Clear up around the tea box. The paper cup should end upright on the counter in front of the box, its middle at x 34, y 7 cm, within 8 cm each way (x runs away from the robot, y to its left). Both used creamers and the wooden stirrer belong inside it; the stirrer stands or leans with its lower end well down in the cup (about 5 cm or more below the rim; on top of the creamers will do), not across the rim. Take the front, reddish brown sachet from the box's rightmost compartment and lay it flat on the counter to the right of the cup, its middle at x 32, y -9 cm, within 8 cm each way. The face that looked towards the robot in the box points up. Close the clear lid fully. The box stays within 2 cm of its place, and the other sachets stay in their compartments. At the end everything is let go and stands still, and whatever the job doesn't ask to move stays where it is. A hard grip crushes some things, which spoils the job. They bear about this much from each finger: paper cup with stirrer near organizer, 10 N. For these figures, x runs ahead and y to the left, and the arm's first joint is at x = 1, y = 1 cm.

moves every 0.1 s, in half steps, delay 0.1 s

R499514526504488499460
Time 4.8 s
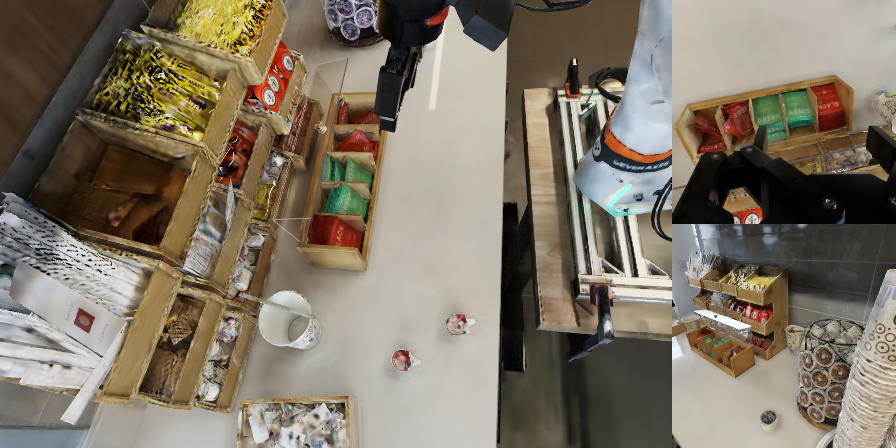C561 R503605346480598491468485407088e637540358

R497528552510478497460
R498532562510474497460
R494540576515470496460
R489542583517466496460
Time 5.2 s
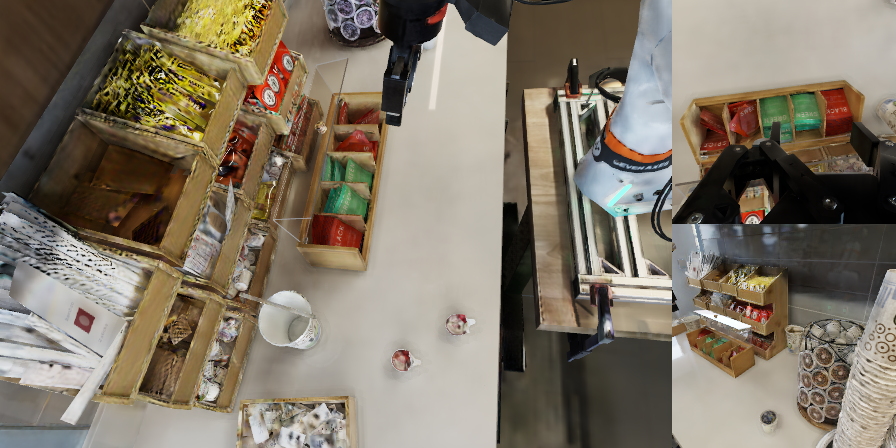C561 R504608351482598493475488404062e636540359

R489538573514470498460
R486540577514468498464
R487542583516464498474
R488536575514468498483
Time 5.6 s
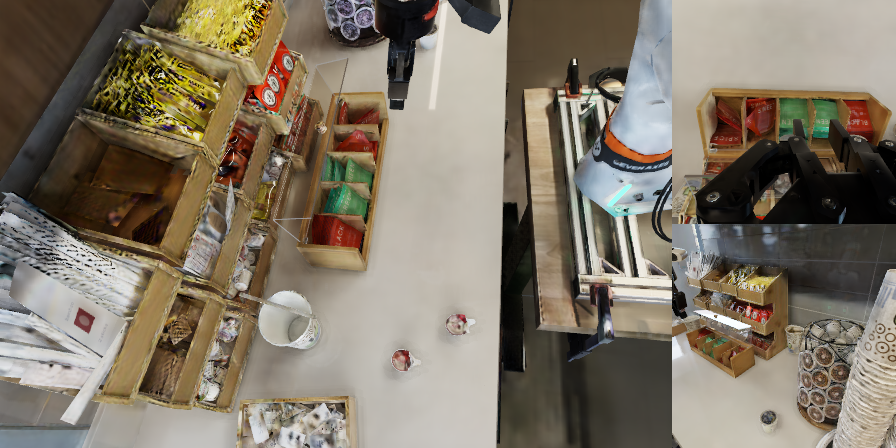C561 R504613360485599496487494401029e634539360

R488538581516466498492
R489540585516464498500
R488536577516468498500
R488544579516468498500
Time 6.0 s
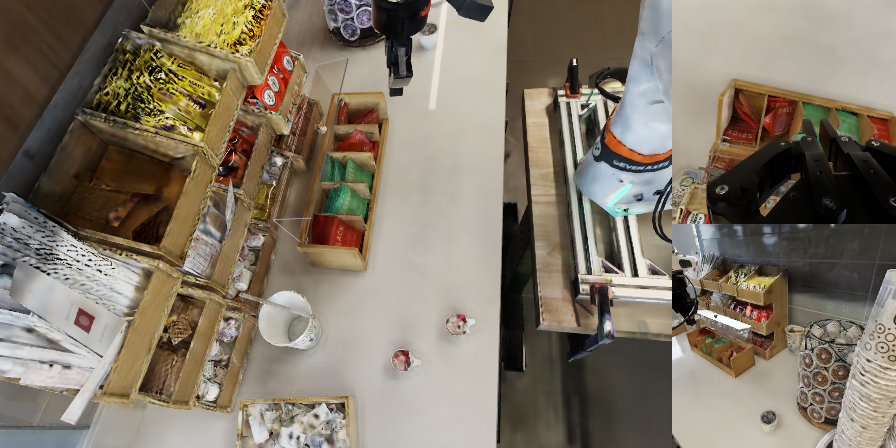C561 R503620372487599501505501400012e631537362

R486548581519464496500
R485542567514470498500
R481552566514468498500
R476560565516464498500
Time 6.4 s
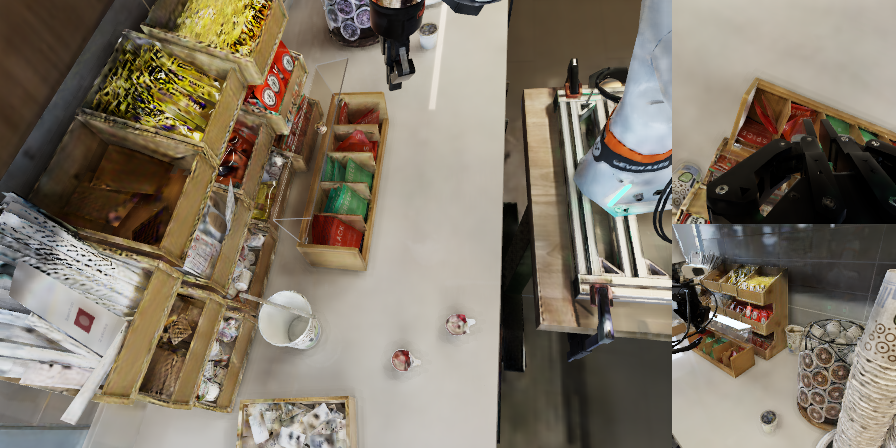C561 R502626381489599506520508402012e627536363

R479552556514470498500
R475562551515470496500
R472562545514470498500
R470562543514472498500
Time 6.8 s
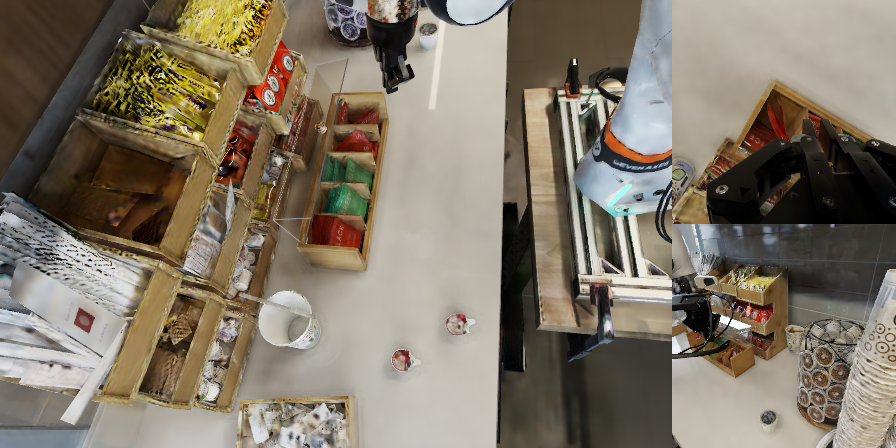C561 R500634388490599510534513407012e621535365

R478546533510478499500
R478540527508482499500
R479534525508484499500
R481530524508484501500
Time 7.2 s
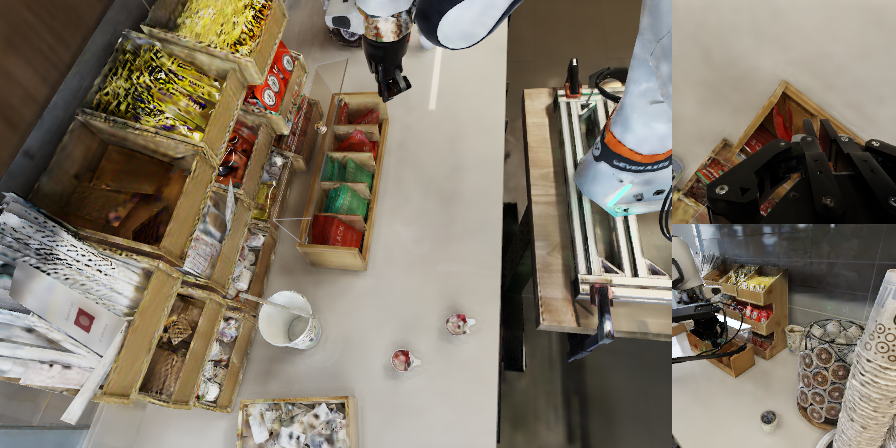C561 R498642391490599513543516411012e614534366

R481528522508486501500
R483524522508488501500
R485522520506488501500
R485520520506490501500
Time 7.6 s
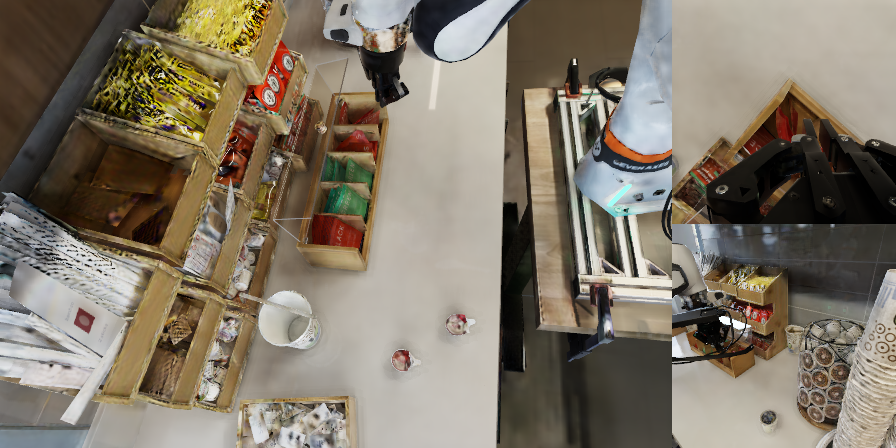C561 R496646392490598515548518414012e610534366

R485520520506490501500
R487518521506490501500
R488512519506492503500
R490508517504494502500
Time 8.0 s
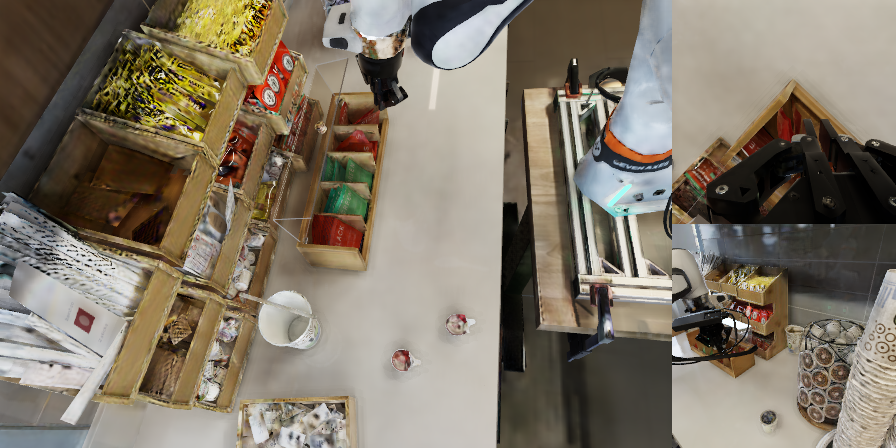C561 R495649392490598516551519416012e608534366

R492502515504494502500
R494500515504496502500
R494500515
R494500515
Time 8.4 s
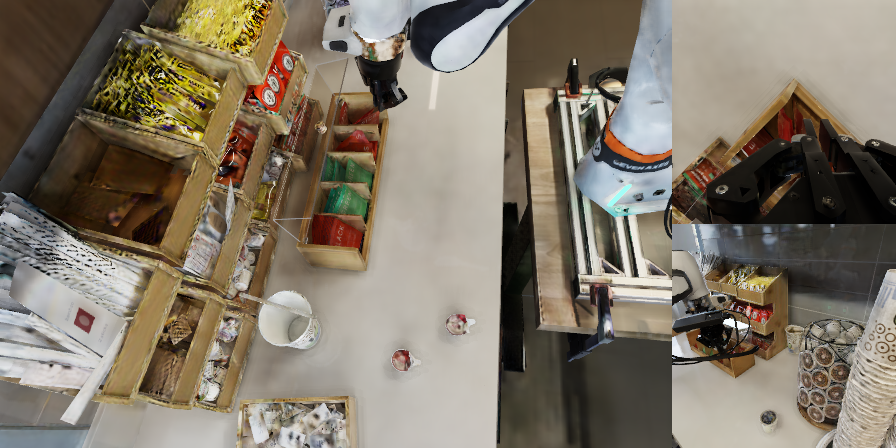C561 R494649393490598517552519417012e607534366

R495500511
R497500508
hold
hold
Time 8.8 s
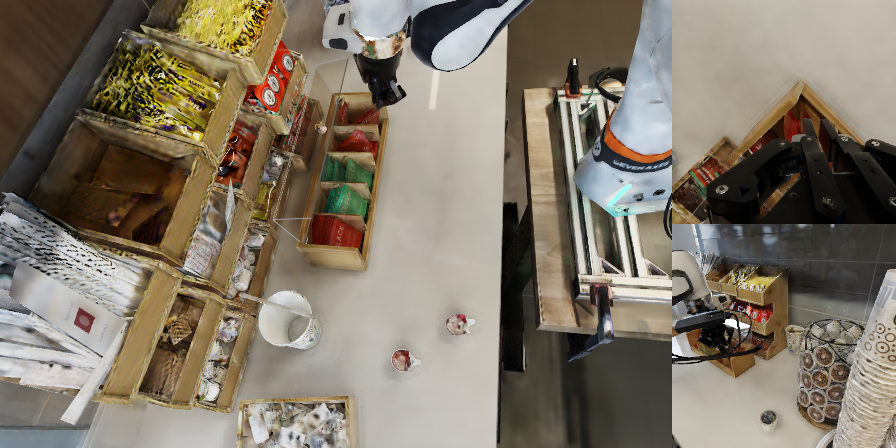C561 R494649394489598518552521417012e607534366

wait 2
R498510500
R494522501
R496528501
R496532501
R498530502
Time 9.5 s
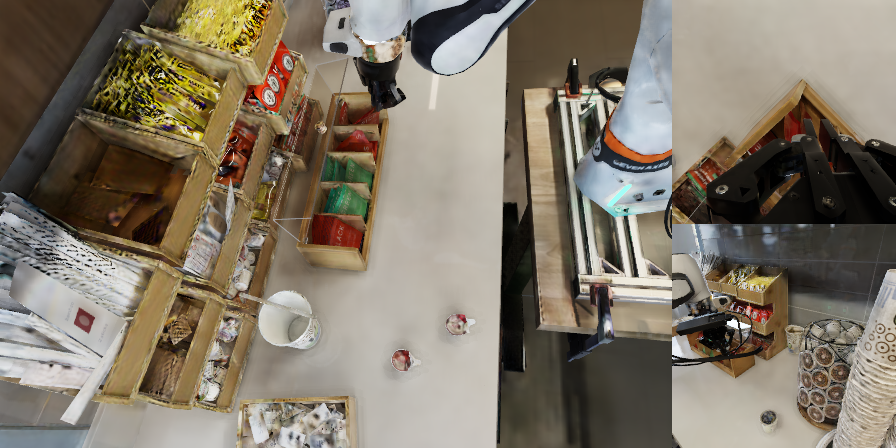C561 R493652395489598518553521418012e605534367

R498526500
R500520500
R500516500
R500516500
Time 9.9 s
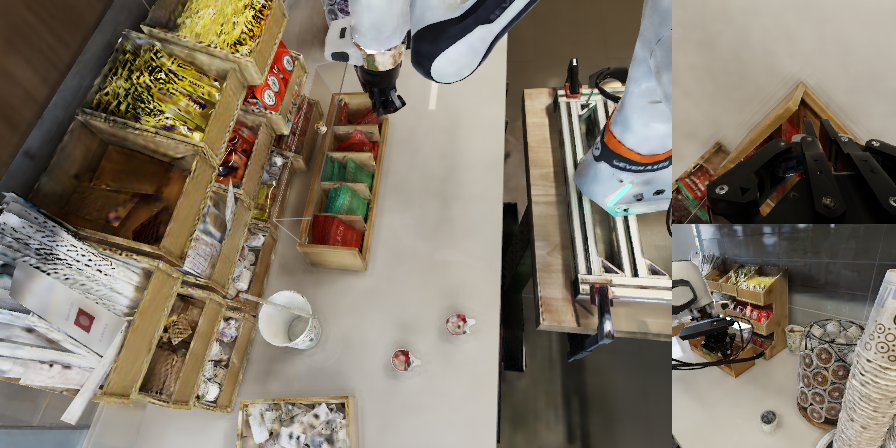C561 R493656395489598518554521418012e602534367

R500512500
R500510500
R500510500
R500506500
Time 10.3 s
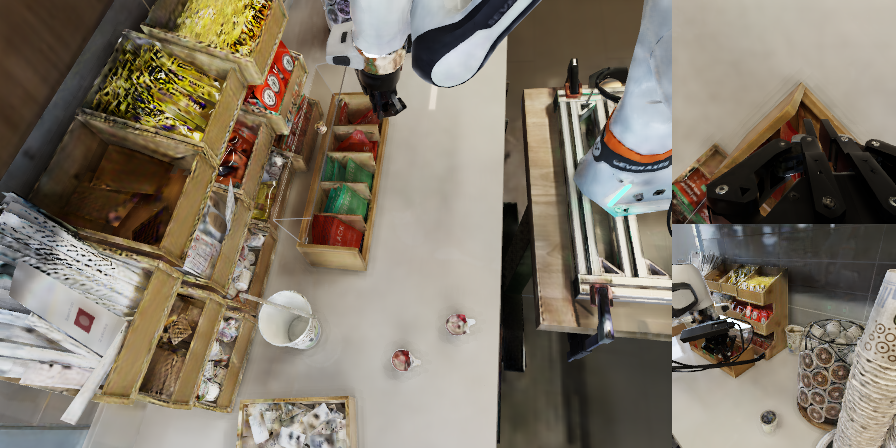C561 R493657395489598518554521418012e601534367

hold
hold
hold
R500500498500504500488
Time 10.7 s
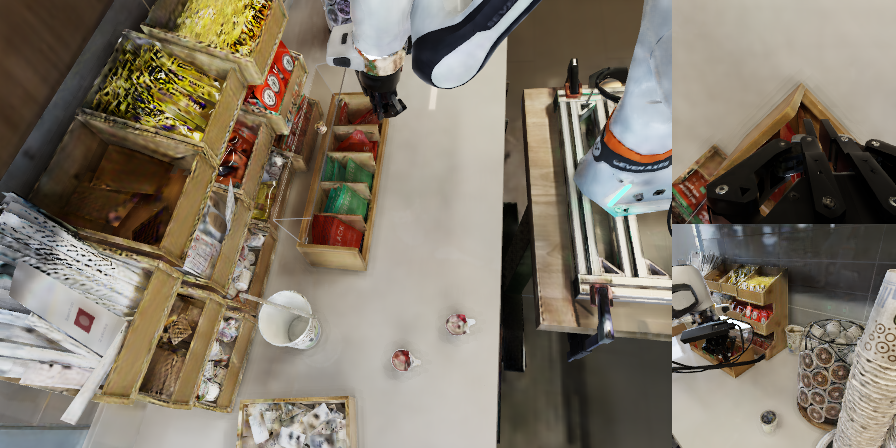C561 R493658395489598518554521418012e600534367

R500500498500502500488
R500500498500502500491
hold
hold
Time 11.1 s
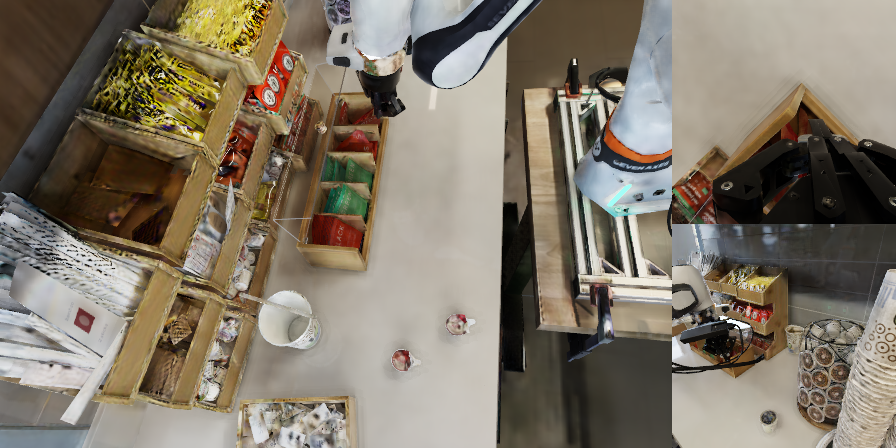C561 R493658395489598518552521418002e600534367

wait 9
R506482499
R510464497
R525448497
R537434495
R564436490
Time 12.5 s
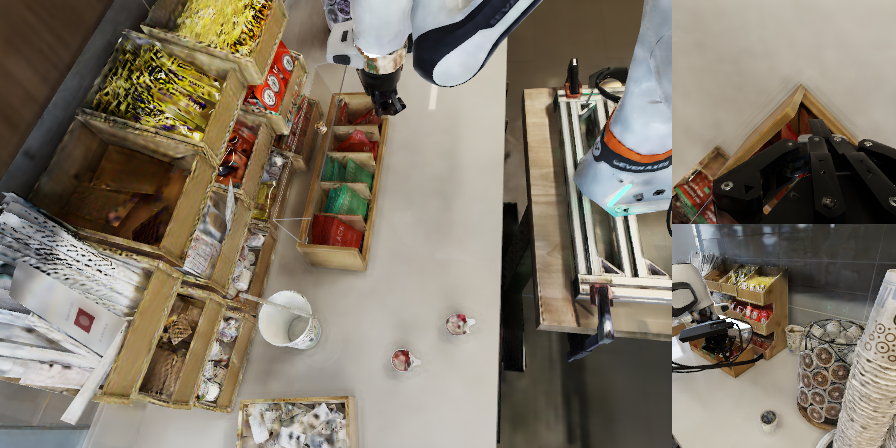C561 R494656395489598518552521417002e603534367

R587444485
R578462486
R580474486488500498498
R580480490480504497498
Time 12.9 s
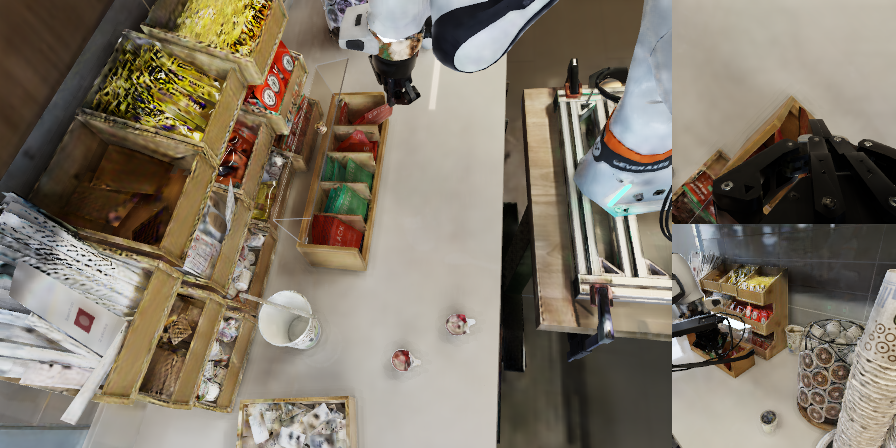C561 R502650394490598519551522417002e613534366

R577488498467510494498
R572492501457516492498
R566494500450518494498
R561496500448518493498
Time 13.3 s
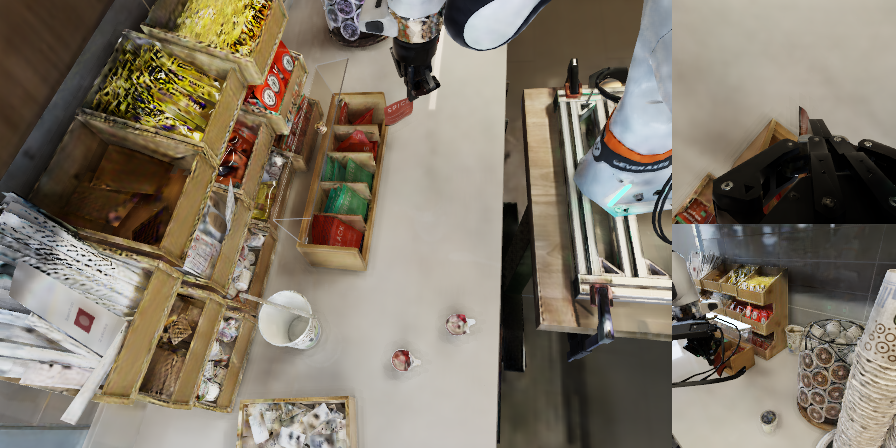C561 R512650395494600507545509411002e621535366

R559496495448516493498
R555494495448516493498
R551494494448518495498
R545490496446518495498
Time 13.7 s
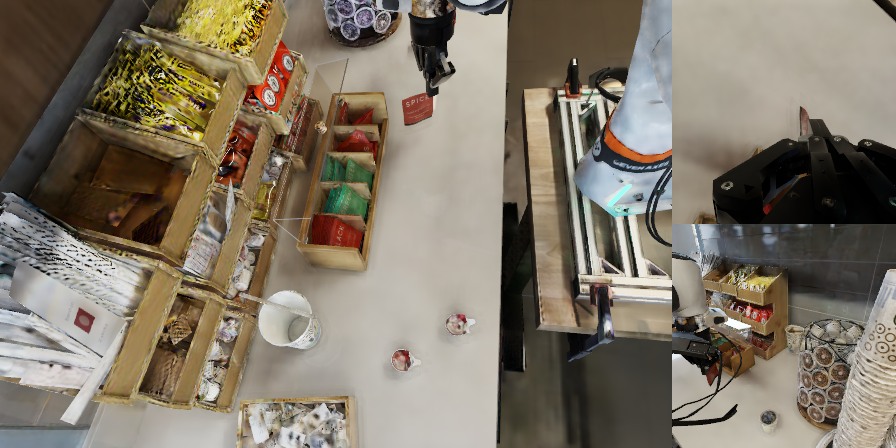C561 R521652397499599485534487407002e624536369

R543492497446518495498
R538494501446518495498
R535502507448518495498
R531508512448518495498
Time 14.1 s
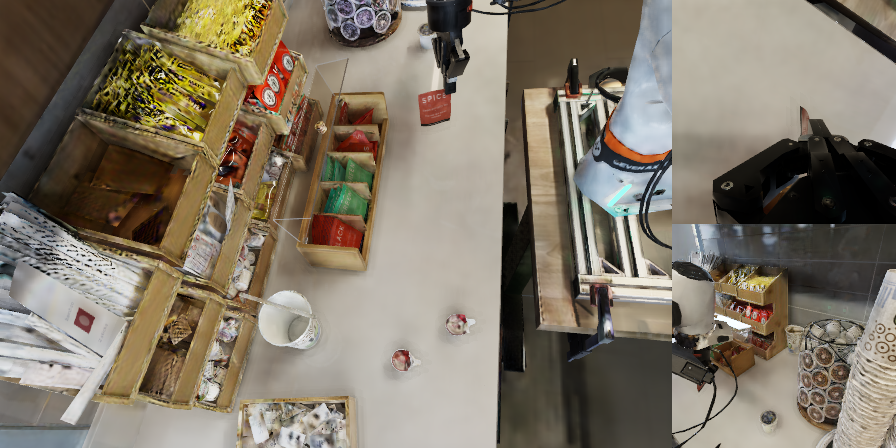C561 R530652397499593462522463410002e625536372

R530514516448518493498
R528516520448520493498
R527518524448520493498
R527520526450520496498
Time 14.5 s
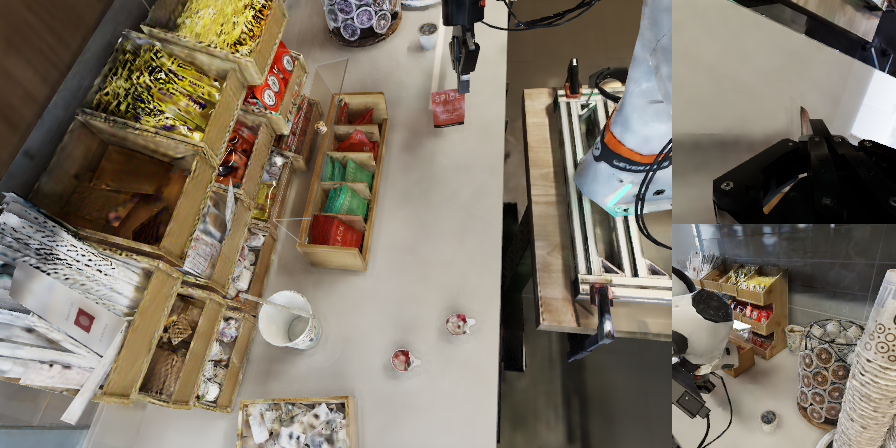C561 R536655398498581441509442419002e618536376

R523522527452520496498
R517520526456518496498
R509516523464514497498
R499516522472510500498
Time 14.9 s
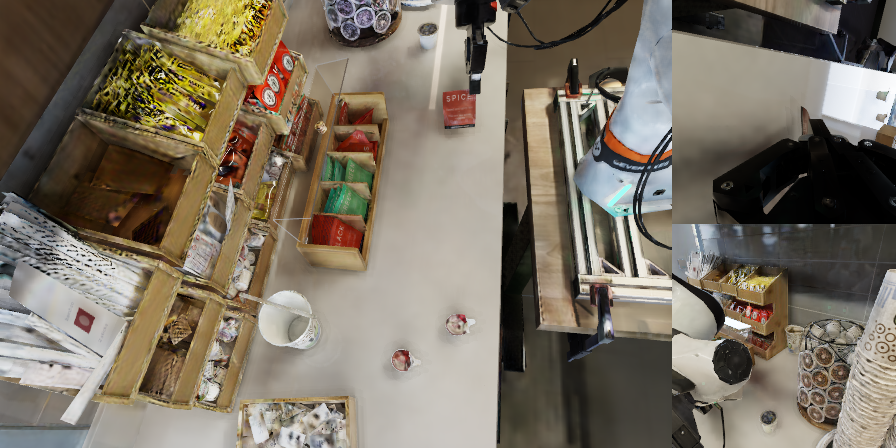C561 R542659400493566425498425434001e605535380

R492514517477506503498
R488512515481504504499
R488510515483504506499
R488510515485506506499
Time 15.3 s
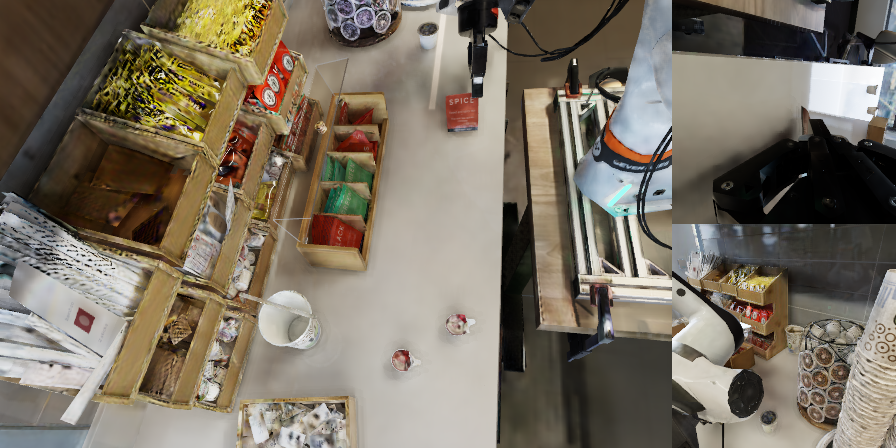C561 R543663400493559420493419441001e592537383

R490508515485506506499
R488502515489506509499
R488498515493504509499
R486496514495502509515
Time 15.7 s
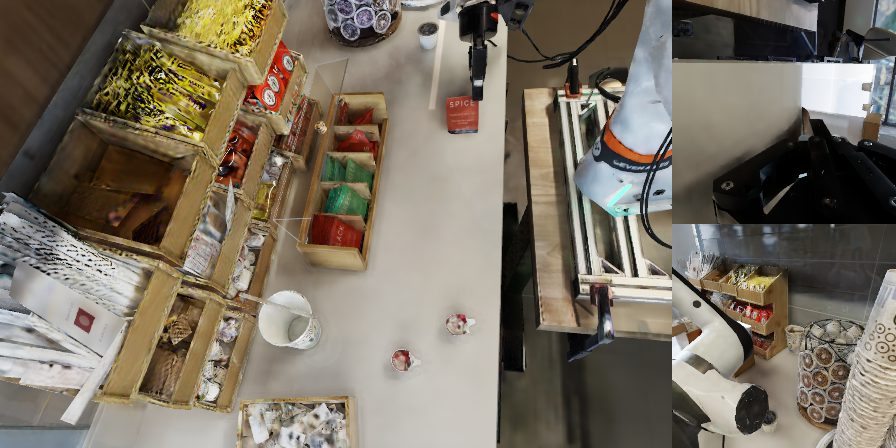C561 R544665401492555417491416446001e585539385

R486494514497502508515
R484492512497502508512
R484490512497502510500
R487490508497502510500
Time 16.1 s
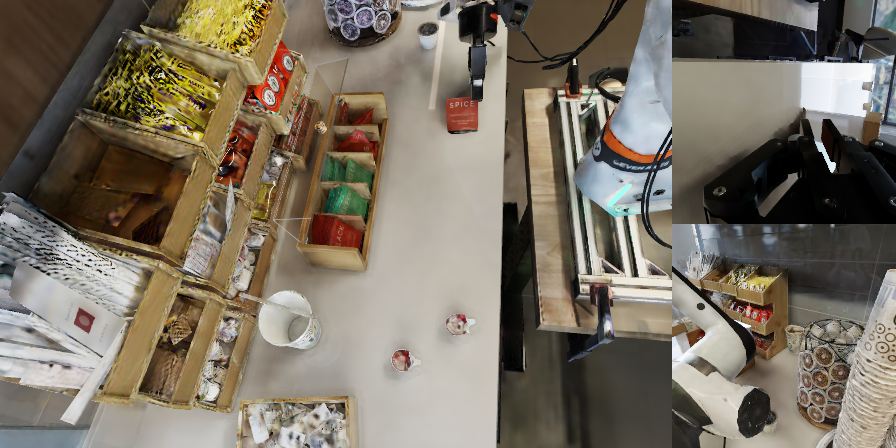C561 R543666401491554417491416446016e583540385

R493492507497502506500
R498494504
hold
hold
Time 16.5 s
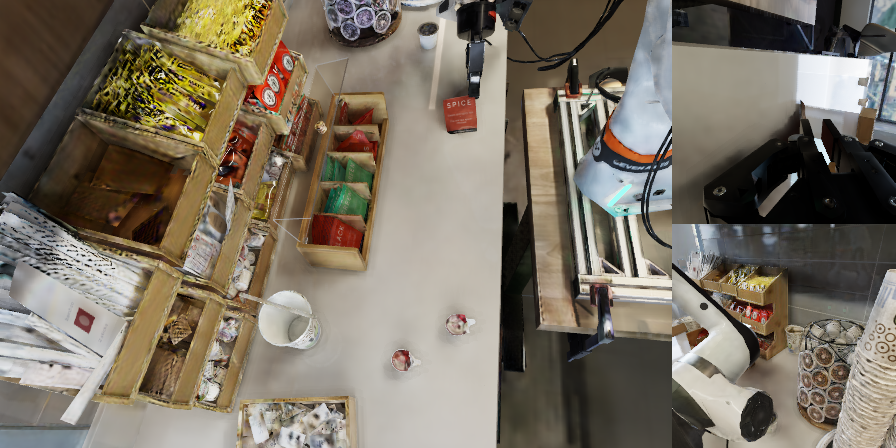C561 R542664403489553416493415447016e582540385

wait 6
R503490521
R507482543504500501500
R504440549518500498500
R502404545531500496500
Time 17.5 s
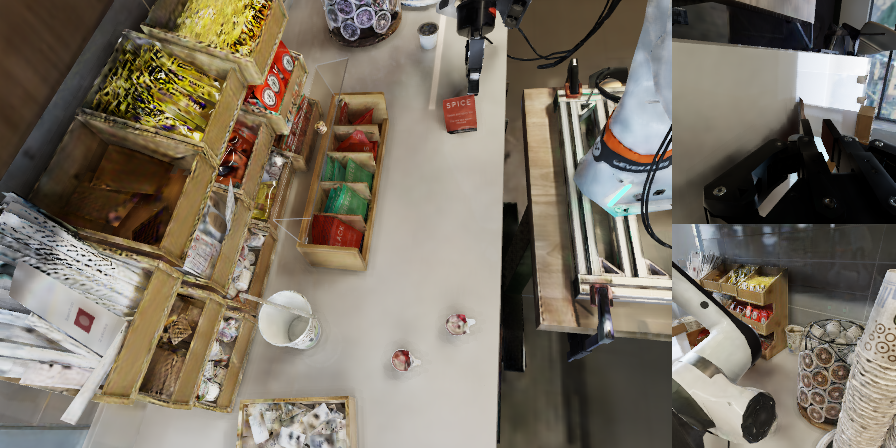C561 R542663405488554416493416447016e584540385

R475388503541502493526
R444382465551504496526
R428400432548506500523
R428424416544506504514
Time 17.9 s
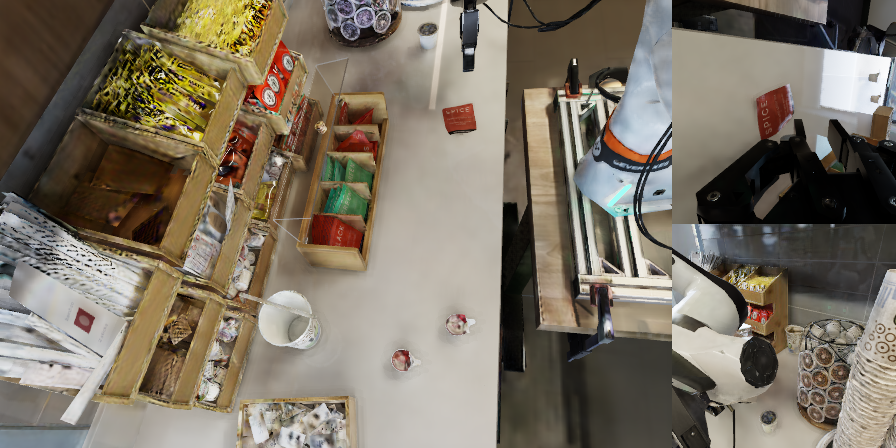C561 R538650409492567426490426434032e601536381

R436448417538506503505
R443466424536506501500
R444474432536506499500
R444474436536504499500
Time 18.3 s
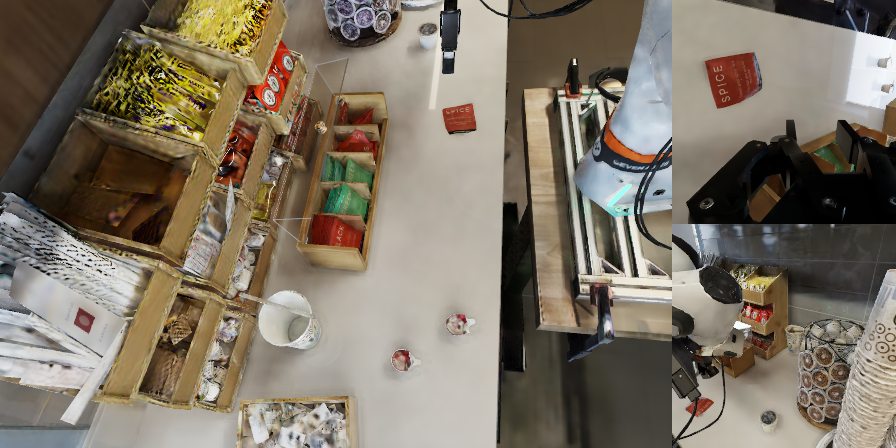C561 R527640397490578438489437423042e621536375

R441472440536504499500
R439468442536506499500
R439468444536506499500
R439466444536506501500
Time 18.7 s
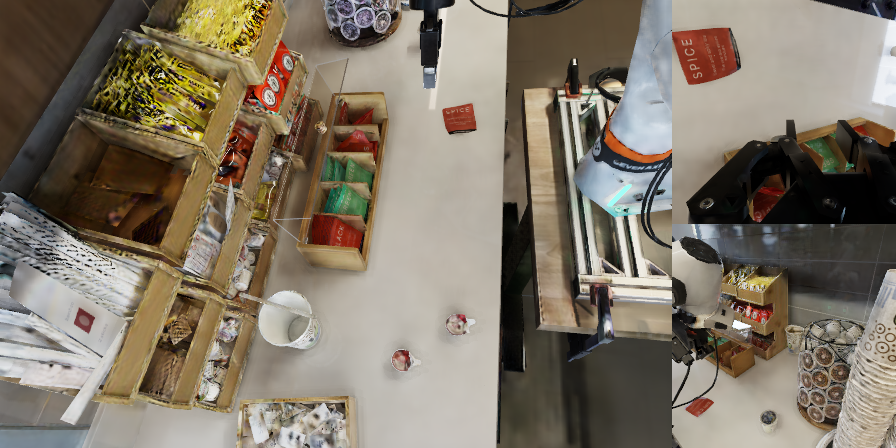C561 R517636386492586449488449415042e625536371

R436464447536506501500
R434462449536506501500
R430460451536506501500
R426458450538504501500
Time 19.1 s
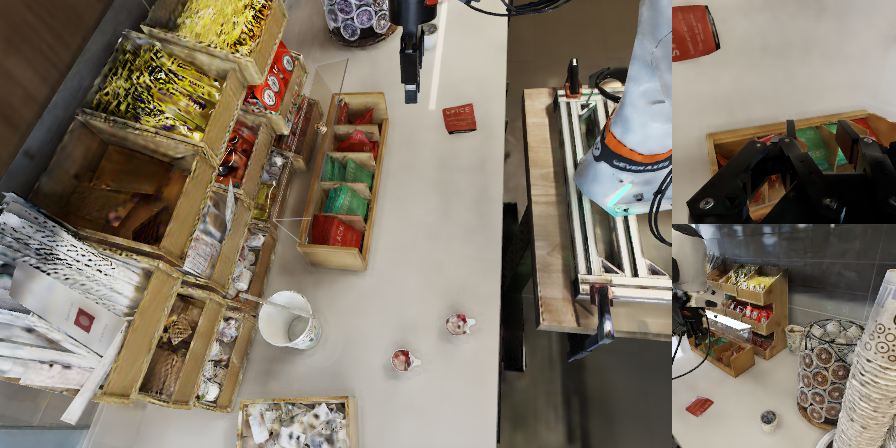C561 R509631376492592462486461409042e625536369

R423460452536504501500
R413464457536504501500
R404470462536506501500
R399474467534506500500
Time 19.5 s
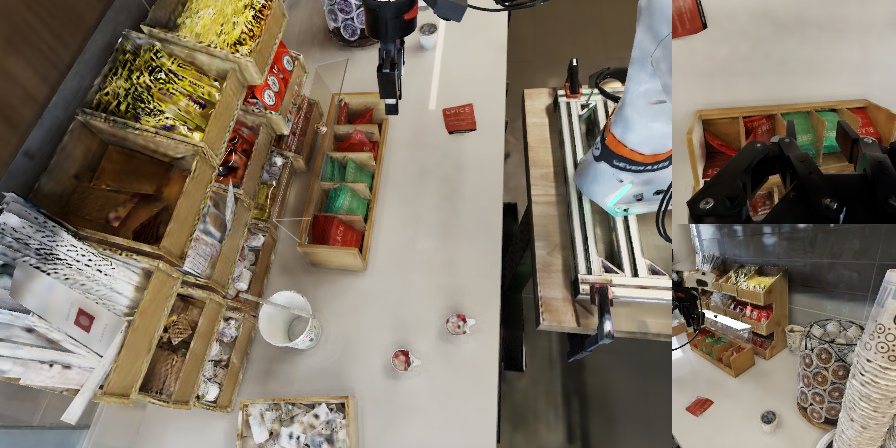C561 R500625367493597476485475404042e621535366

R392482476532504500500
R391486482528504502500
R397490489524504501500
R418494496518502502500
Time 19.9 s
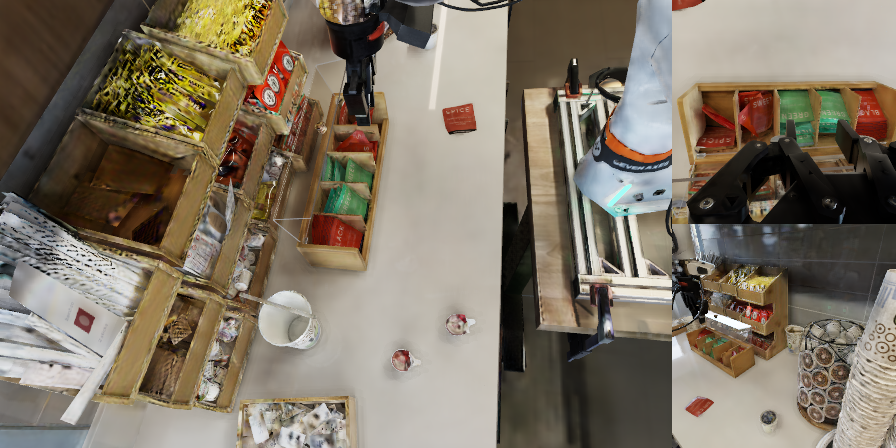C561 R490622363494599488484487402042e613534365

R428494499514502504500
R437492502514502504500
R443490503514502504500
R448490499514502504500
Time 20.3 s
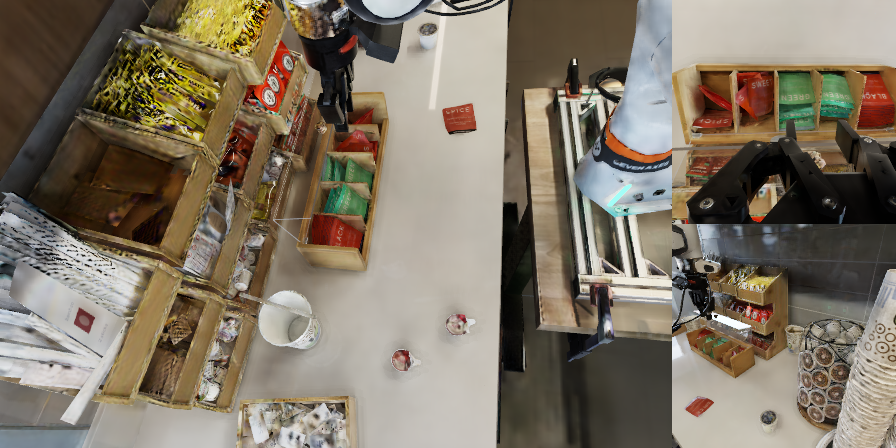C561 R481623362495600494483493402042e603534365

R454490498512502504500
R458490497512502504500
R462490499512502504500
R464490499512502504500
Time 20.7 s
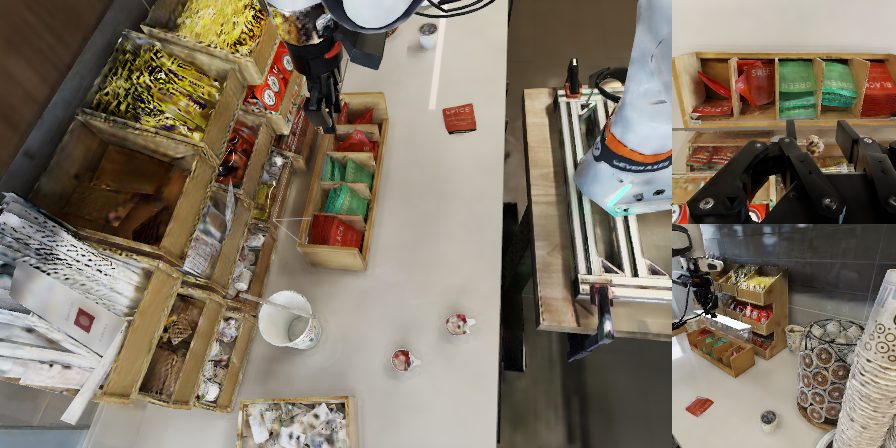C561 R476623362495600496482496402042e598534365

R466490498510502503500
R472490498510500503500
R478490497508500503500
R482490498508500503500
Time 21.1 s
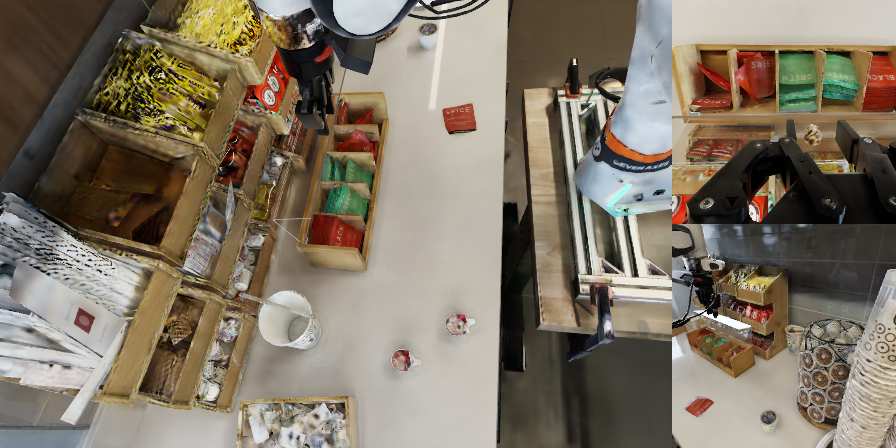C561 R473623362494600498482497402042e596535365

R486490498508502503500
R488488498508502503500
R488488498508502503500
R490490497
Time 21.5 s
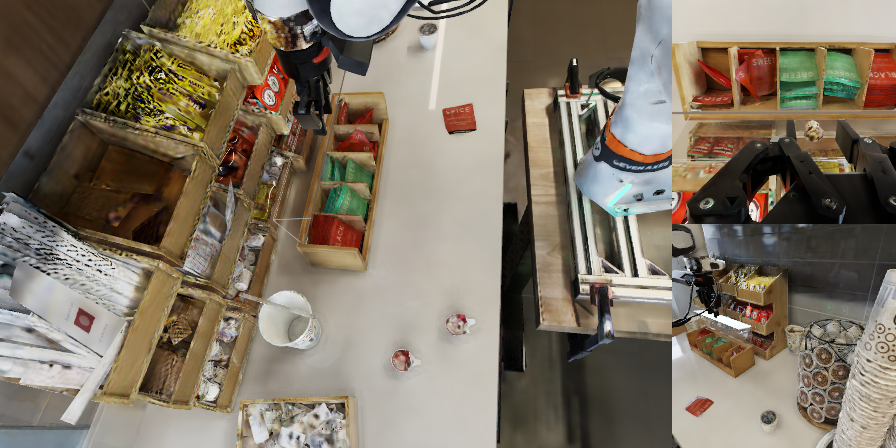C561 R472622362494600499482498402042e595535364

R494494497
hold
hold
hold
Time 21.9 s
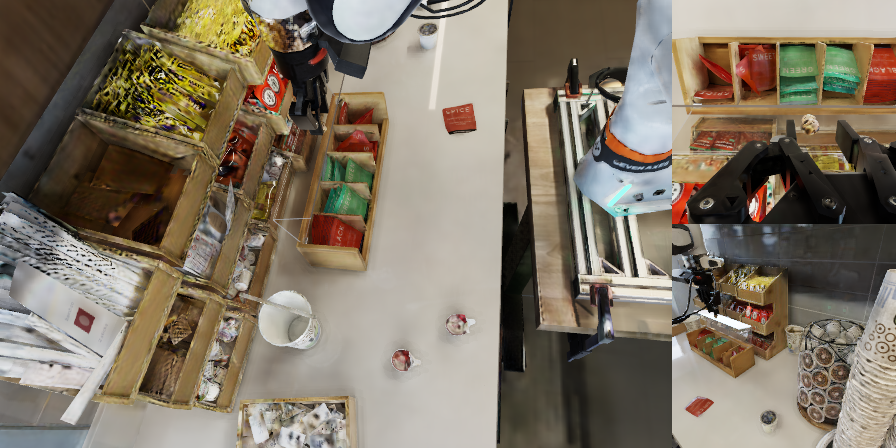C561 R471621362493600502482500402042e595535364

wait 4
R498508504
R497512506
R497516506
R495520507
R493522507
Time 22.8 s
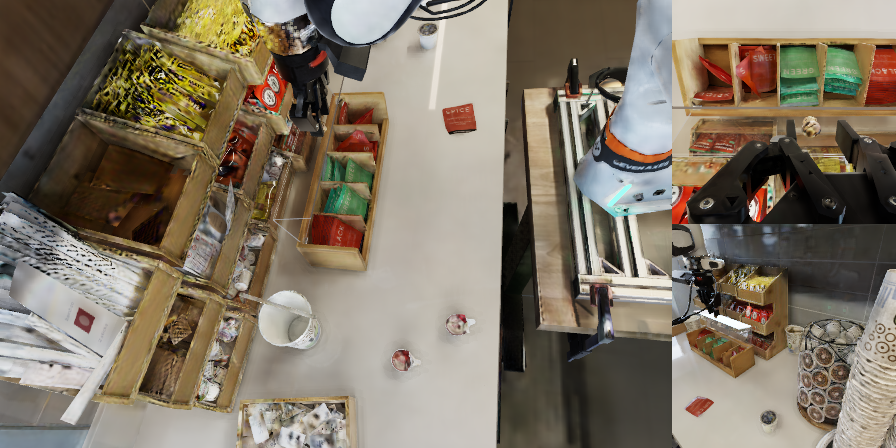C561 R471623362494600502481501402042e594535364

R491520505
R491518505
R491514505
R493510505
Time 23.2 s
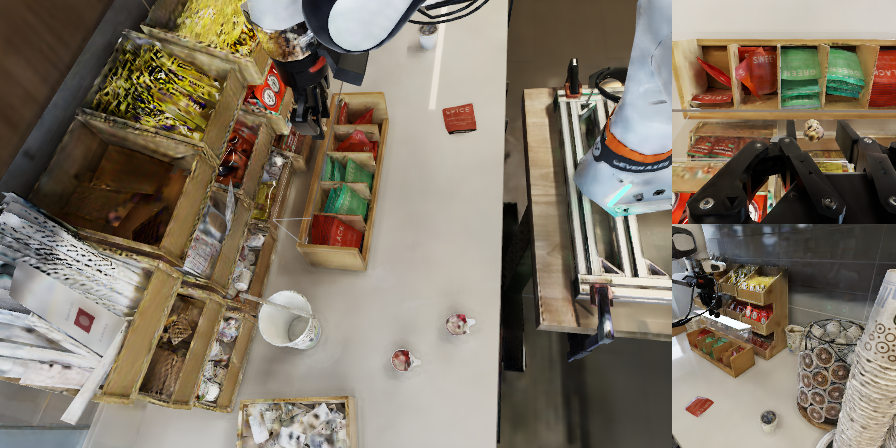C561 R471625362495600502481501402042e592535364

R495506505
R495506505
R495504505
R495504505499498504460
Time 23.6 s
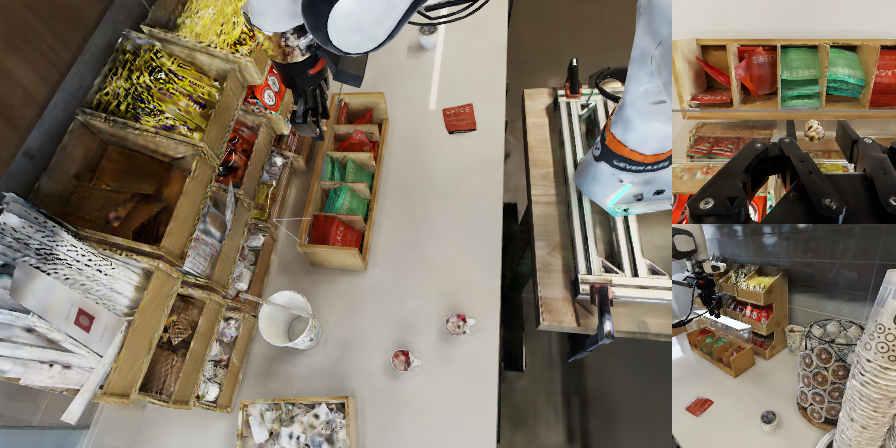C561 R470625362495600502481501402042e592535364

R498506504499498504460
R502506502500498502461
R504504502500498500470
R504502501500498500480
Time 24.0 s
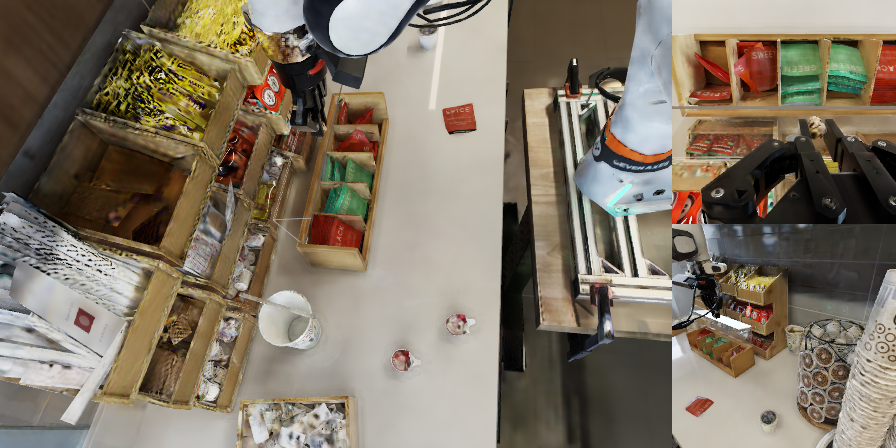C561 R469626363493600502481500402020e592535364

R504500501500498500481
R504500501500498500481
R504500501
R504500501
R504500501
R504500501
R504500501
R504500501
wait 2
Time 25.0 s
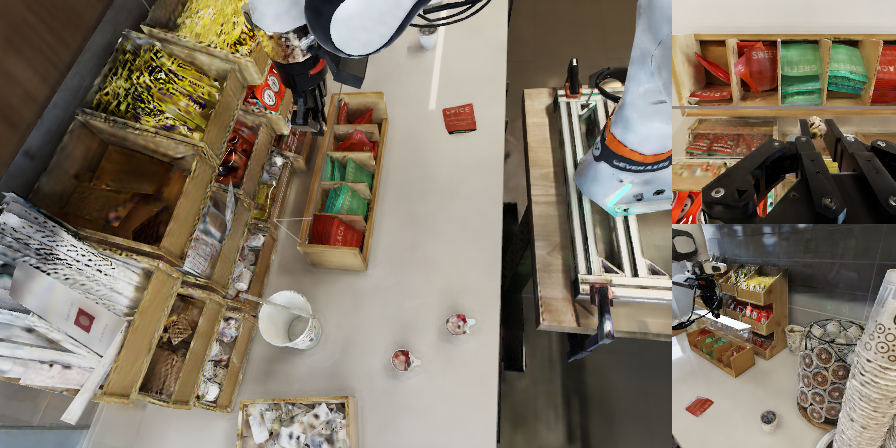C561 R470626363493600502482500402020e592535364

hold
hold
R529510496499500504490
R556518491501500508490
R576534486501502510490
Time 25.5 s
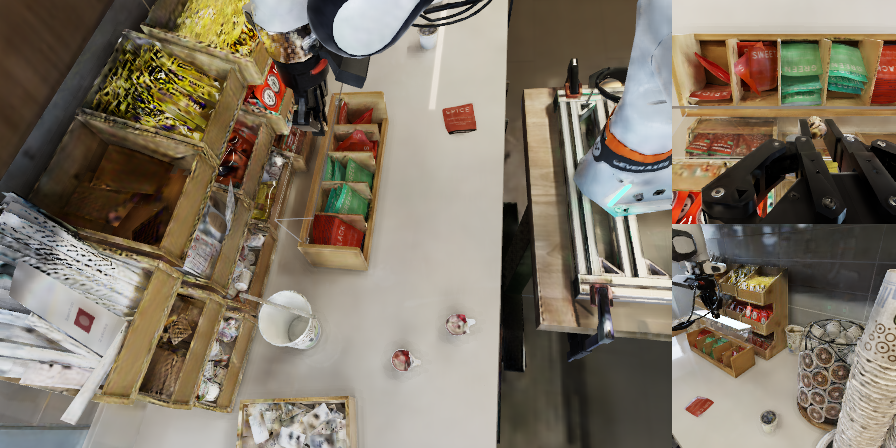C561 R470626363492600502482500402020e594535364

R593548484502502512490
R595562482502502512490
R591574483502504512490
R579584484502506514490
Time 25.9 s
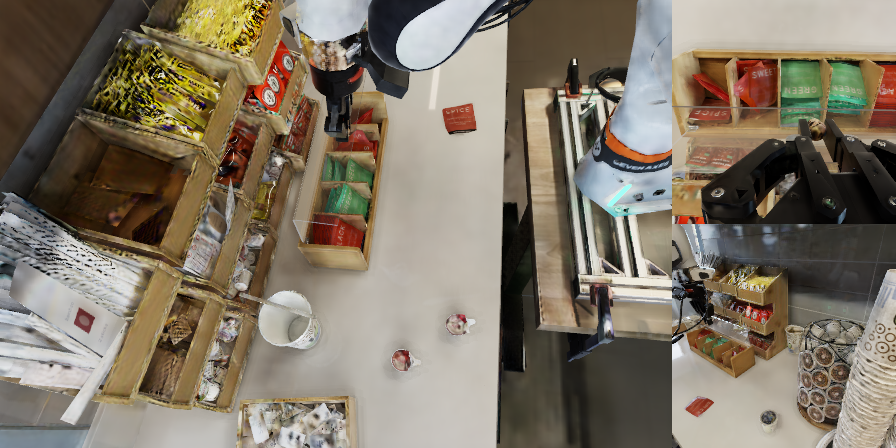C561 R481631361486599503484500401020e606534363

R566588486502506514490
R548592490502508514490
R535592490502508514490
R523594493500508514490
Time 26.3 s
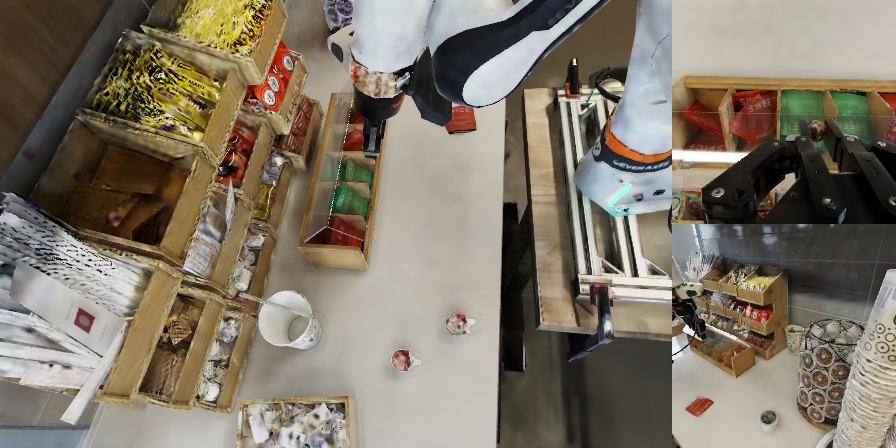C561 R490642359479598504485501401020e614534363

R513590494500508512490
R505576495499506508490
R497564496499508504490
R488556496500508502490
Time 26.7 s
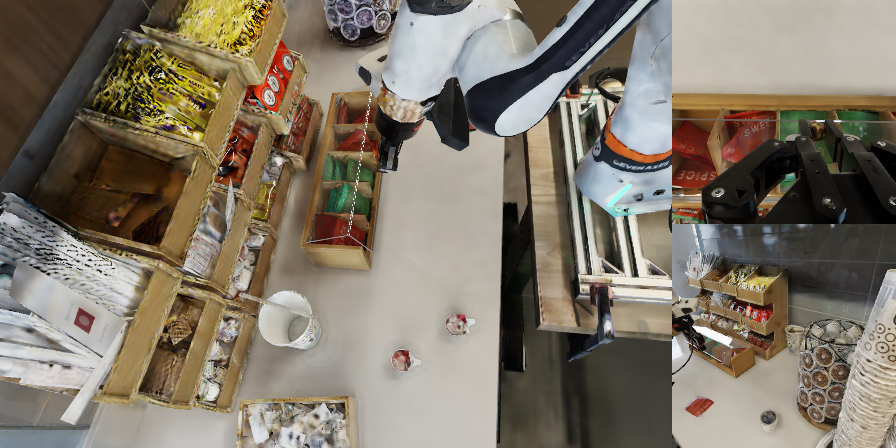C561 R493654359471596505485501401020e612534362

R486550496500508502490
R486542496498508500490
R486538496498508500490
R486532496496508498490
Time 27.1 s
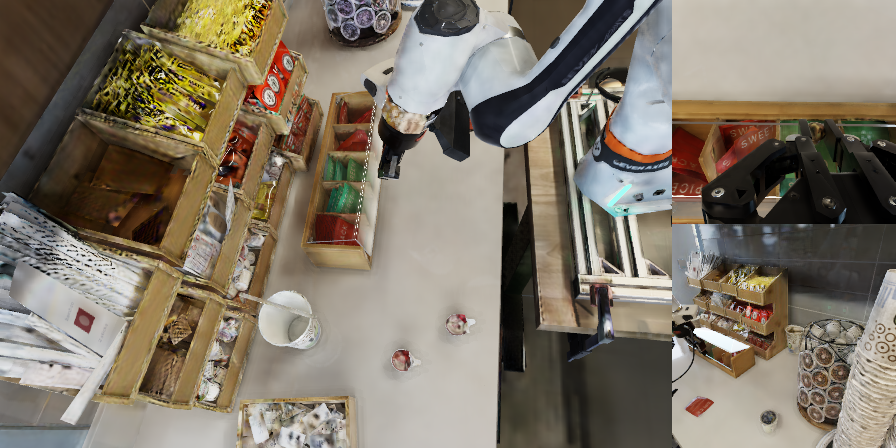C561 R493660359469595506485501401020e608534361

R484532496496508498490
R484530496496508498490
R482532498498508498490
R482528498498508498490
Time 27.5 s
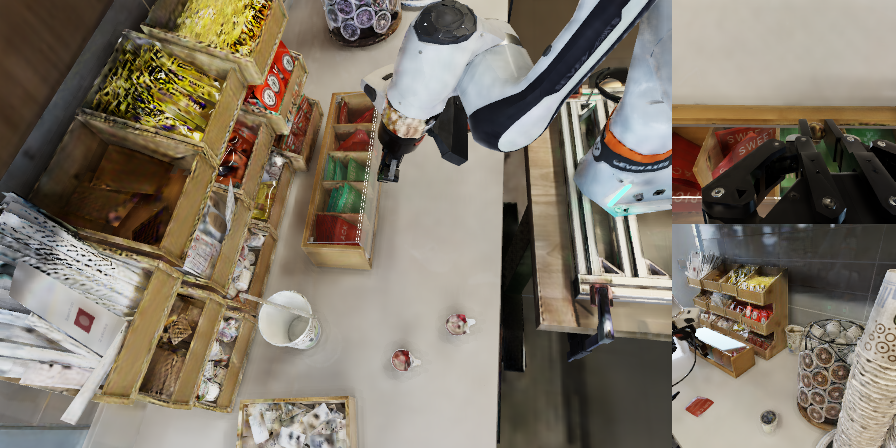C561 R492663359468595506485501401020e605534362

R484522496498508498490
R486518496496508498490
R486512496496508498490
R487510494496508498490
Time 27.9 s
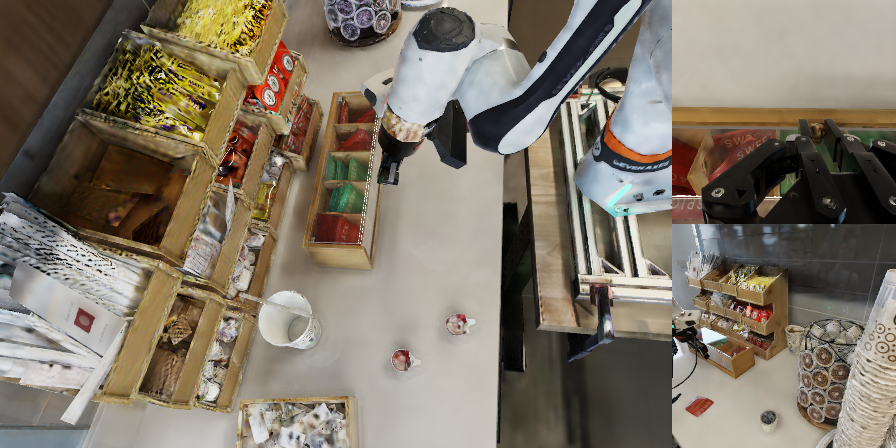C561 R492665360468595506485501401019e602534362

R487510494496508498490
R487508494496506498490
R486506496498506498490
R488502496
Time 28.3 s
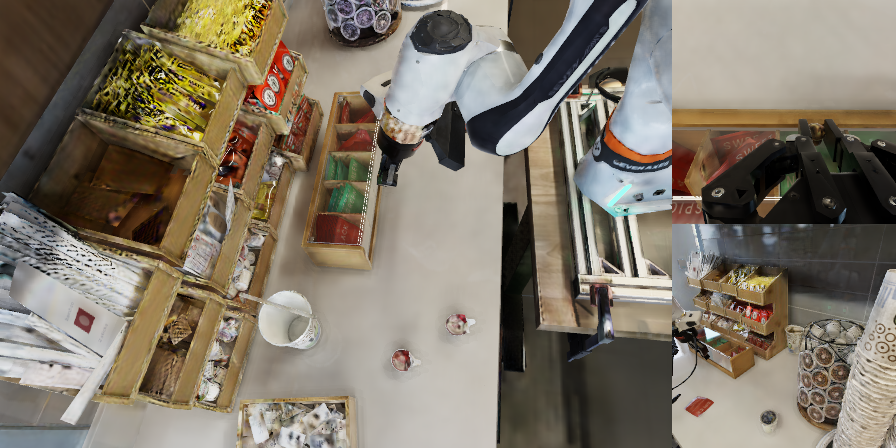C561 R492666359469595506483500401019e601534362

R492500499
R496498499
hold
hold
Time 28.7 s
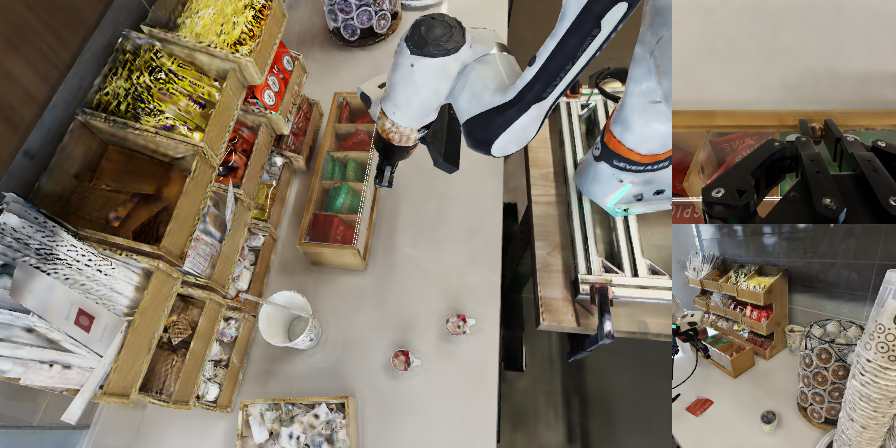C561 R490666359469595506481500402019e599534362

hold
R500498500500498500520
R500498500500498500520
R500498500500498500520
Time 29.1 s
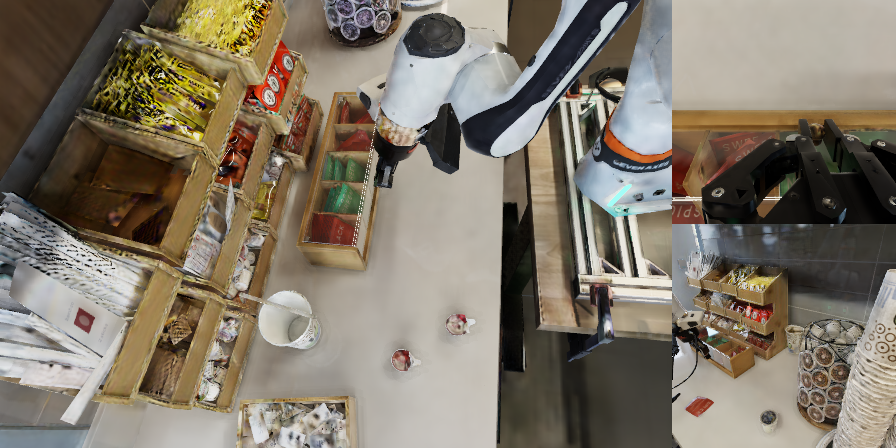C561 R490666359470595506481500402020e599534362

R500498500500498500519
R500496500500498500510
R500494500
R500494500
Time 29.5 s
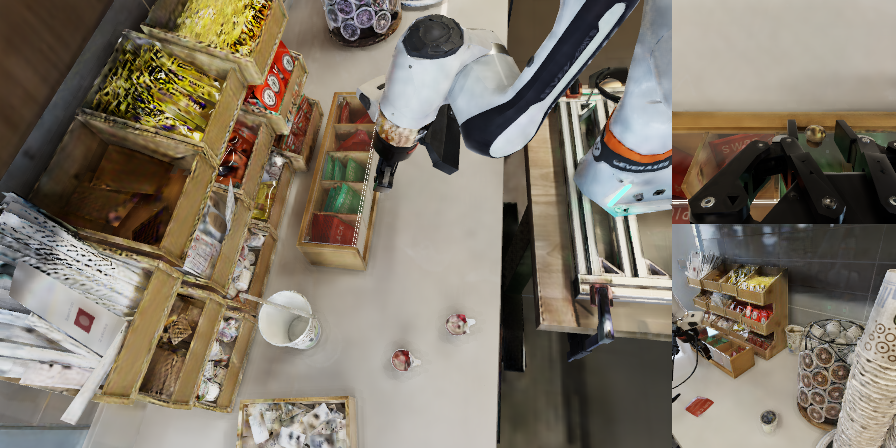C561 R490667359470595506481500402040e598534362

R502494500
R502496500
R502496500
R502496500
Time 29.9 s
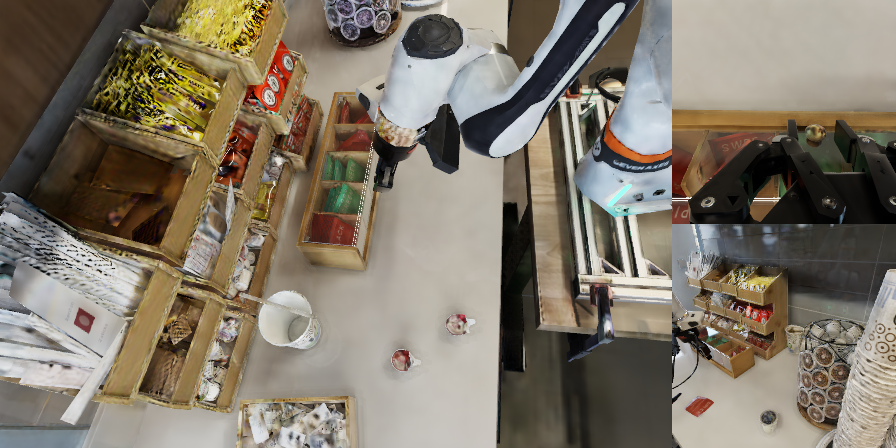C561 R490666359470595506482500402040e598534362

R502494500
R502496500
R519462496
R535428492
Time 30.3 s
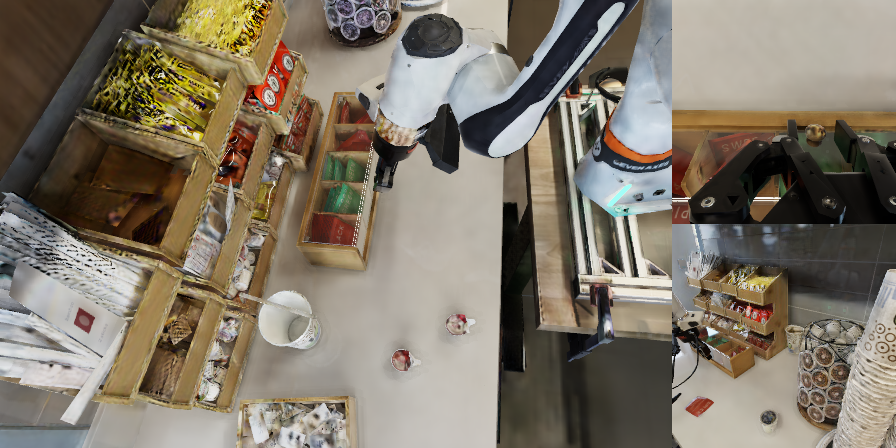C561 R490666359470595505482500402040e600534362

R538400469501500504479
R537384446505502509479
R523390416506504515483
R509404396506508517491
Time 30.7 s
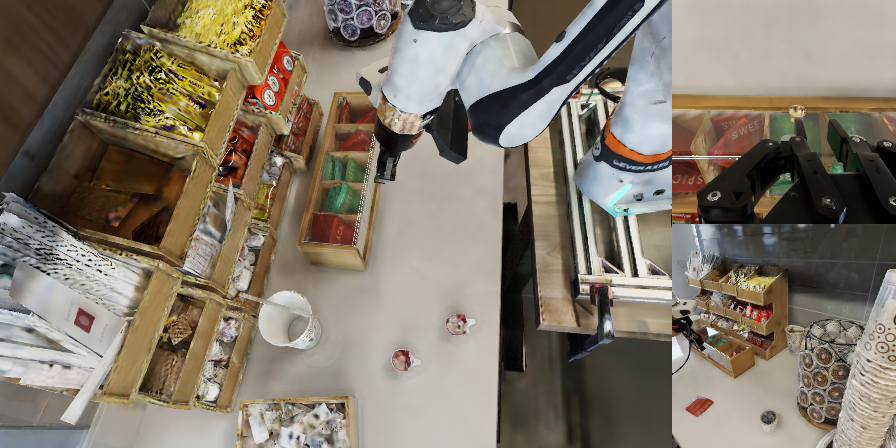C561 R492653354469595505483500401023e612534361

R497428397504510517500
R486446405504510515500
R476456418504510513500
R478476449505508507500
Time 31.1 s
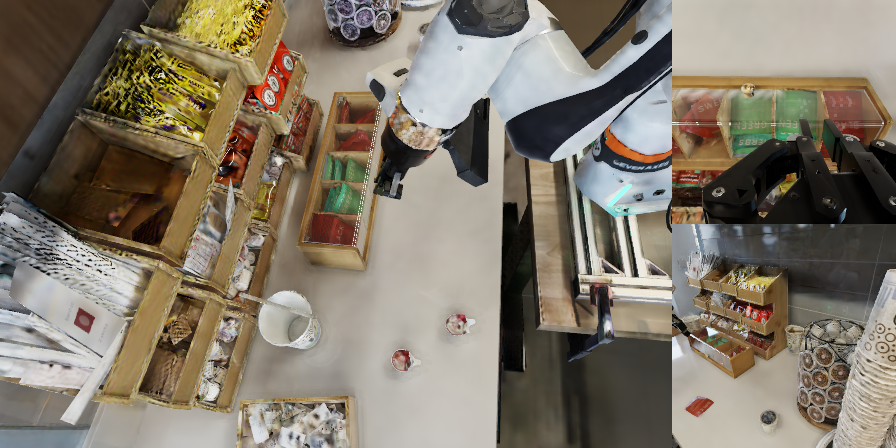C561 R492640337460592507481499402018e623536357

R470480454505510509500
R460484451507510509500
R451484439507510511500
R458494450505508507500
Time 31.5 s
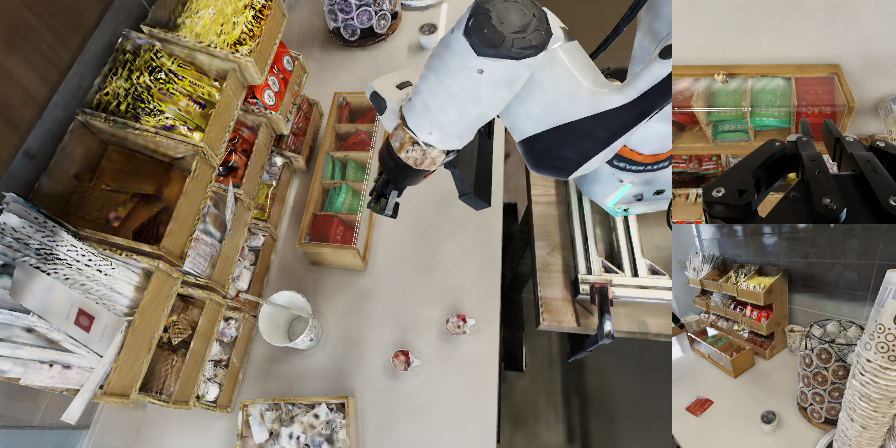C561 R490635328456589509479500402018e623536355

R451500445505508507500
R443504442505508509500
R432506431505510511500
R445510445501508508500
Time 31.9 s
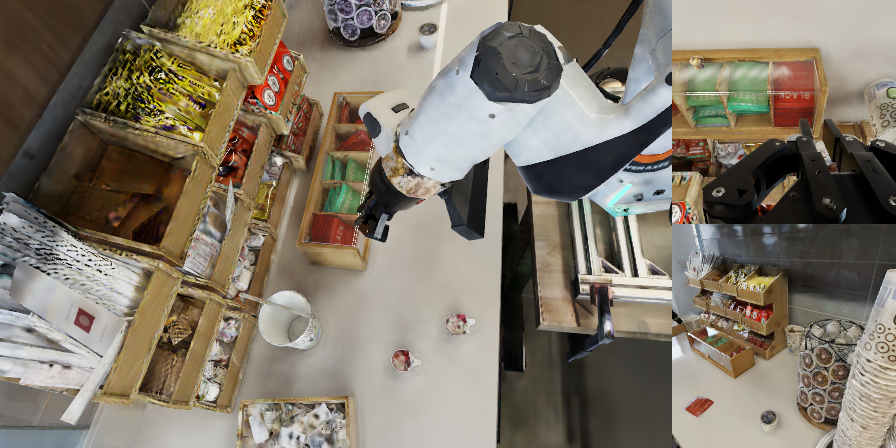C561 R485632320451587513477501403018e619536351

R441514440499508508500
R435516437501506508500
R427518428501508510500
R439518440499506506500
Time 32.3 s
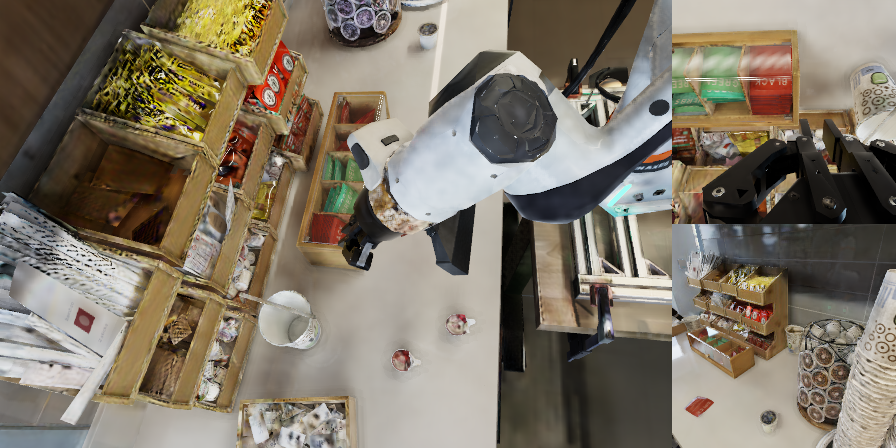C561 R478632311447583516475503403018e611536349

R436518435495506505500
R430516431495506507500
R427516424497506510500
R438518432493504507500
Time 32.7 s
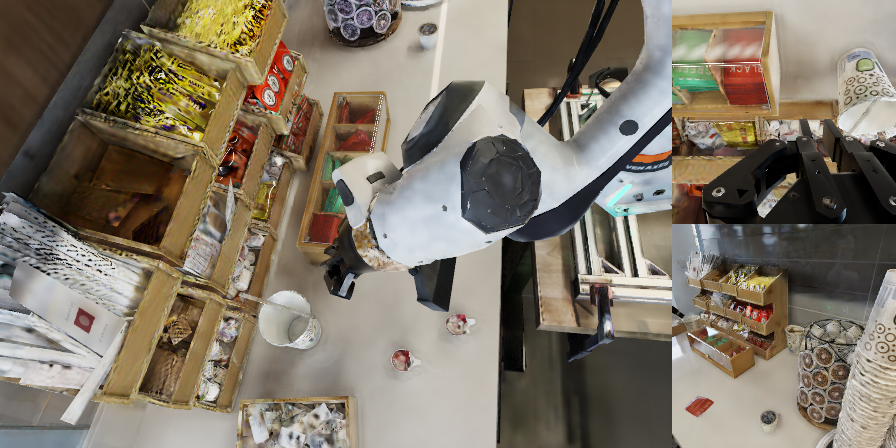C561 R471633304443580520473505404018e599536350

R442518436489504505500
R445518445490504503500
R450516447492504503500
R458516446492502503500
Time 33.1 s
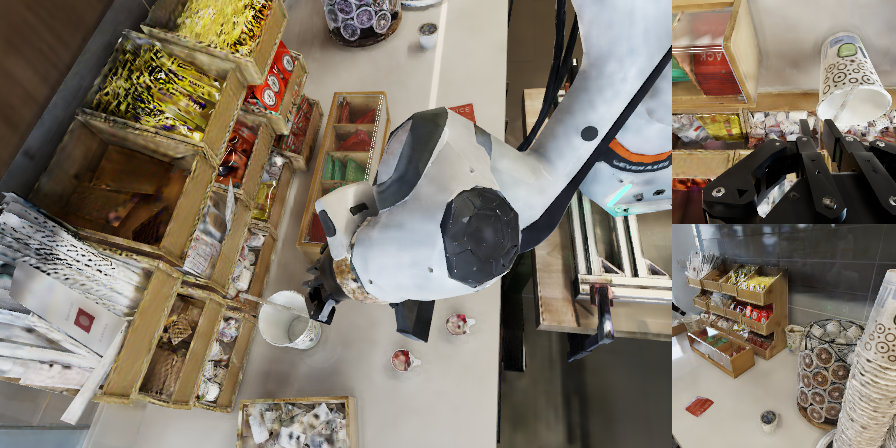C561 R465634297441578522471504404018e585538355

R466516449492502503500
R471514456494500503500
R473514462493502505500
R474512466493502505500
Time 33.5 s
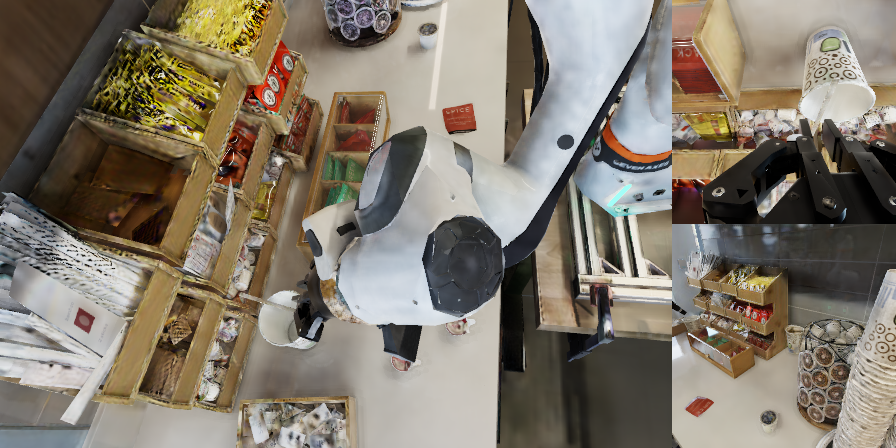C561 R461634292441578521470503405018e577540358

R474512468493502505500
R476512469495500505500
R479512473496500503500
R483512478494500503500
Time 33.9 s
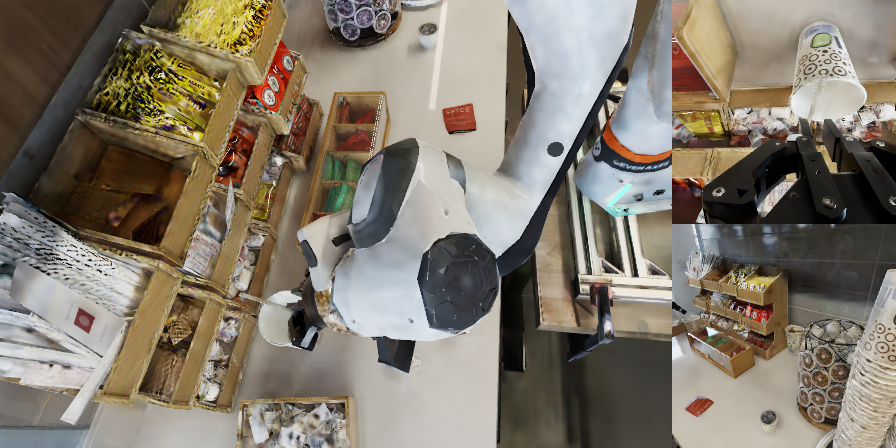C561 R459635290440577522470503405018e573542358

R486510482494500503500
R486510486494500503500
R488508486496500503500
R488508484496500503500
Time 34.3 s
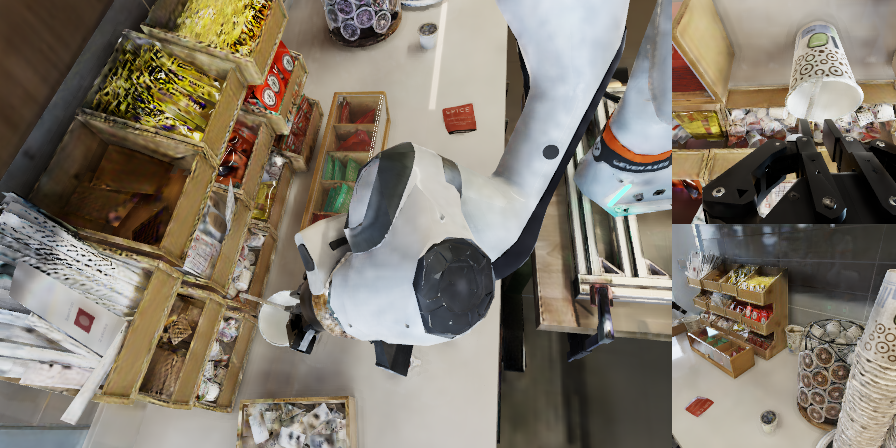C561 R459635289440577521470503405018e572542358

R492510487
R493508491
R497504496
hold
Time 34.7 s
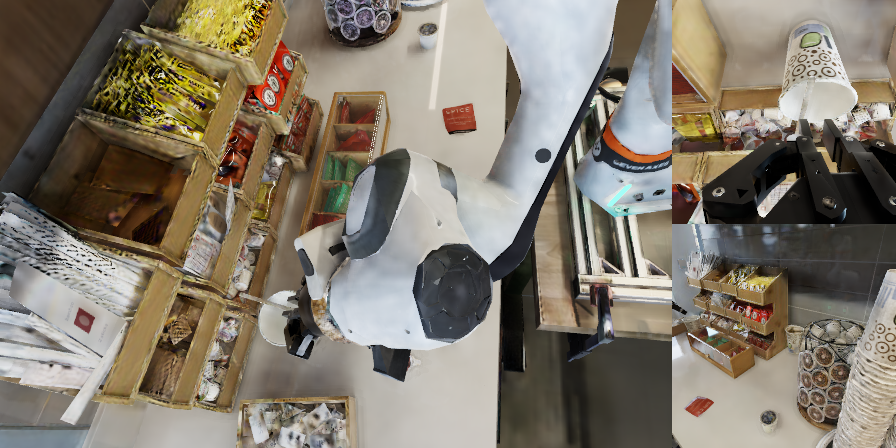C561 R457636288439577520470501405018e570543359

hold
R502496500
hold
R502498502
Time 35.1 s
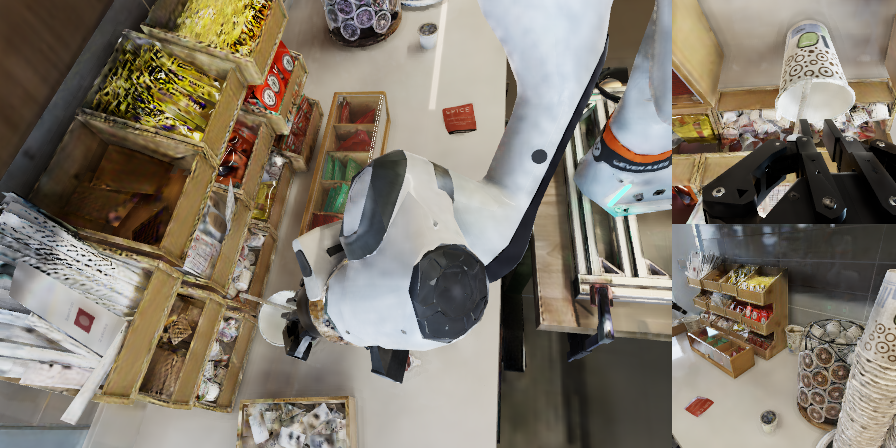C561 R457636287439577519470500405018e569544359

R501498504
R501498504
R501498504
R501498504
R502498502
R502498502
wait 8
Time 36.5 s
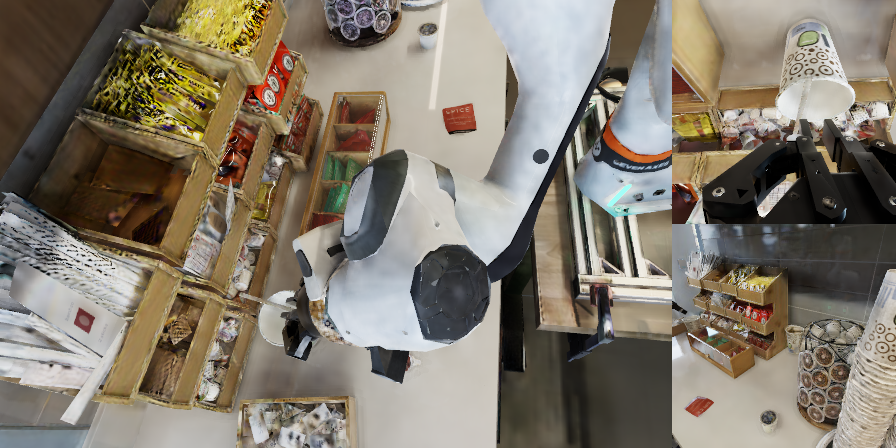C561 R457636287439577520470501405018e569543359

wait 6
R489508505
R476516511
R466524514
R460530511
R468528500
R473534491494498497500
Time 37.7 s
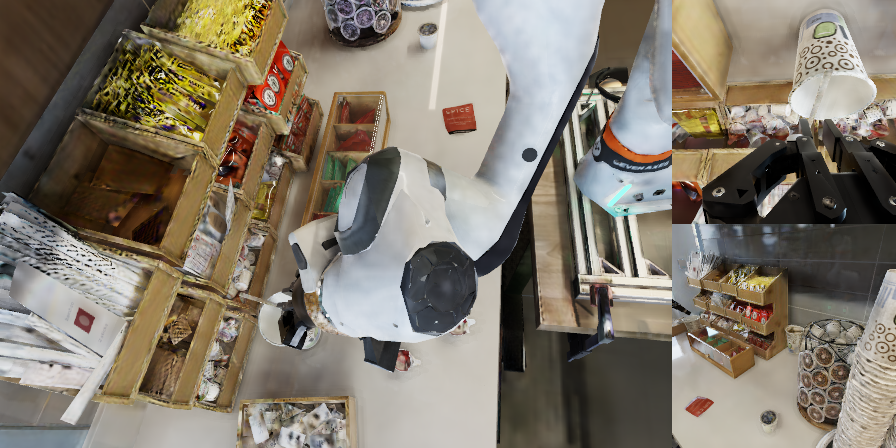C561 R454638292438575523469503405018e568544359

R476534483492498497500
R478534479492498497500
R480530479492498497500
R480528479492498499500
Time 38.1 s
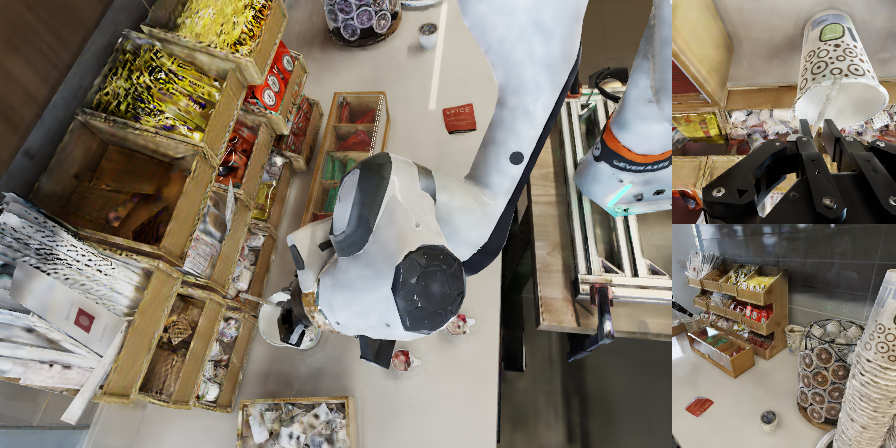C561 R453641293439576523468503405018e566545359

R480528479492498499500
R480526481492498499500
R480526479492498497500
R480524479492496497500
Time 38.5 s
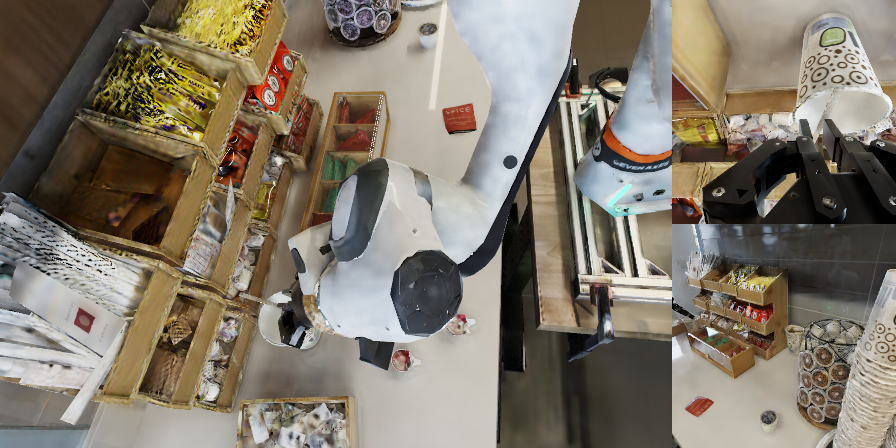C561 R453643293439575523468503405018e564546360

R482520480492496497500
R484516480492496499500
R484516480492498497500
R486516480492498497500
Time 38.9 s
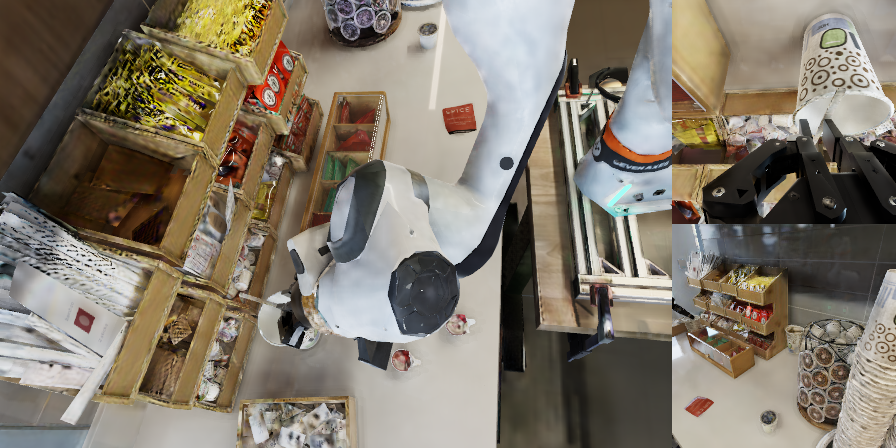C561 R452644293438575523468503405018e564547360

R486516480492498497482
R488516480494498497482
R492518485494498497485
R495516491496498498494
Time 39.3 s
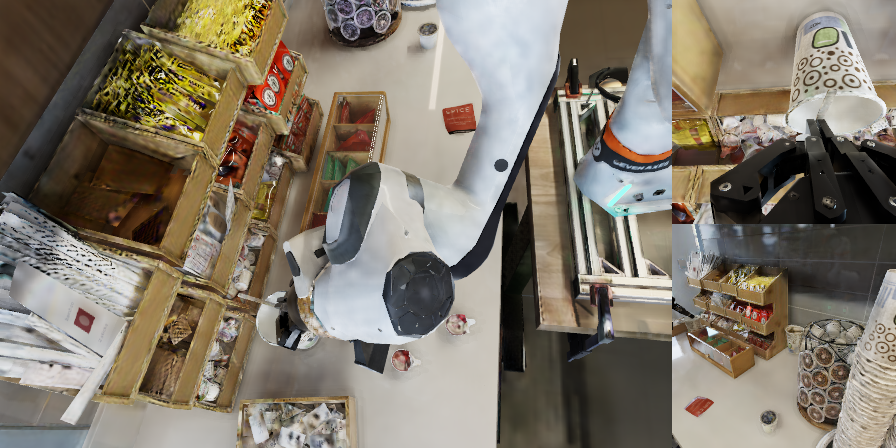C561 R450644291438576521469501405003e562547360

R501518496
R504518499
R508518499
R508518499
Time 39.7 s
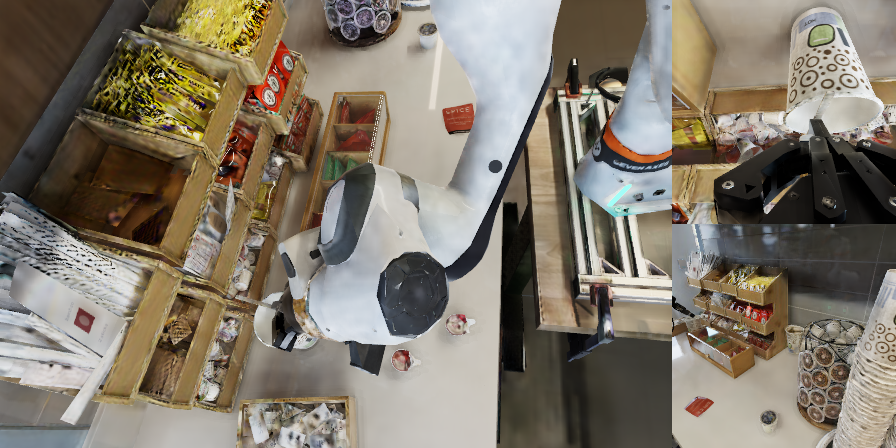C561 R449644291438576520469500405000e561548360

R508518499
R508518499
R508518499
R508518499
R508518499
R508518499
R508518499
R508518499
R508518499
R508518499
R508518499
R512514498
R514512498
R516508498
R520506499
R520504499
R522500499
R522496501
R522492501
R522488503501500496521
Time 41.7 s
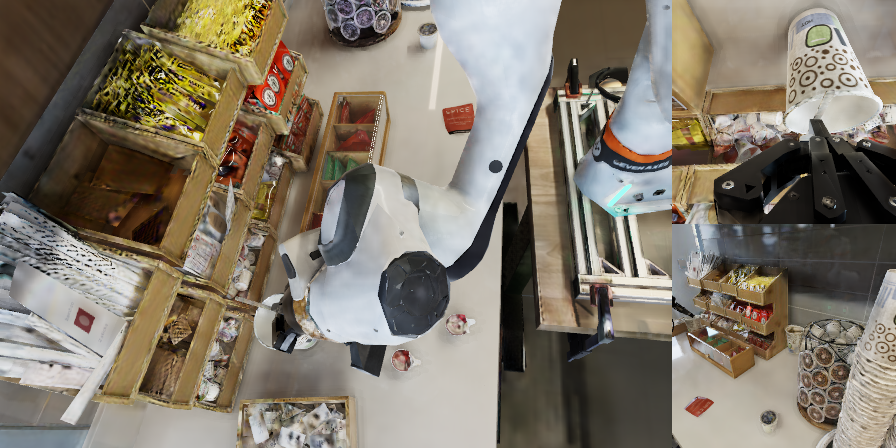C561 R449644290438576520470500405000e561548360

R522484505501502496521
R521484507501502496518
R519484506502500496509
R517482508
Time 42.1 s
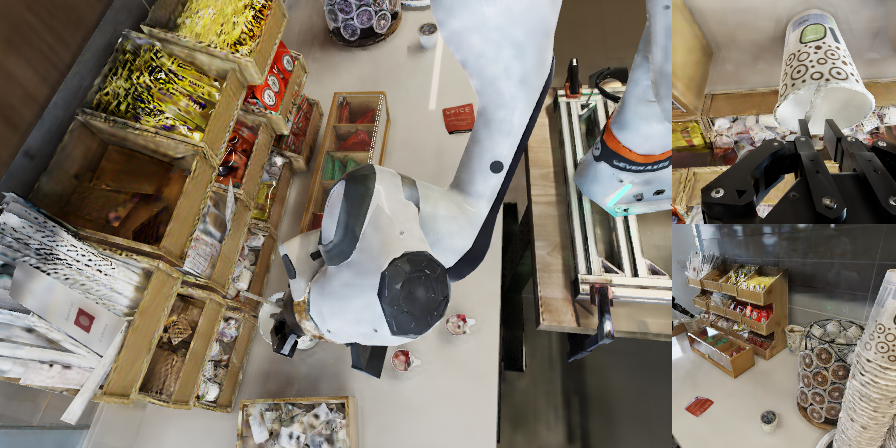C561 R450644289438576519469499405021e561548360

R517482508
R517482508
R517482508
R515482510
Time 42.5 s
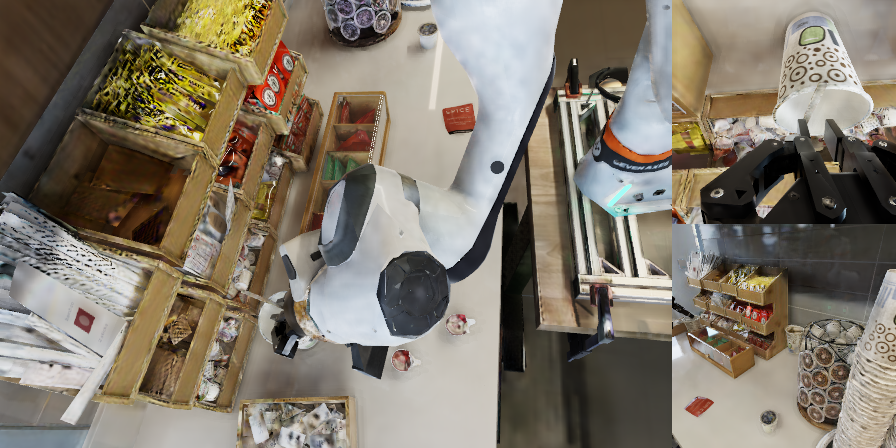C561 R450644289439577519469499405021e562548360

R511482511
R508490513
R507498511
R505502507
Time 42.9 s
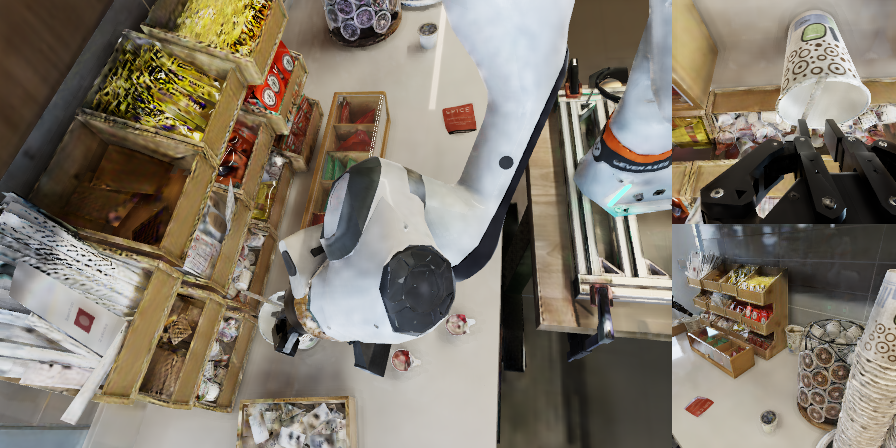C561 R451641290439577520470500405021e564546360

R502504502
hold
hold
R498502498
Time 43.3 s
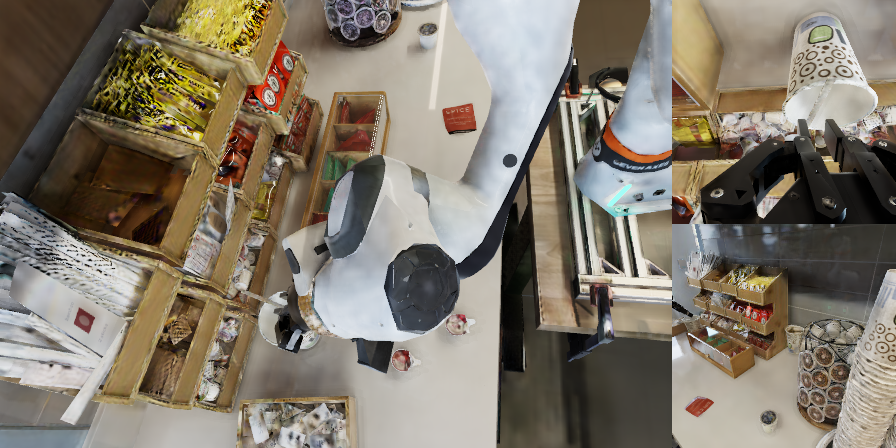C561 R452641291439577520470501405021e564546360

R499502496
R499502496
R499502496
R498502498
R498502498
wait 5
R494504497498510500500
R492508499498518500500
R490514501500516500500
R490520499502512500500
R490522499502508500500
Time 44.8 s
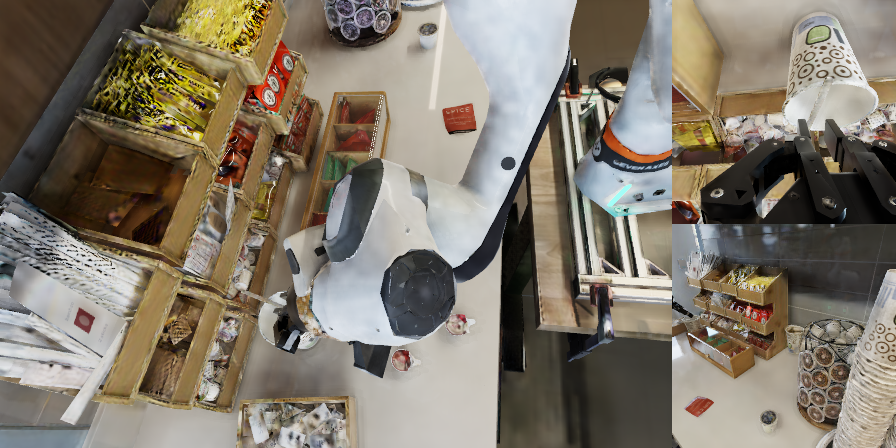C561 R452642291440577522465499406021e563547360

R488520500502506500500
R486514502
R486510502504502502500
R486506502506502503500
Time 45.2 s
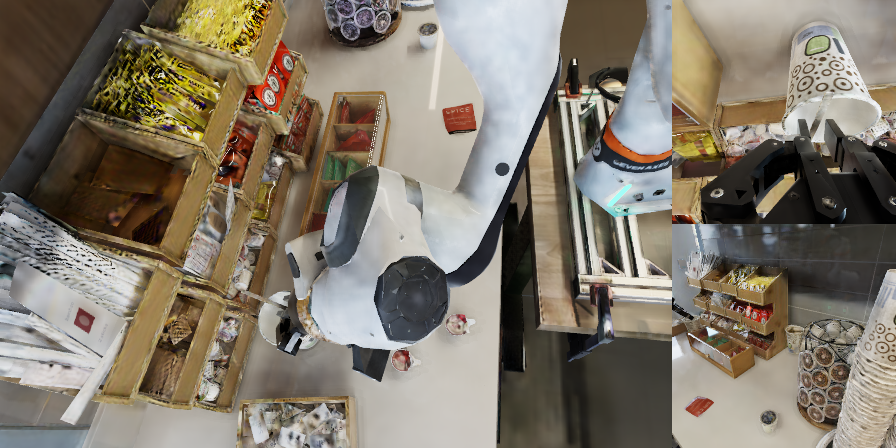C561 R452645291442578522464499407021e562548360

R486504500505502505500
R486502500505502505500
R486500500505502505500
R486498500505502505479
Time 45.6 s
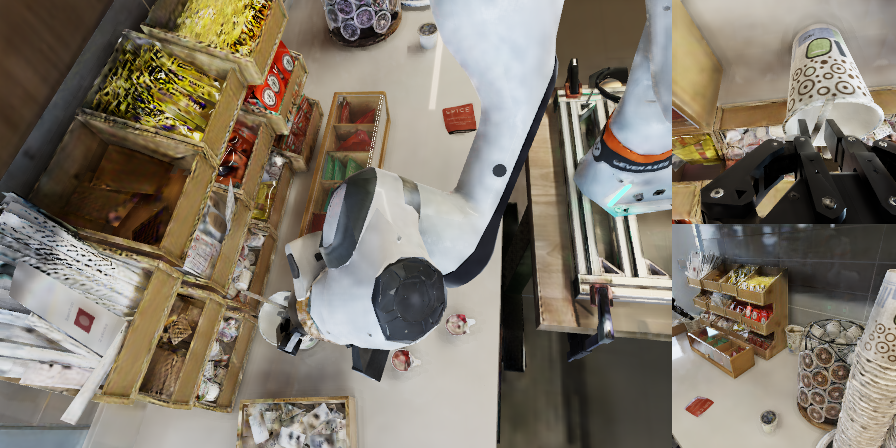C561 R452646291442578522463499407021e561548360

R486498500505502505479
R488498500505502505482
R490500499505502505491
R494500499504500502495
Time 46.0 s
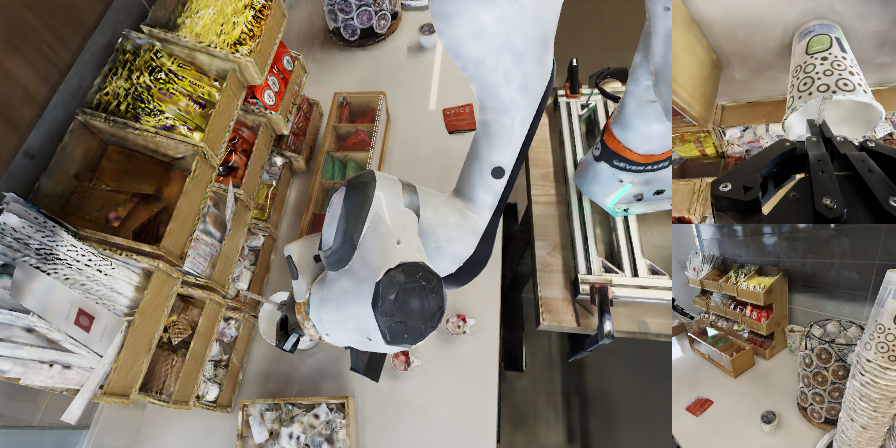C561 R451646291441577523463500407005e561549359

R496500499502500500495
R498502502500500500495
hold
hold
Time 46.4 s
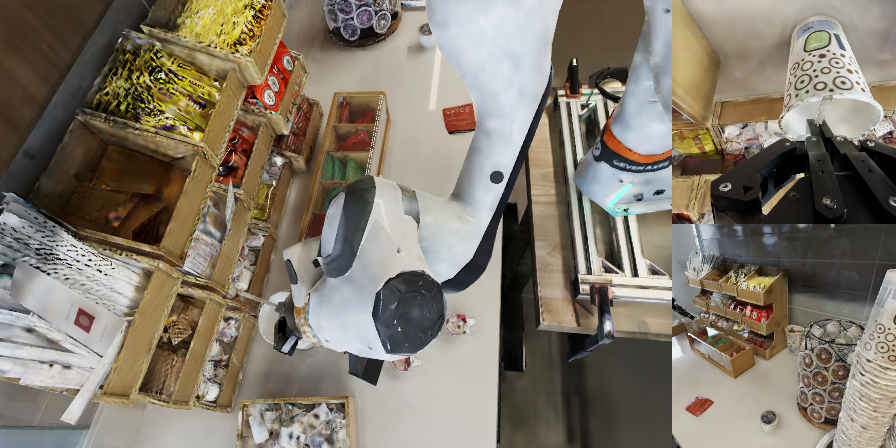C561 R450646291440577524463500407005e560549359

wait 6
R502474502504494499495
R502448502509488495495
R503416510519476492495
R506390517526466489495
R511372524530462488495
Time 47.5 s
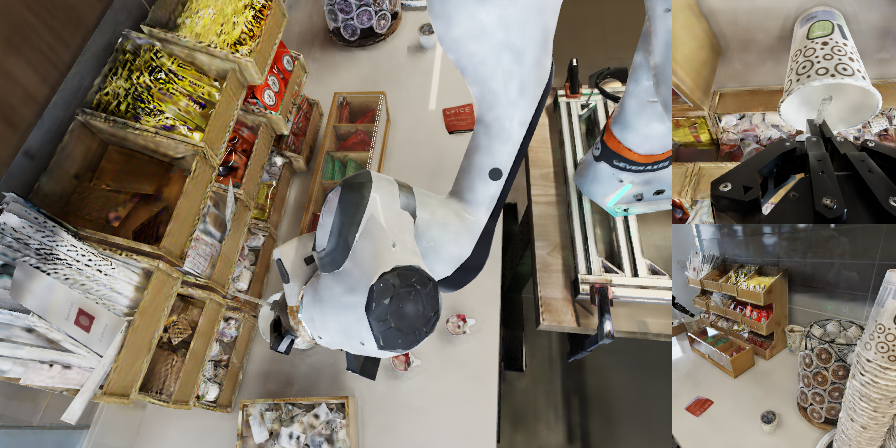C561 R449642291440577524469505405005e561548359

R515368528534458486495
R515402522553434479495
R514436516570412473495
R515470510583394466495
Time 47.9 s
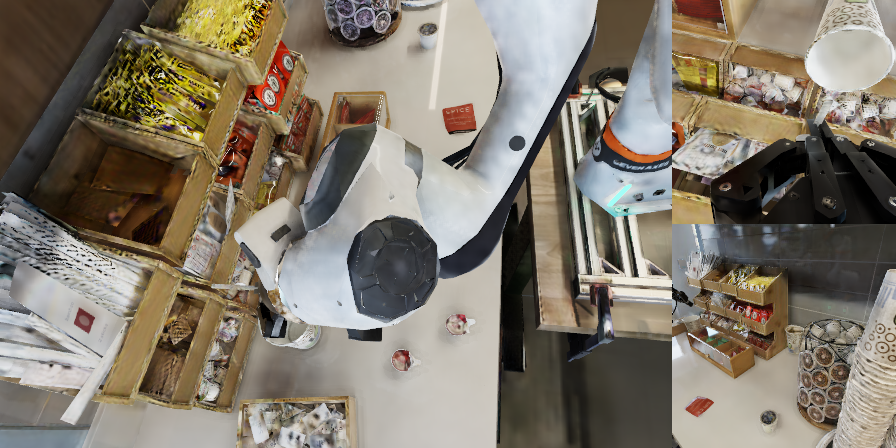C561 R449626293440576524494526404005e569544359

R515490506588386461495
R516496504592384459495
R516498502592382457495
R514498498594380458495
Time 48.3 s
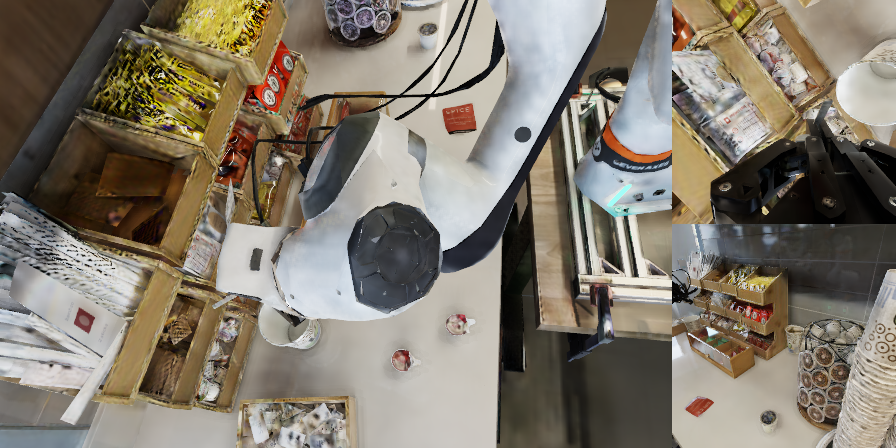C561 R449624295439575525548560436005e570543359

R514498498594378458495
R514500498594378456495
R514502500596378456495
R512502500594380458495
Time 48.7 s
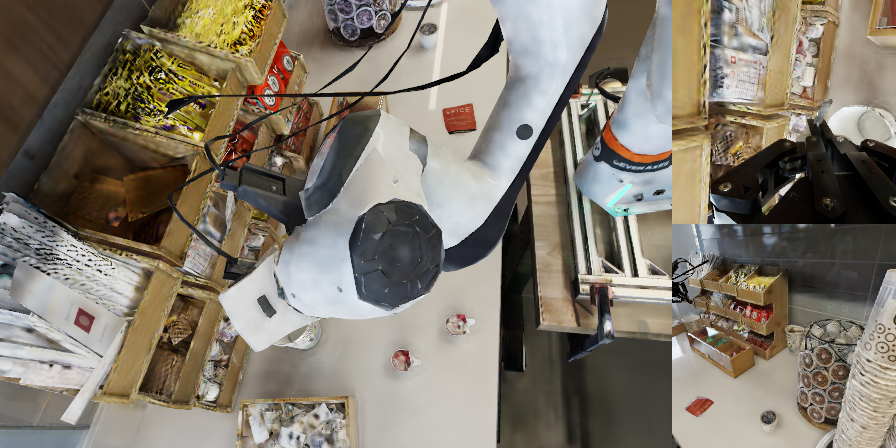C561 R449623295439575525578562505005e570543360

R512502500571410467495
R512500500571410467495
R501518490560434469495
R489534478556452473495
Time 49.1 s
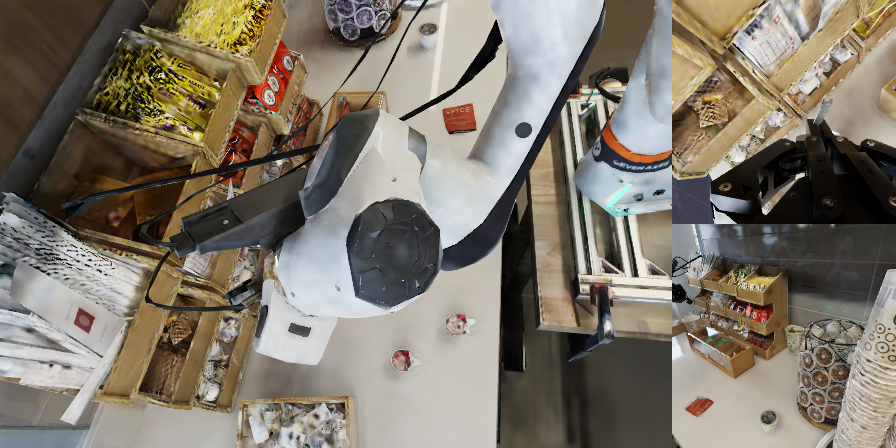C561 R449624295439575525570535562005e569544360

R474548464547468476495
R464560451543476475495
R466576451537480477495
R473580456533484480495
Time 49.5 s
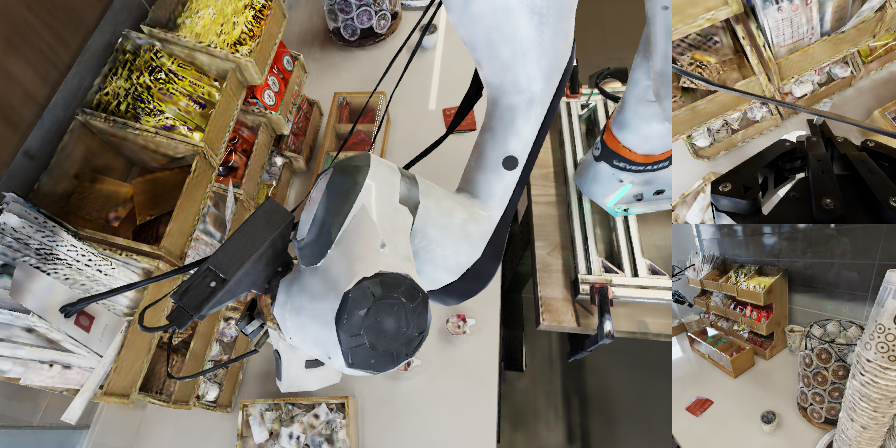C561 R448630293442573535560509579005e560549358

R480568465522488485495
R487554476516492488495
R492536483511496491495
R493524489509496495495
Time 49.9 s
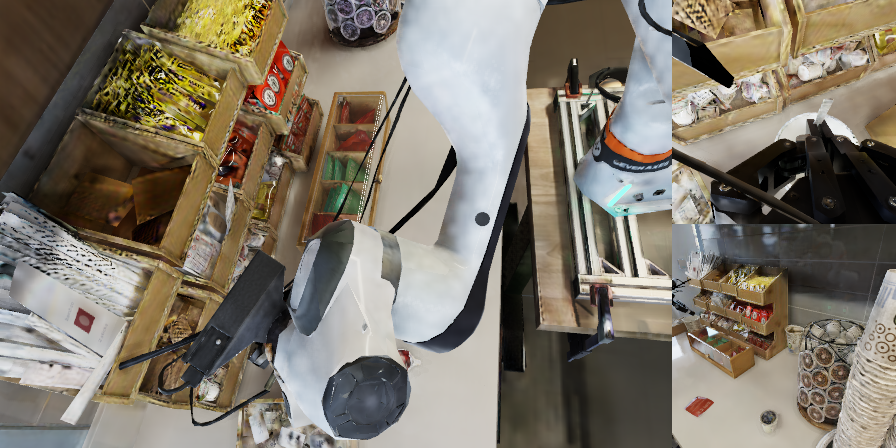C561 R446643289446573541556495583005e551558353

R495518489506496497495
R497514490504496497495
R497504492
R497502492
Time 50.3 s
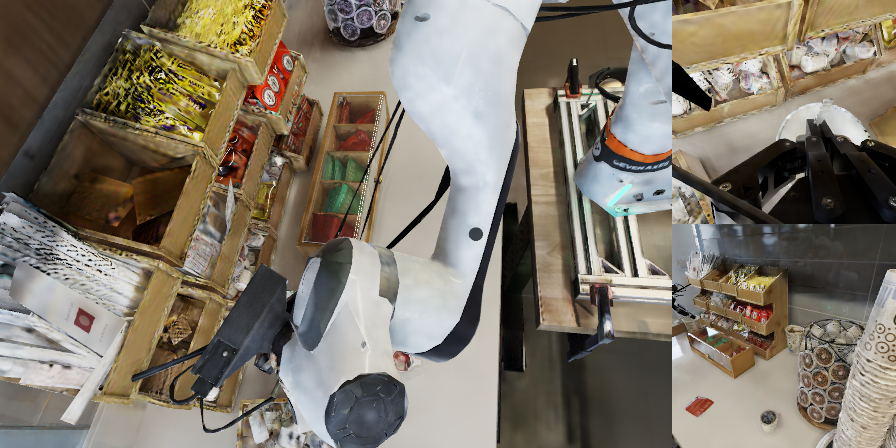C561 R446648288447573543555492583005e548560352

R497502492
R499504492
R499506492
R499504492
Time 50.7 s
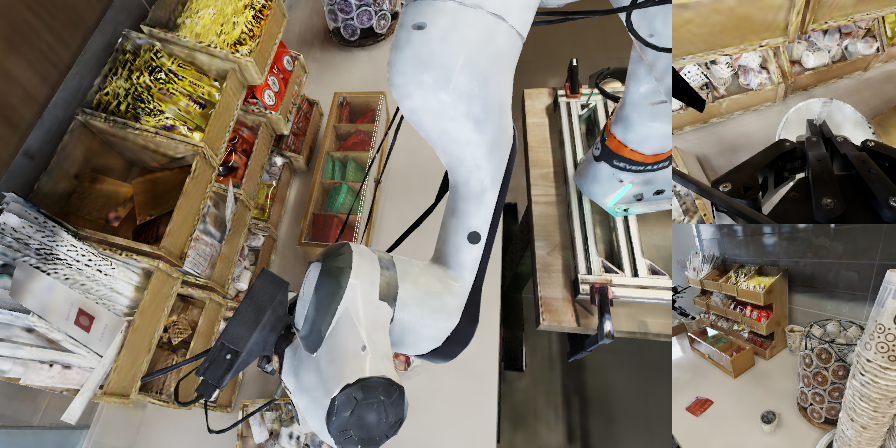C561 R447650288447573543555491583005e548561351

R499500494500500502514
R499494494500500502511
R499492494500500502510
R499492492
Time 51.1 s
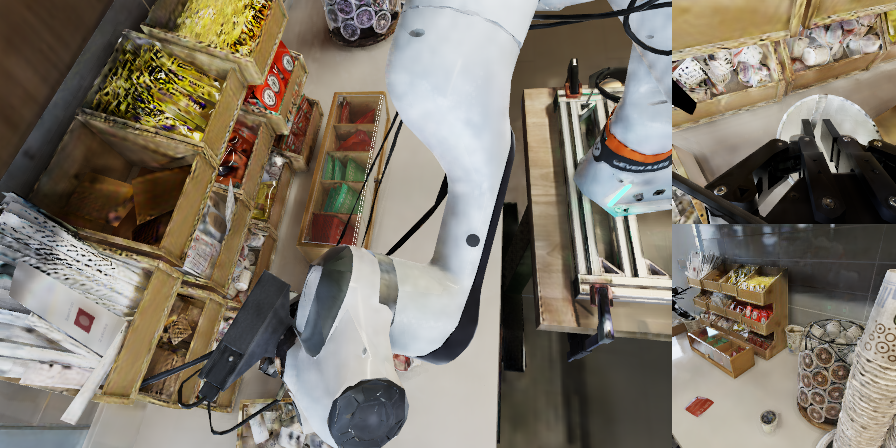C561 R447651288447573543554490583016e547562351

R499490492
R499490494
R499492496
R498494500
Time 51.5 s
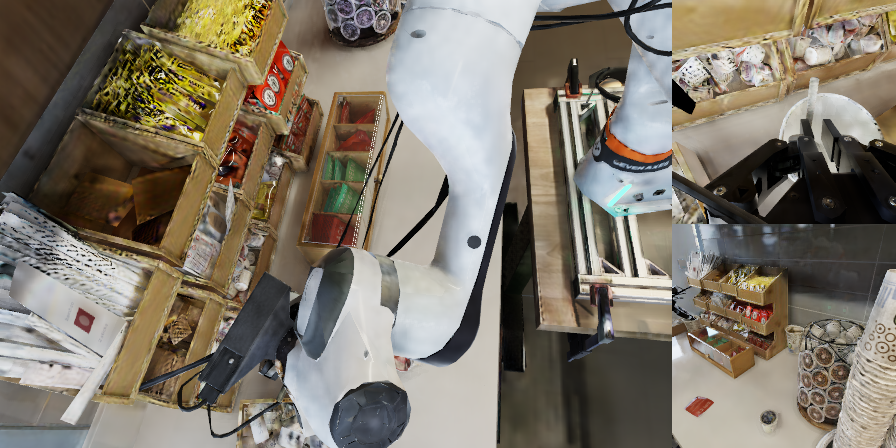C561 R447651287446573543554490584016e547562351

R500496502
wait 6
R518468488
R533440476
R558424473496506498500
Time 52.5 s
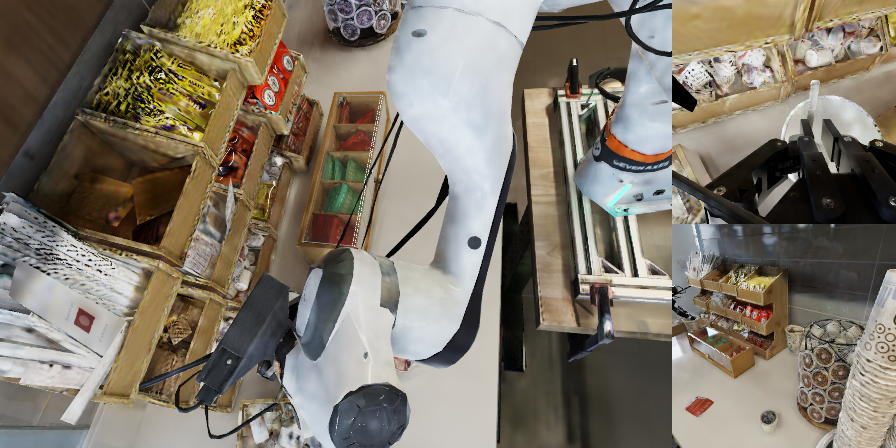C561 R447649287446572543554491583016e548561350

R577420478491512495500
R591438496483524492500
R599460515477532491500
R605484530473540489500
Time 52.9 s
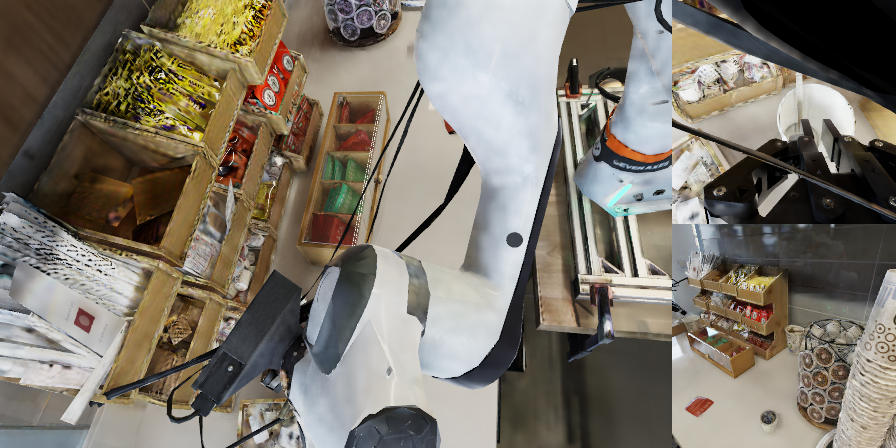C561 R456639282450575543560495580016e553556349

R608498540471542488500
R610510540469544488536
R612516536469542488536
R608522526467542490533
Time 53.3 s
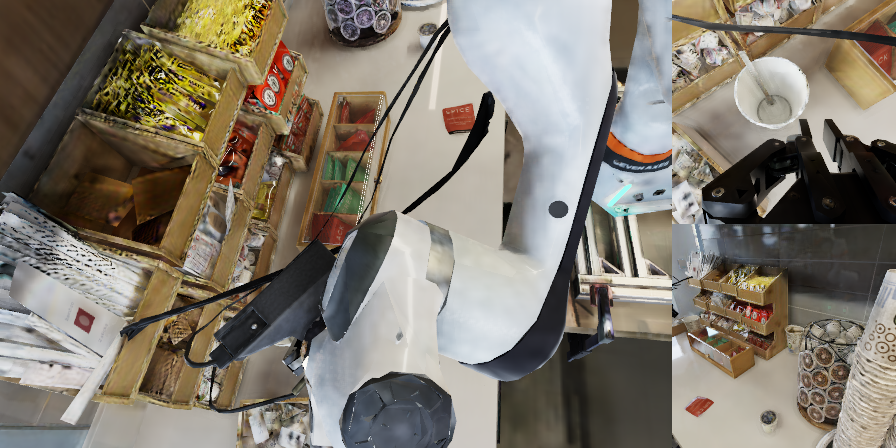C561 R470637285464584541576501565024e560550352

R602526521467542492524
R601532517467542492515
R599536515469542492506
R599540513469544492500
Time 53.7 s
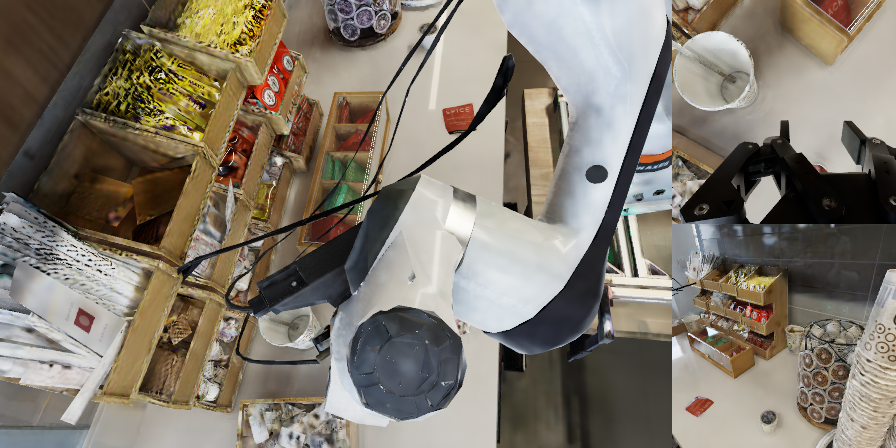C561 R484641286478592533589504546052e568544355

R599542513469544494500
R597542512470544494500
R595542516472544496500
R588540519474542499500
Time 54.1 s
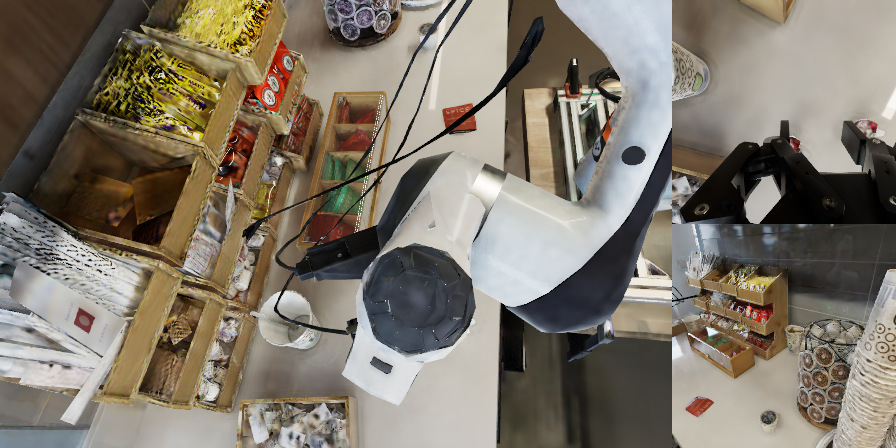C561 R497646285490597522596503527052e577540356

R574536522480538501500
R559530526483530504500
R533520526491520505500
R523516523491516505500
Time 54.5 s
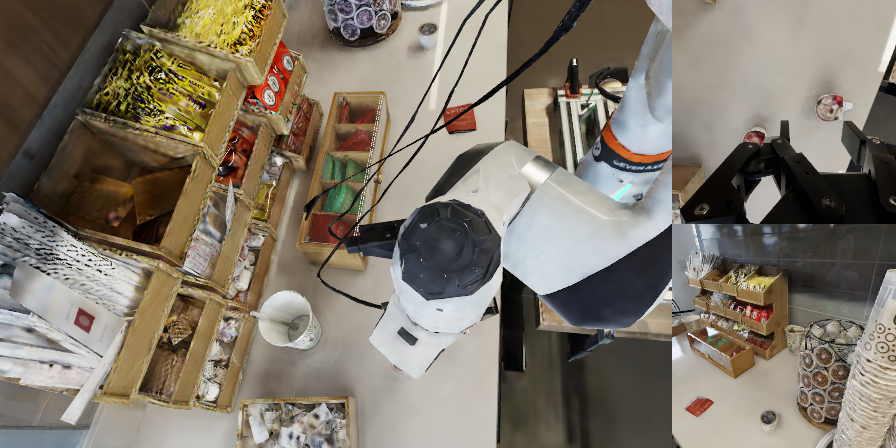C561 R511651285499600510600500504052e594536350

R518516516491512505500
R519518510490510503500
R519518510490508503500
R517516510492508501500
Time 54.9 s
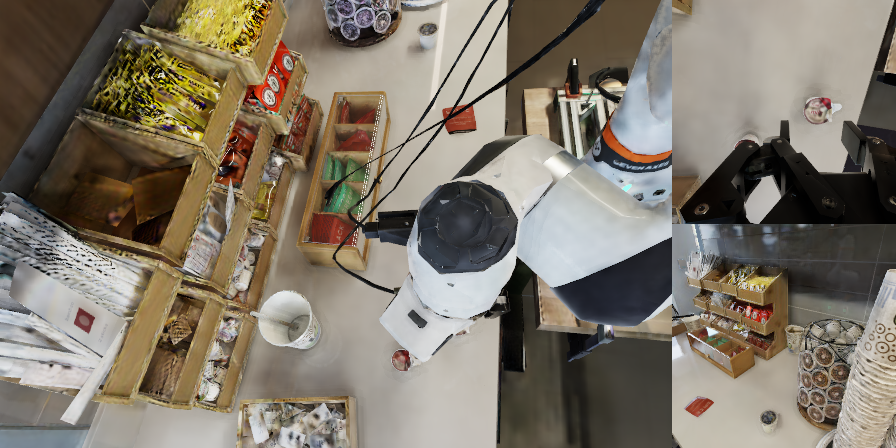C561 R515652286500600506600500496052e602536347

R515516510492506501500
R515516508492506503500
R515516506492506503500
R511514507494504503500
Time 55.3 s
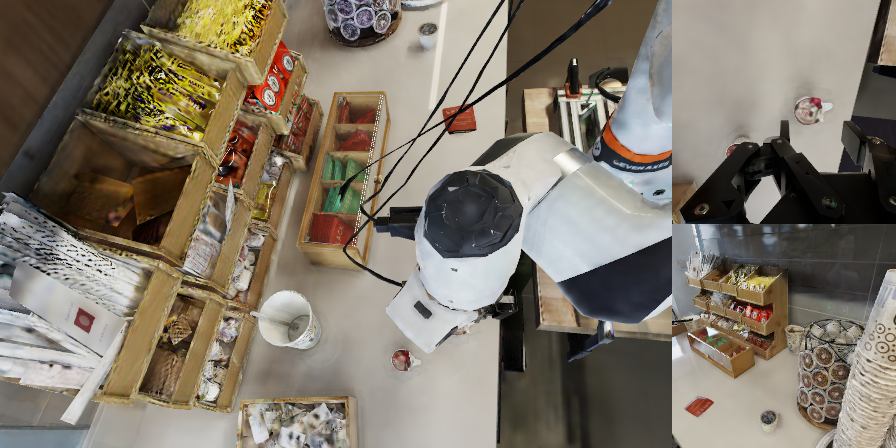C561 R518654286501600503600499491052e605536347

R505510509
R499508510
R497508508
R497508508
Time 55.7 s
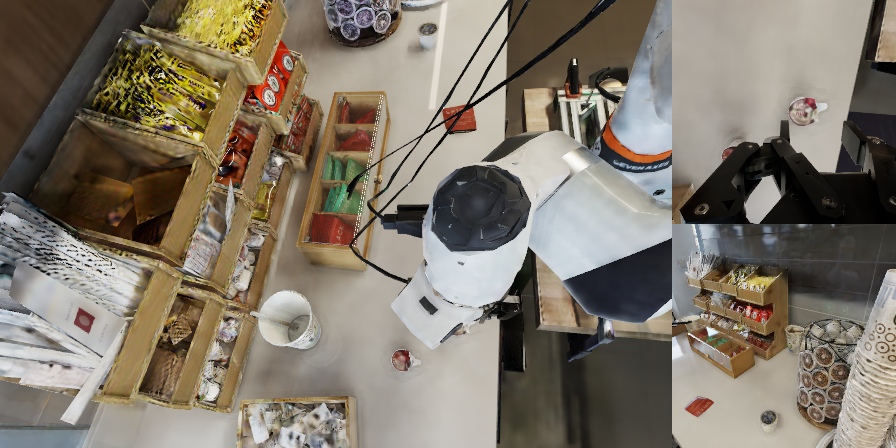C561 R519654286501600502599499489052e607536346

R497510506
R499508508
R499506506
R498502504
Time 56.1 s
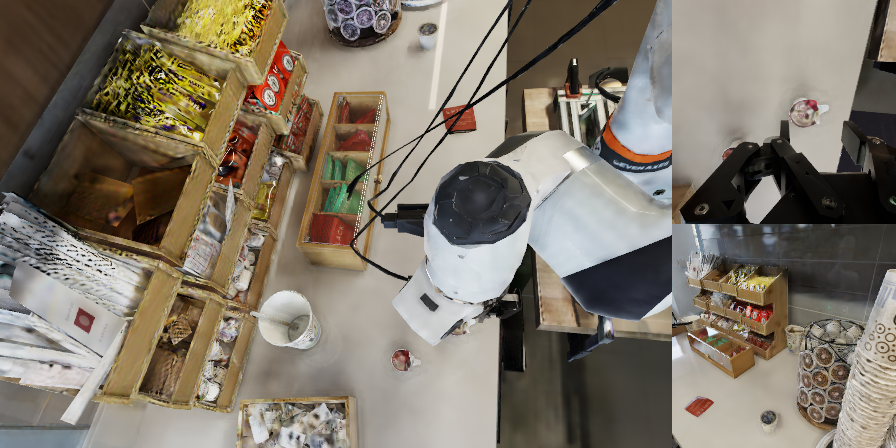C561 R519655287500600500599500490052e608536346

hold
hold
hold
hold
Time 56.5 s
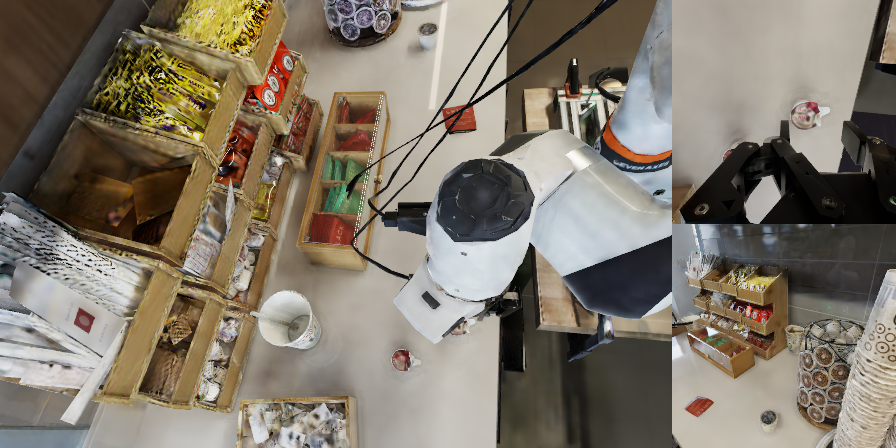C561 R519655287500600500599500490052e608536346

hold
R497522494
R493540489
R494554485
R496560487
R498554486
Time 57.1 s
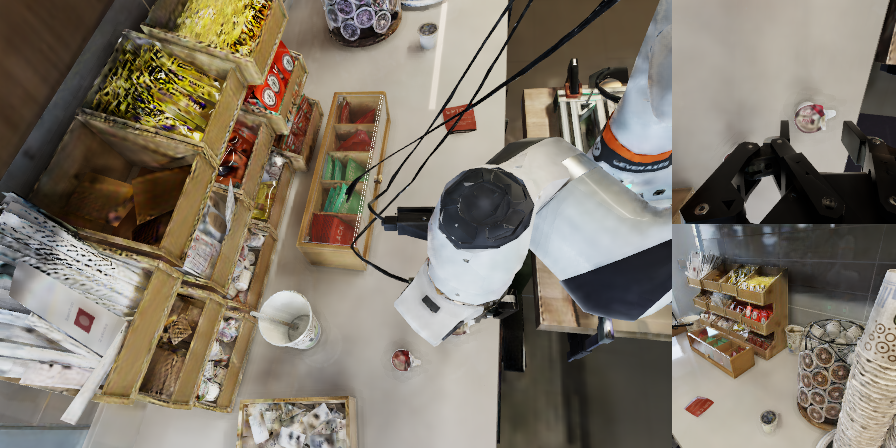C561 R518659287498600501600502491052e605536346

R500546486
R500538486
R502530488
R502526488
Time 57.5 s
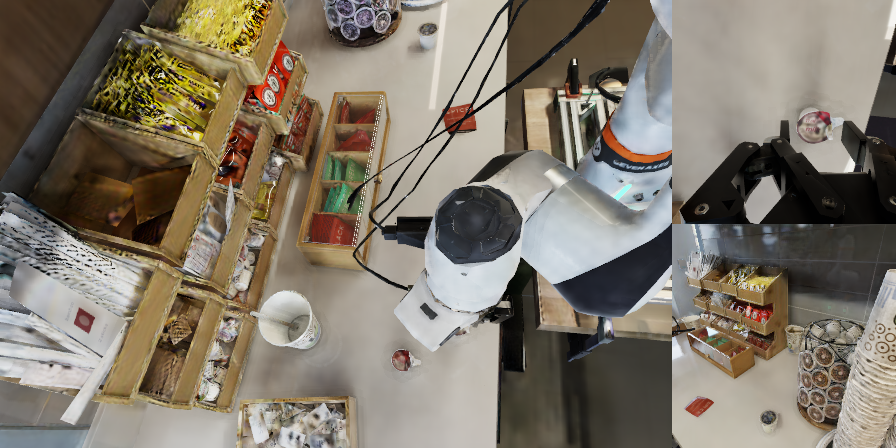C561 R518665287499600501600501491052e598536348

R501526490
R501526490
R501524490
R501522490
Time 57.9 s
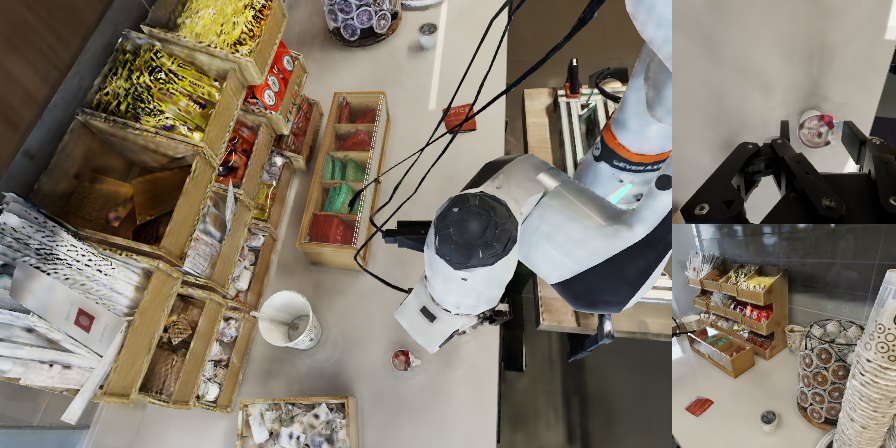C561 R518667287499600501600501491052e594536350

R501516490
R501512490
R501510490500502500460
R501508492500502500460
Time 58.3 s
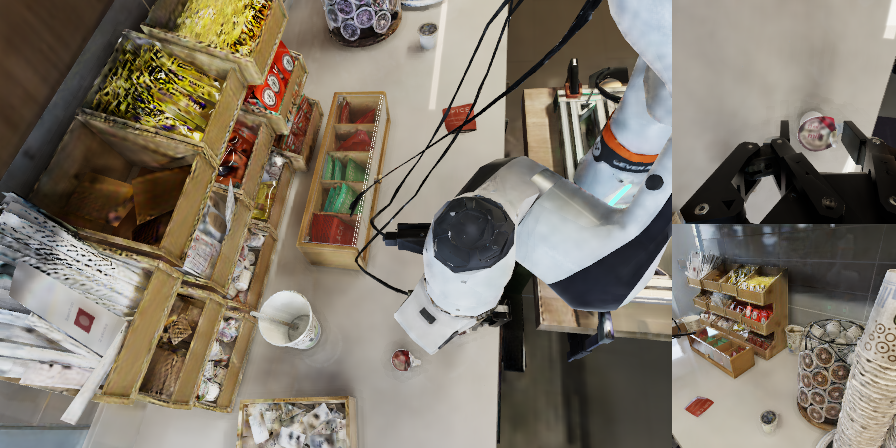C561 R518669286500600500600500491050e591537351

R501506492500502500460
R501506492498500498460
R501504494498500498470
R501504496498500498470
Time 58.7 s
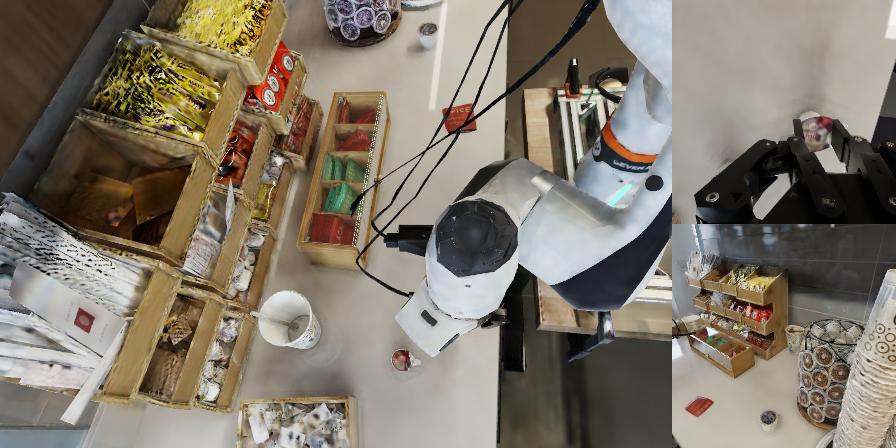C561 R518669286499600501600501490030e590537352

R501504496498500498470
R502504496
R502504498
R502504498
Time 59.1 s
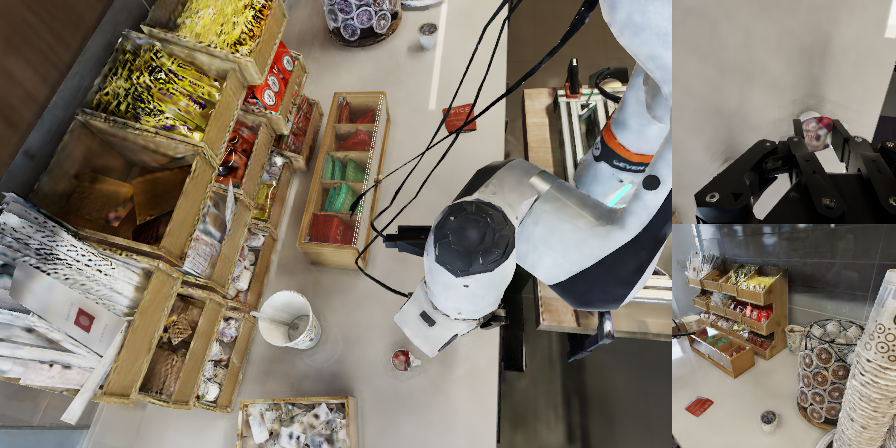C561 R517669286499600500600501490030e590537352

R502504498
R502504498
R502504498
R502504498
R502504498
R502504498
R502504498
R504504499
R504504499
R500470498500508498490
R498438498500516498490
R482410500500532498490
R465388508504540501490
R440388511506546503490
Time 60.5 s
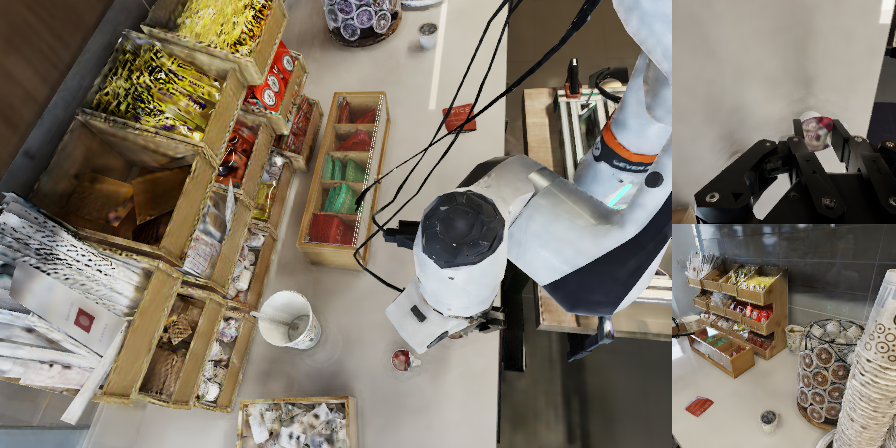C561 R516664284501600498598498480030e592537351

R424396510506552503490
R418416510504550501490
R414432509502548496490
R429450503501538494490
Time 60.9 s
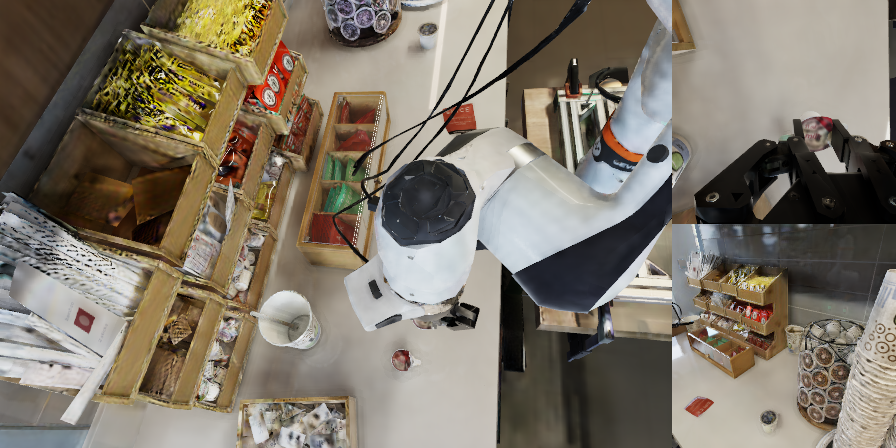C561 R504650286497600500590503456030e595536350

R430456495497538492490
R429458491497538492490
R435460490497534492490
R429458491497536492490
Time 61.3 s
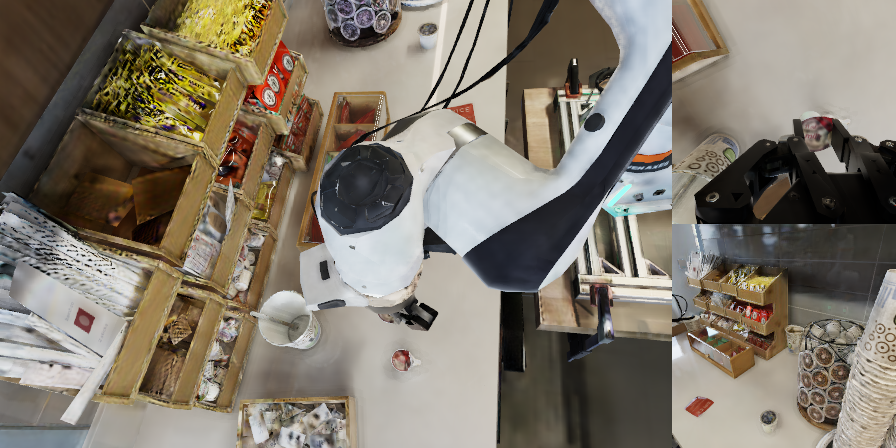C561 R492644287496600501579504439030e584538356

R427458491499538490490
R435462492501534490490
R431464489501534492490
R425468490501536492490
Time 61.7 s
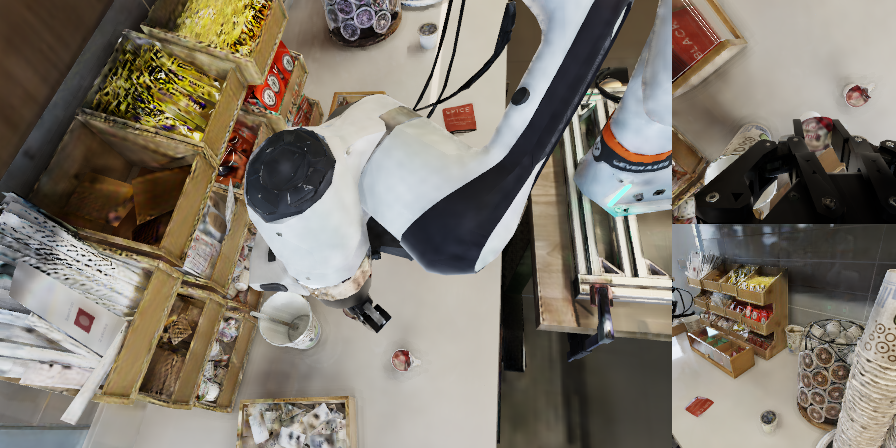C561 R480639288497600499566502425030e573542361

R433472489501532492490
R429478491501534492490
R429482491503534494490
R431486491503532494490
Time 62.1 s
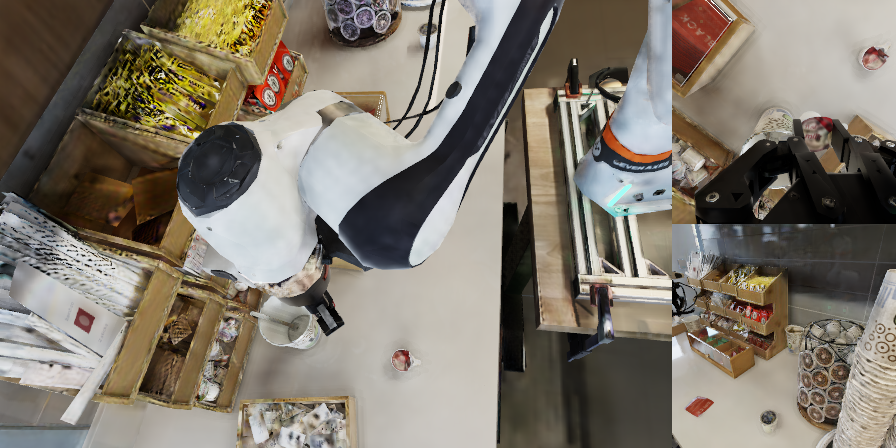C561 R470636288498600499553500415030e564546363

R453488488503522494490
R461490487503518494490
R467490490505516495490
R471488492505514495490
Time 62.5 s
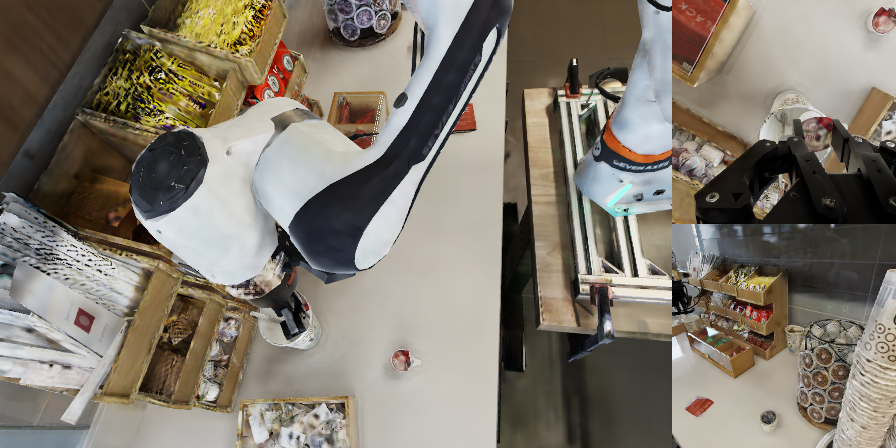C561 R460637288498600498539499408030e556552362

R475488493504512497490
R479488491504510497490
R483486492504508497490
R487486492506506497490
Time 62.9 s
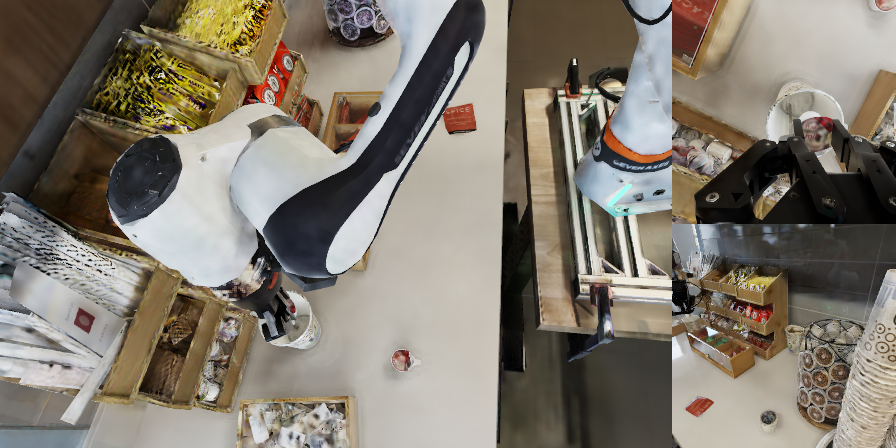C561 R455637288499600498533498406030e552555361

R487486492506506497490
R487486494506506497490
R493484493504504497490
R499484494
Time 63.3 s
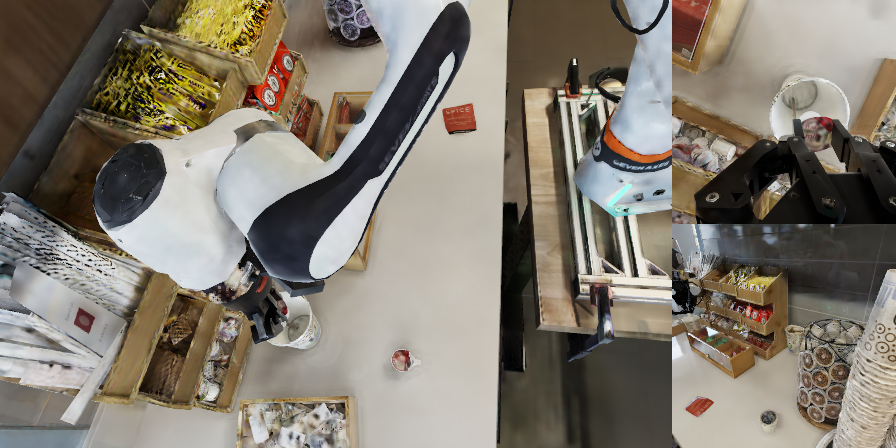C561 R452638288499600498528499404030e549558359

R505484495
R509482495506498497490
R509482493506498499490
R509482493506498499490
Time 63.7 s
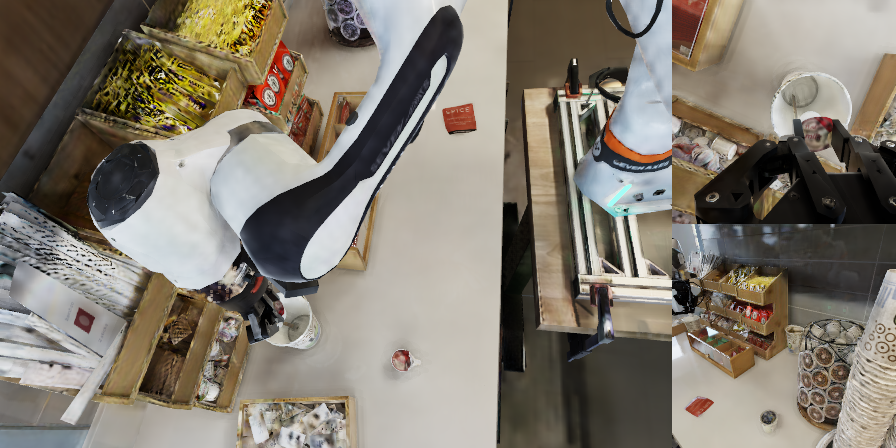C561 R451638288500600498527498404030e548559359

R509484493
R506488499
R504492502
R501496506
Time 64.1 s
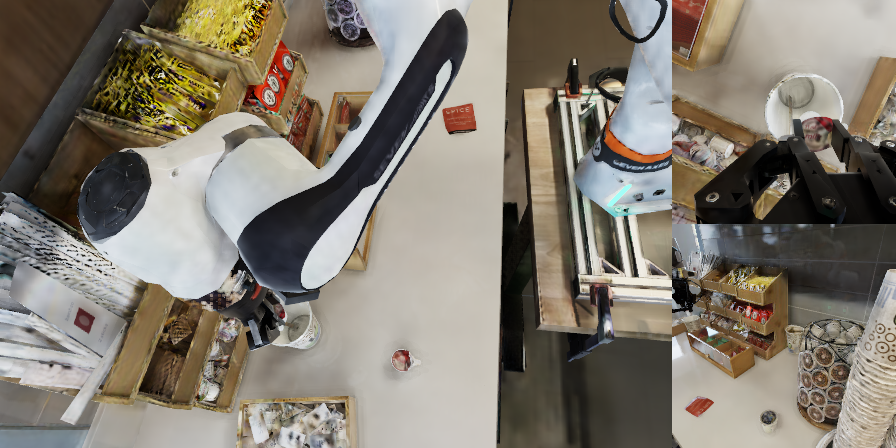C561 R452636286500600500528500404030e548559357

R501498508
R503498506
R504498502
R506498501
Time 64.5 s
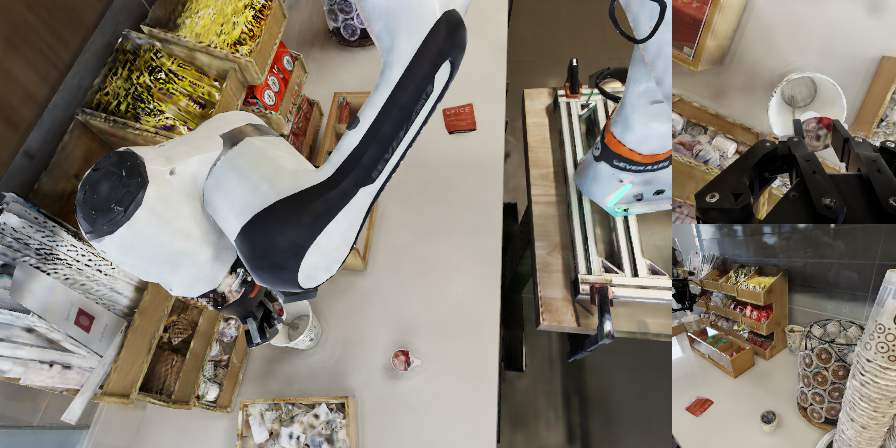C561 R451636287500600500527500404030e548559357

R506498501
R506500501
R506502501
R506502501
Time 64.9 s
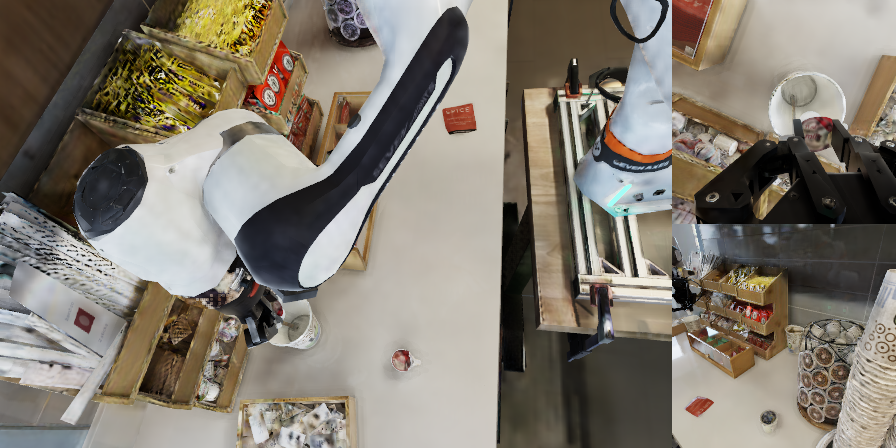C561 R451636287500600501527501404030e549559357

R504502501
hold
hold
hold
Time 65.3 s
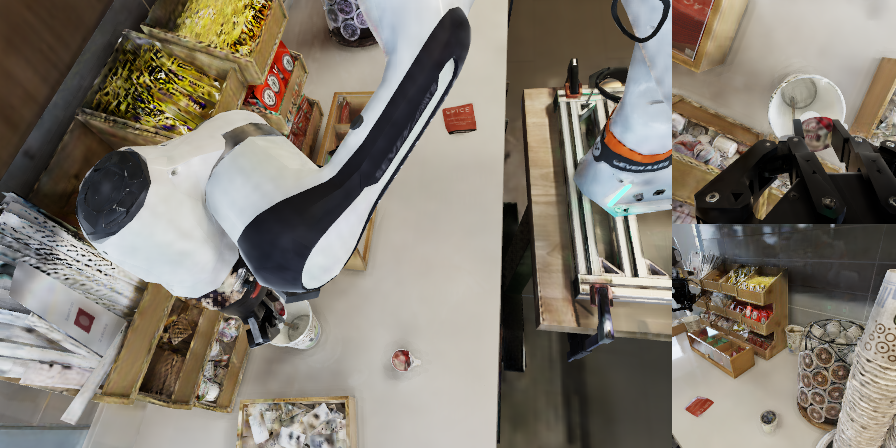C561 R452636287500600501528501404030e549559357

hold
R502518502
R501536504
R500558502
R496568498
R495566495
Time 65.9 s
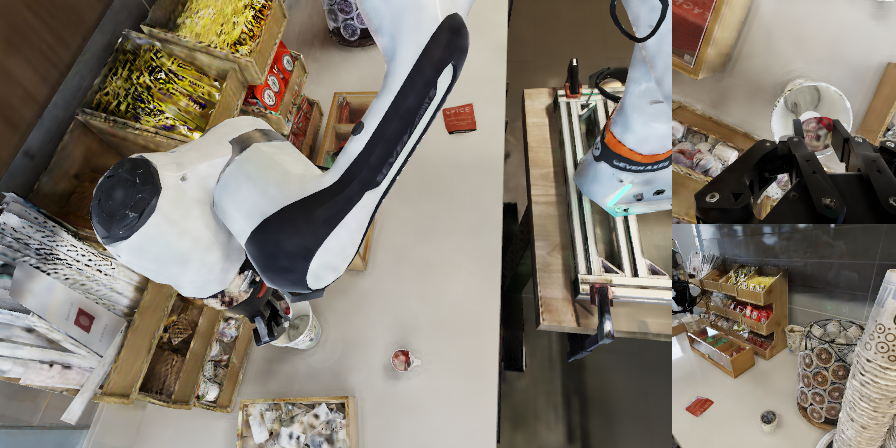C561 R453640288501600502528501404030e549559358

R493560491
R489552489
R488544486
R486538484
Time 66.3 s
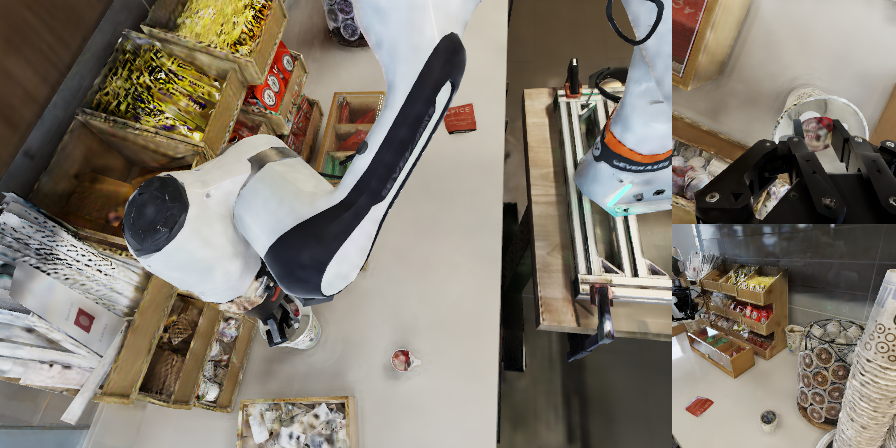C561 R454648289501600502528501404030e549559358

R486530484
R484528484
R484528484
R484532484
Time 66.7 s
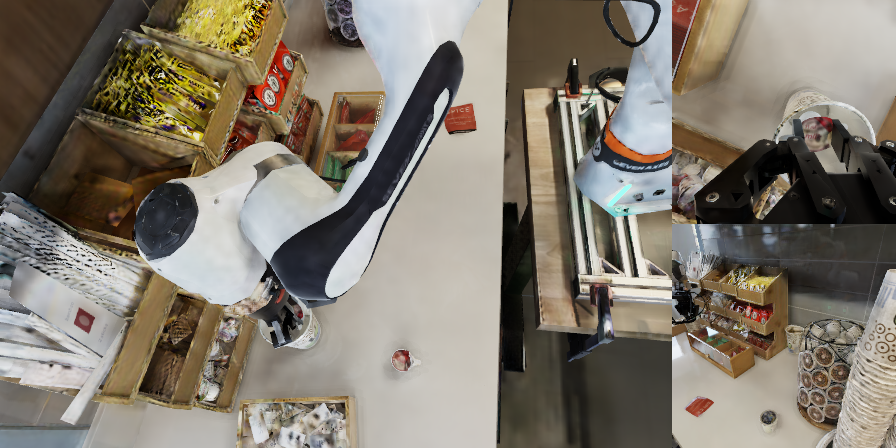C561 R454651289502600502528501404030e548559358

R484530484
R484528484
R482522484498500504514
R482518484498500504507
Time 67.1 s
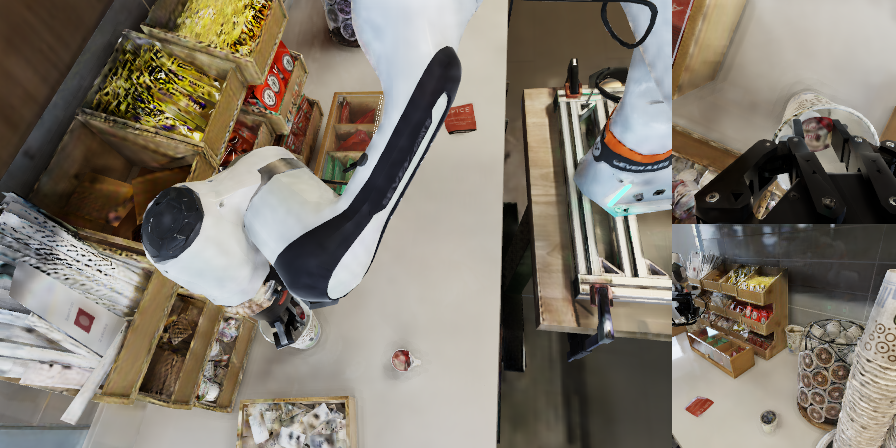C561 R454653290502600501528501404030e548560358

R482516484498500504507
R482514484
R482514484
R484512484
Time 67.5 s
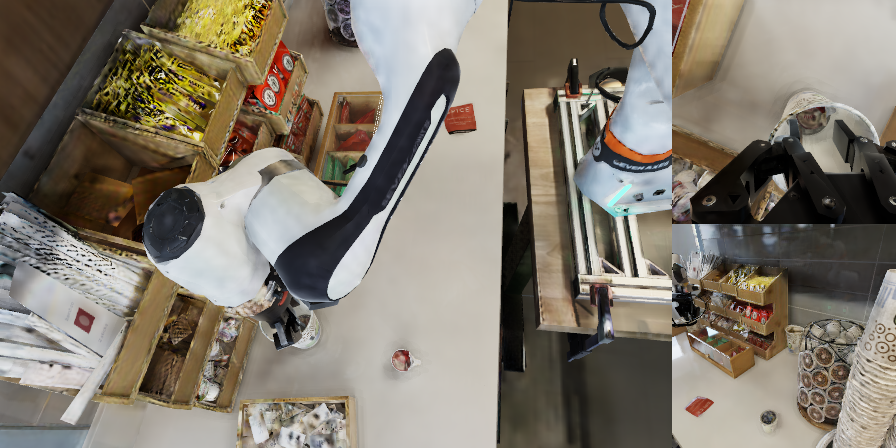C561 R454654289502600501528500404037e547560358

R488508486
R489502489
R493498491
R497496494
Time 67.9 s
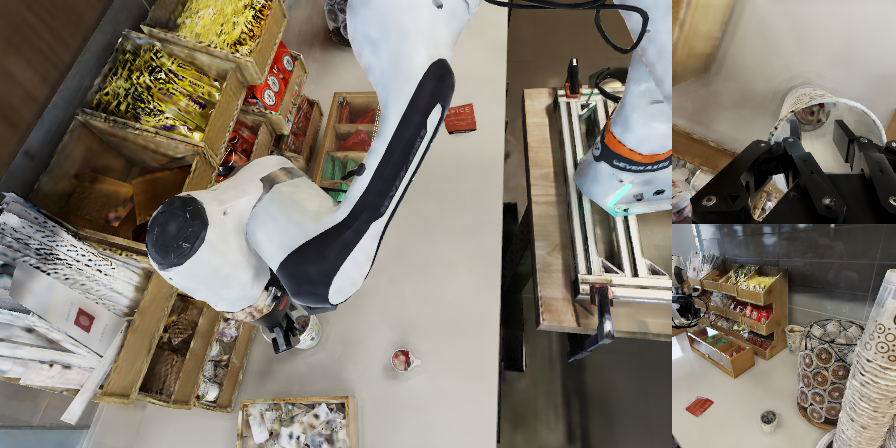C561 R452656288501600500529500404037e546562358

R500496498
hold
R504498502
R503500504
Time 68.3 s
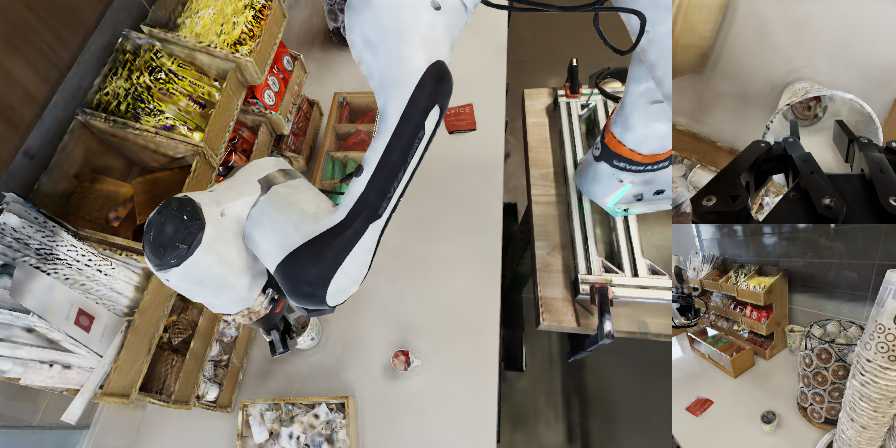C561 R451655287500600500528500404037e546562358

R503500504
R503500504
R503500504
R503500504
R504500502
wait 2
R502454500
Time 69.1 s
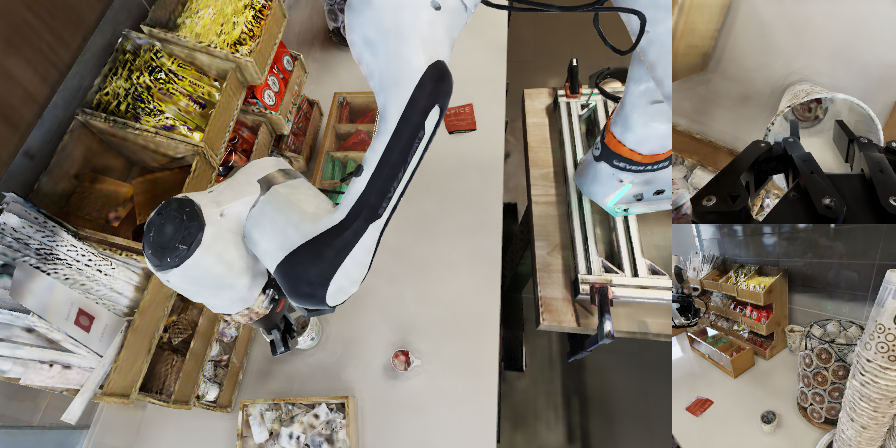C561 R452656287501600500528500404037e546562358

R502408500
R525384491
R550376484
R582412476
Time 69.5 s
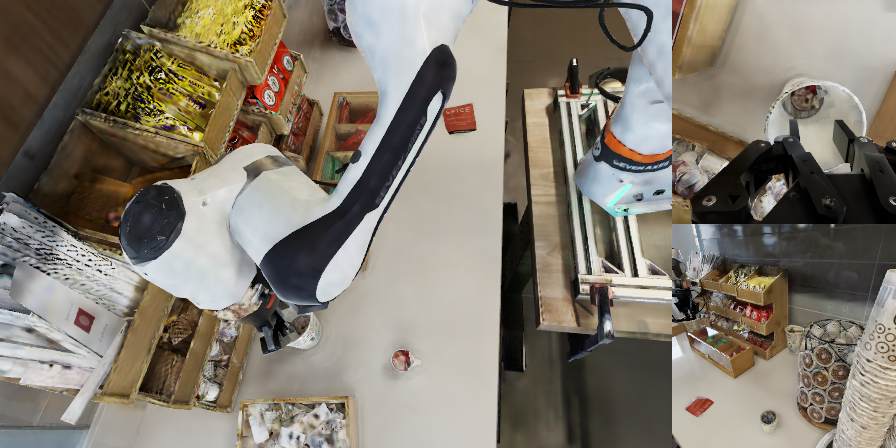C561 R452646286500600501528501404037e547560357

R600450474
R609484480
R613514484500502498515
R609528486500502500515
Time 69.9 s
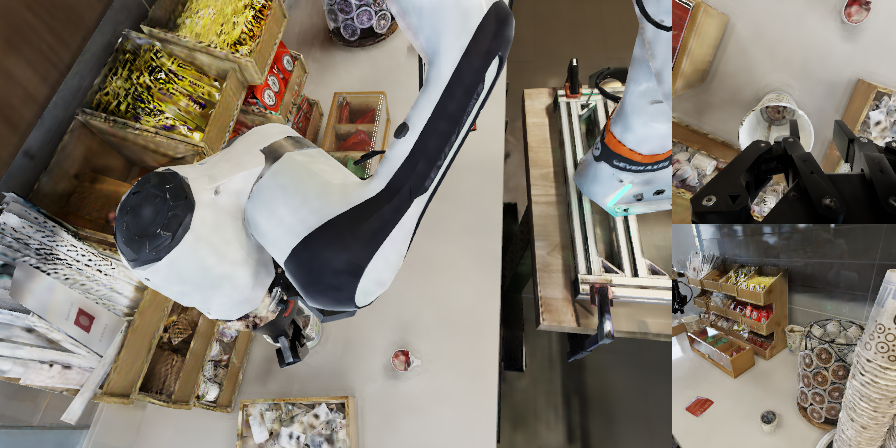C561 R463637280501600501529500404039e555554356

R602536487498504502512
R596546488
R592552492498504504500
R583554495498504504500
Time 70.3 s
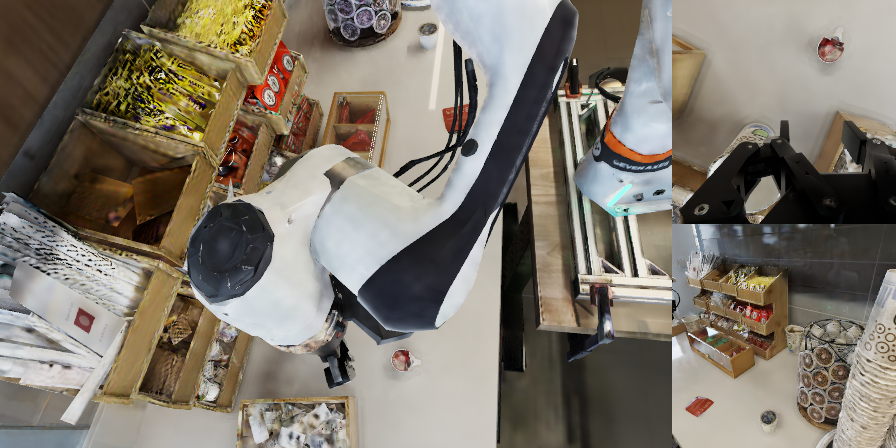C561 R477642275502600501530501404052e561549355

R564540500498504504500
R552536503498504504500
R544530504496504503500
R540528501496504503500
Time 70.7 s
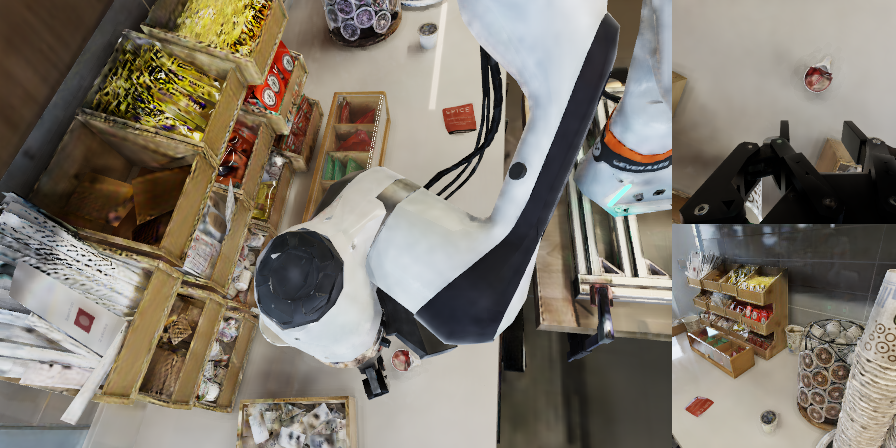C561 R486649273502600502530501405052e565546355

R536524501496504503500
R532520500496504503500
R528514502496504503500
R524512501496504503500
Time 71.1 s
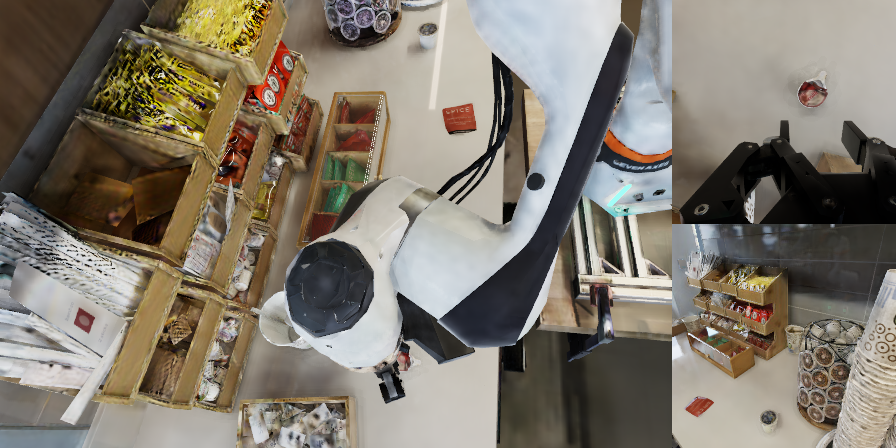C561 R490653273502600502530501405052e566546355

R522512501496504503500
R522512501496504503500
R522512499496504503500
R518506500498504504500
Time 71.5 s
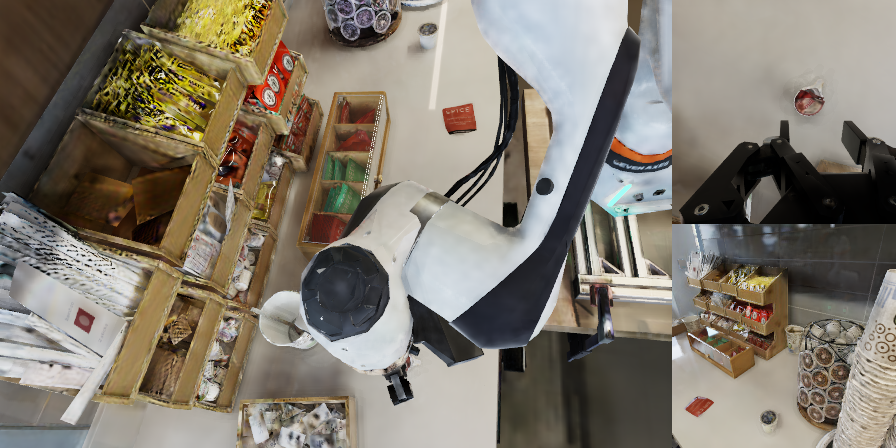C561 R492655272501600502530501405052e567545354

R514502502498504504500
R510500503498504504500
R507498505498504504500
R507498507
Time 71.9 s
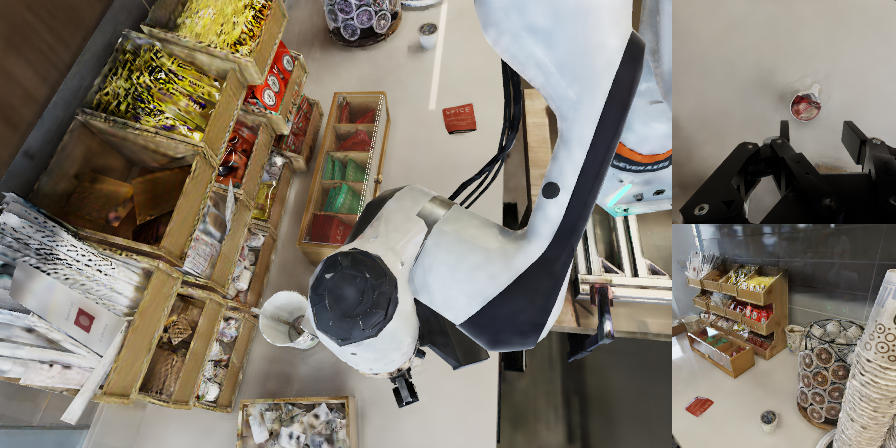C561 R494656271502600502529501404052e567545354

R507498507
R505498507
R503498506
R501500506
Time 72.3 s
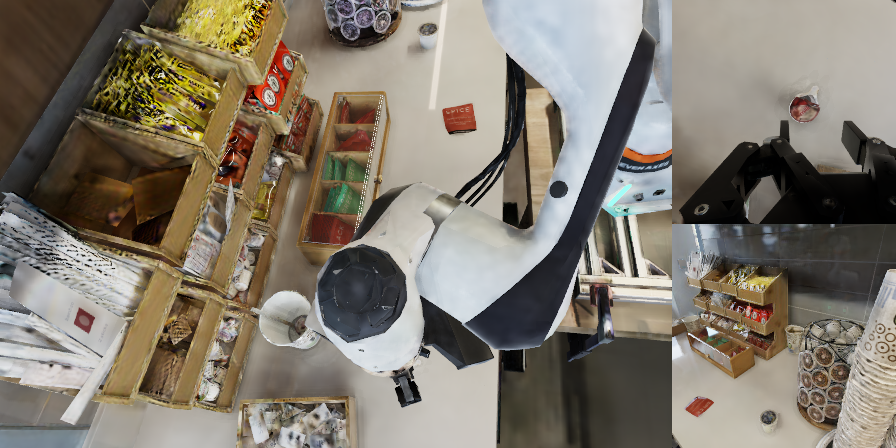C561 R494656271501600501529501404052e568545354

hold
hold
hold
R499502496
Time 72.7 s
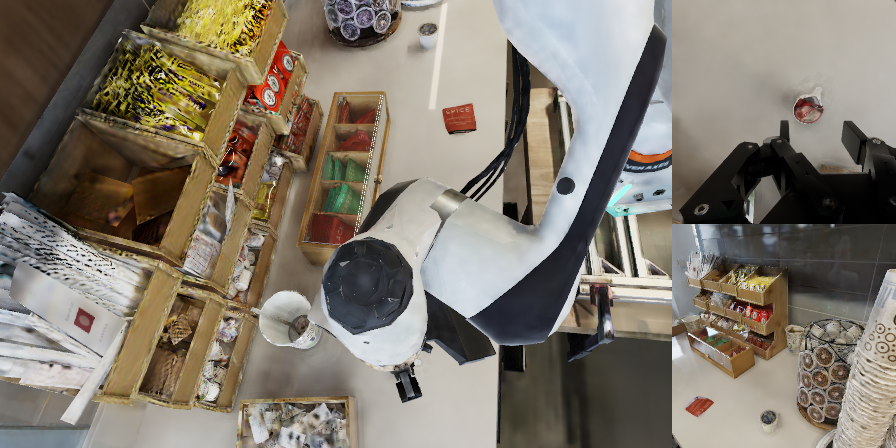C561 R495655273499600501527501404052e570544354

R499502496
R499502496
R499502496
R499500496
R499500496
R499500496
R499500496
R499500496
R499500496
R499500496
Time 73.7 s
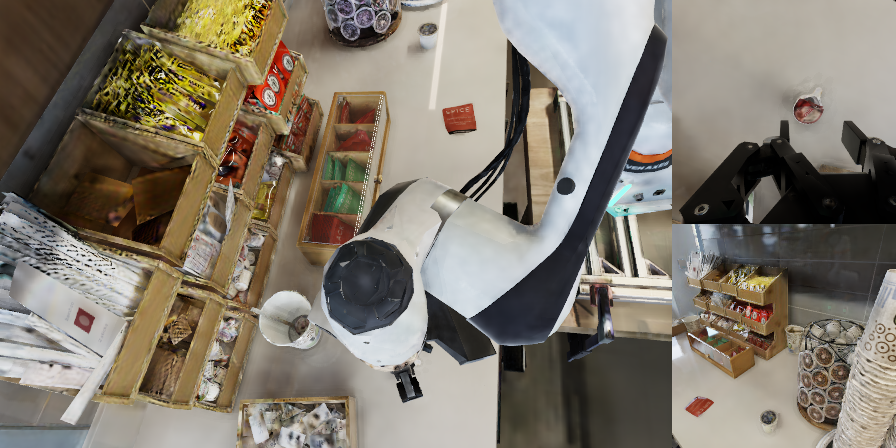C561 R495655273500600501528501404052e570544354

R499502496
hold
hold
hold
hold
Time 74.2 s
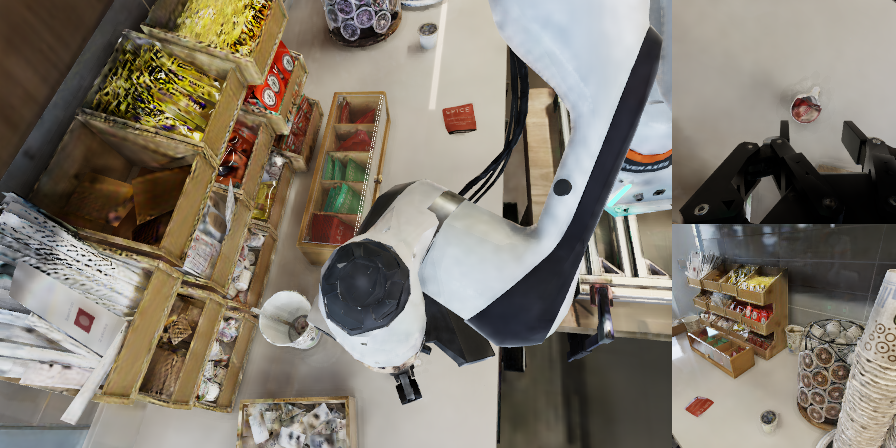C561 R495656272500600500528500404052e569544354

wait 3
R499522504
R501540504
R501552504
R499558504
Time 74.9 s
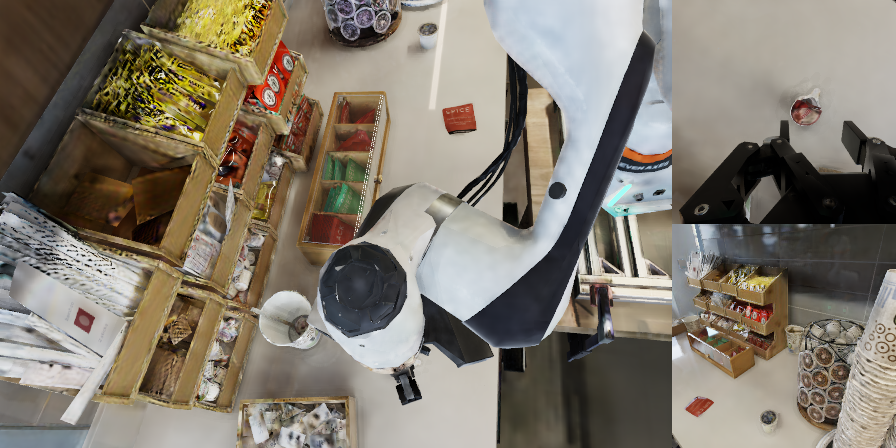C561 R495658272501600500528500404052e568545354

R498554504
R498546502
R498536502
R498526502501502506500
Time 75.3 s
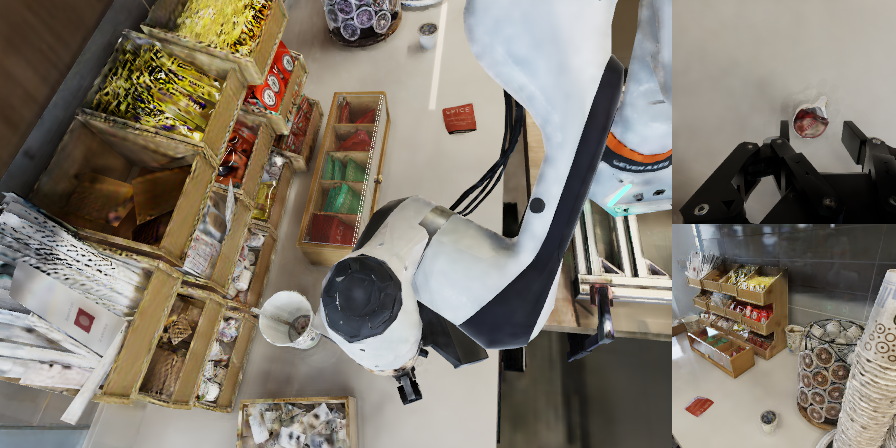C561 R495664272503600500529499404052e565547354

R498522502501502506500
R498522502501504506500
R498524504501504506500
R498522504501504506500
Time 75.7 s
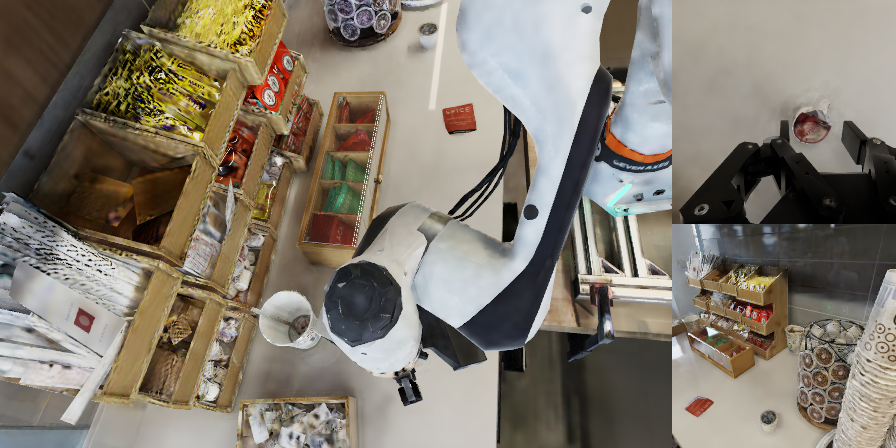C561 R495667272503600500529499404052e563548353

R498520504501502506500
R498514504501502506500
R500510502501502506500
R500506502499504506460
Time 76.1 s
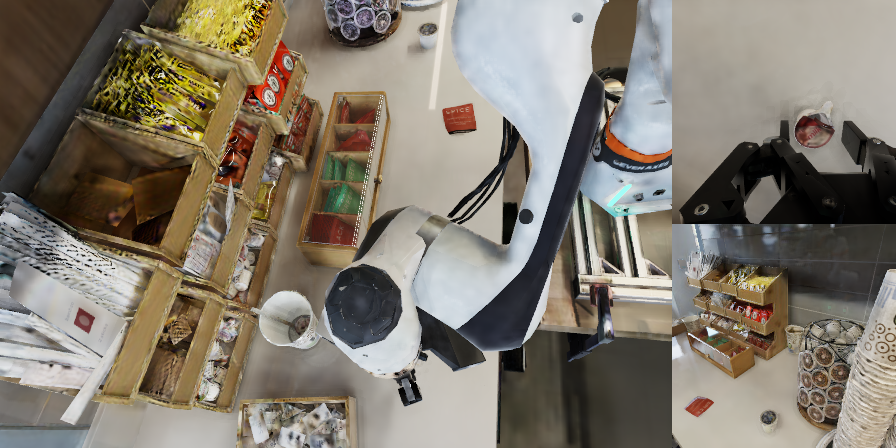C561 R495669272503600500529499404052e562549353

R498504502501504506460
R498504504501504506460
R499506504501502506460
R499506504501502506469
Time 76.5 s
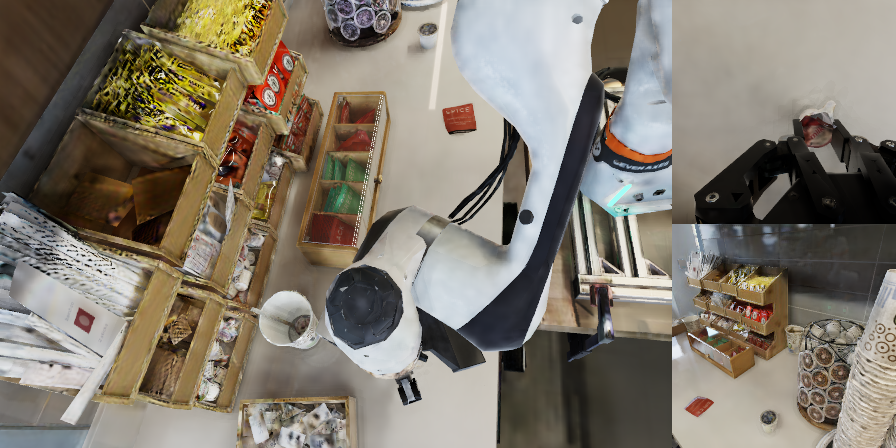C561 R495669272502600500529499404030e562549353

R503504504499502504472
R505504507500500502472
R505504507500500502472
R507504509
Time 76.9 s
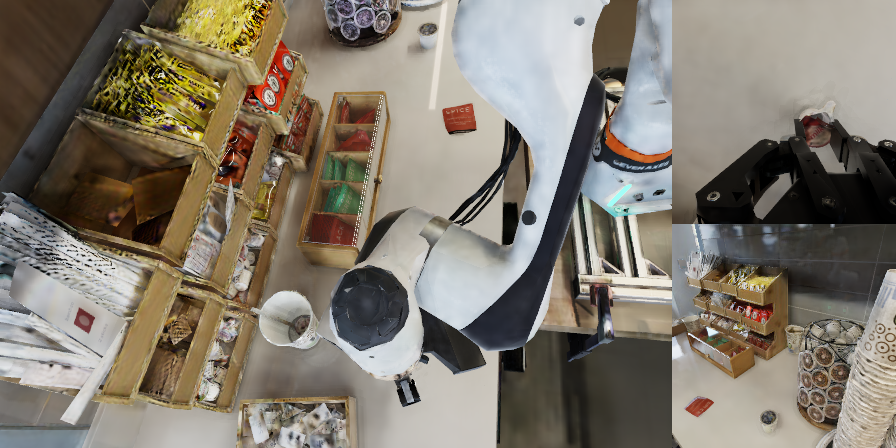C561 R494669271500600500528500404028e562549353

R507504509
R507504509
R505504511
R505504511
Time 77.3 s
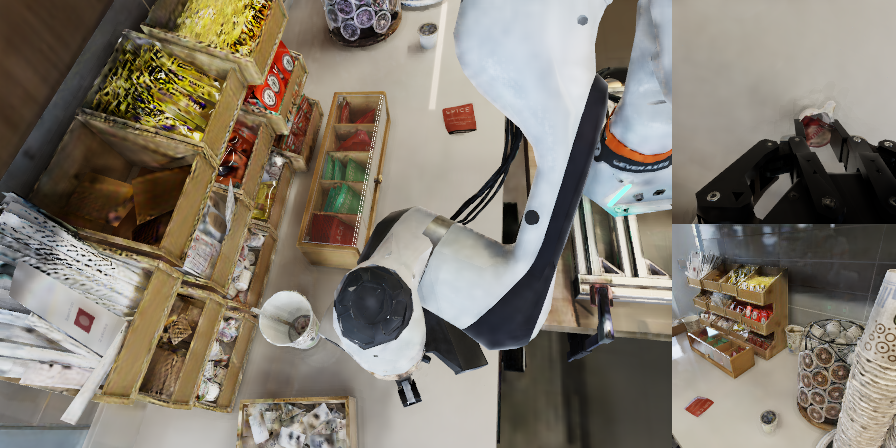C561 R494669271500600499528499404028e562548353

R505504511
R505504511
R505504511
R505504511
R505504511
R505504511
R505504511
R500468512
R498432512
R479394520
R463362523
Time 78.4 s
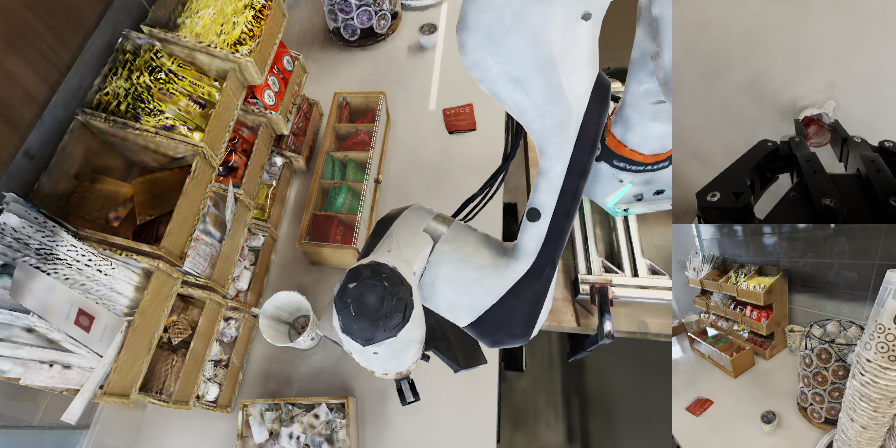C561 R493667272499600499527499404028e563548353

R436352530
R419358534503498494490
R407374534501496492490
R399388533499496492490
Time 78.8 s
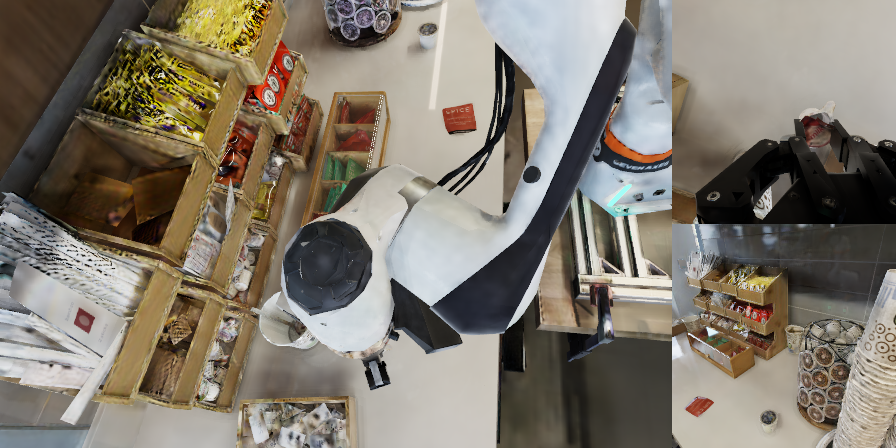C561 R483649277496600502526503403028e568545355

R399418530495496489490
R402444524495496489490
R411466517496494487490
R433482508495494489490
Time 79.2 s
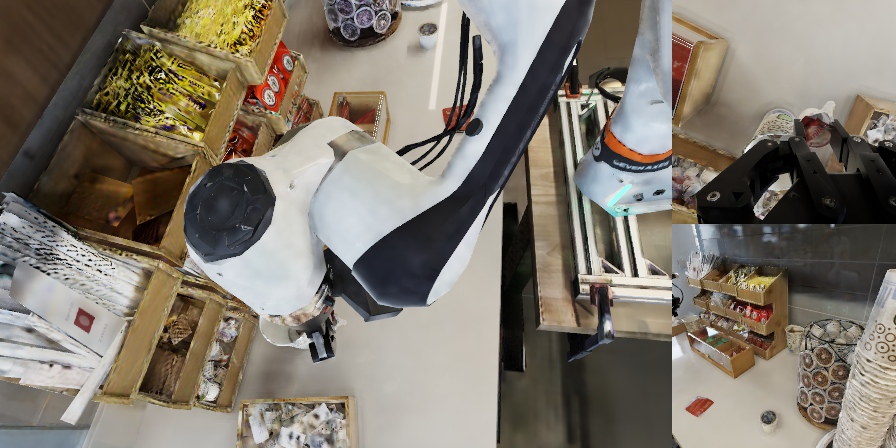C561 R469637283496600502525503403028e564547356

R441490503497494490490
R449494502499494492490
R453492502499494494490
R457492503499494494490
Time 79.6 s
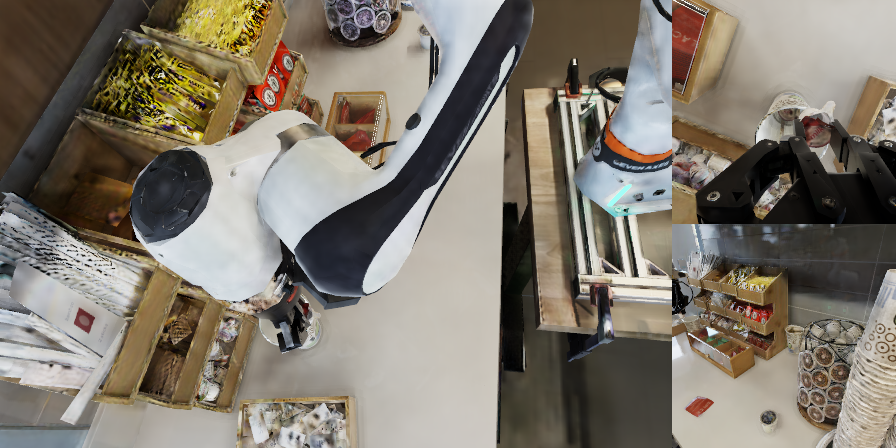C561 R460637285498600501525501403028e558551356

R463492503499494494490
R467490504501494494490
R471490502501494494490
R475490503501494494490
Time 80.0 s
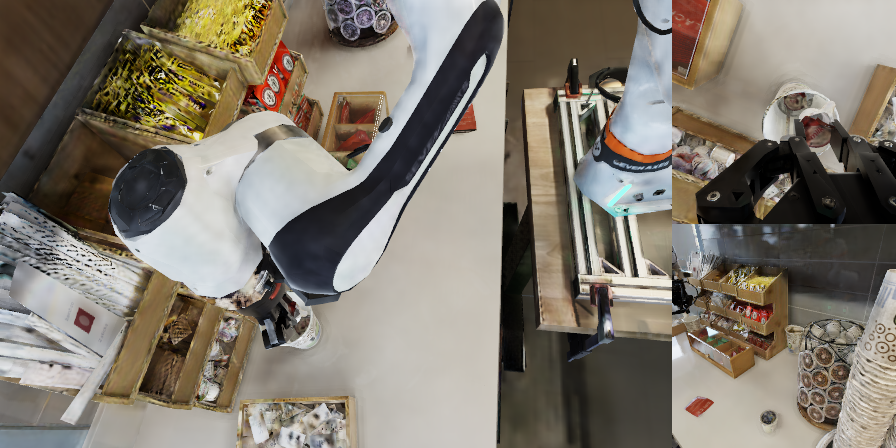C561 R456637286498600500525501403028e554554356

R475490503501494494490
R477490503501494494490
R482490502501494496490
R488490500501494496490
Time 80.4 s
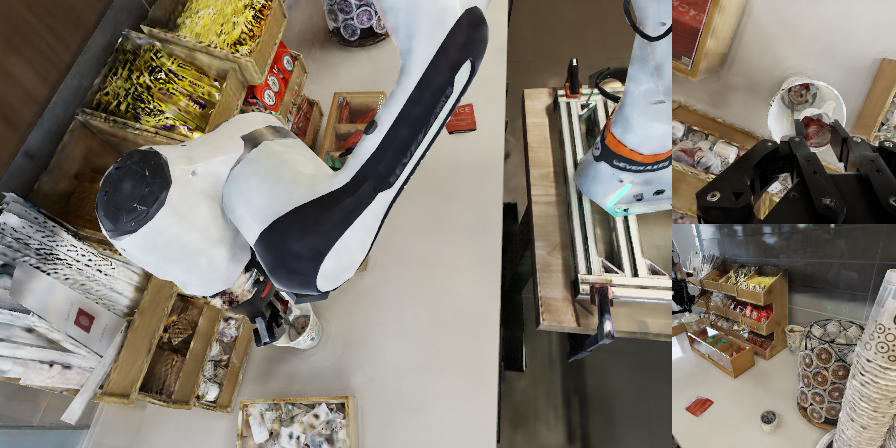C561 R453637287498600500525501403028e552556356

R492488499501494496490
R494488499501494496490
R494488499501494496490
R494488499501496496490
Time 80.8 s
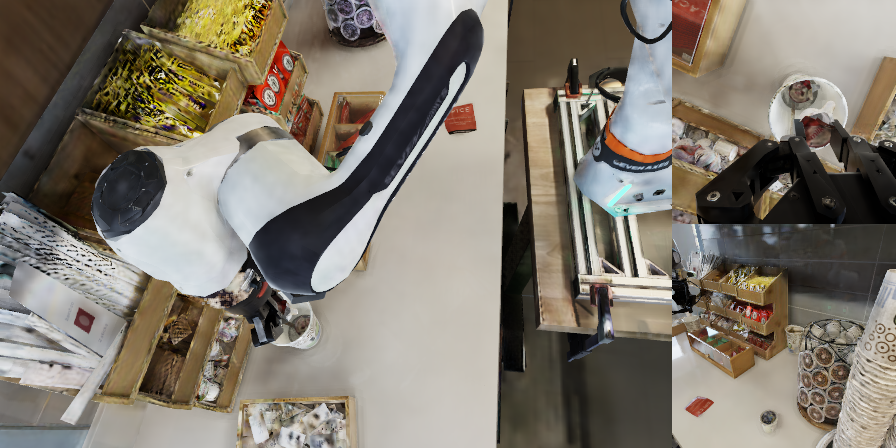C561 R452637287499600500526501404028e552556355

R494492499
R496496498
hold
hold
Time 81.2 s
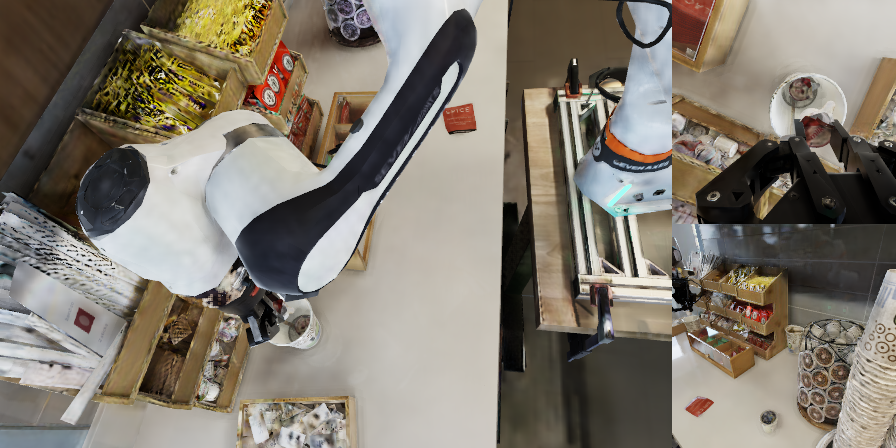C561 R451636287500600501528501404028e550557355

hold
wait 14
R505516505
R507534505
R507558505
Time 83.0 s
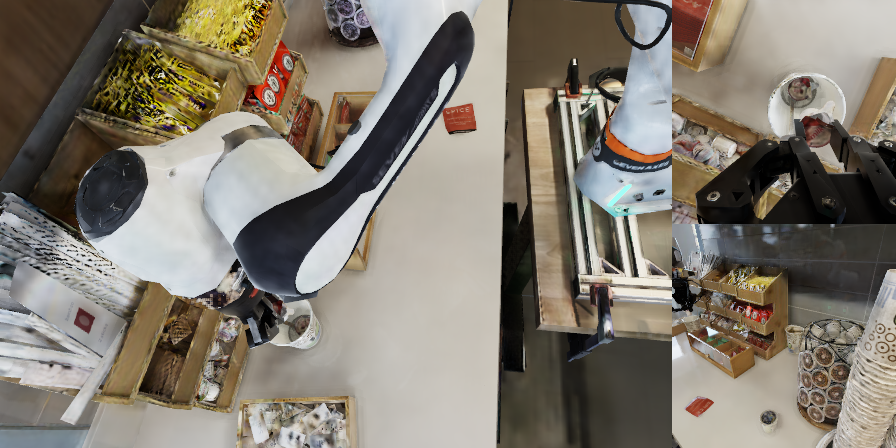C561 R452636287501600501528501404028e550558355

R503570504
R498568502
R496562499
R492554497
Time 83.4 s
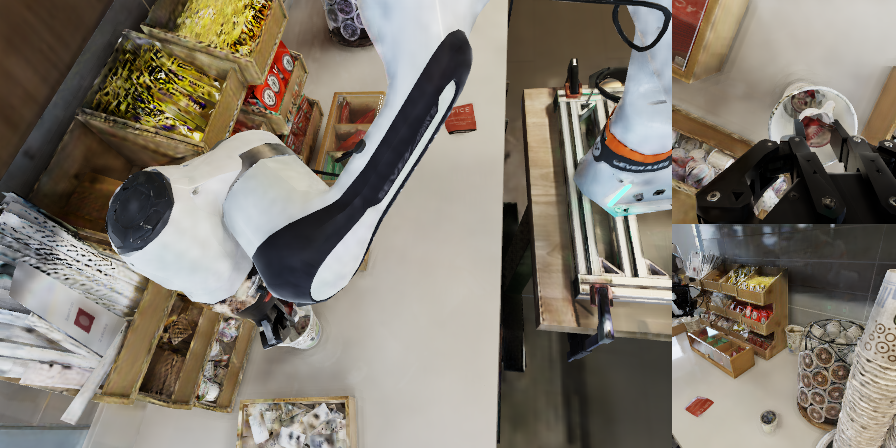C561 R453644288502600502529501404028e550558355

R491548493
R491542493
R489534491
R489532491
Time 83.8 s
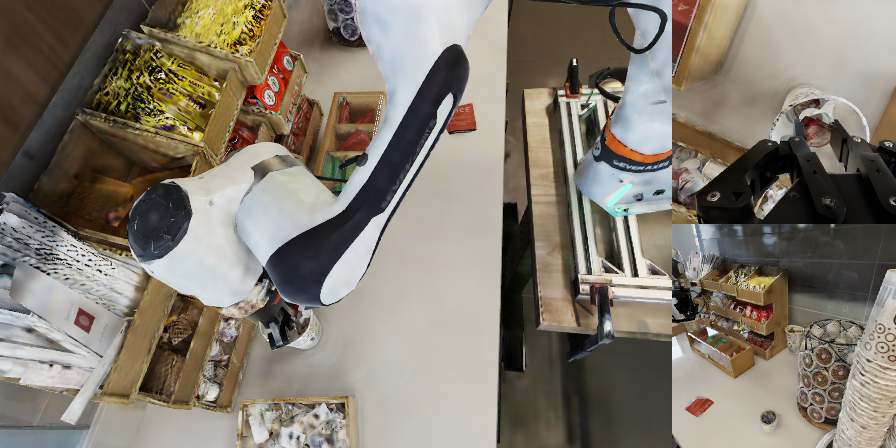C561 R454649289502600502529501404028e549559355

R489532491
R489532491
R489532491
R489530491
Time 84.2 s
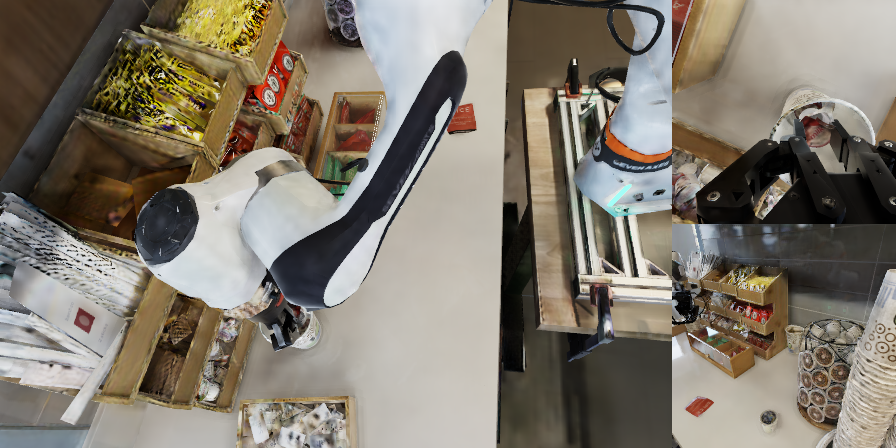C561 R454652289502600502529501404028e549559355

R489524491496502503514
R489520489496502503506
R489516489496502503506
R489516491
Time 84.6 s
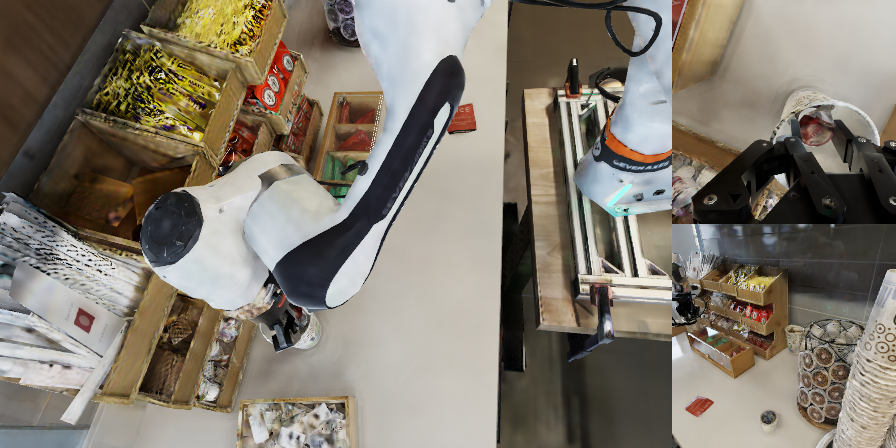C561 R454653289501600502529501404035e549559355

R491516491
R493514493
R495512495
R496506498
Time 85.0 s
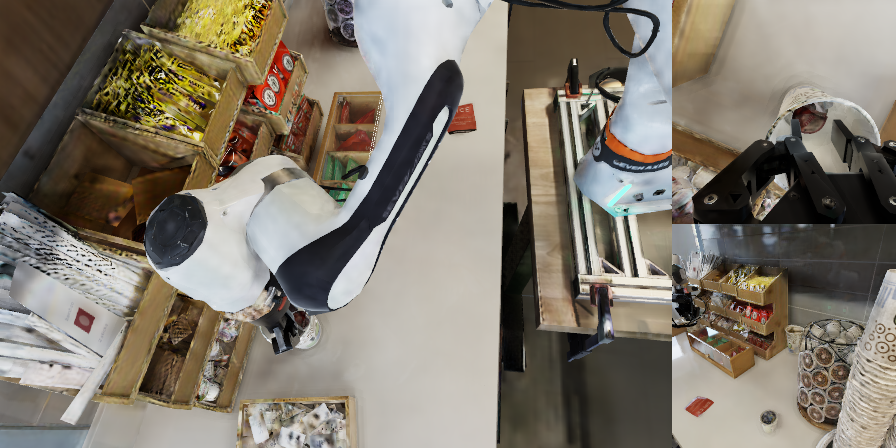C561 R453655288500600500528500404034e548560356

hold
hold
R500494500
R500494500
R500494500
R500496500
R500496500
R500496500
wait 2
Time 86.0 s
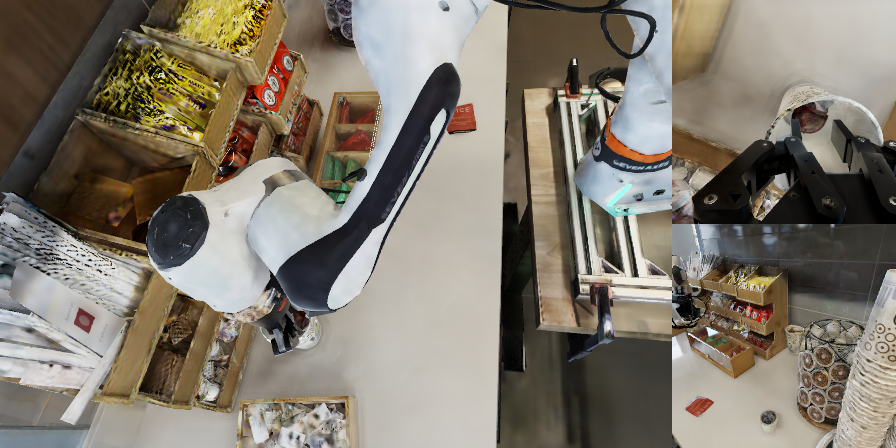C561 R452655287500600500528500404034e548560356

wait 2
R502454500
R502410500
R507390509500494502540
R514386518496488503540
R523422527489478509540
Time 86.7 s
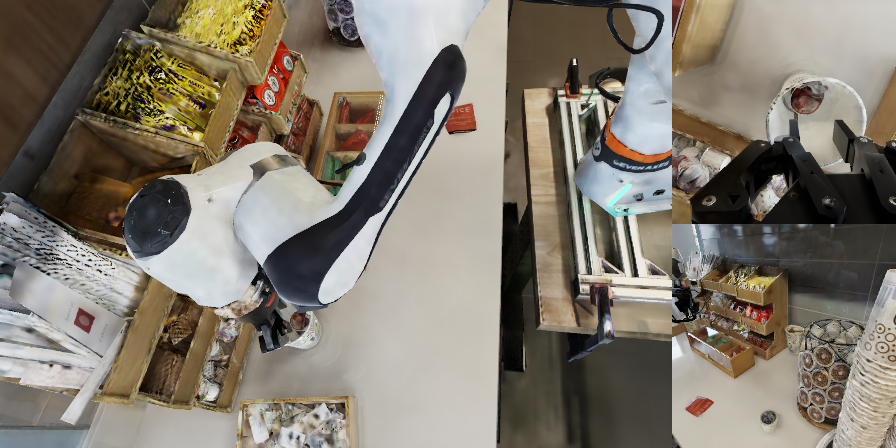C561 R450645287497600499528500404042e550558356

R528458534484470514540
R533492541480464518533
R539510545479460522525
R542516550479460524516
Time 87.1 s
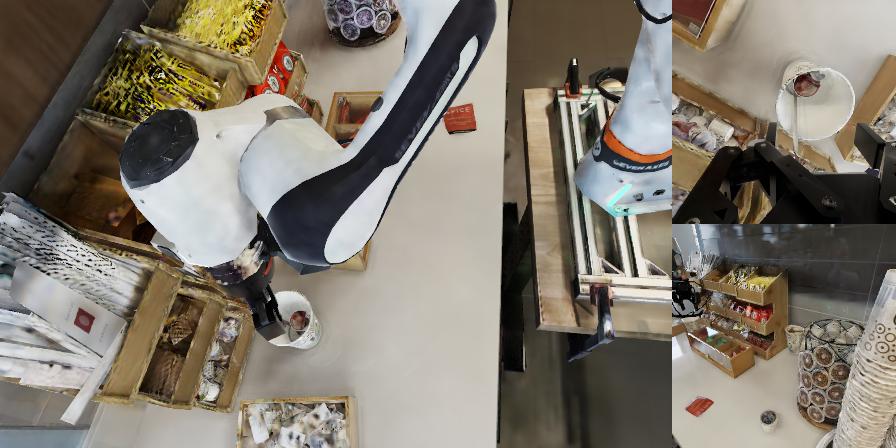C561 R450636290490599490541495409077e557551361

R542516552481460526507
R540516549481462526500
R538516547482462528500
R533518541482462528500
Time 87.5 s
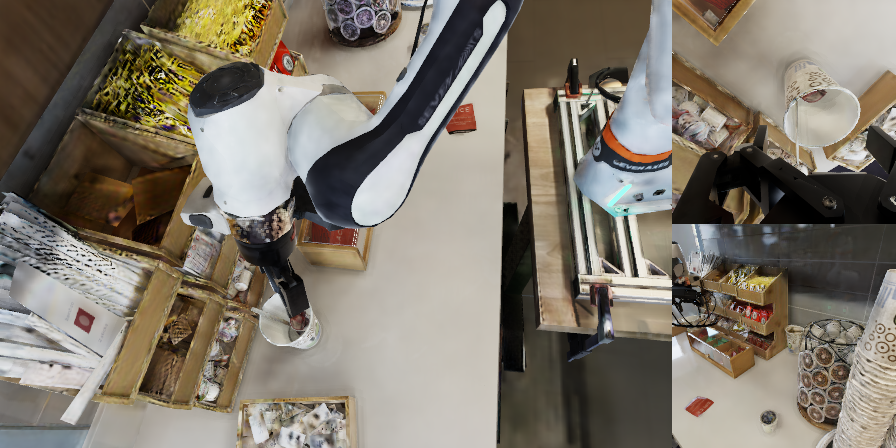C561 R453638294482595474560490420088e566545366

R528520536482464530500
R521520529482464530500
R515522524482464530500
R512522520482466530500
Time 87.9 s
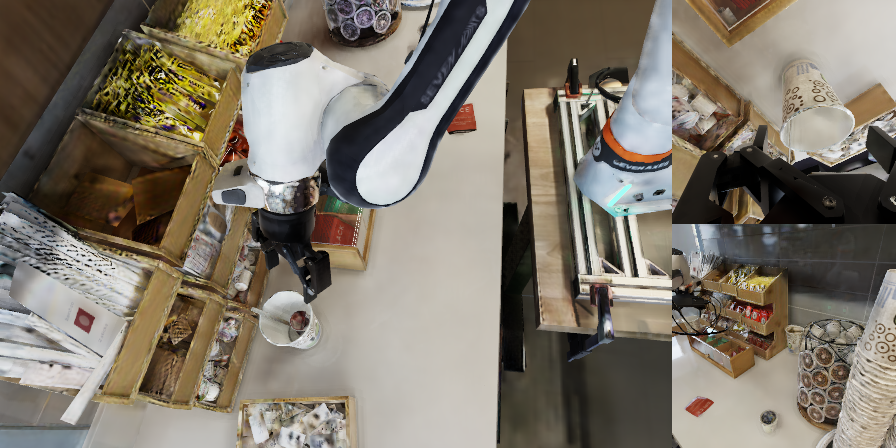C561 R456640298476588460575491434088e572542368

R506522515482468528500
R503520508485474522500
R498520502483476520500
R495520495479474520500
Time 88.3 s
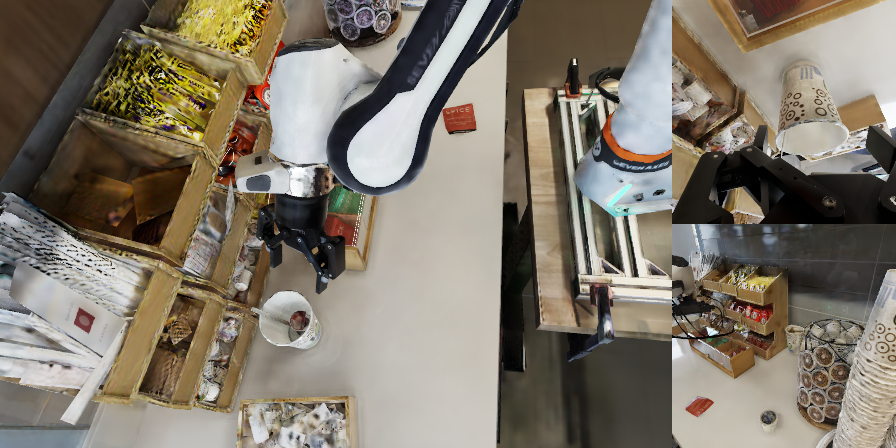C561 R458643300473582450585497448088e572542373

R495520493479476520500
R495516493482482514500
R495512495485490508500
R495506495489496505500
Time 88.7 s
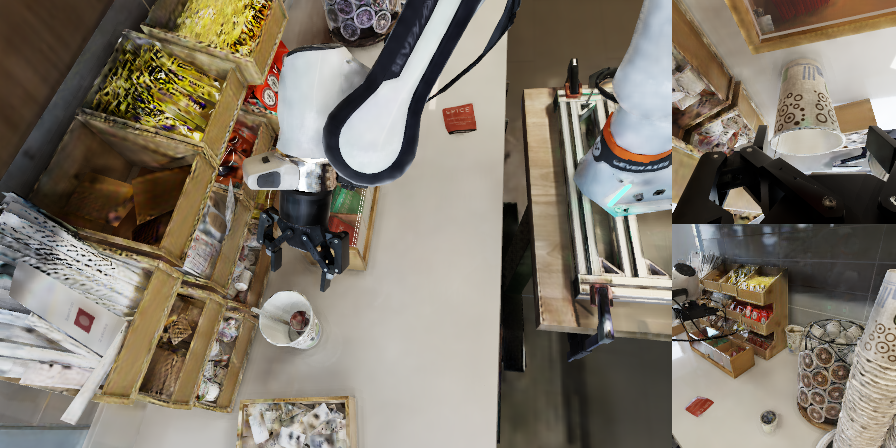C561 R457645300473577442591500458088e569545381

R497502496494500503500
R497500496
R496500498
hold
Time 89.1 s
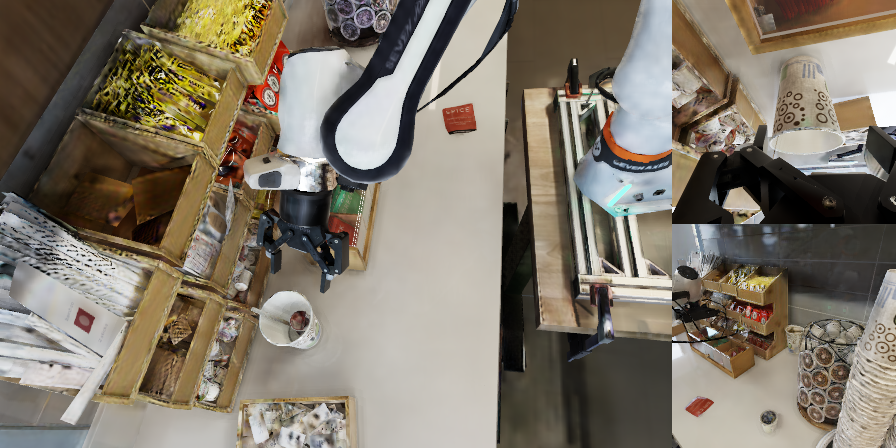C561 R457645299473575440591500459088e567547384

R500504502
R500504502
R502504500
hold
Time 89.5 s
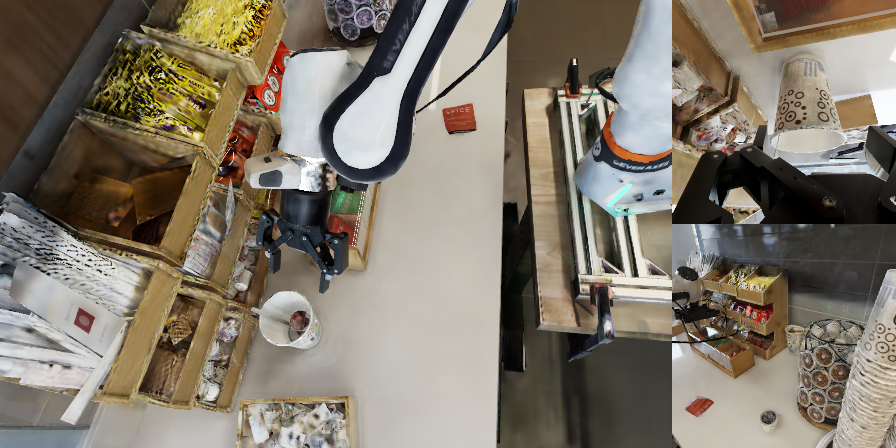C561 R457645299472574439591500458088e567547384

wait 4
R493516489
R489534474
R482548463
R480554455
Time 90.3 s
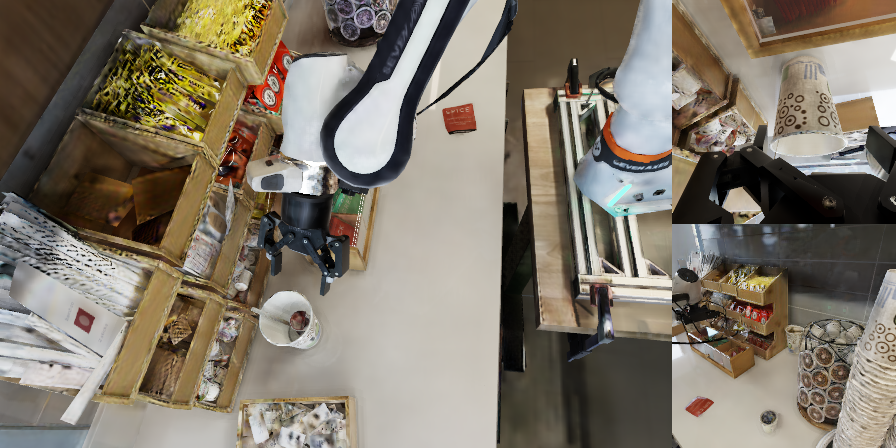C561 R457648298472575440591500458088e565548384

R479542461
R474534468
R473526474
R473522478
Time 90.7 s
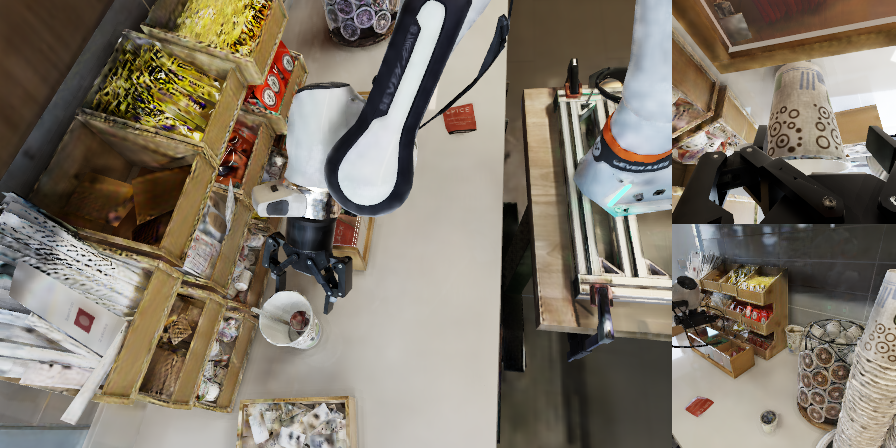C561 R456654293472574439591500458088e559551382

R474518481
R478516481
R478514483
R480514483
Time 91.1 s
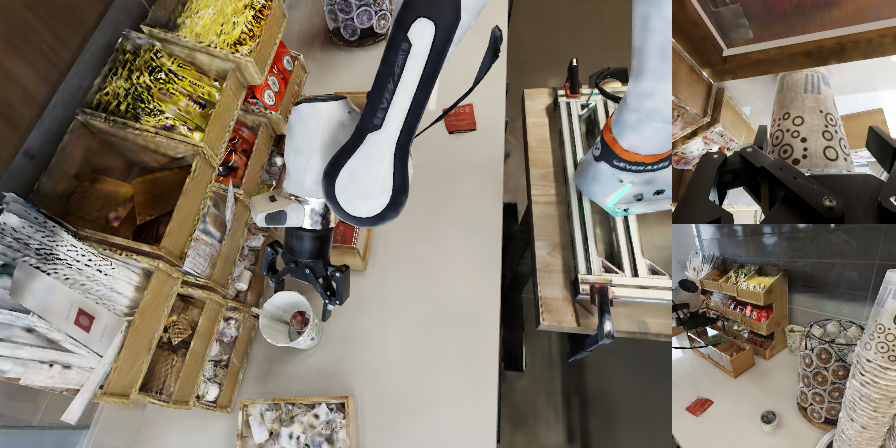C561 R455657291472574439591500459088e556554382

R480512485
R481510488
R481508488
R483506490
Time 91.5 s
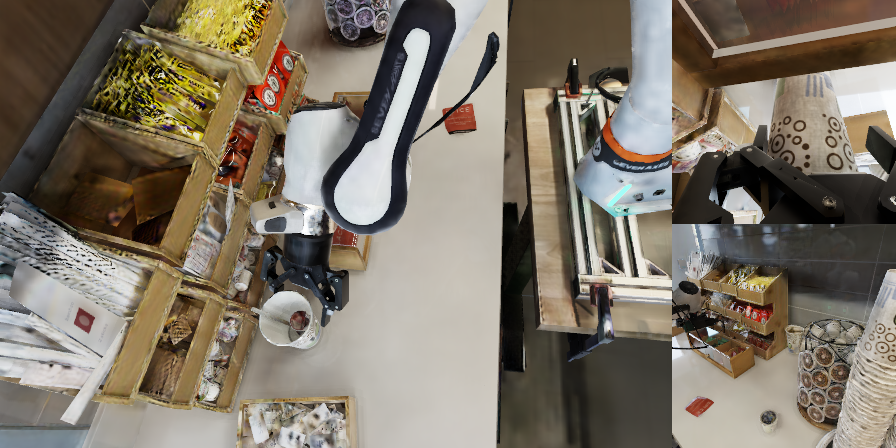C561 R454659289472574439591500459088e554555381

R485504492
R485502494502500500489
R486502496502500500489
R486500496502502500492
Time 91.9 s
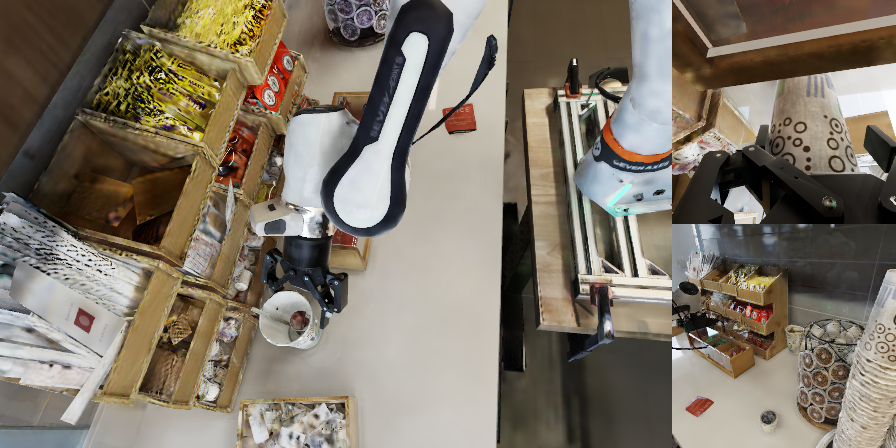C561 R454659289472574439591500459081e554556381

R486502496
R489502495
R493500495
R496500498
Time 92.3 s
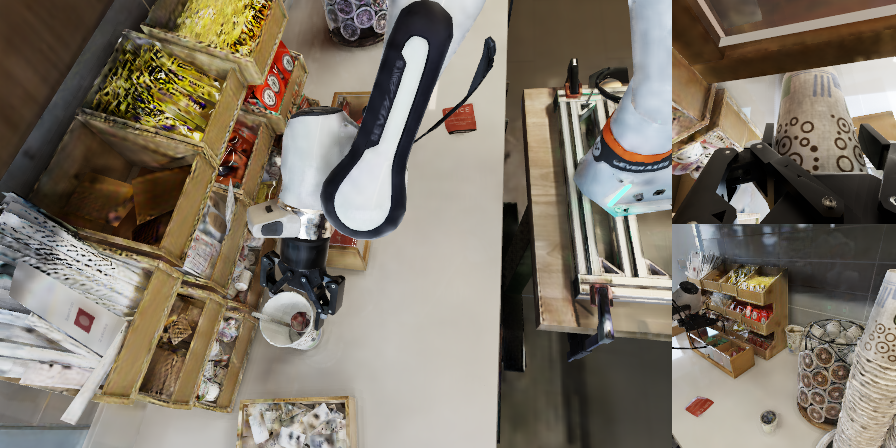C561 R452660288472574440591501458077e553556380

hold
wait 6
R499492496
R495486489
R494472485
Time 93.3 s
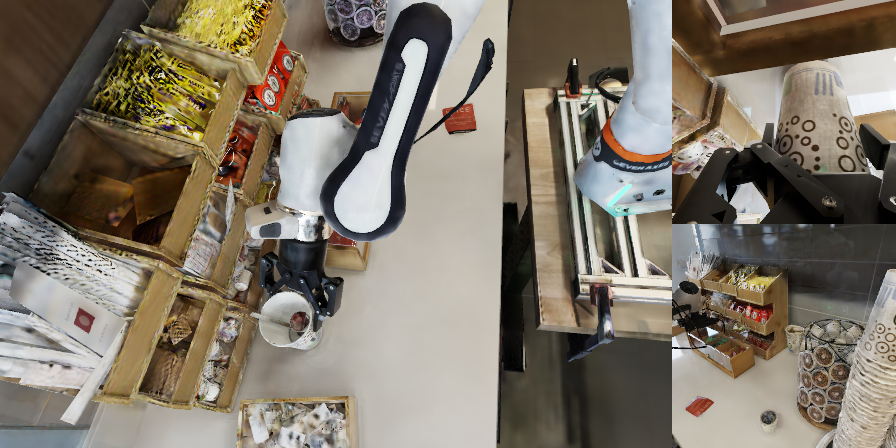C561 R452659288471574440591501458077e553556380

R492460481
R498446486
R503432492
R510444497
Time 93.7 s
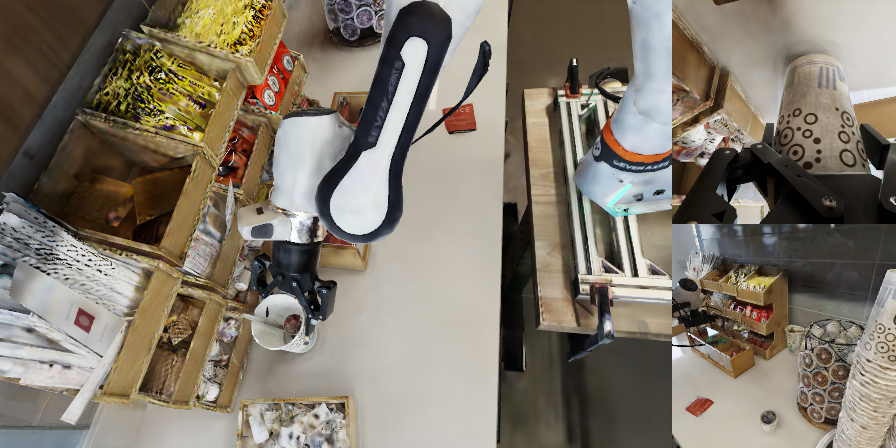C561 R449655285470573439590501457077e553556379

R514458502502496496500
R518476504503496494500
R519488506503496494500
R517492506503498494500
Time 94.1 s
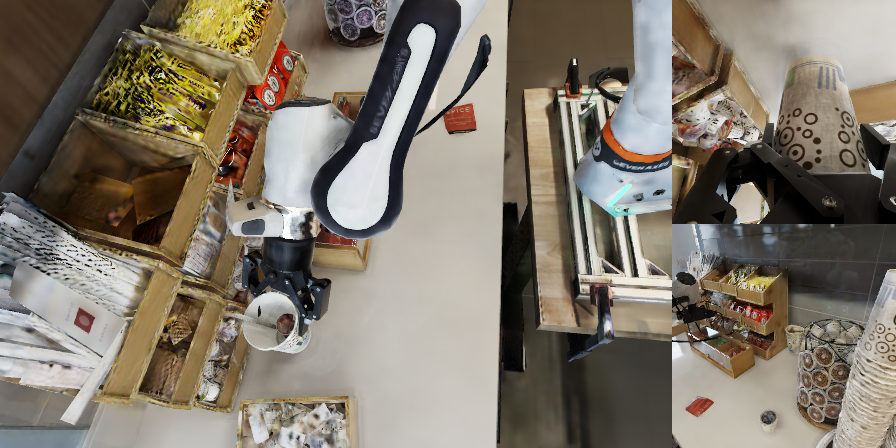C561 R449650285470573439590502457077e555554377

R515492506
R513490506
R512490504
R508494501
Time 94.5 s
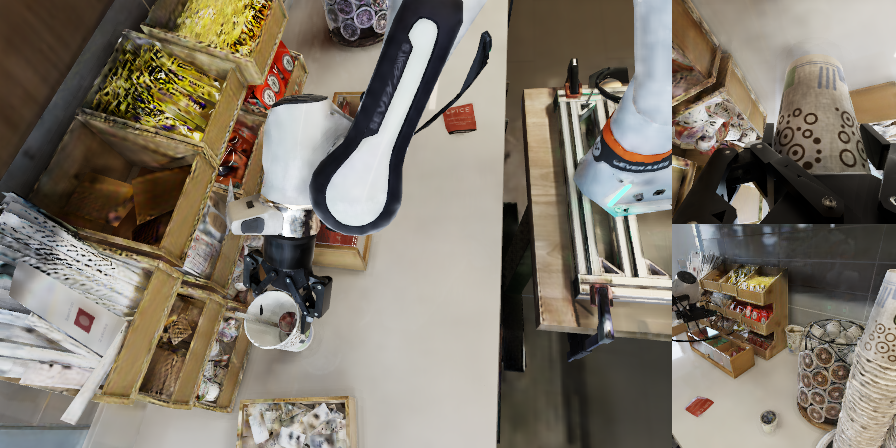C561 R450650285472574439591501458077e556553377

R506498501
R506504501
R504506501
R502504500
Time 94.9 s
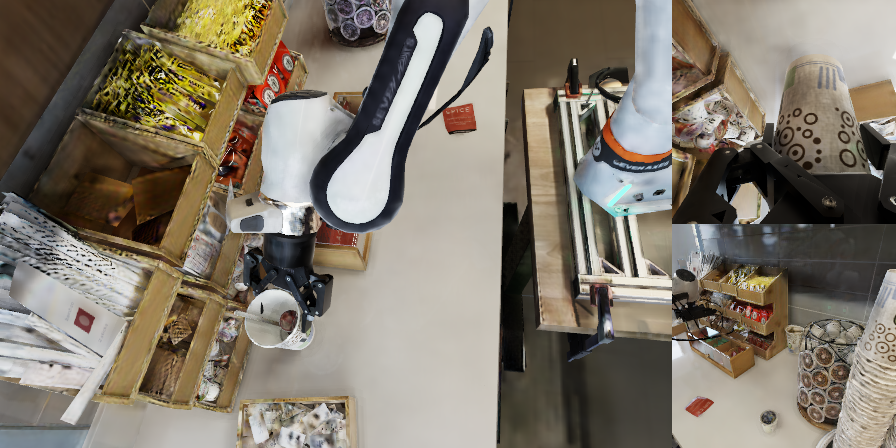C561 R451649285472575440591500458077e557552377

hold
hold
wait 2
R528500504498494502500
R557500509498488502500
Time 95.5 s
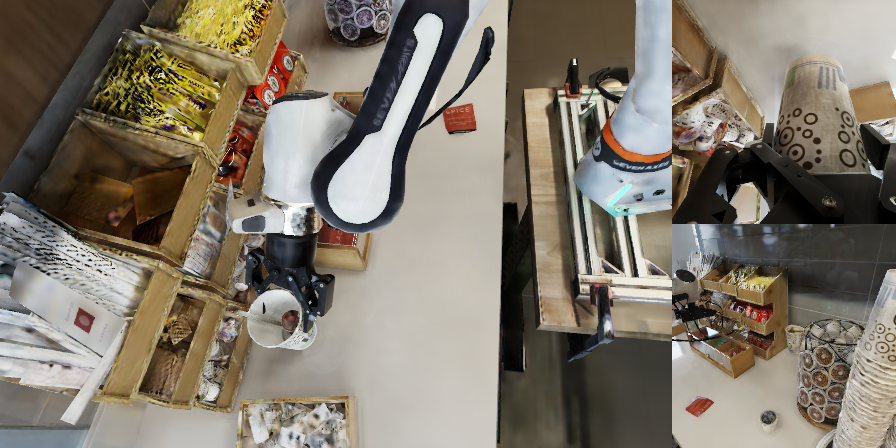C561 R451649285473575440591500458077e558552377

R579502516498484502500
R590504522500482502500
R596504524502480502500
R596504522502480502500
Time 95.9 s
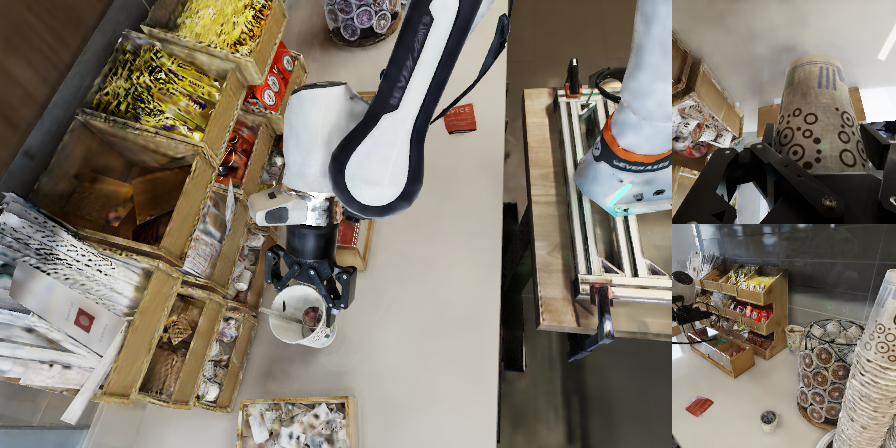C561 R460649286476573437593499463077e561550382

R598502523502480502500
R598500525502478502500
R593498526502478502500
R588496533499478504500
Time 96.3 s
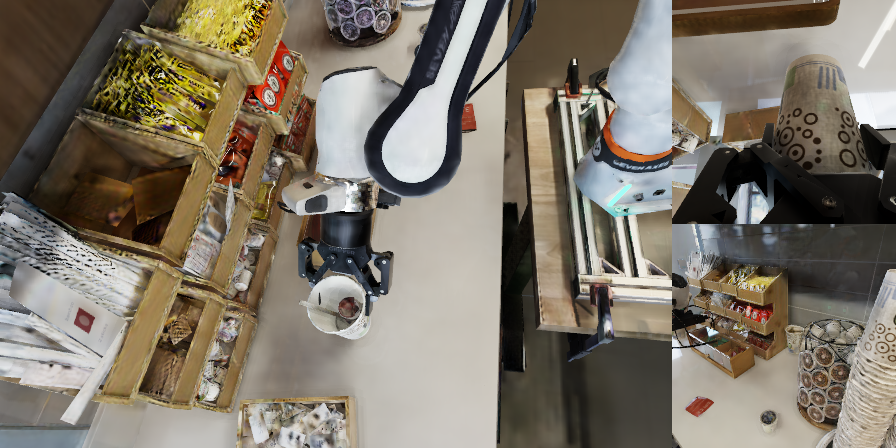C561 R477649290483574435596499473077e570547389

R586494539499478504500
R582492539498478504500
R577486544496478503500
R573482548493478505500
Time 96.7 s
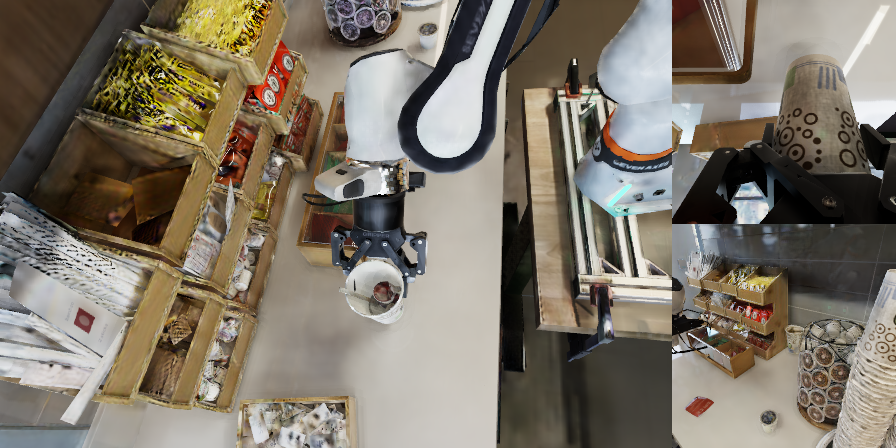C561 R490652296489575435598498482077e579545394

R566476549491478505500
R561470556489484507500
R557466562489488507500
R549464559489492509500
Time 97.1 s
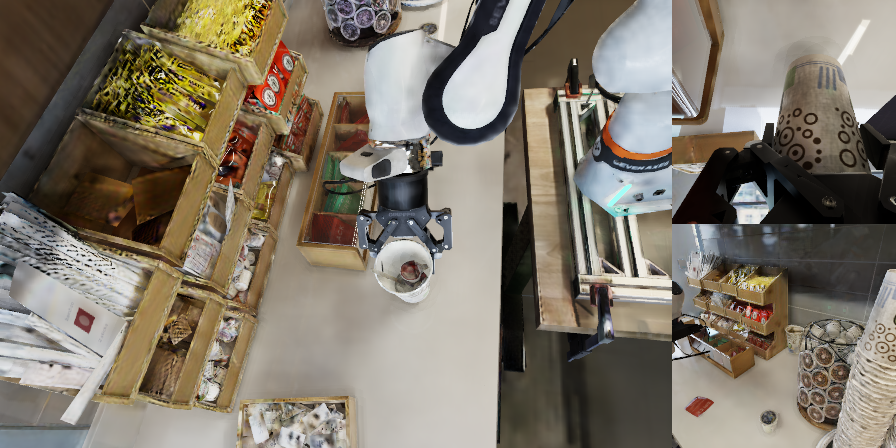C561 R501653305495576435599497489077e588545401

R542462564489492509500
R538462567489494509500
R532462567491494509500
R527462572491494509500
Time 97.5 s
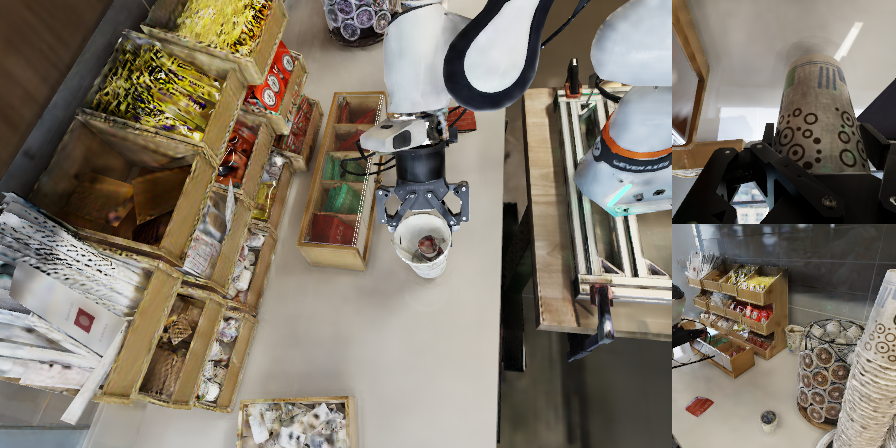C561 R509654316496576435599496490077e600547408

R522462577491494511500
R517462575491494511500
R514462578493496511500
R514462582493496511500
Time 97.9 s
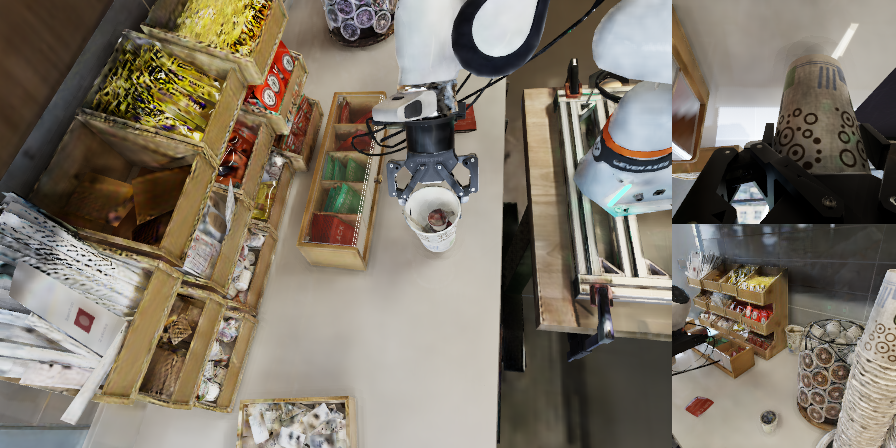C561 R514653328497575434599496490077e611550413

R512464578495496511500
R512466582495496511500
R513468586495496511500
R512470582496496512500
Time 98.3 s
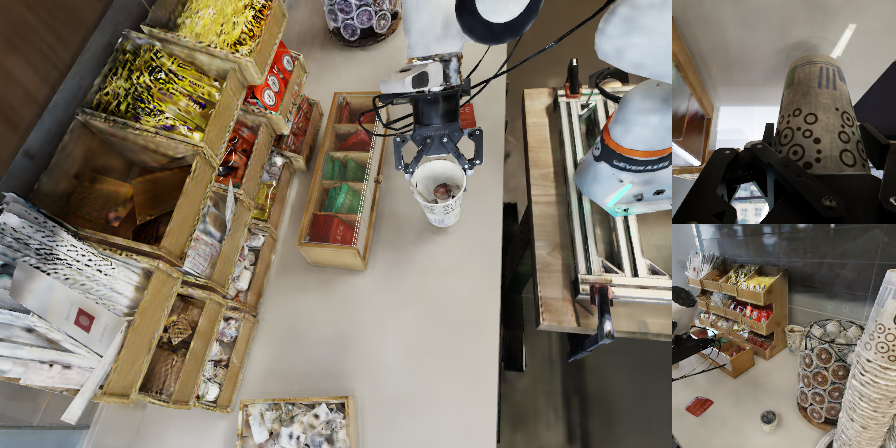C561 R518652340497574433599495490077e622552415

R511472588496496512500
R510472592496496512500
R509474590496496512500
R504476583496496512500
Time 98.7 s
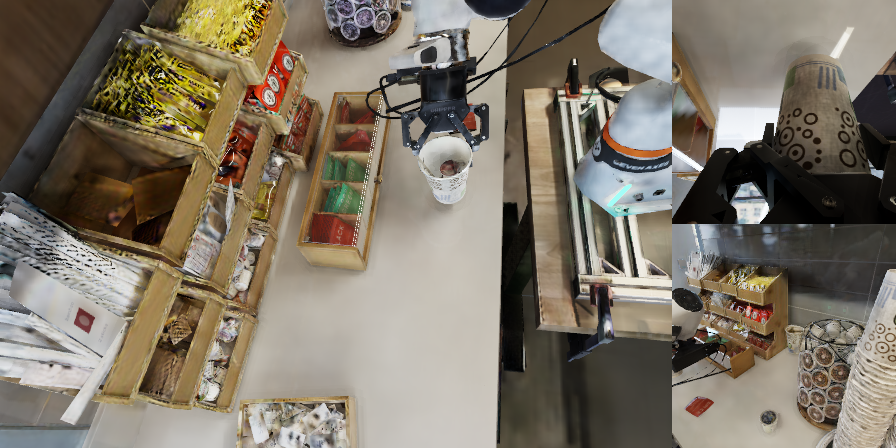C561 R522652352497574433599496490077e631555414

R501480575496496512500
R495488558497494510500
R492498545499494510500
R488506533499494510500
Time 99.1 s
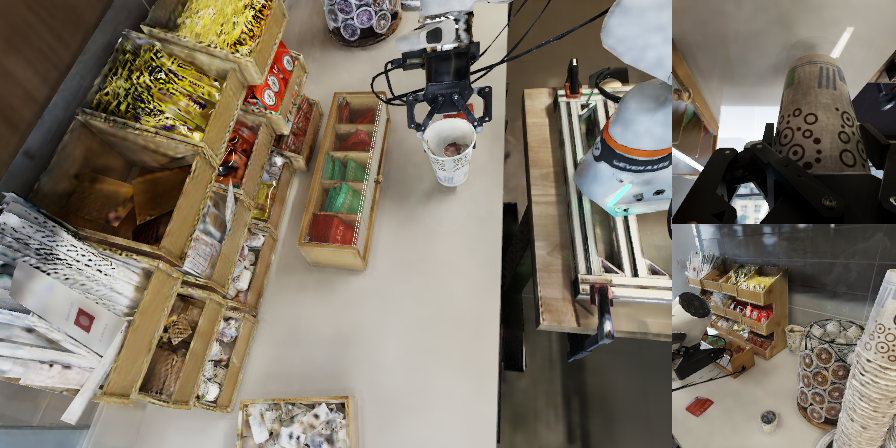C561 R524652360496573432599496490077e636557414

R487512525499496510500
R486508518499496508500
R482510514501496508500
R480510512503496508500
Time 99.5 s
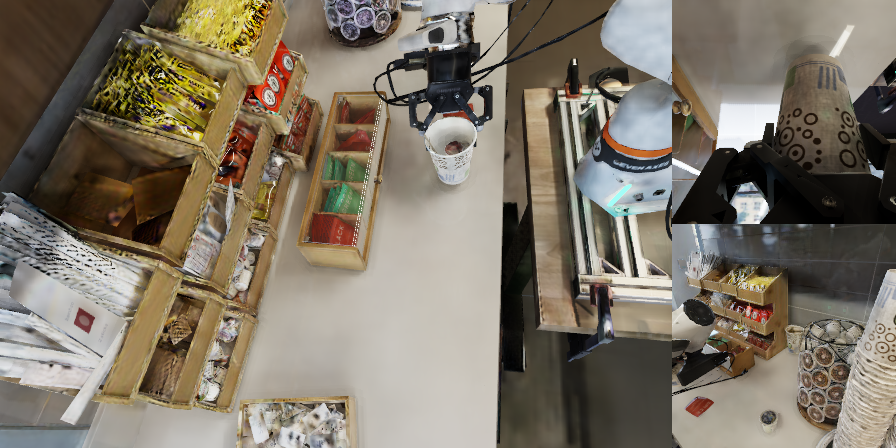C561 R525655362496572431599496490077e636558415

R478512511503496510500
R478516513503496510500
R476518513503496510500
R476516513505498511500
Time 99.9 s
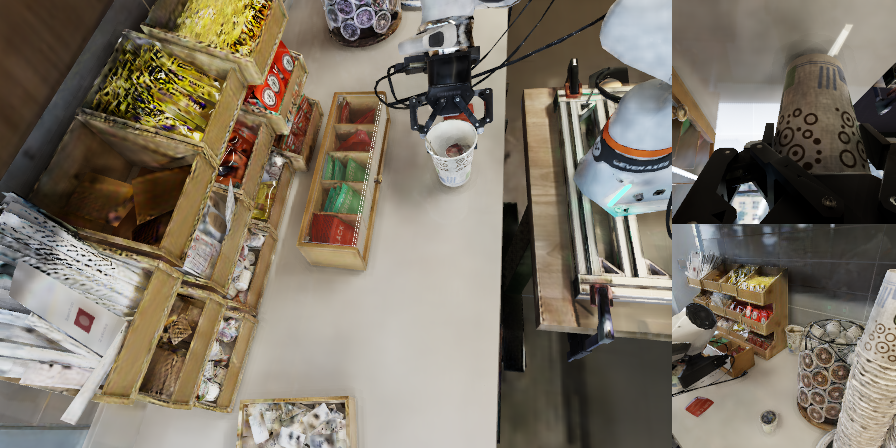C561 R525657362497571430600496491077e635558416

R476510513505498511500
R476506513505498511500
R476502513505498511500
R476502513505498511500
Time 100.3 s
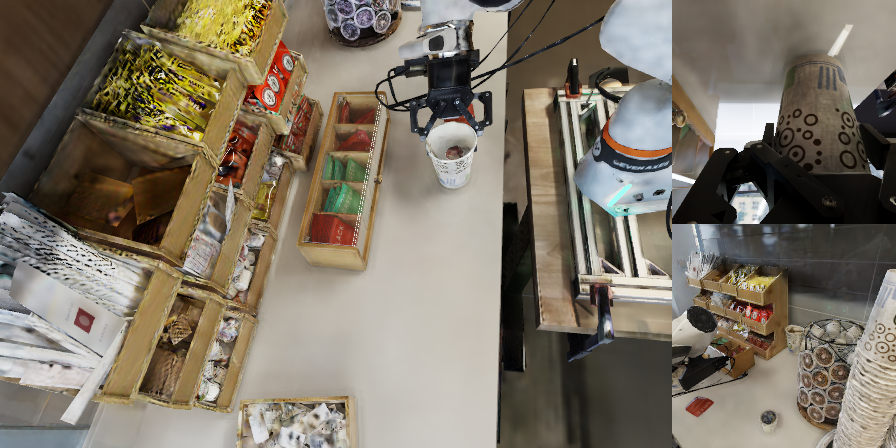C561 R525658362497572430600496491077e634558416

R476502513505498511500
R478502513505498511500
R481500510503498508500
R485496506
R489494505
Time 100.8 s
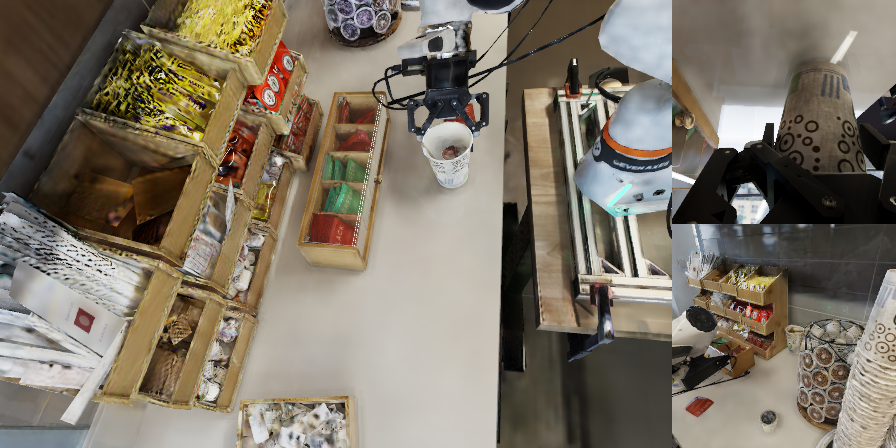C561 R524659363495573432600499492077e634558417

R494492503
R496492501
R500494500
R502496498
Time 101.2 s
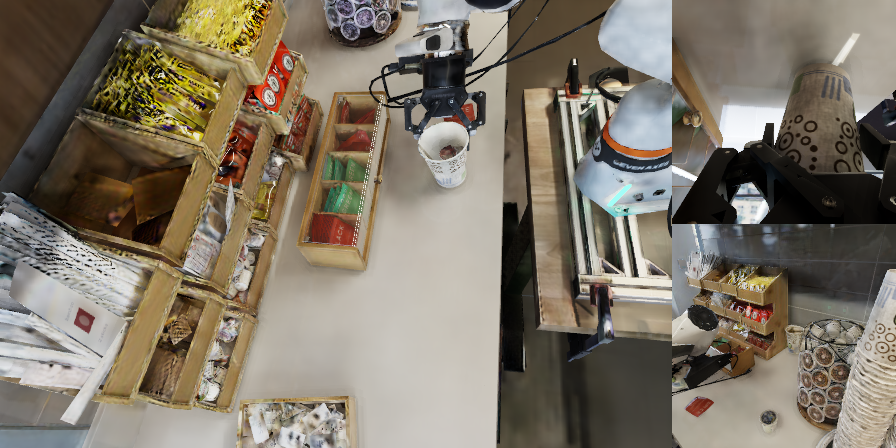C561 R522659364494573432600501492077e633559418

R502496496
R504498497
R504500497
R504500499
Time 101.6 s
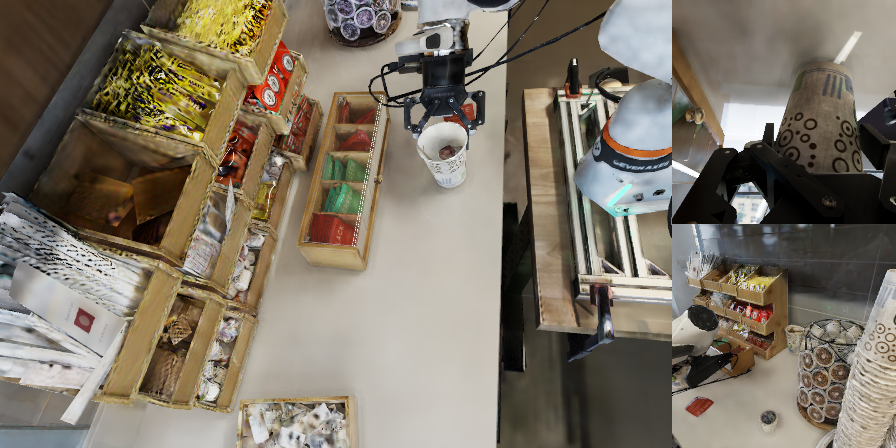C561 R522658364493573432600502492077e634559418

R504500499
R504500499
R504500499
R504500499
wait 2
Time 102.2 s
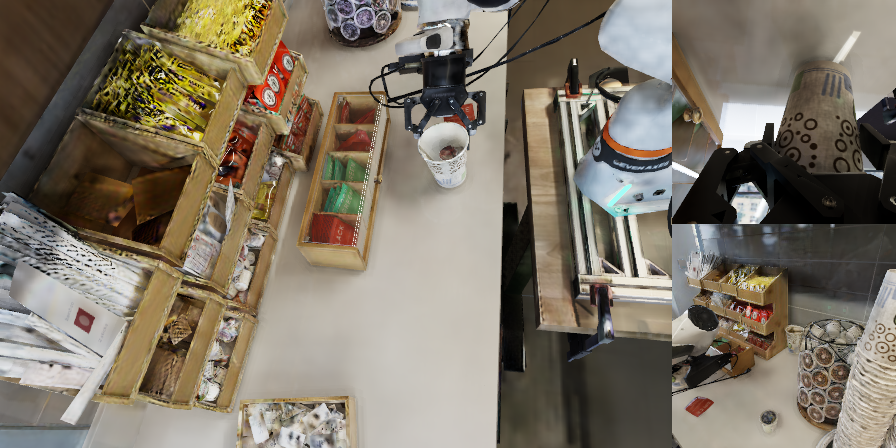C561 R522658364494573431600501492077e634559418

R502500500500500498511
R500500500500500498511
R500500500500500498508
hold
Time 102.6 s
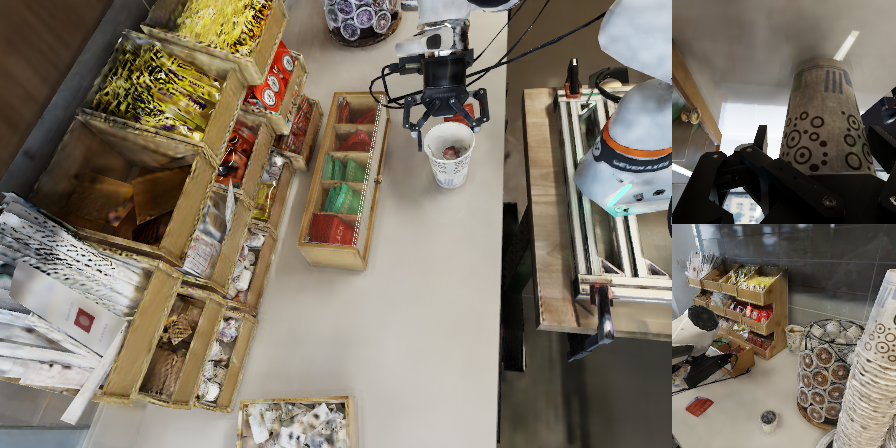C561 R523658364494572431600501492088e634559418

hold
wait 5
R498500512
R501498520
R504496535
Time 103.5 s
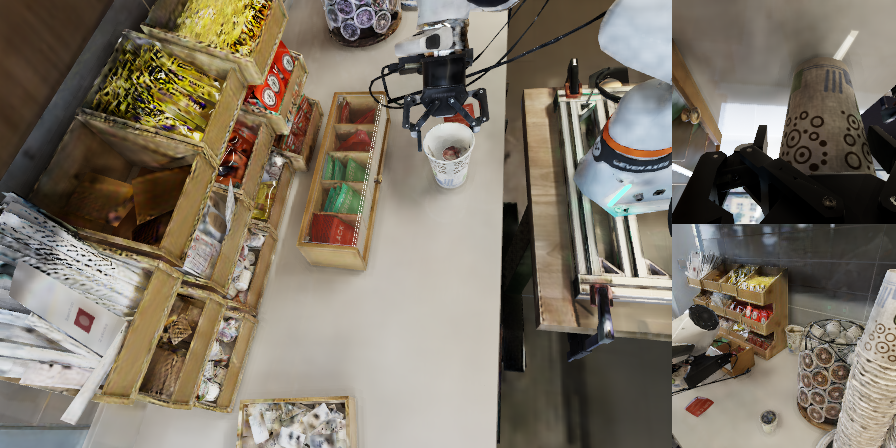C561 R522658364495572431600500492088e634559418

R506494547
R508480562
R509468572
R511442572
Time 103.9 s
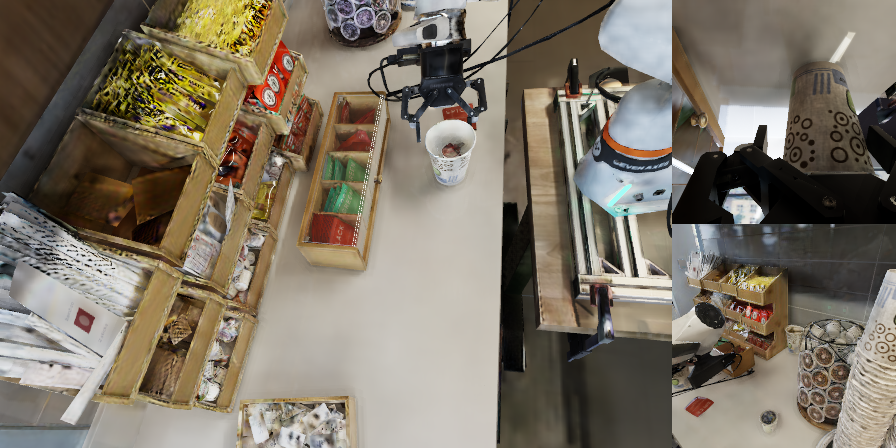C561 R523657370496573432600498492088e635560418

R509418570
R509400558499498508500
R508394547499500506500
R507422527
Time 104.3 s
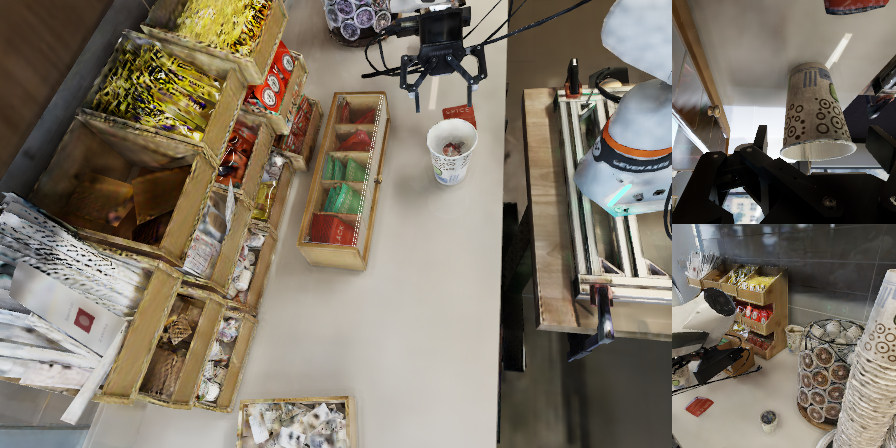C561 R524646380496573432600498493088e640561416

R505452511
R504478499
R505490495
R505494495
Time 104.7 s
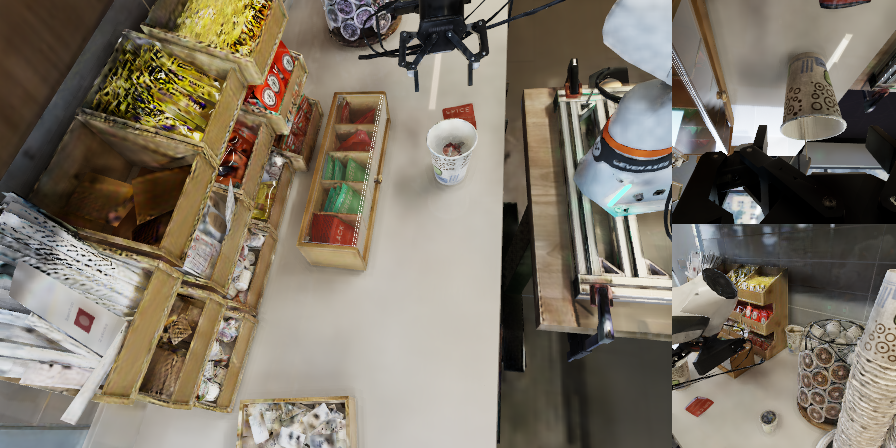C561 R524639383495573432600499493088e643562415

R503494494
R503496494
R503498494
R501500496
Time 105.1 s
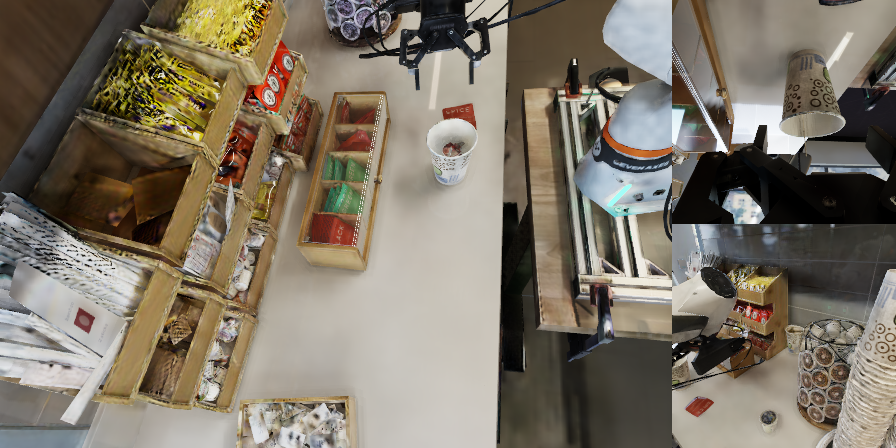C561 R524638383495573432600500492088e644562415

hold
hold
hold
hold
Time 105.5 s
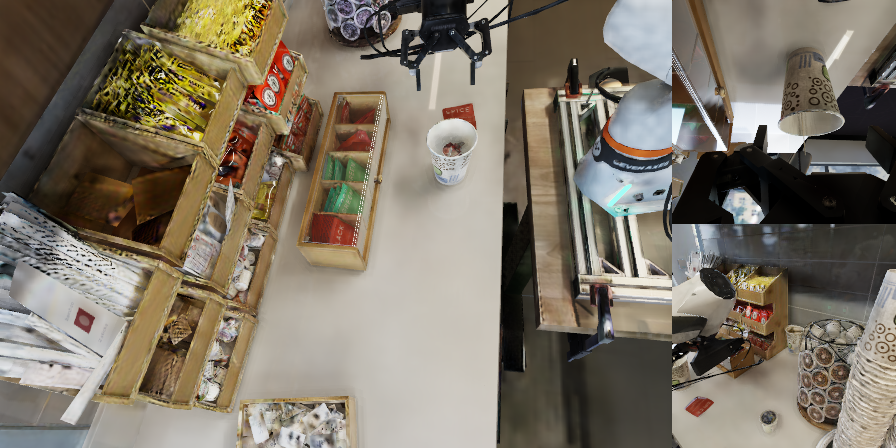C561 R524638382495573431600499492088e644562415

hold
hold
hold
hold
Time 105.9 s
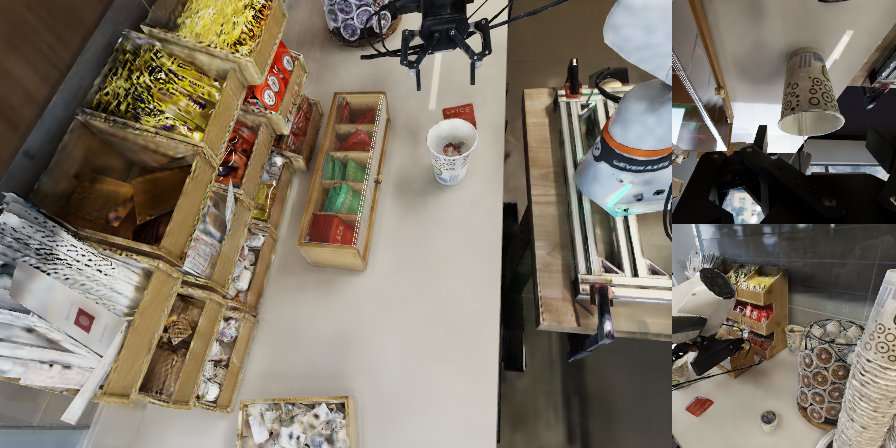C561 R524638382495573431600499492088e644562415

hold
hold
hold
hold
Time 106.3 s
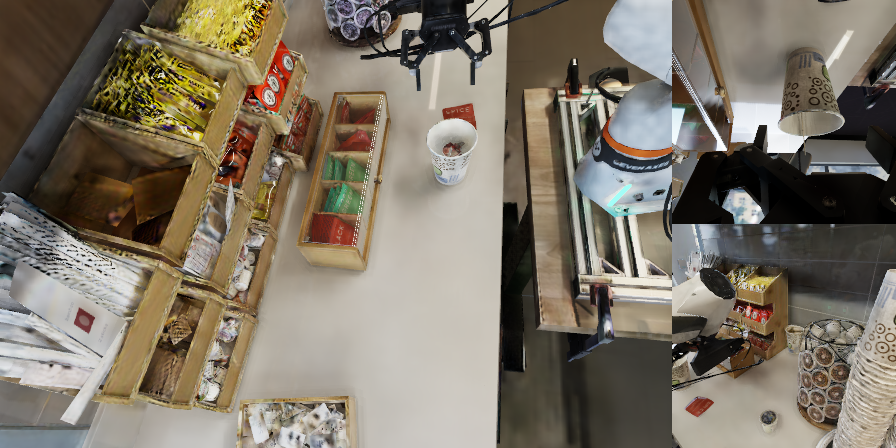C561 R524638382495573431600499492088e644562415

hold
hold
hold
hold
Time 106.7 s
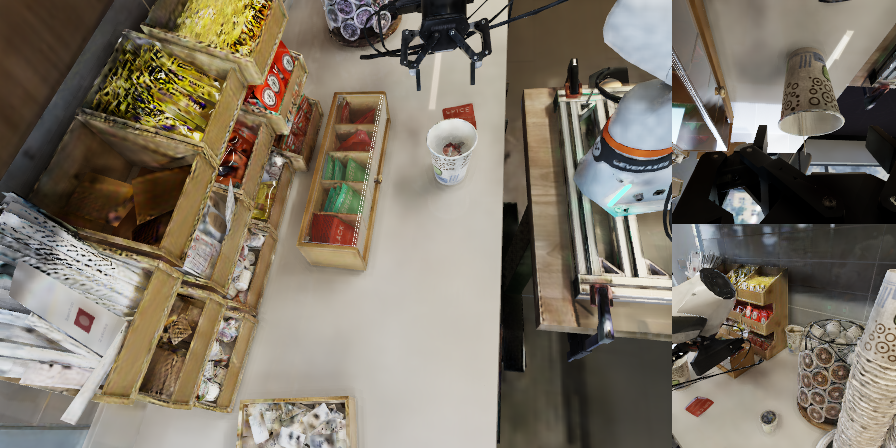C561 R524638382495573431600500492088e644562415

done
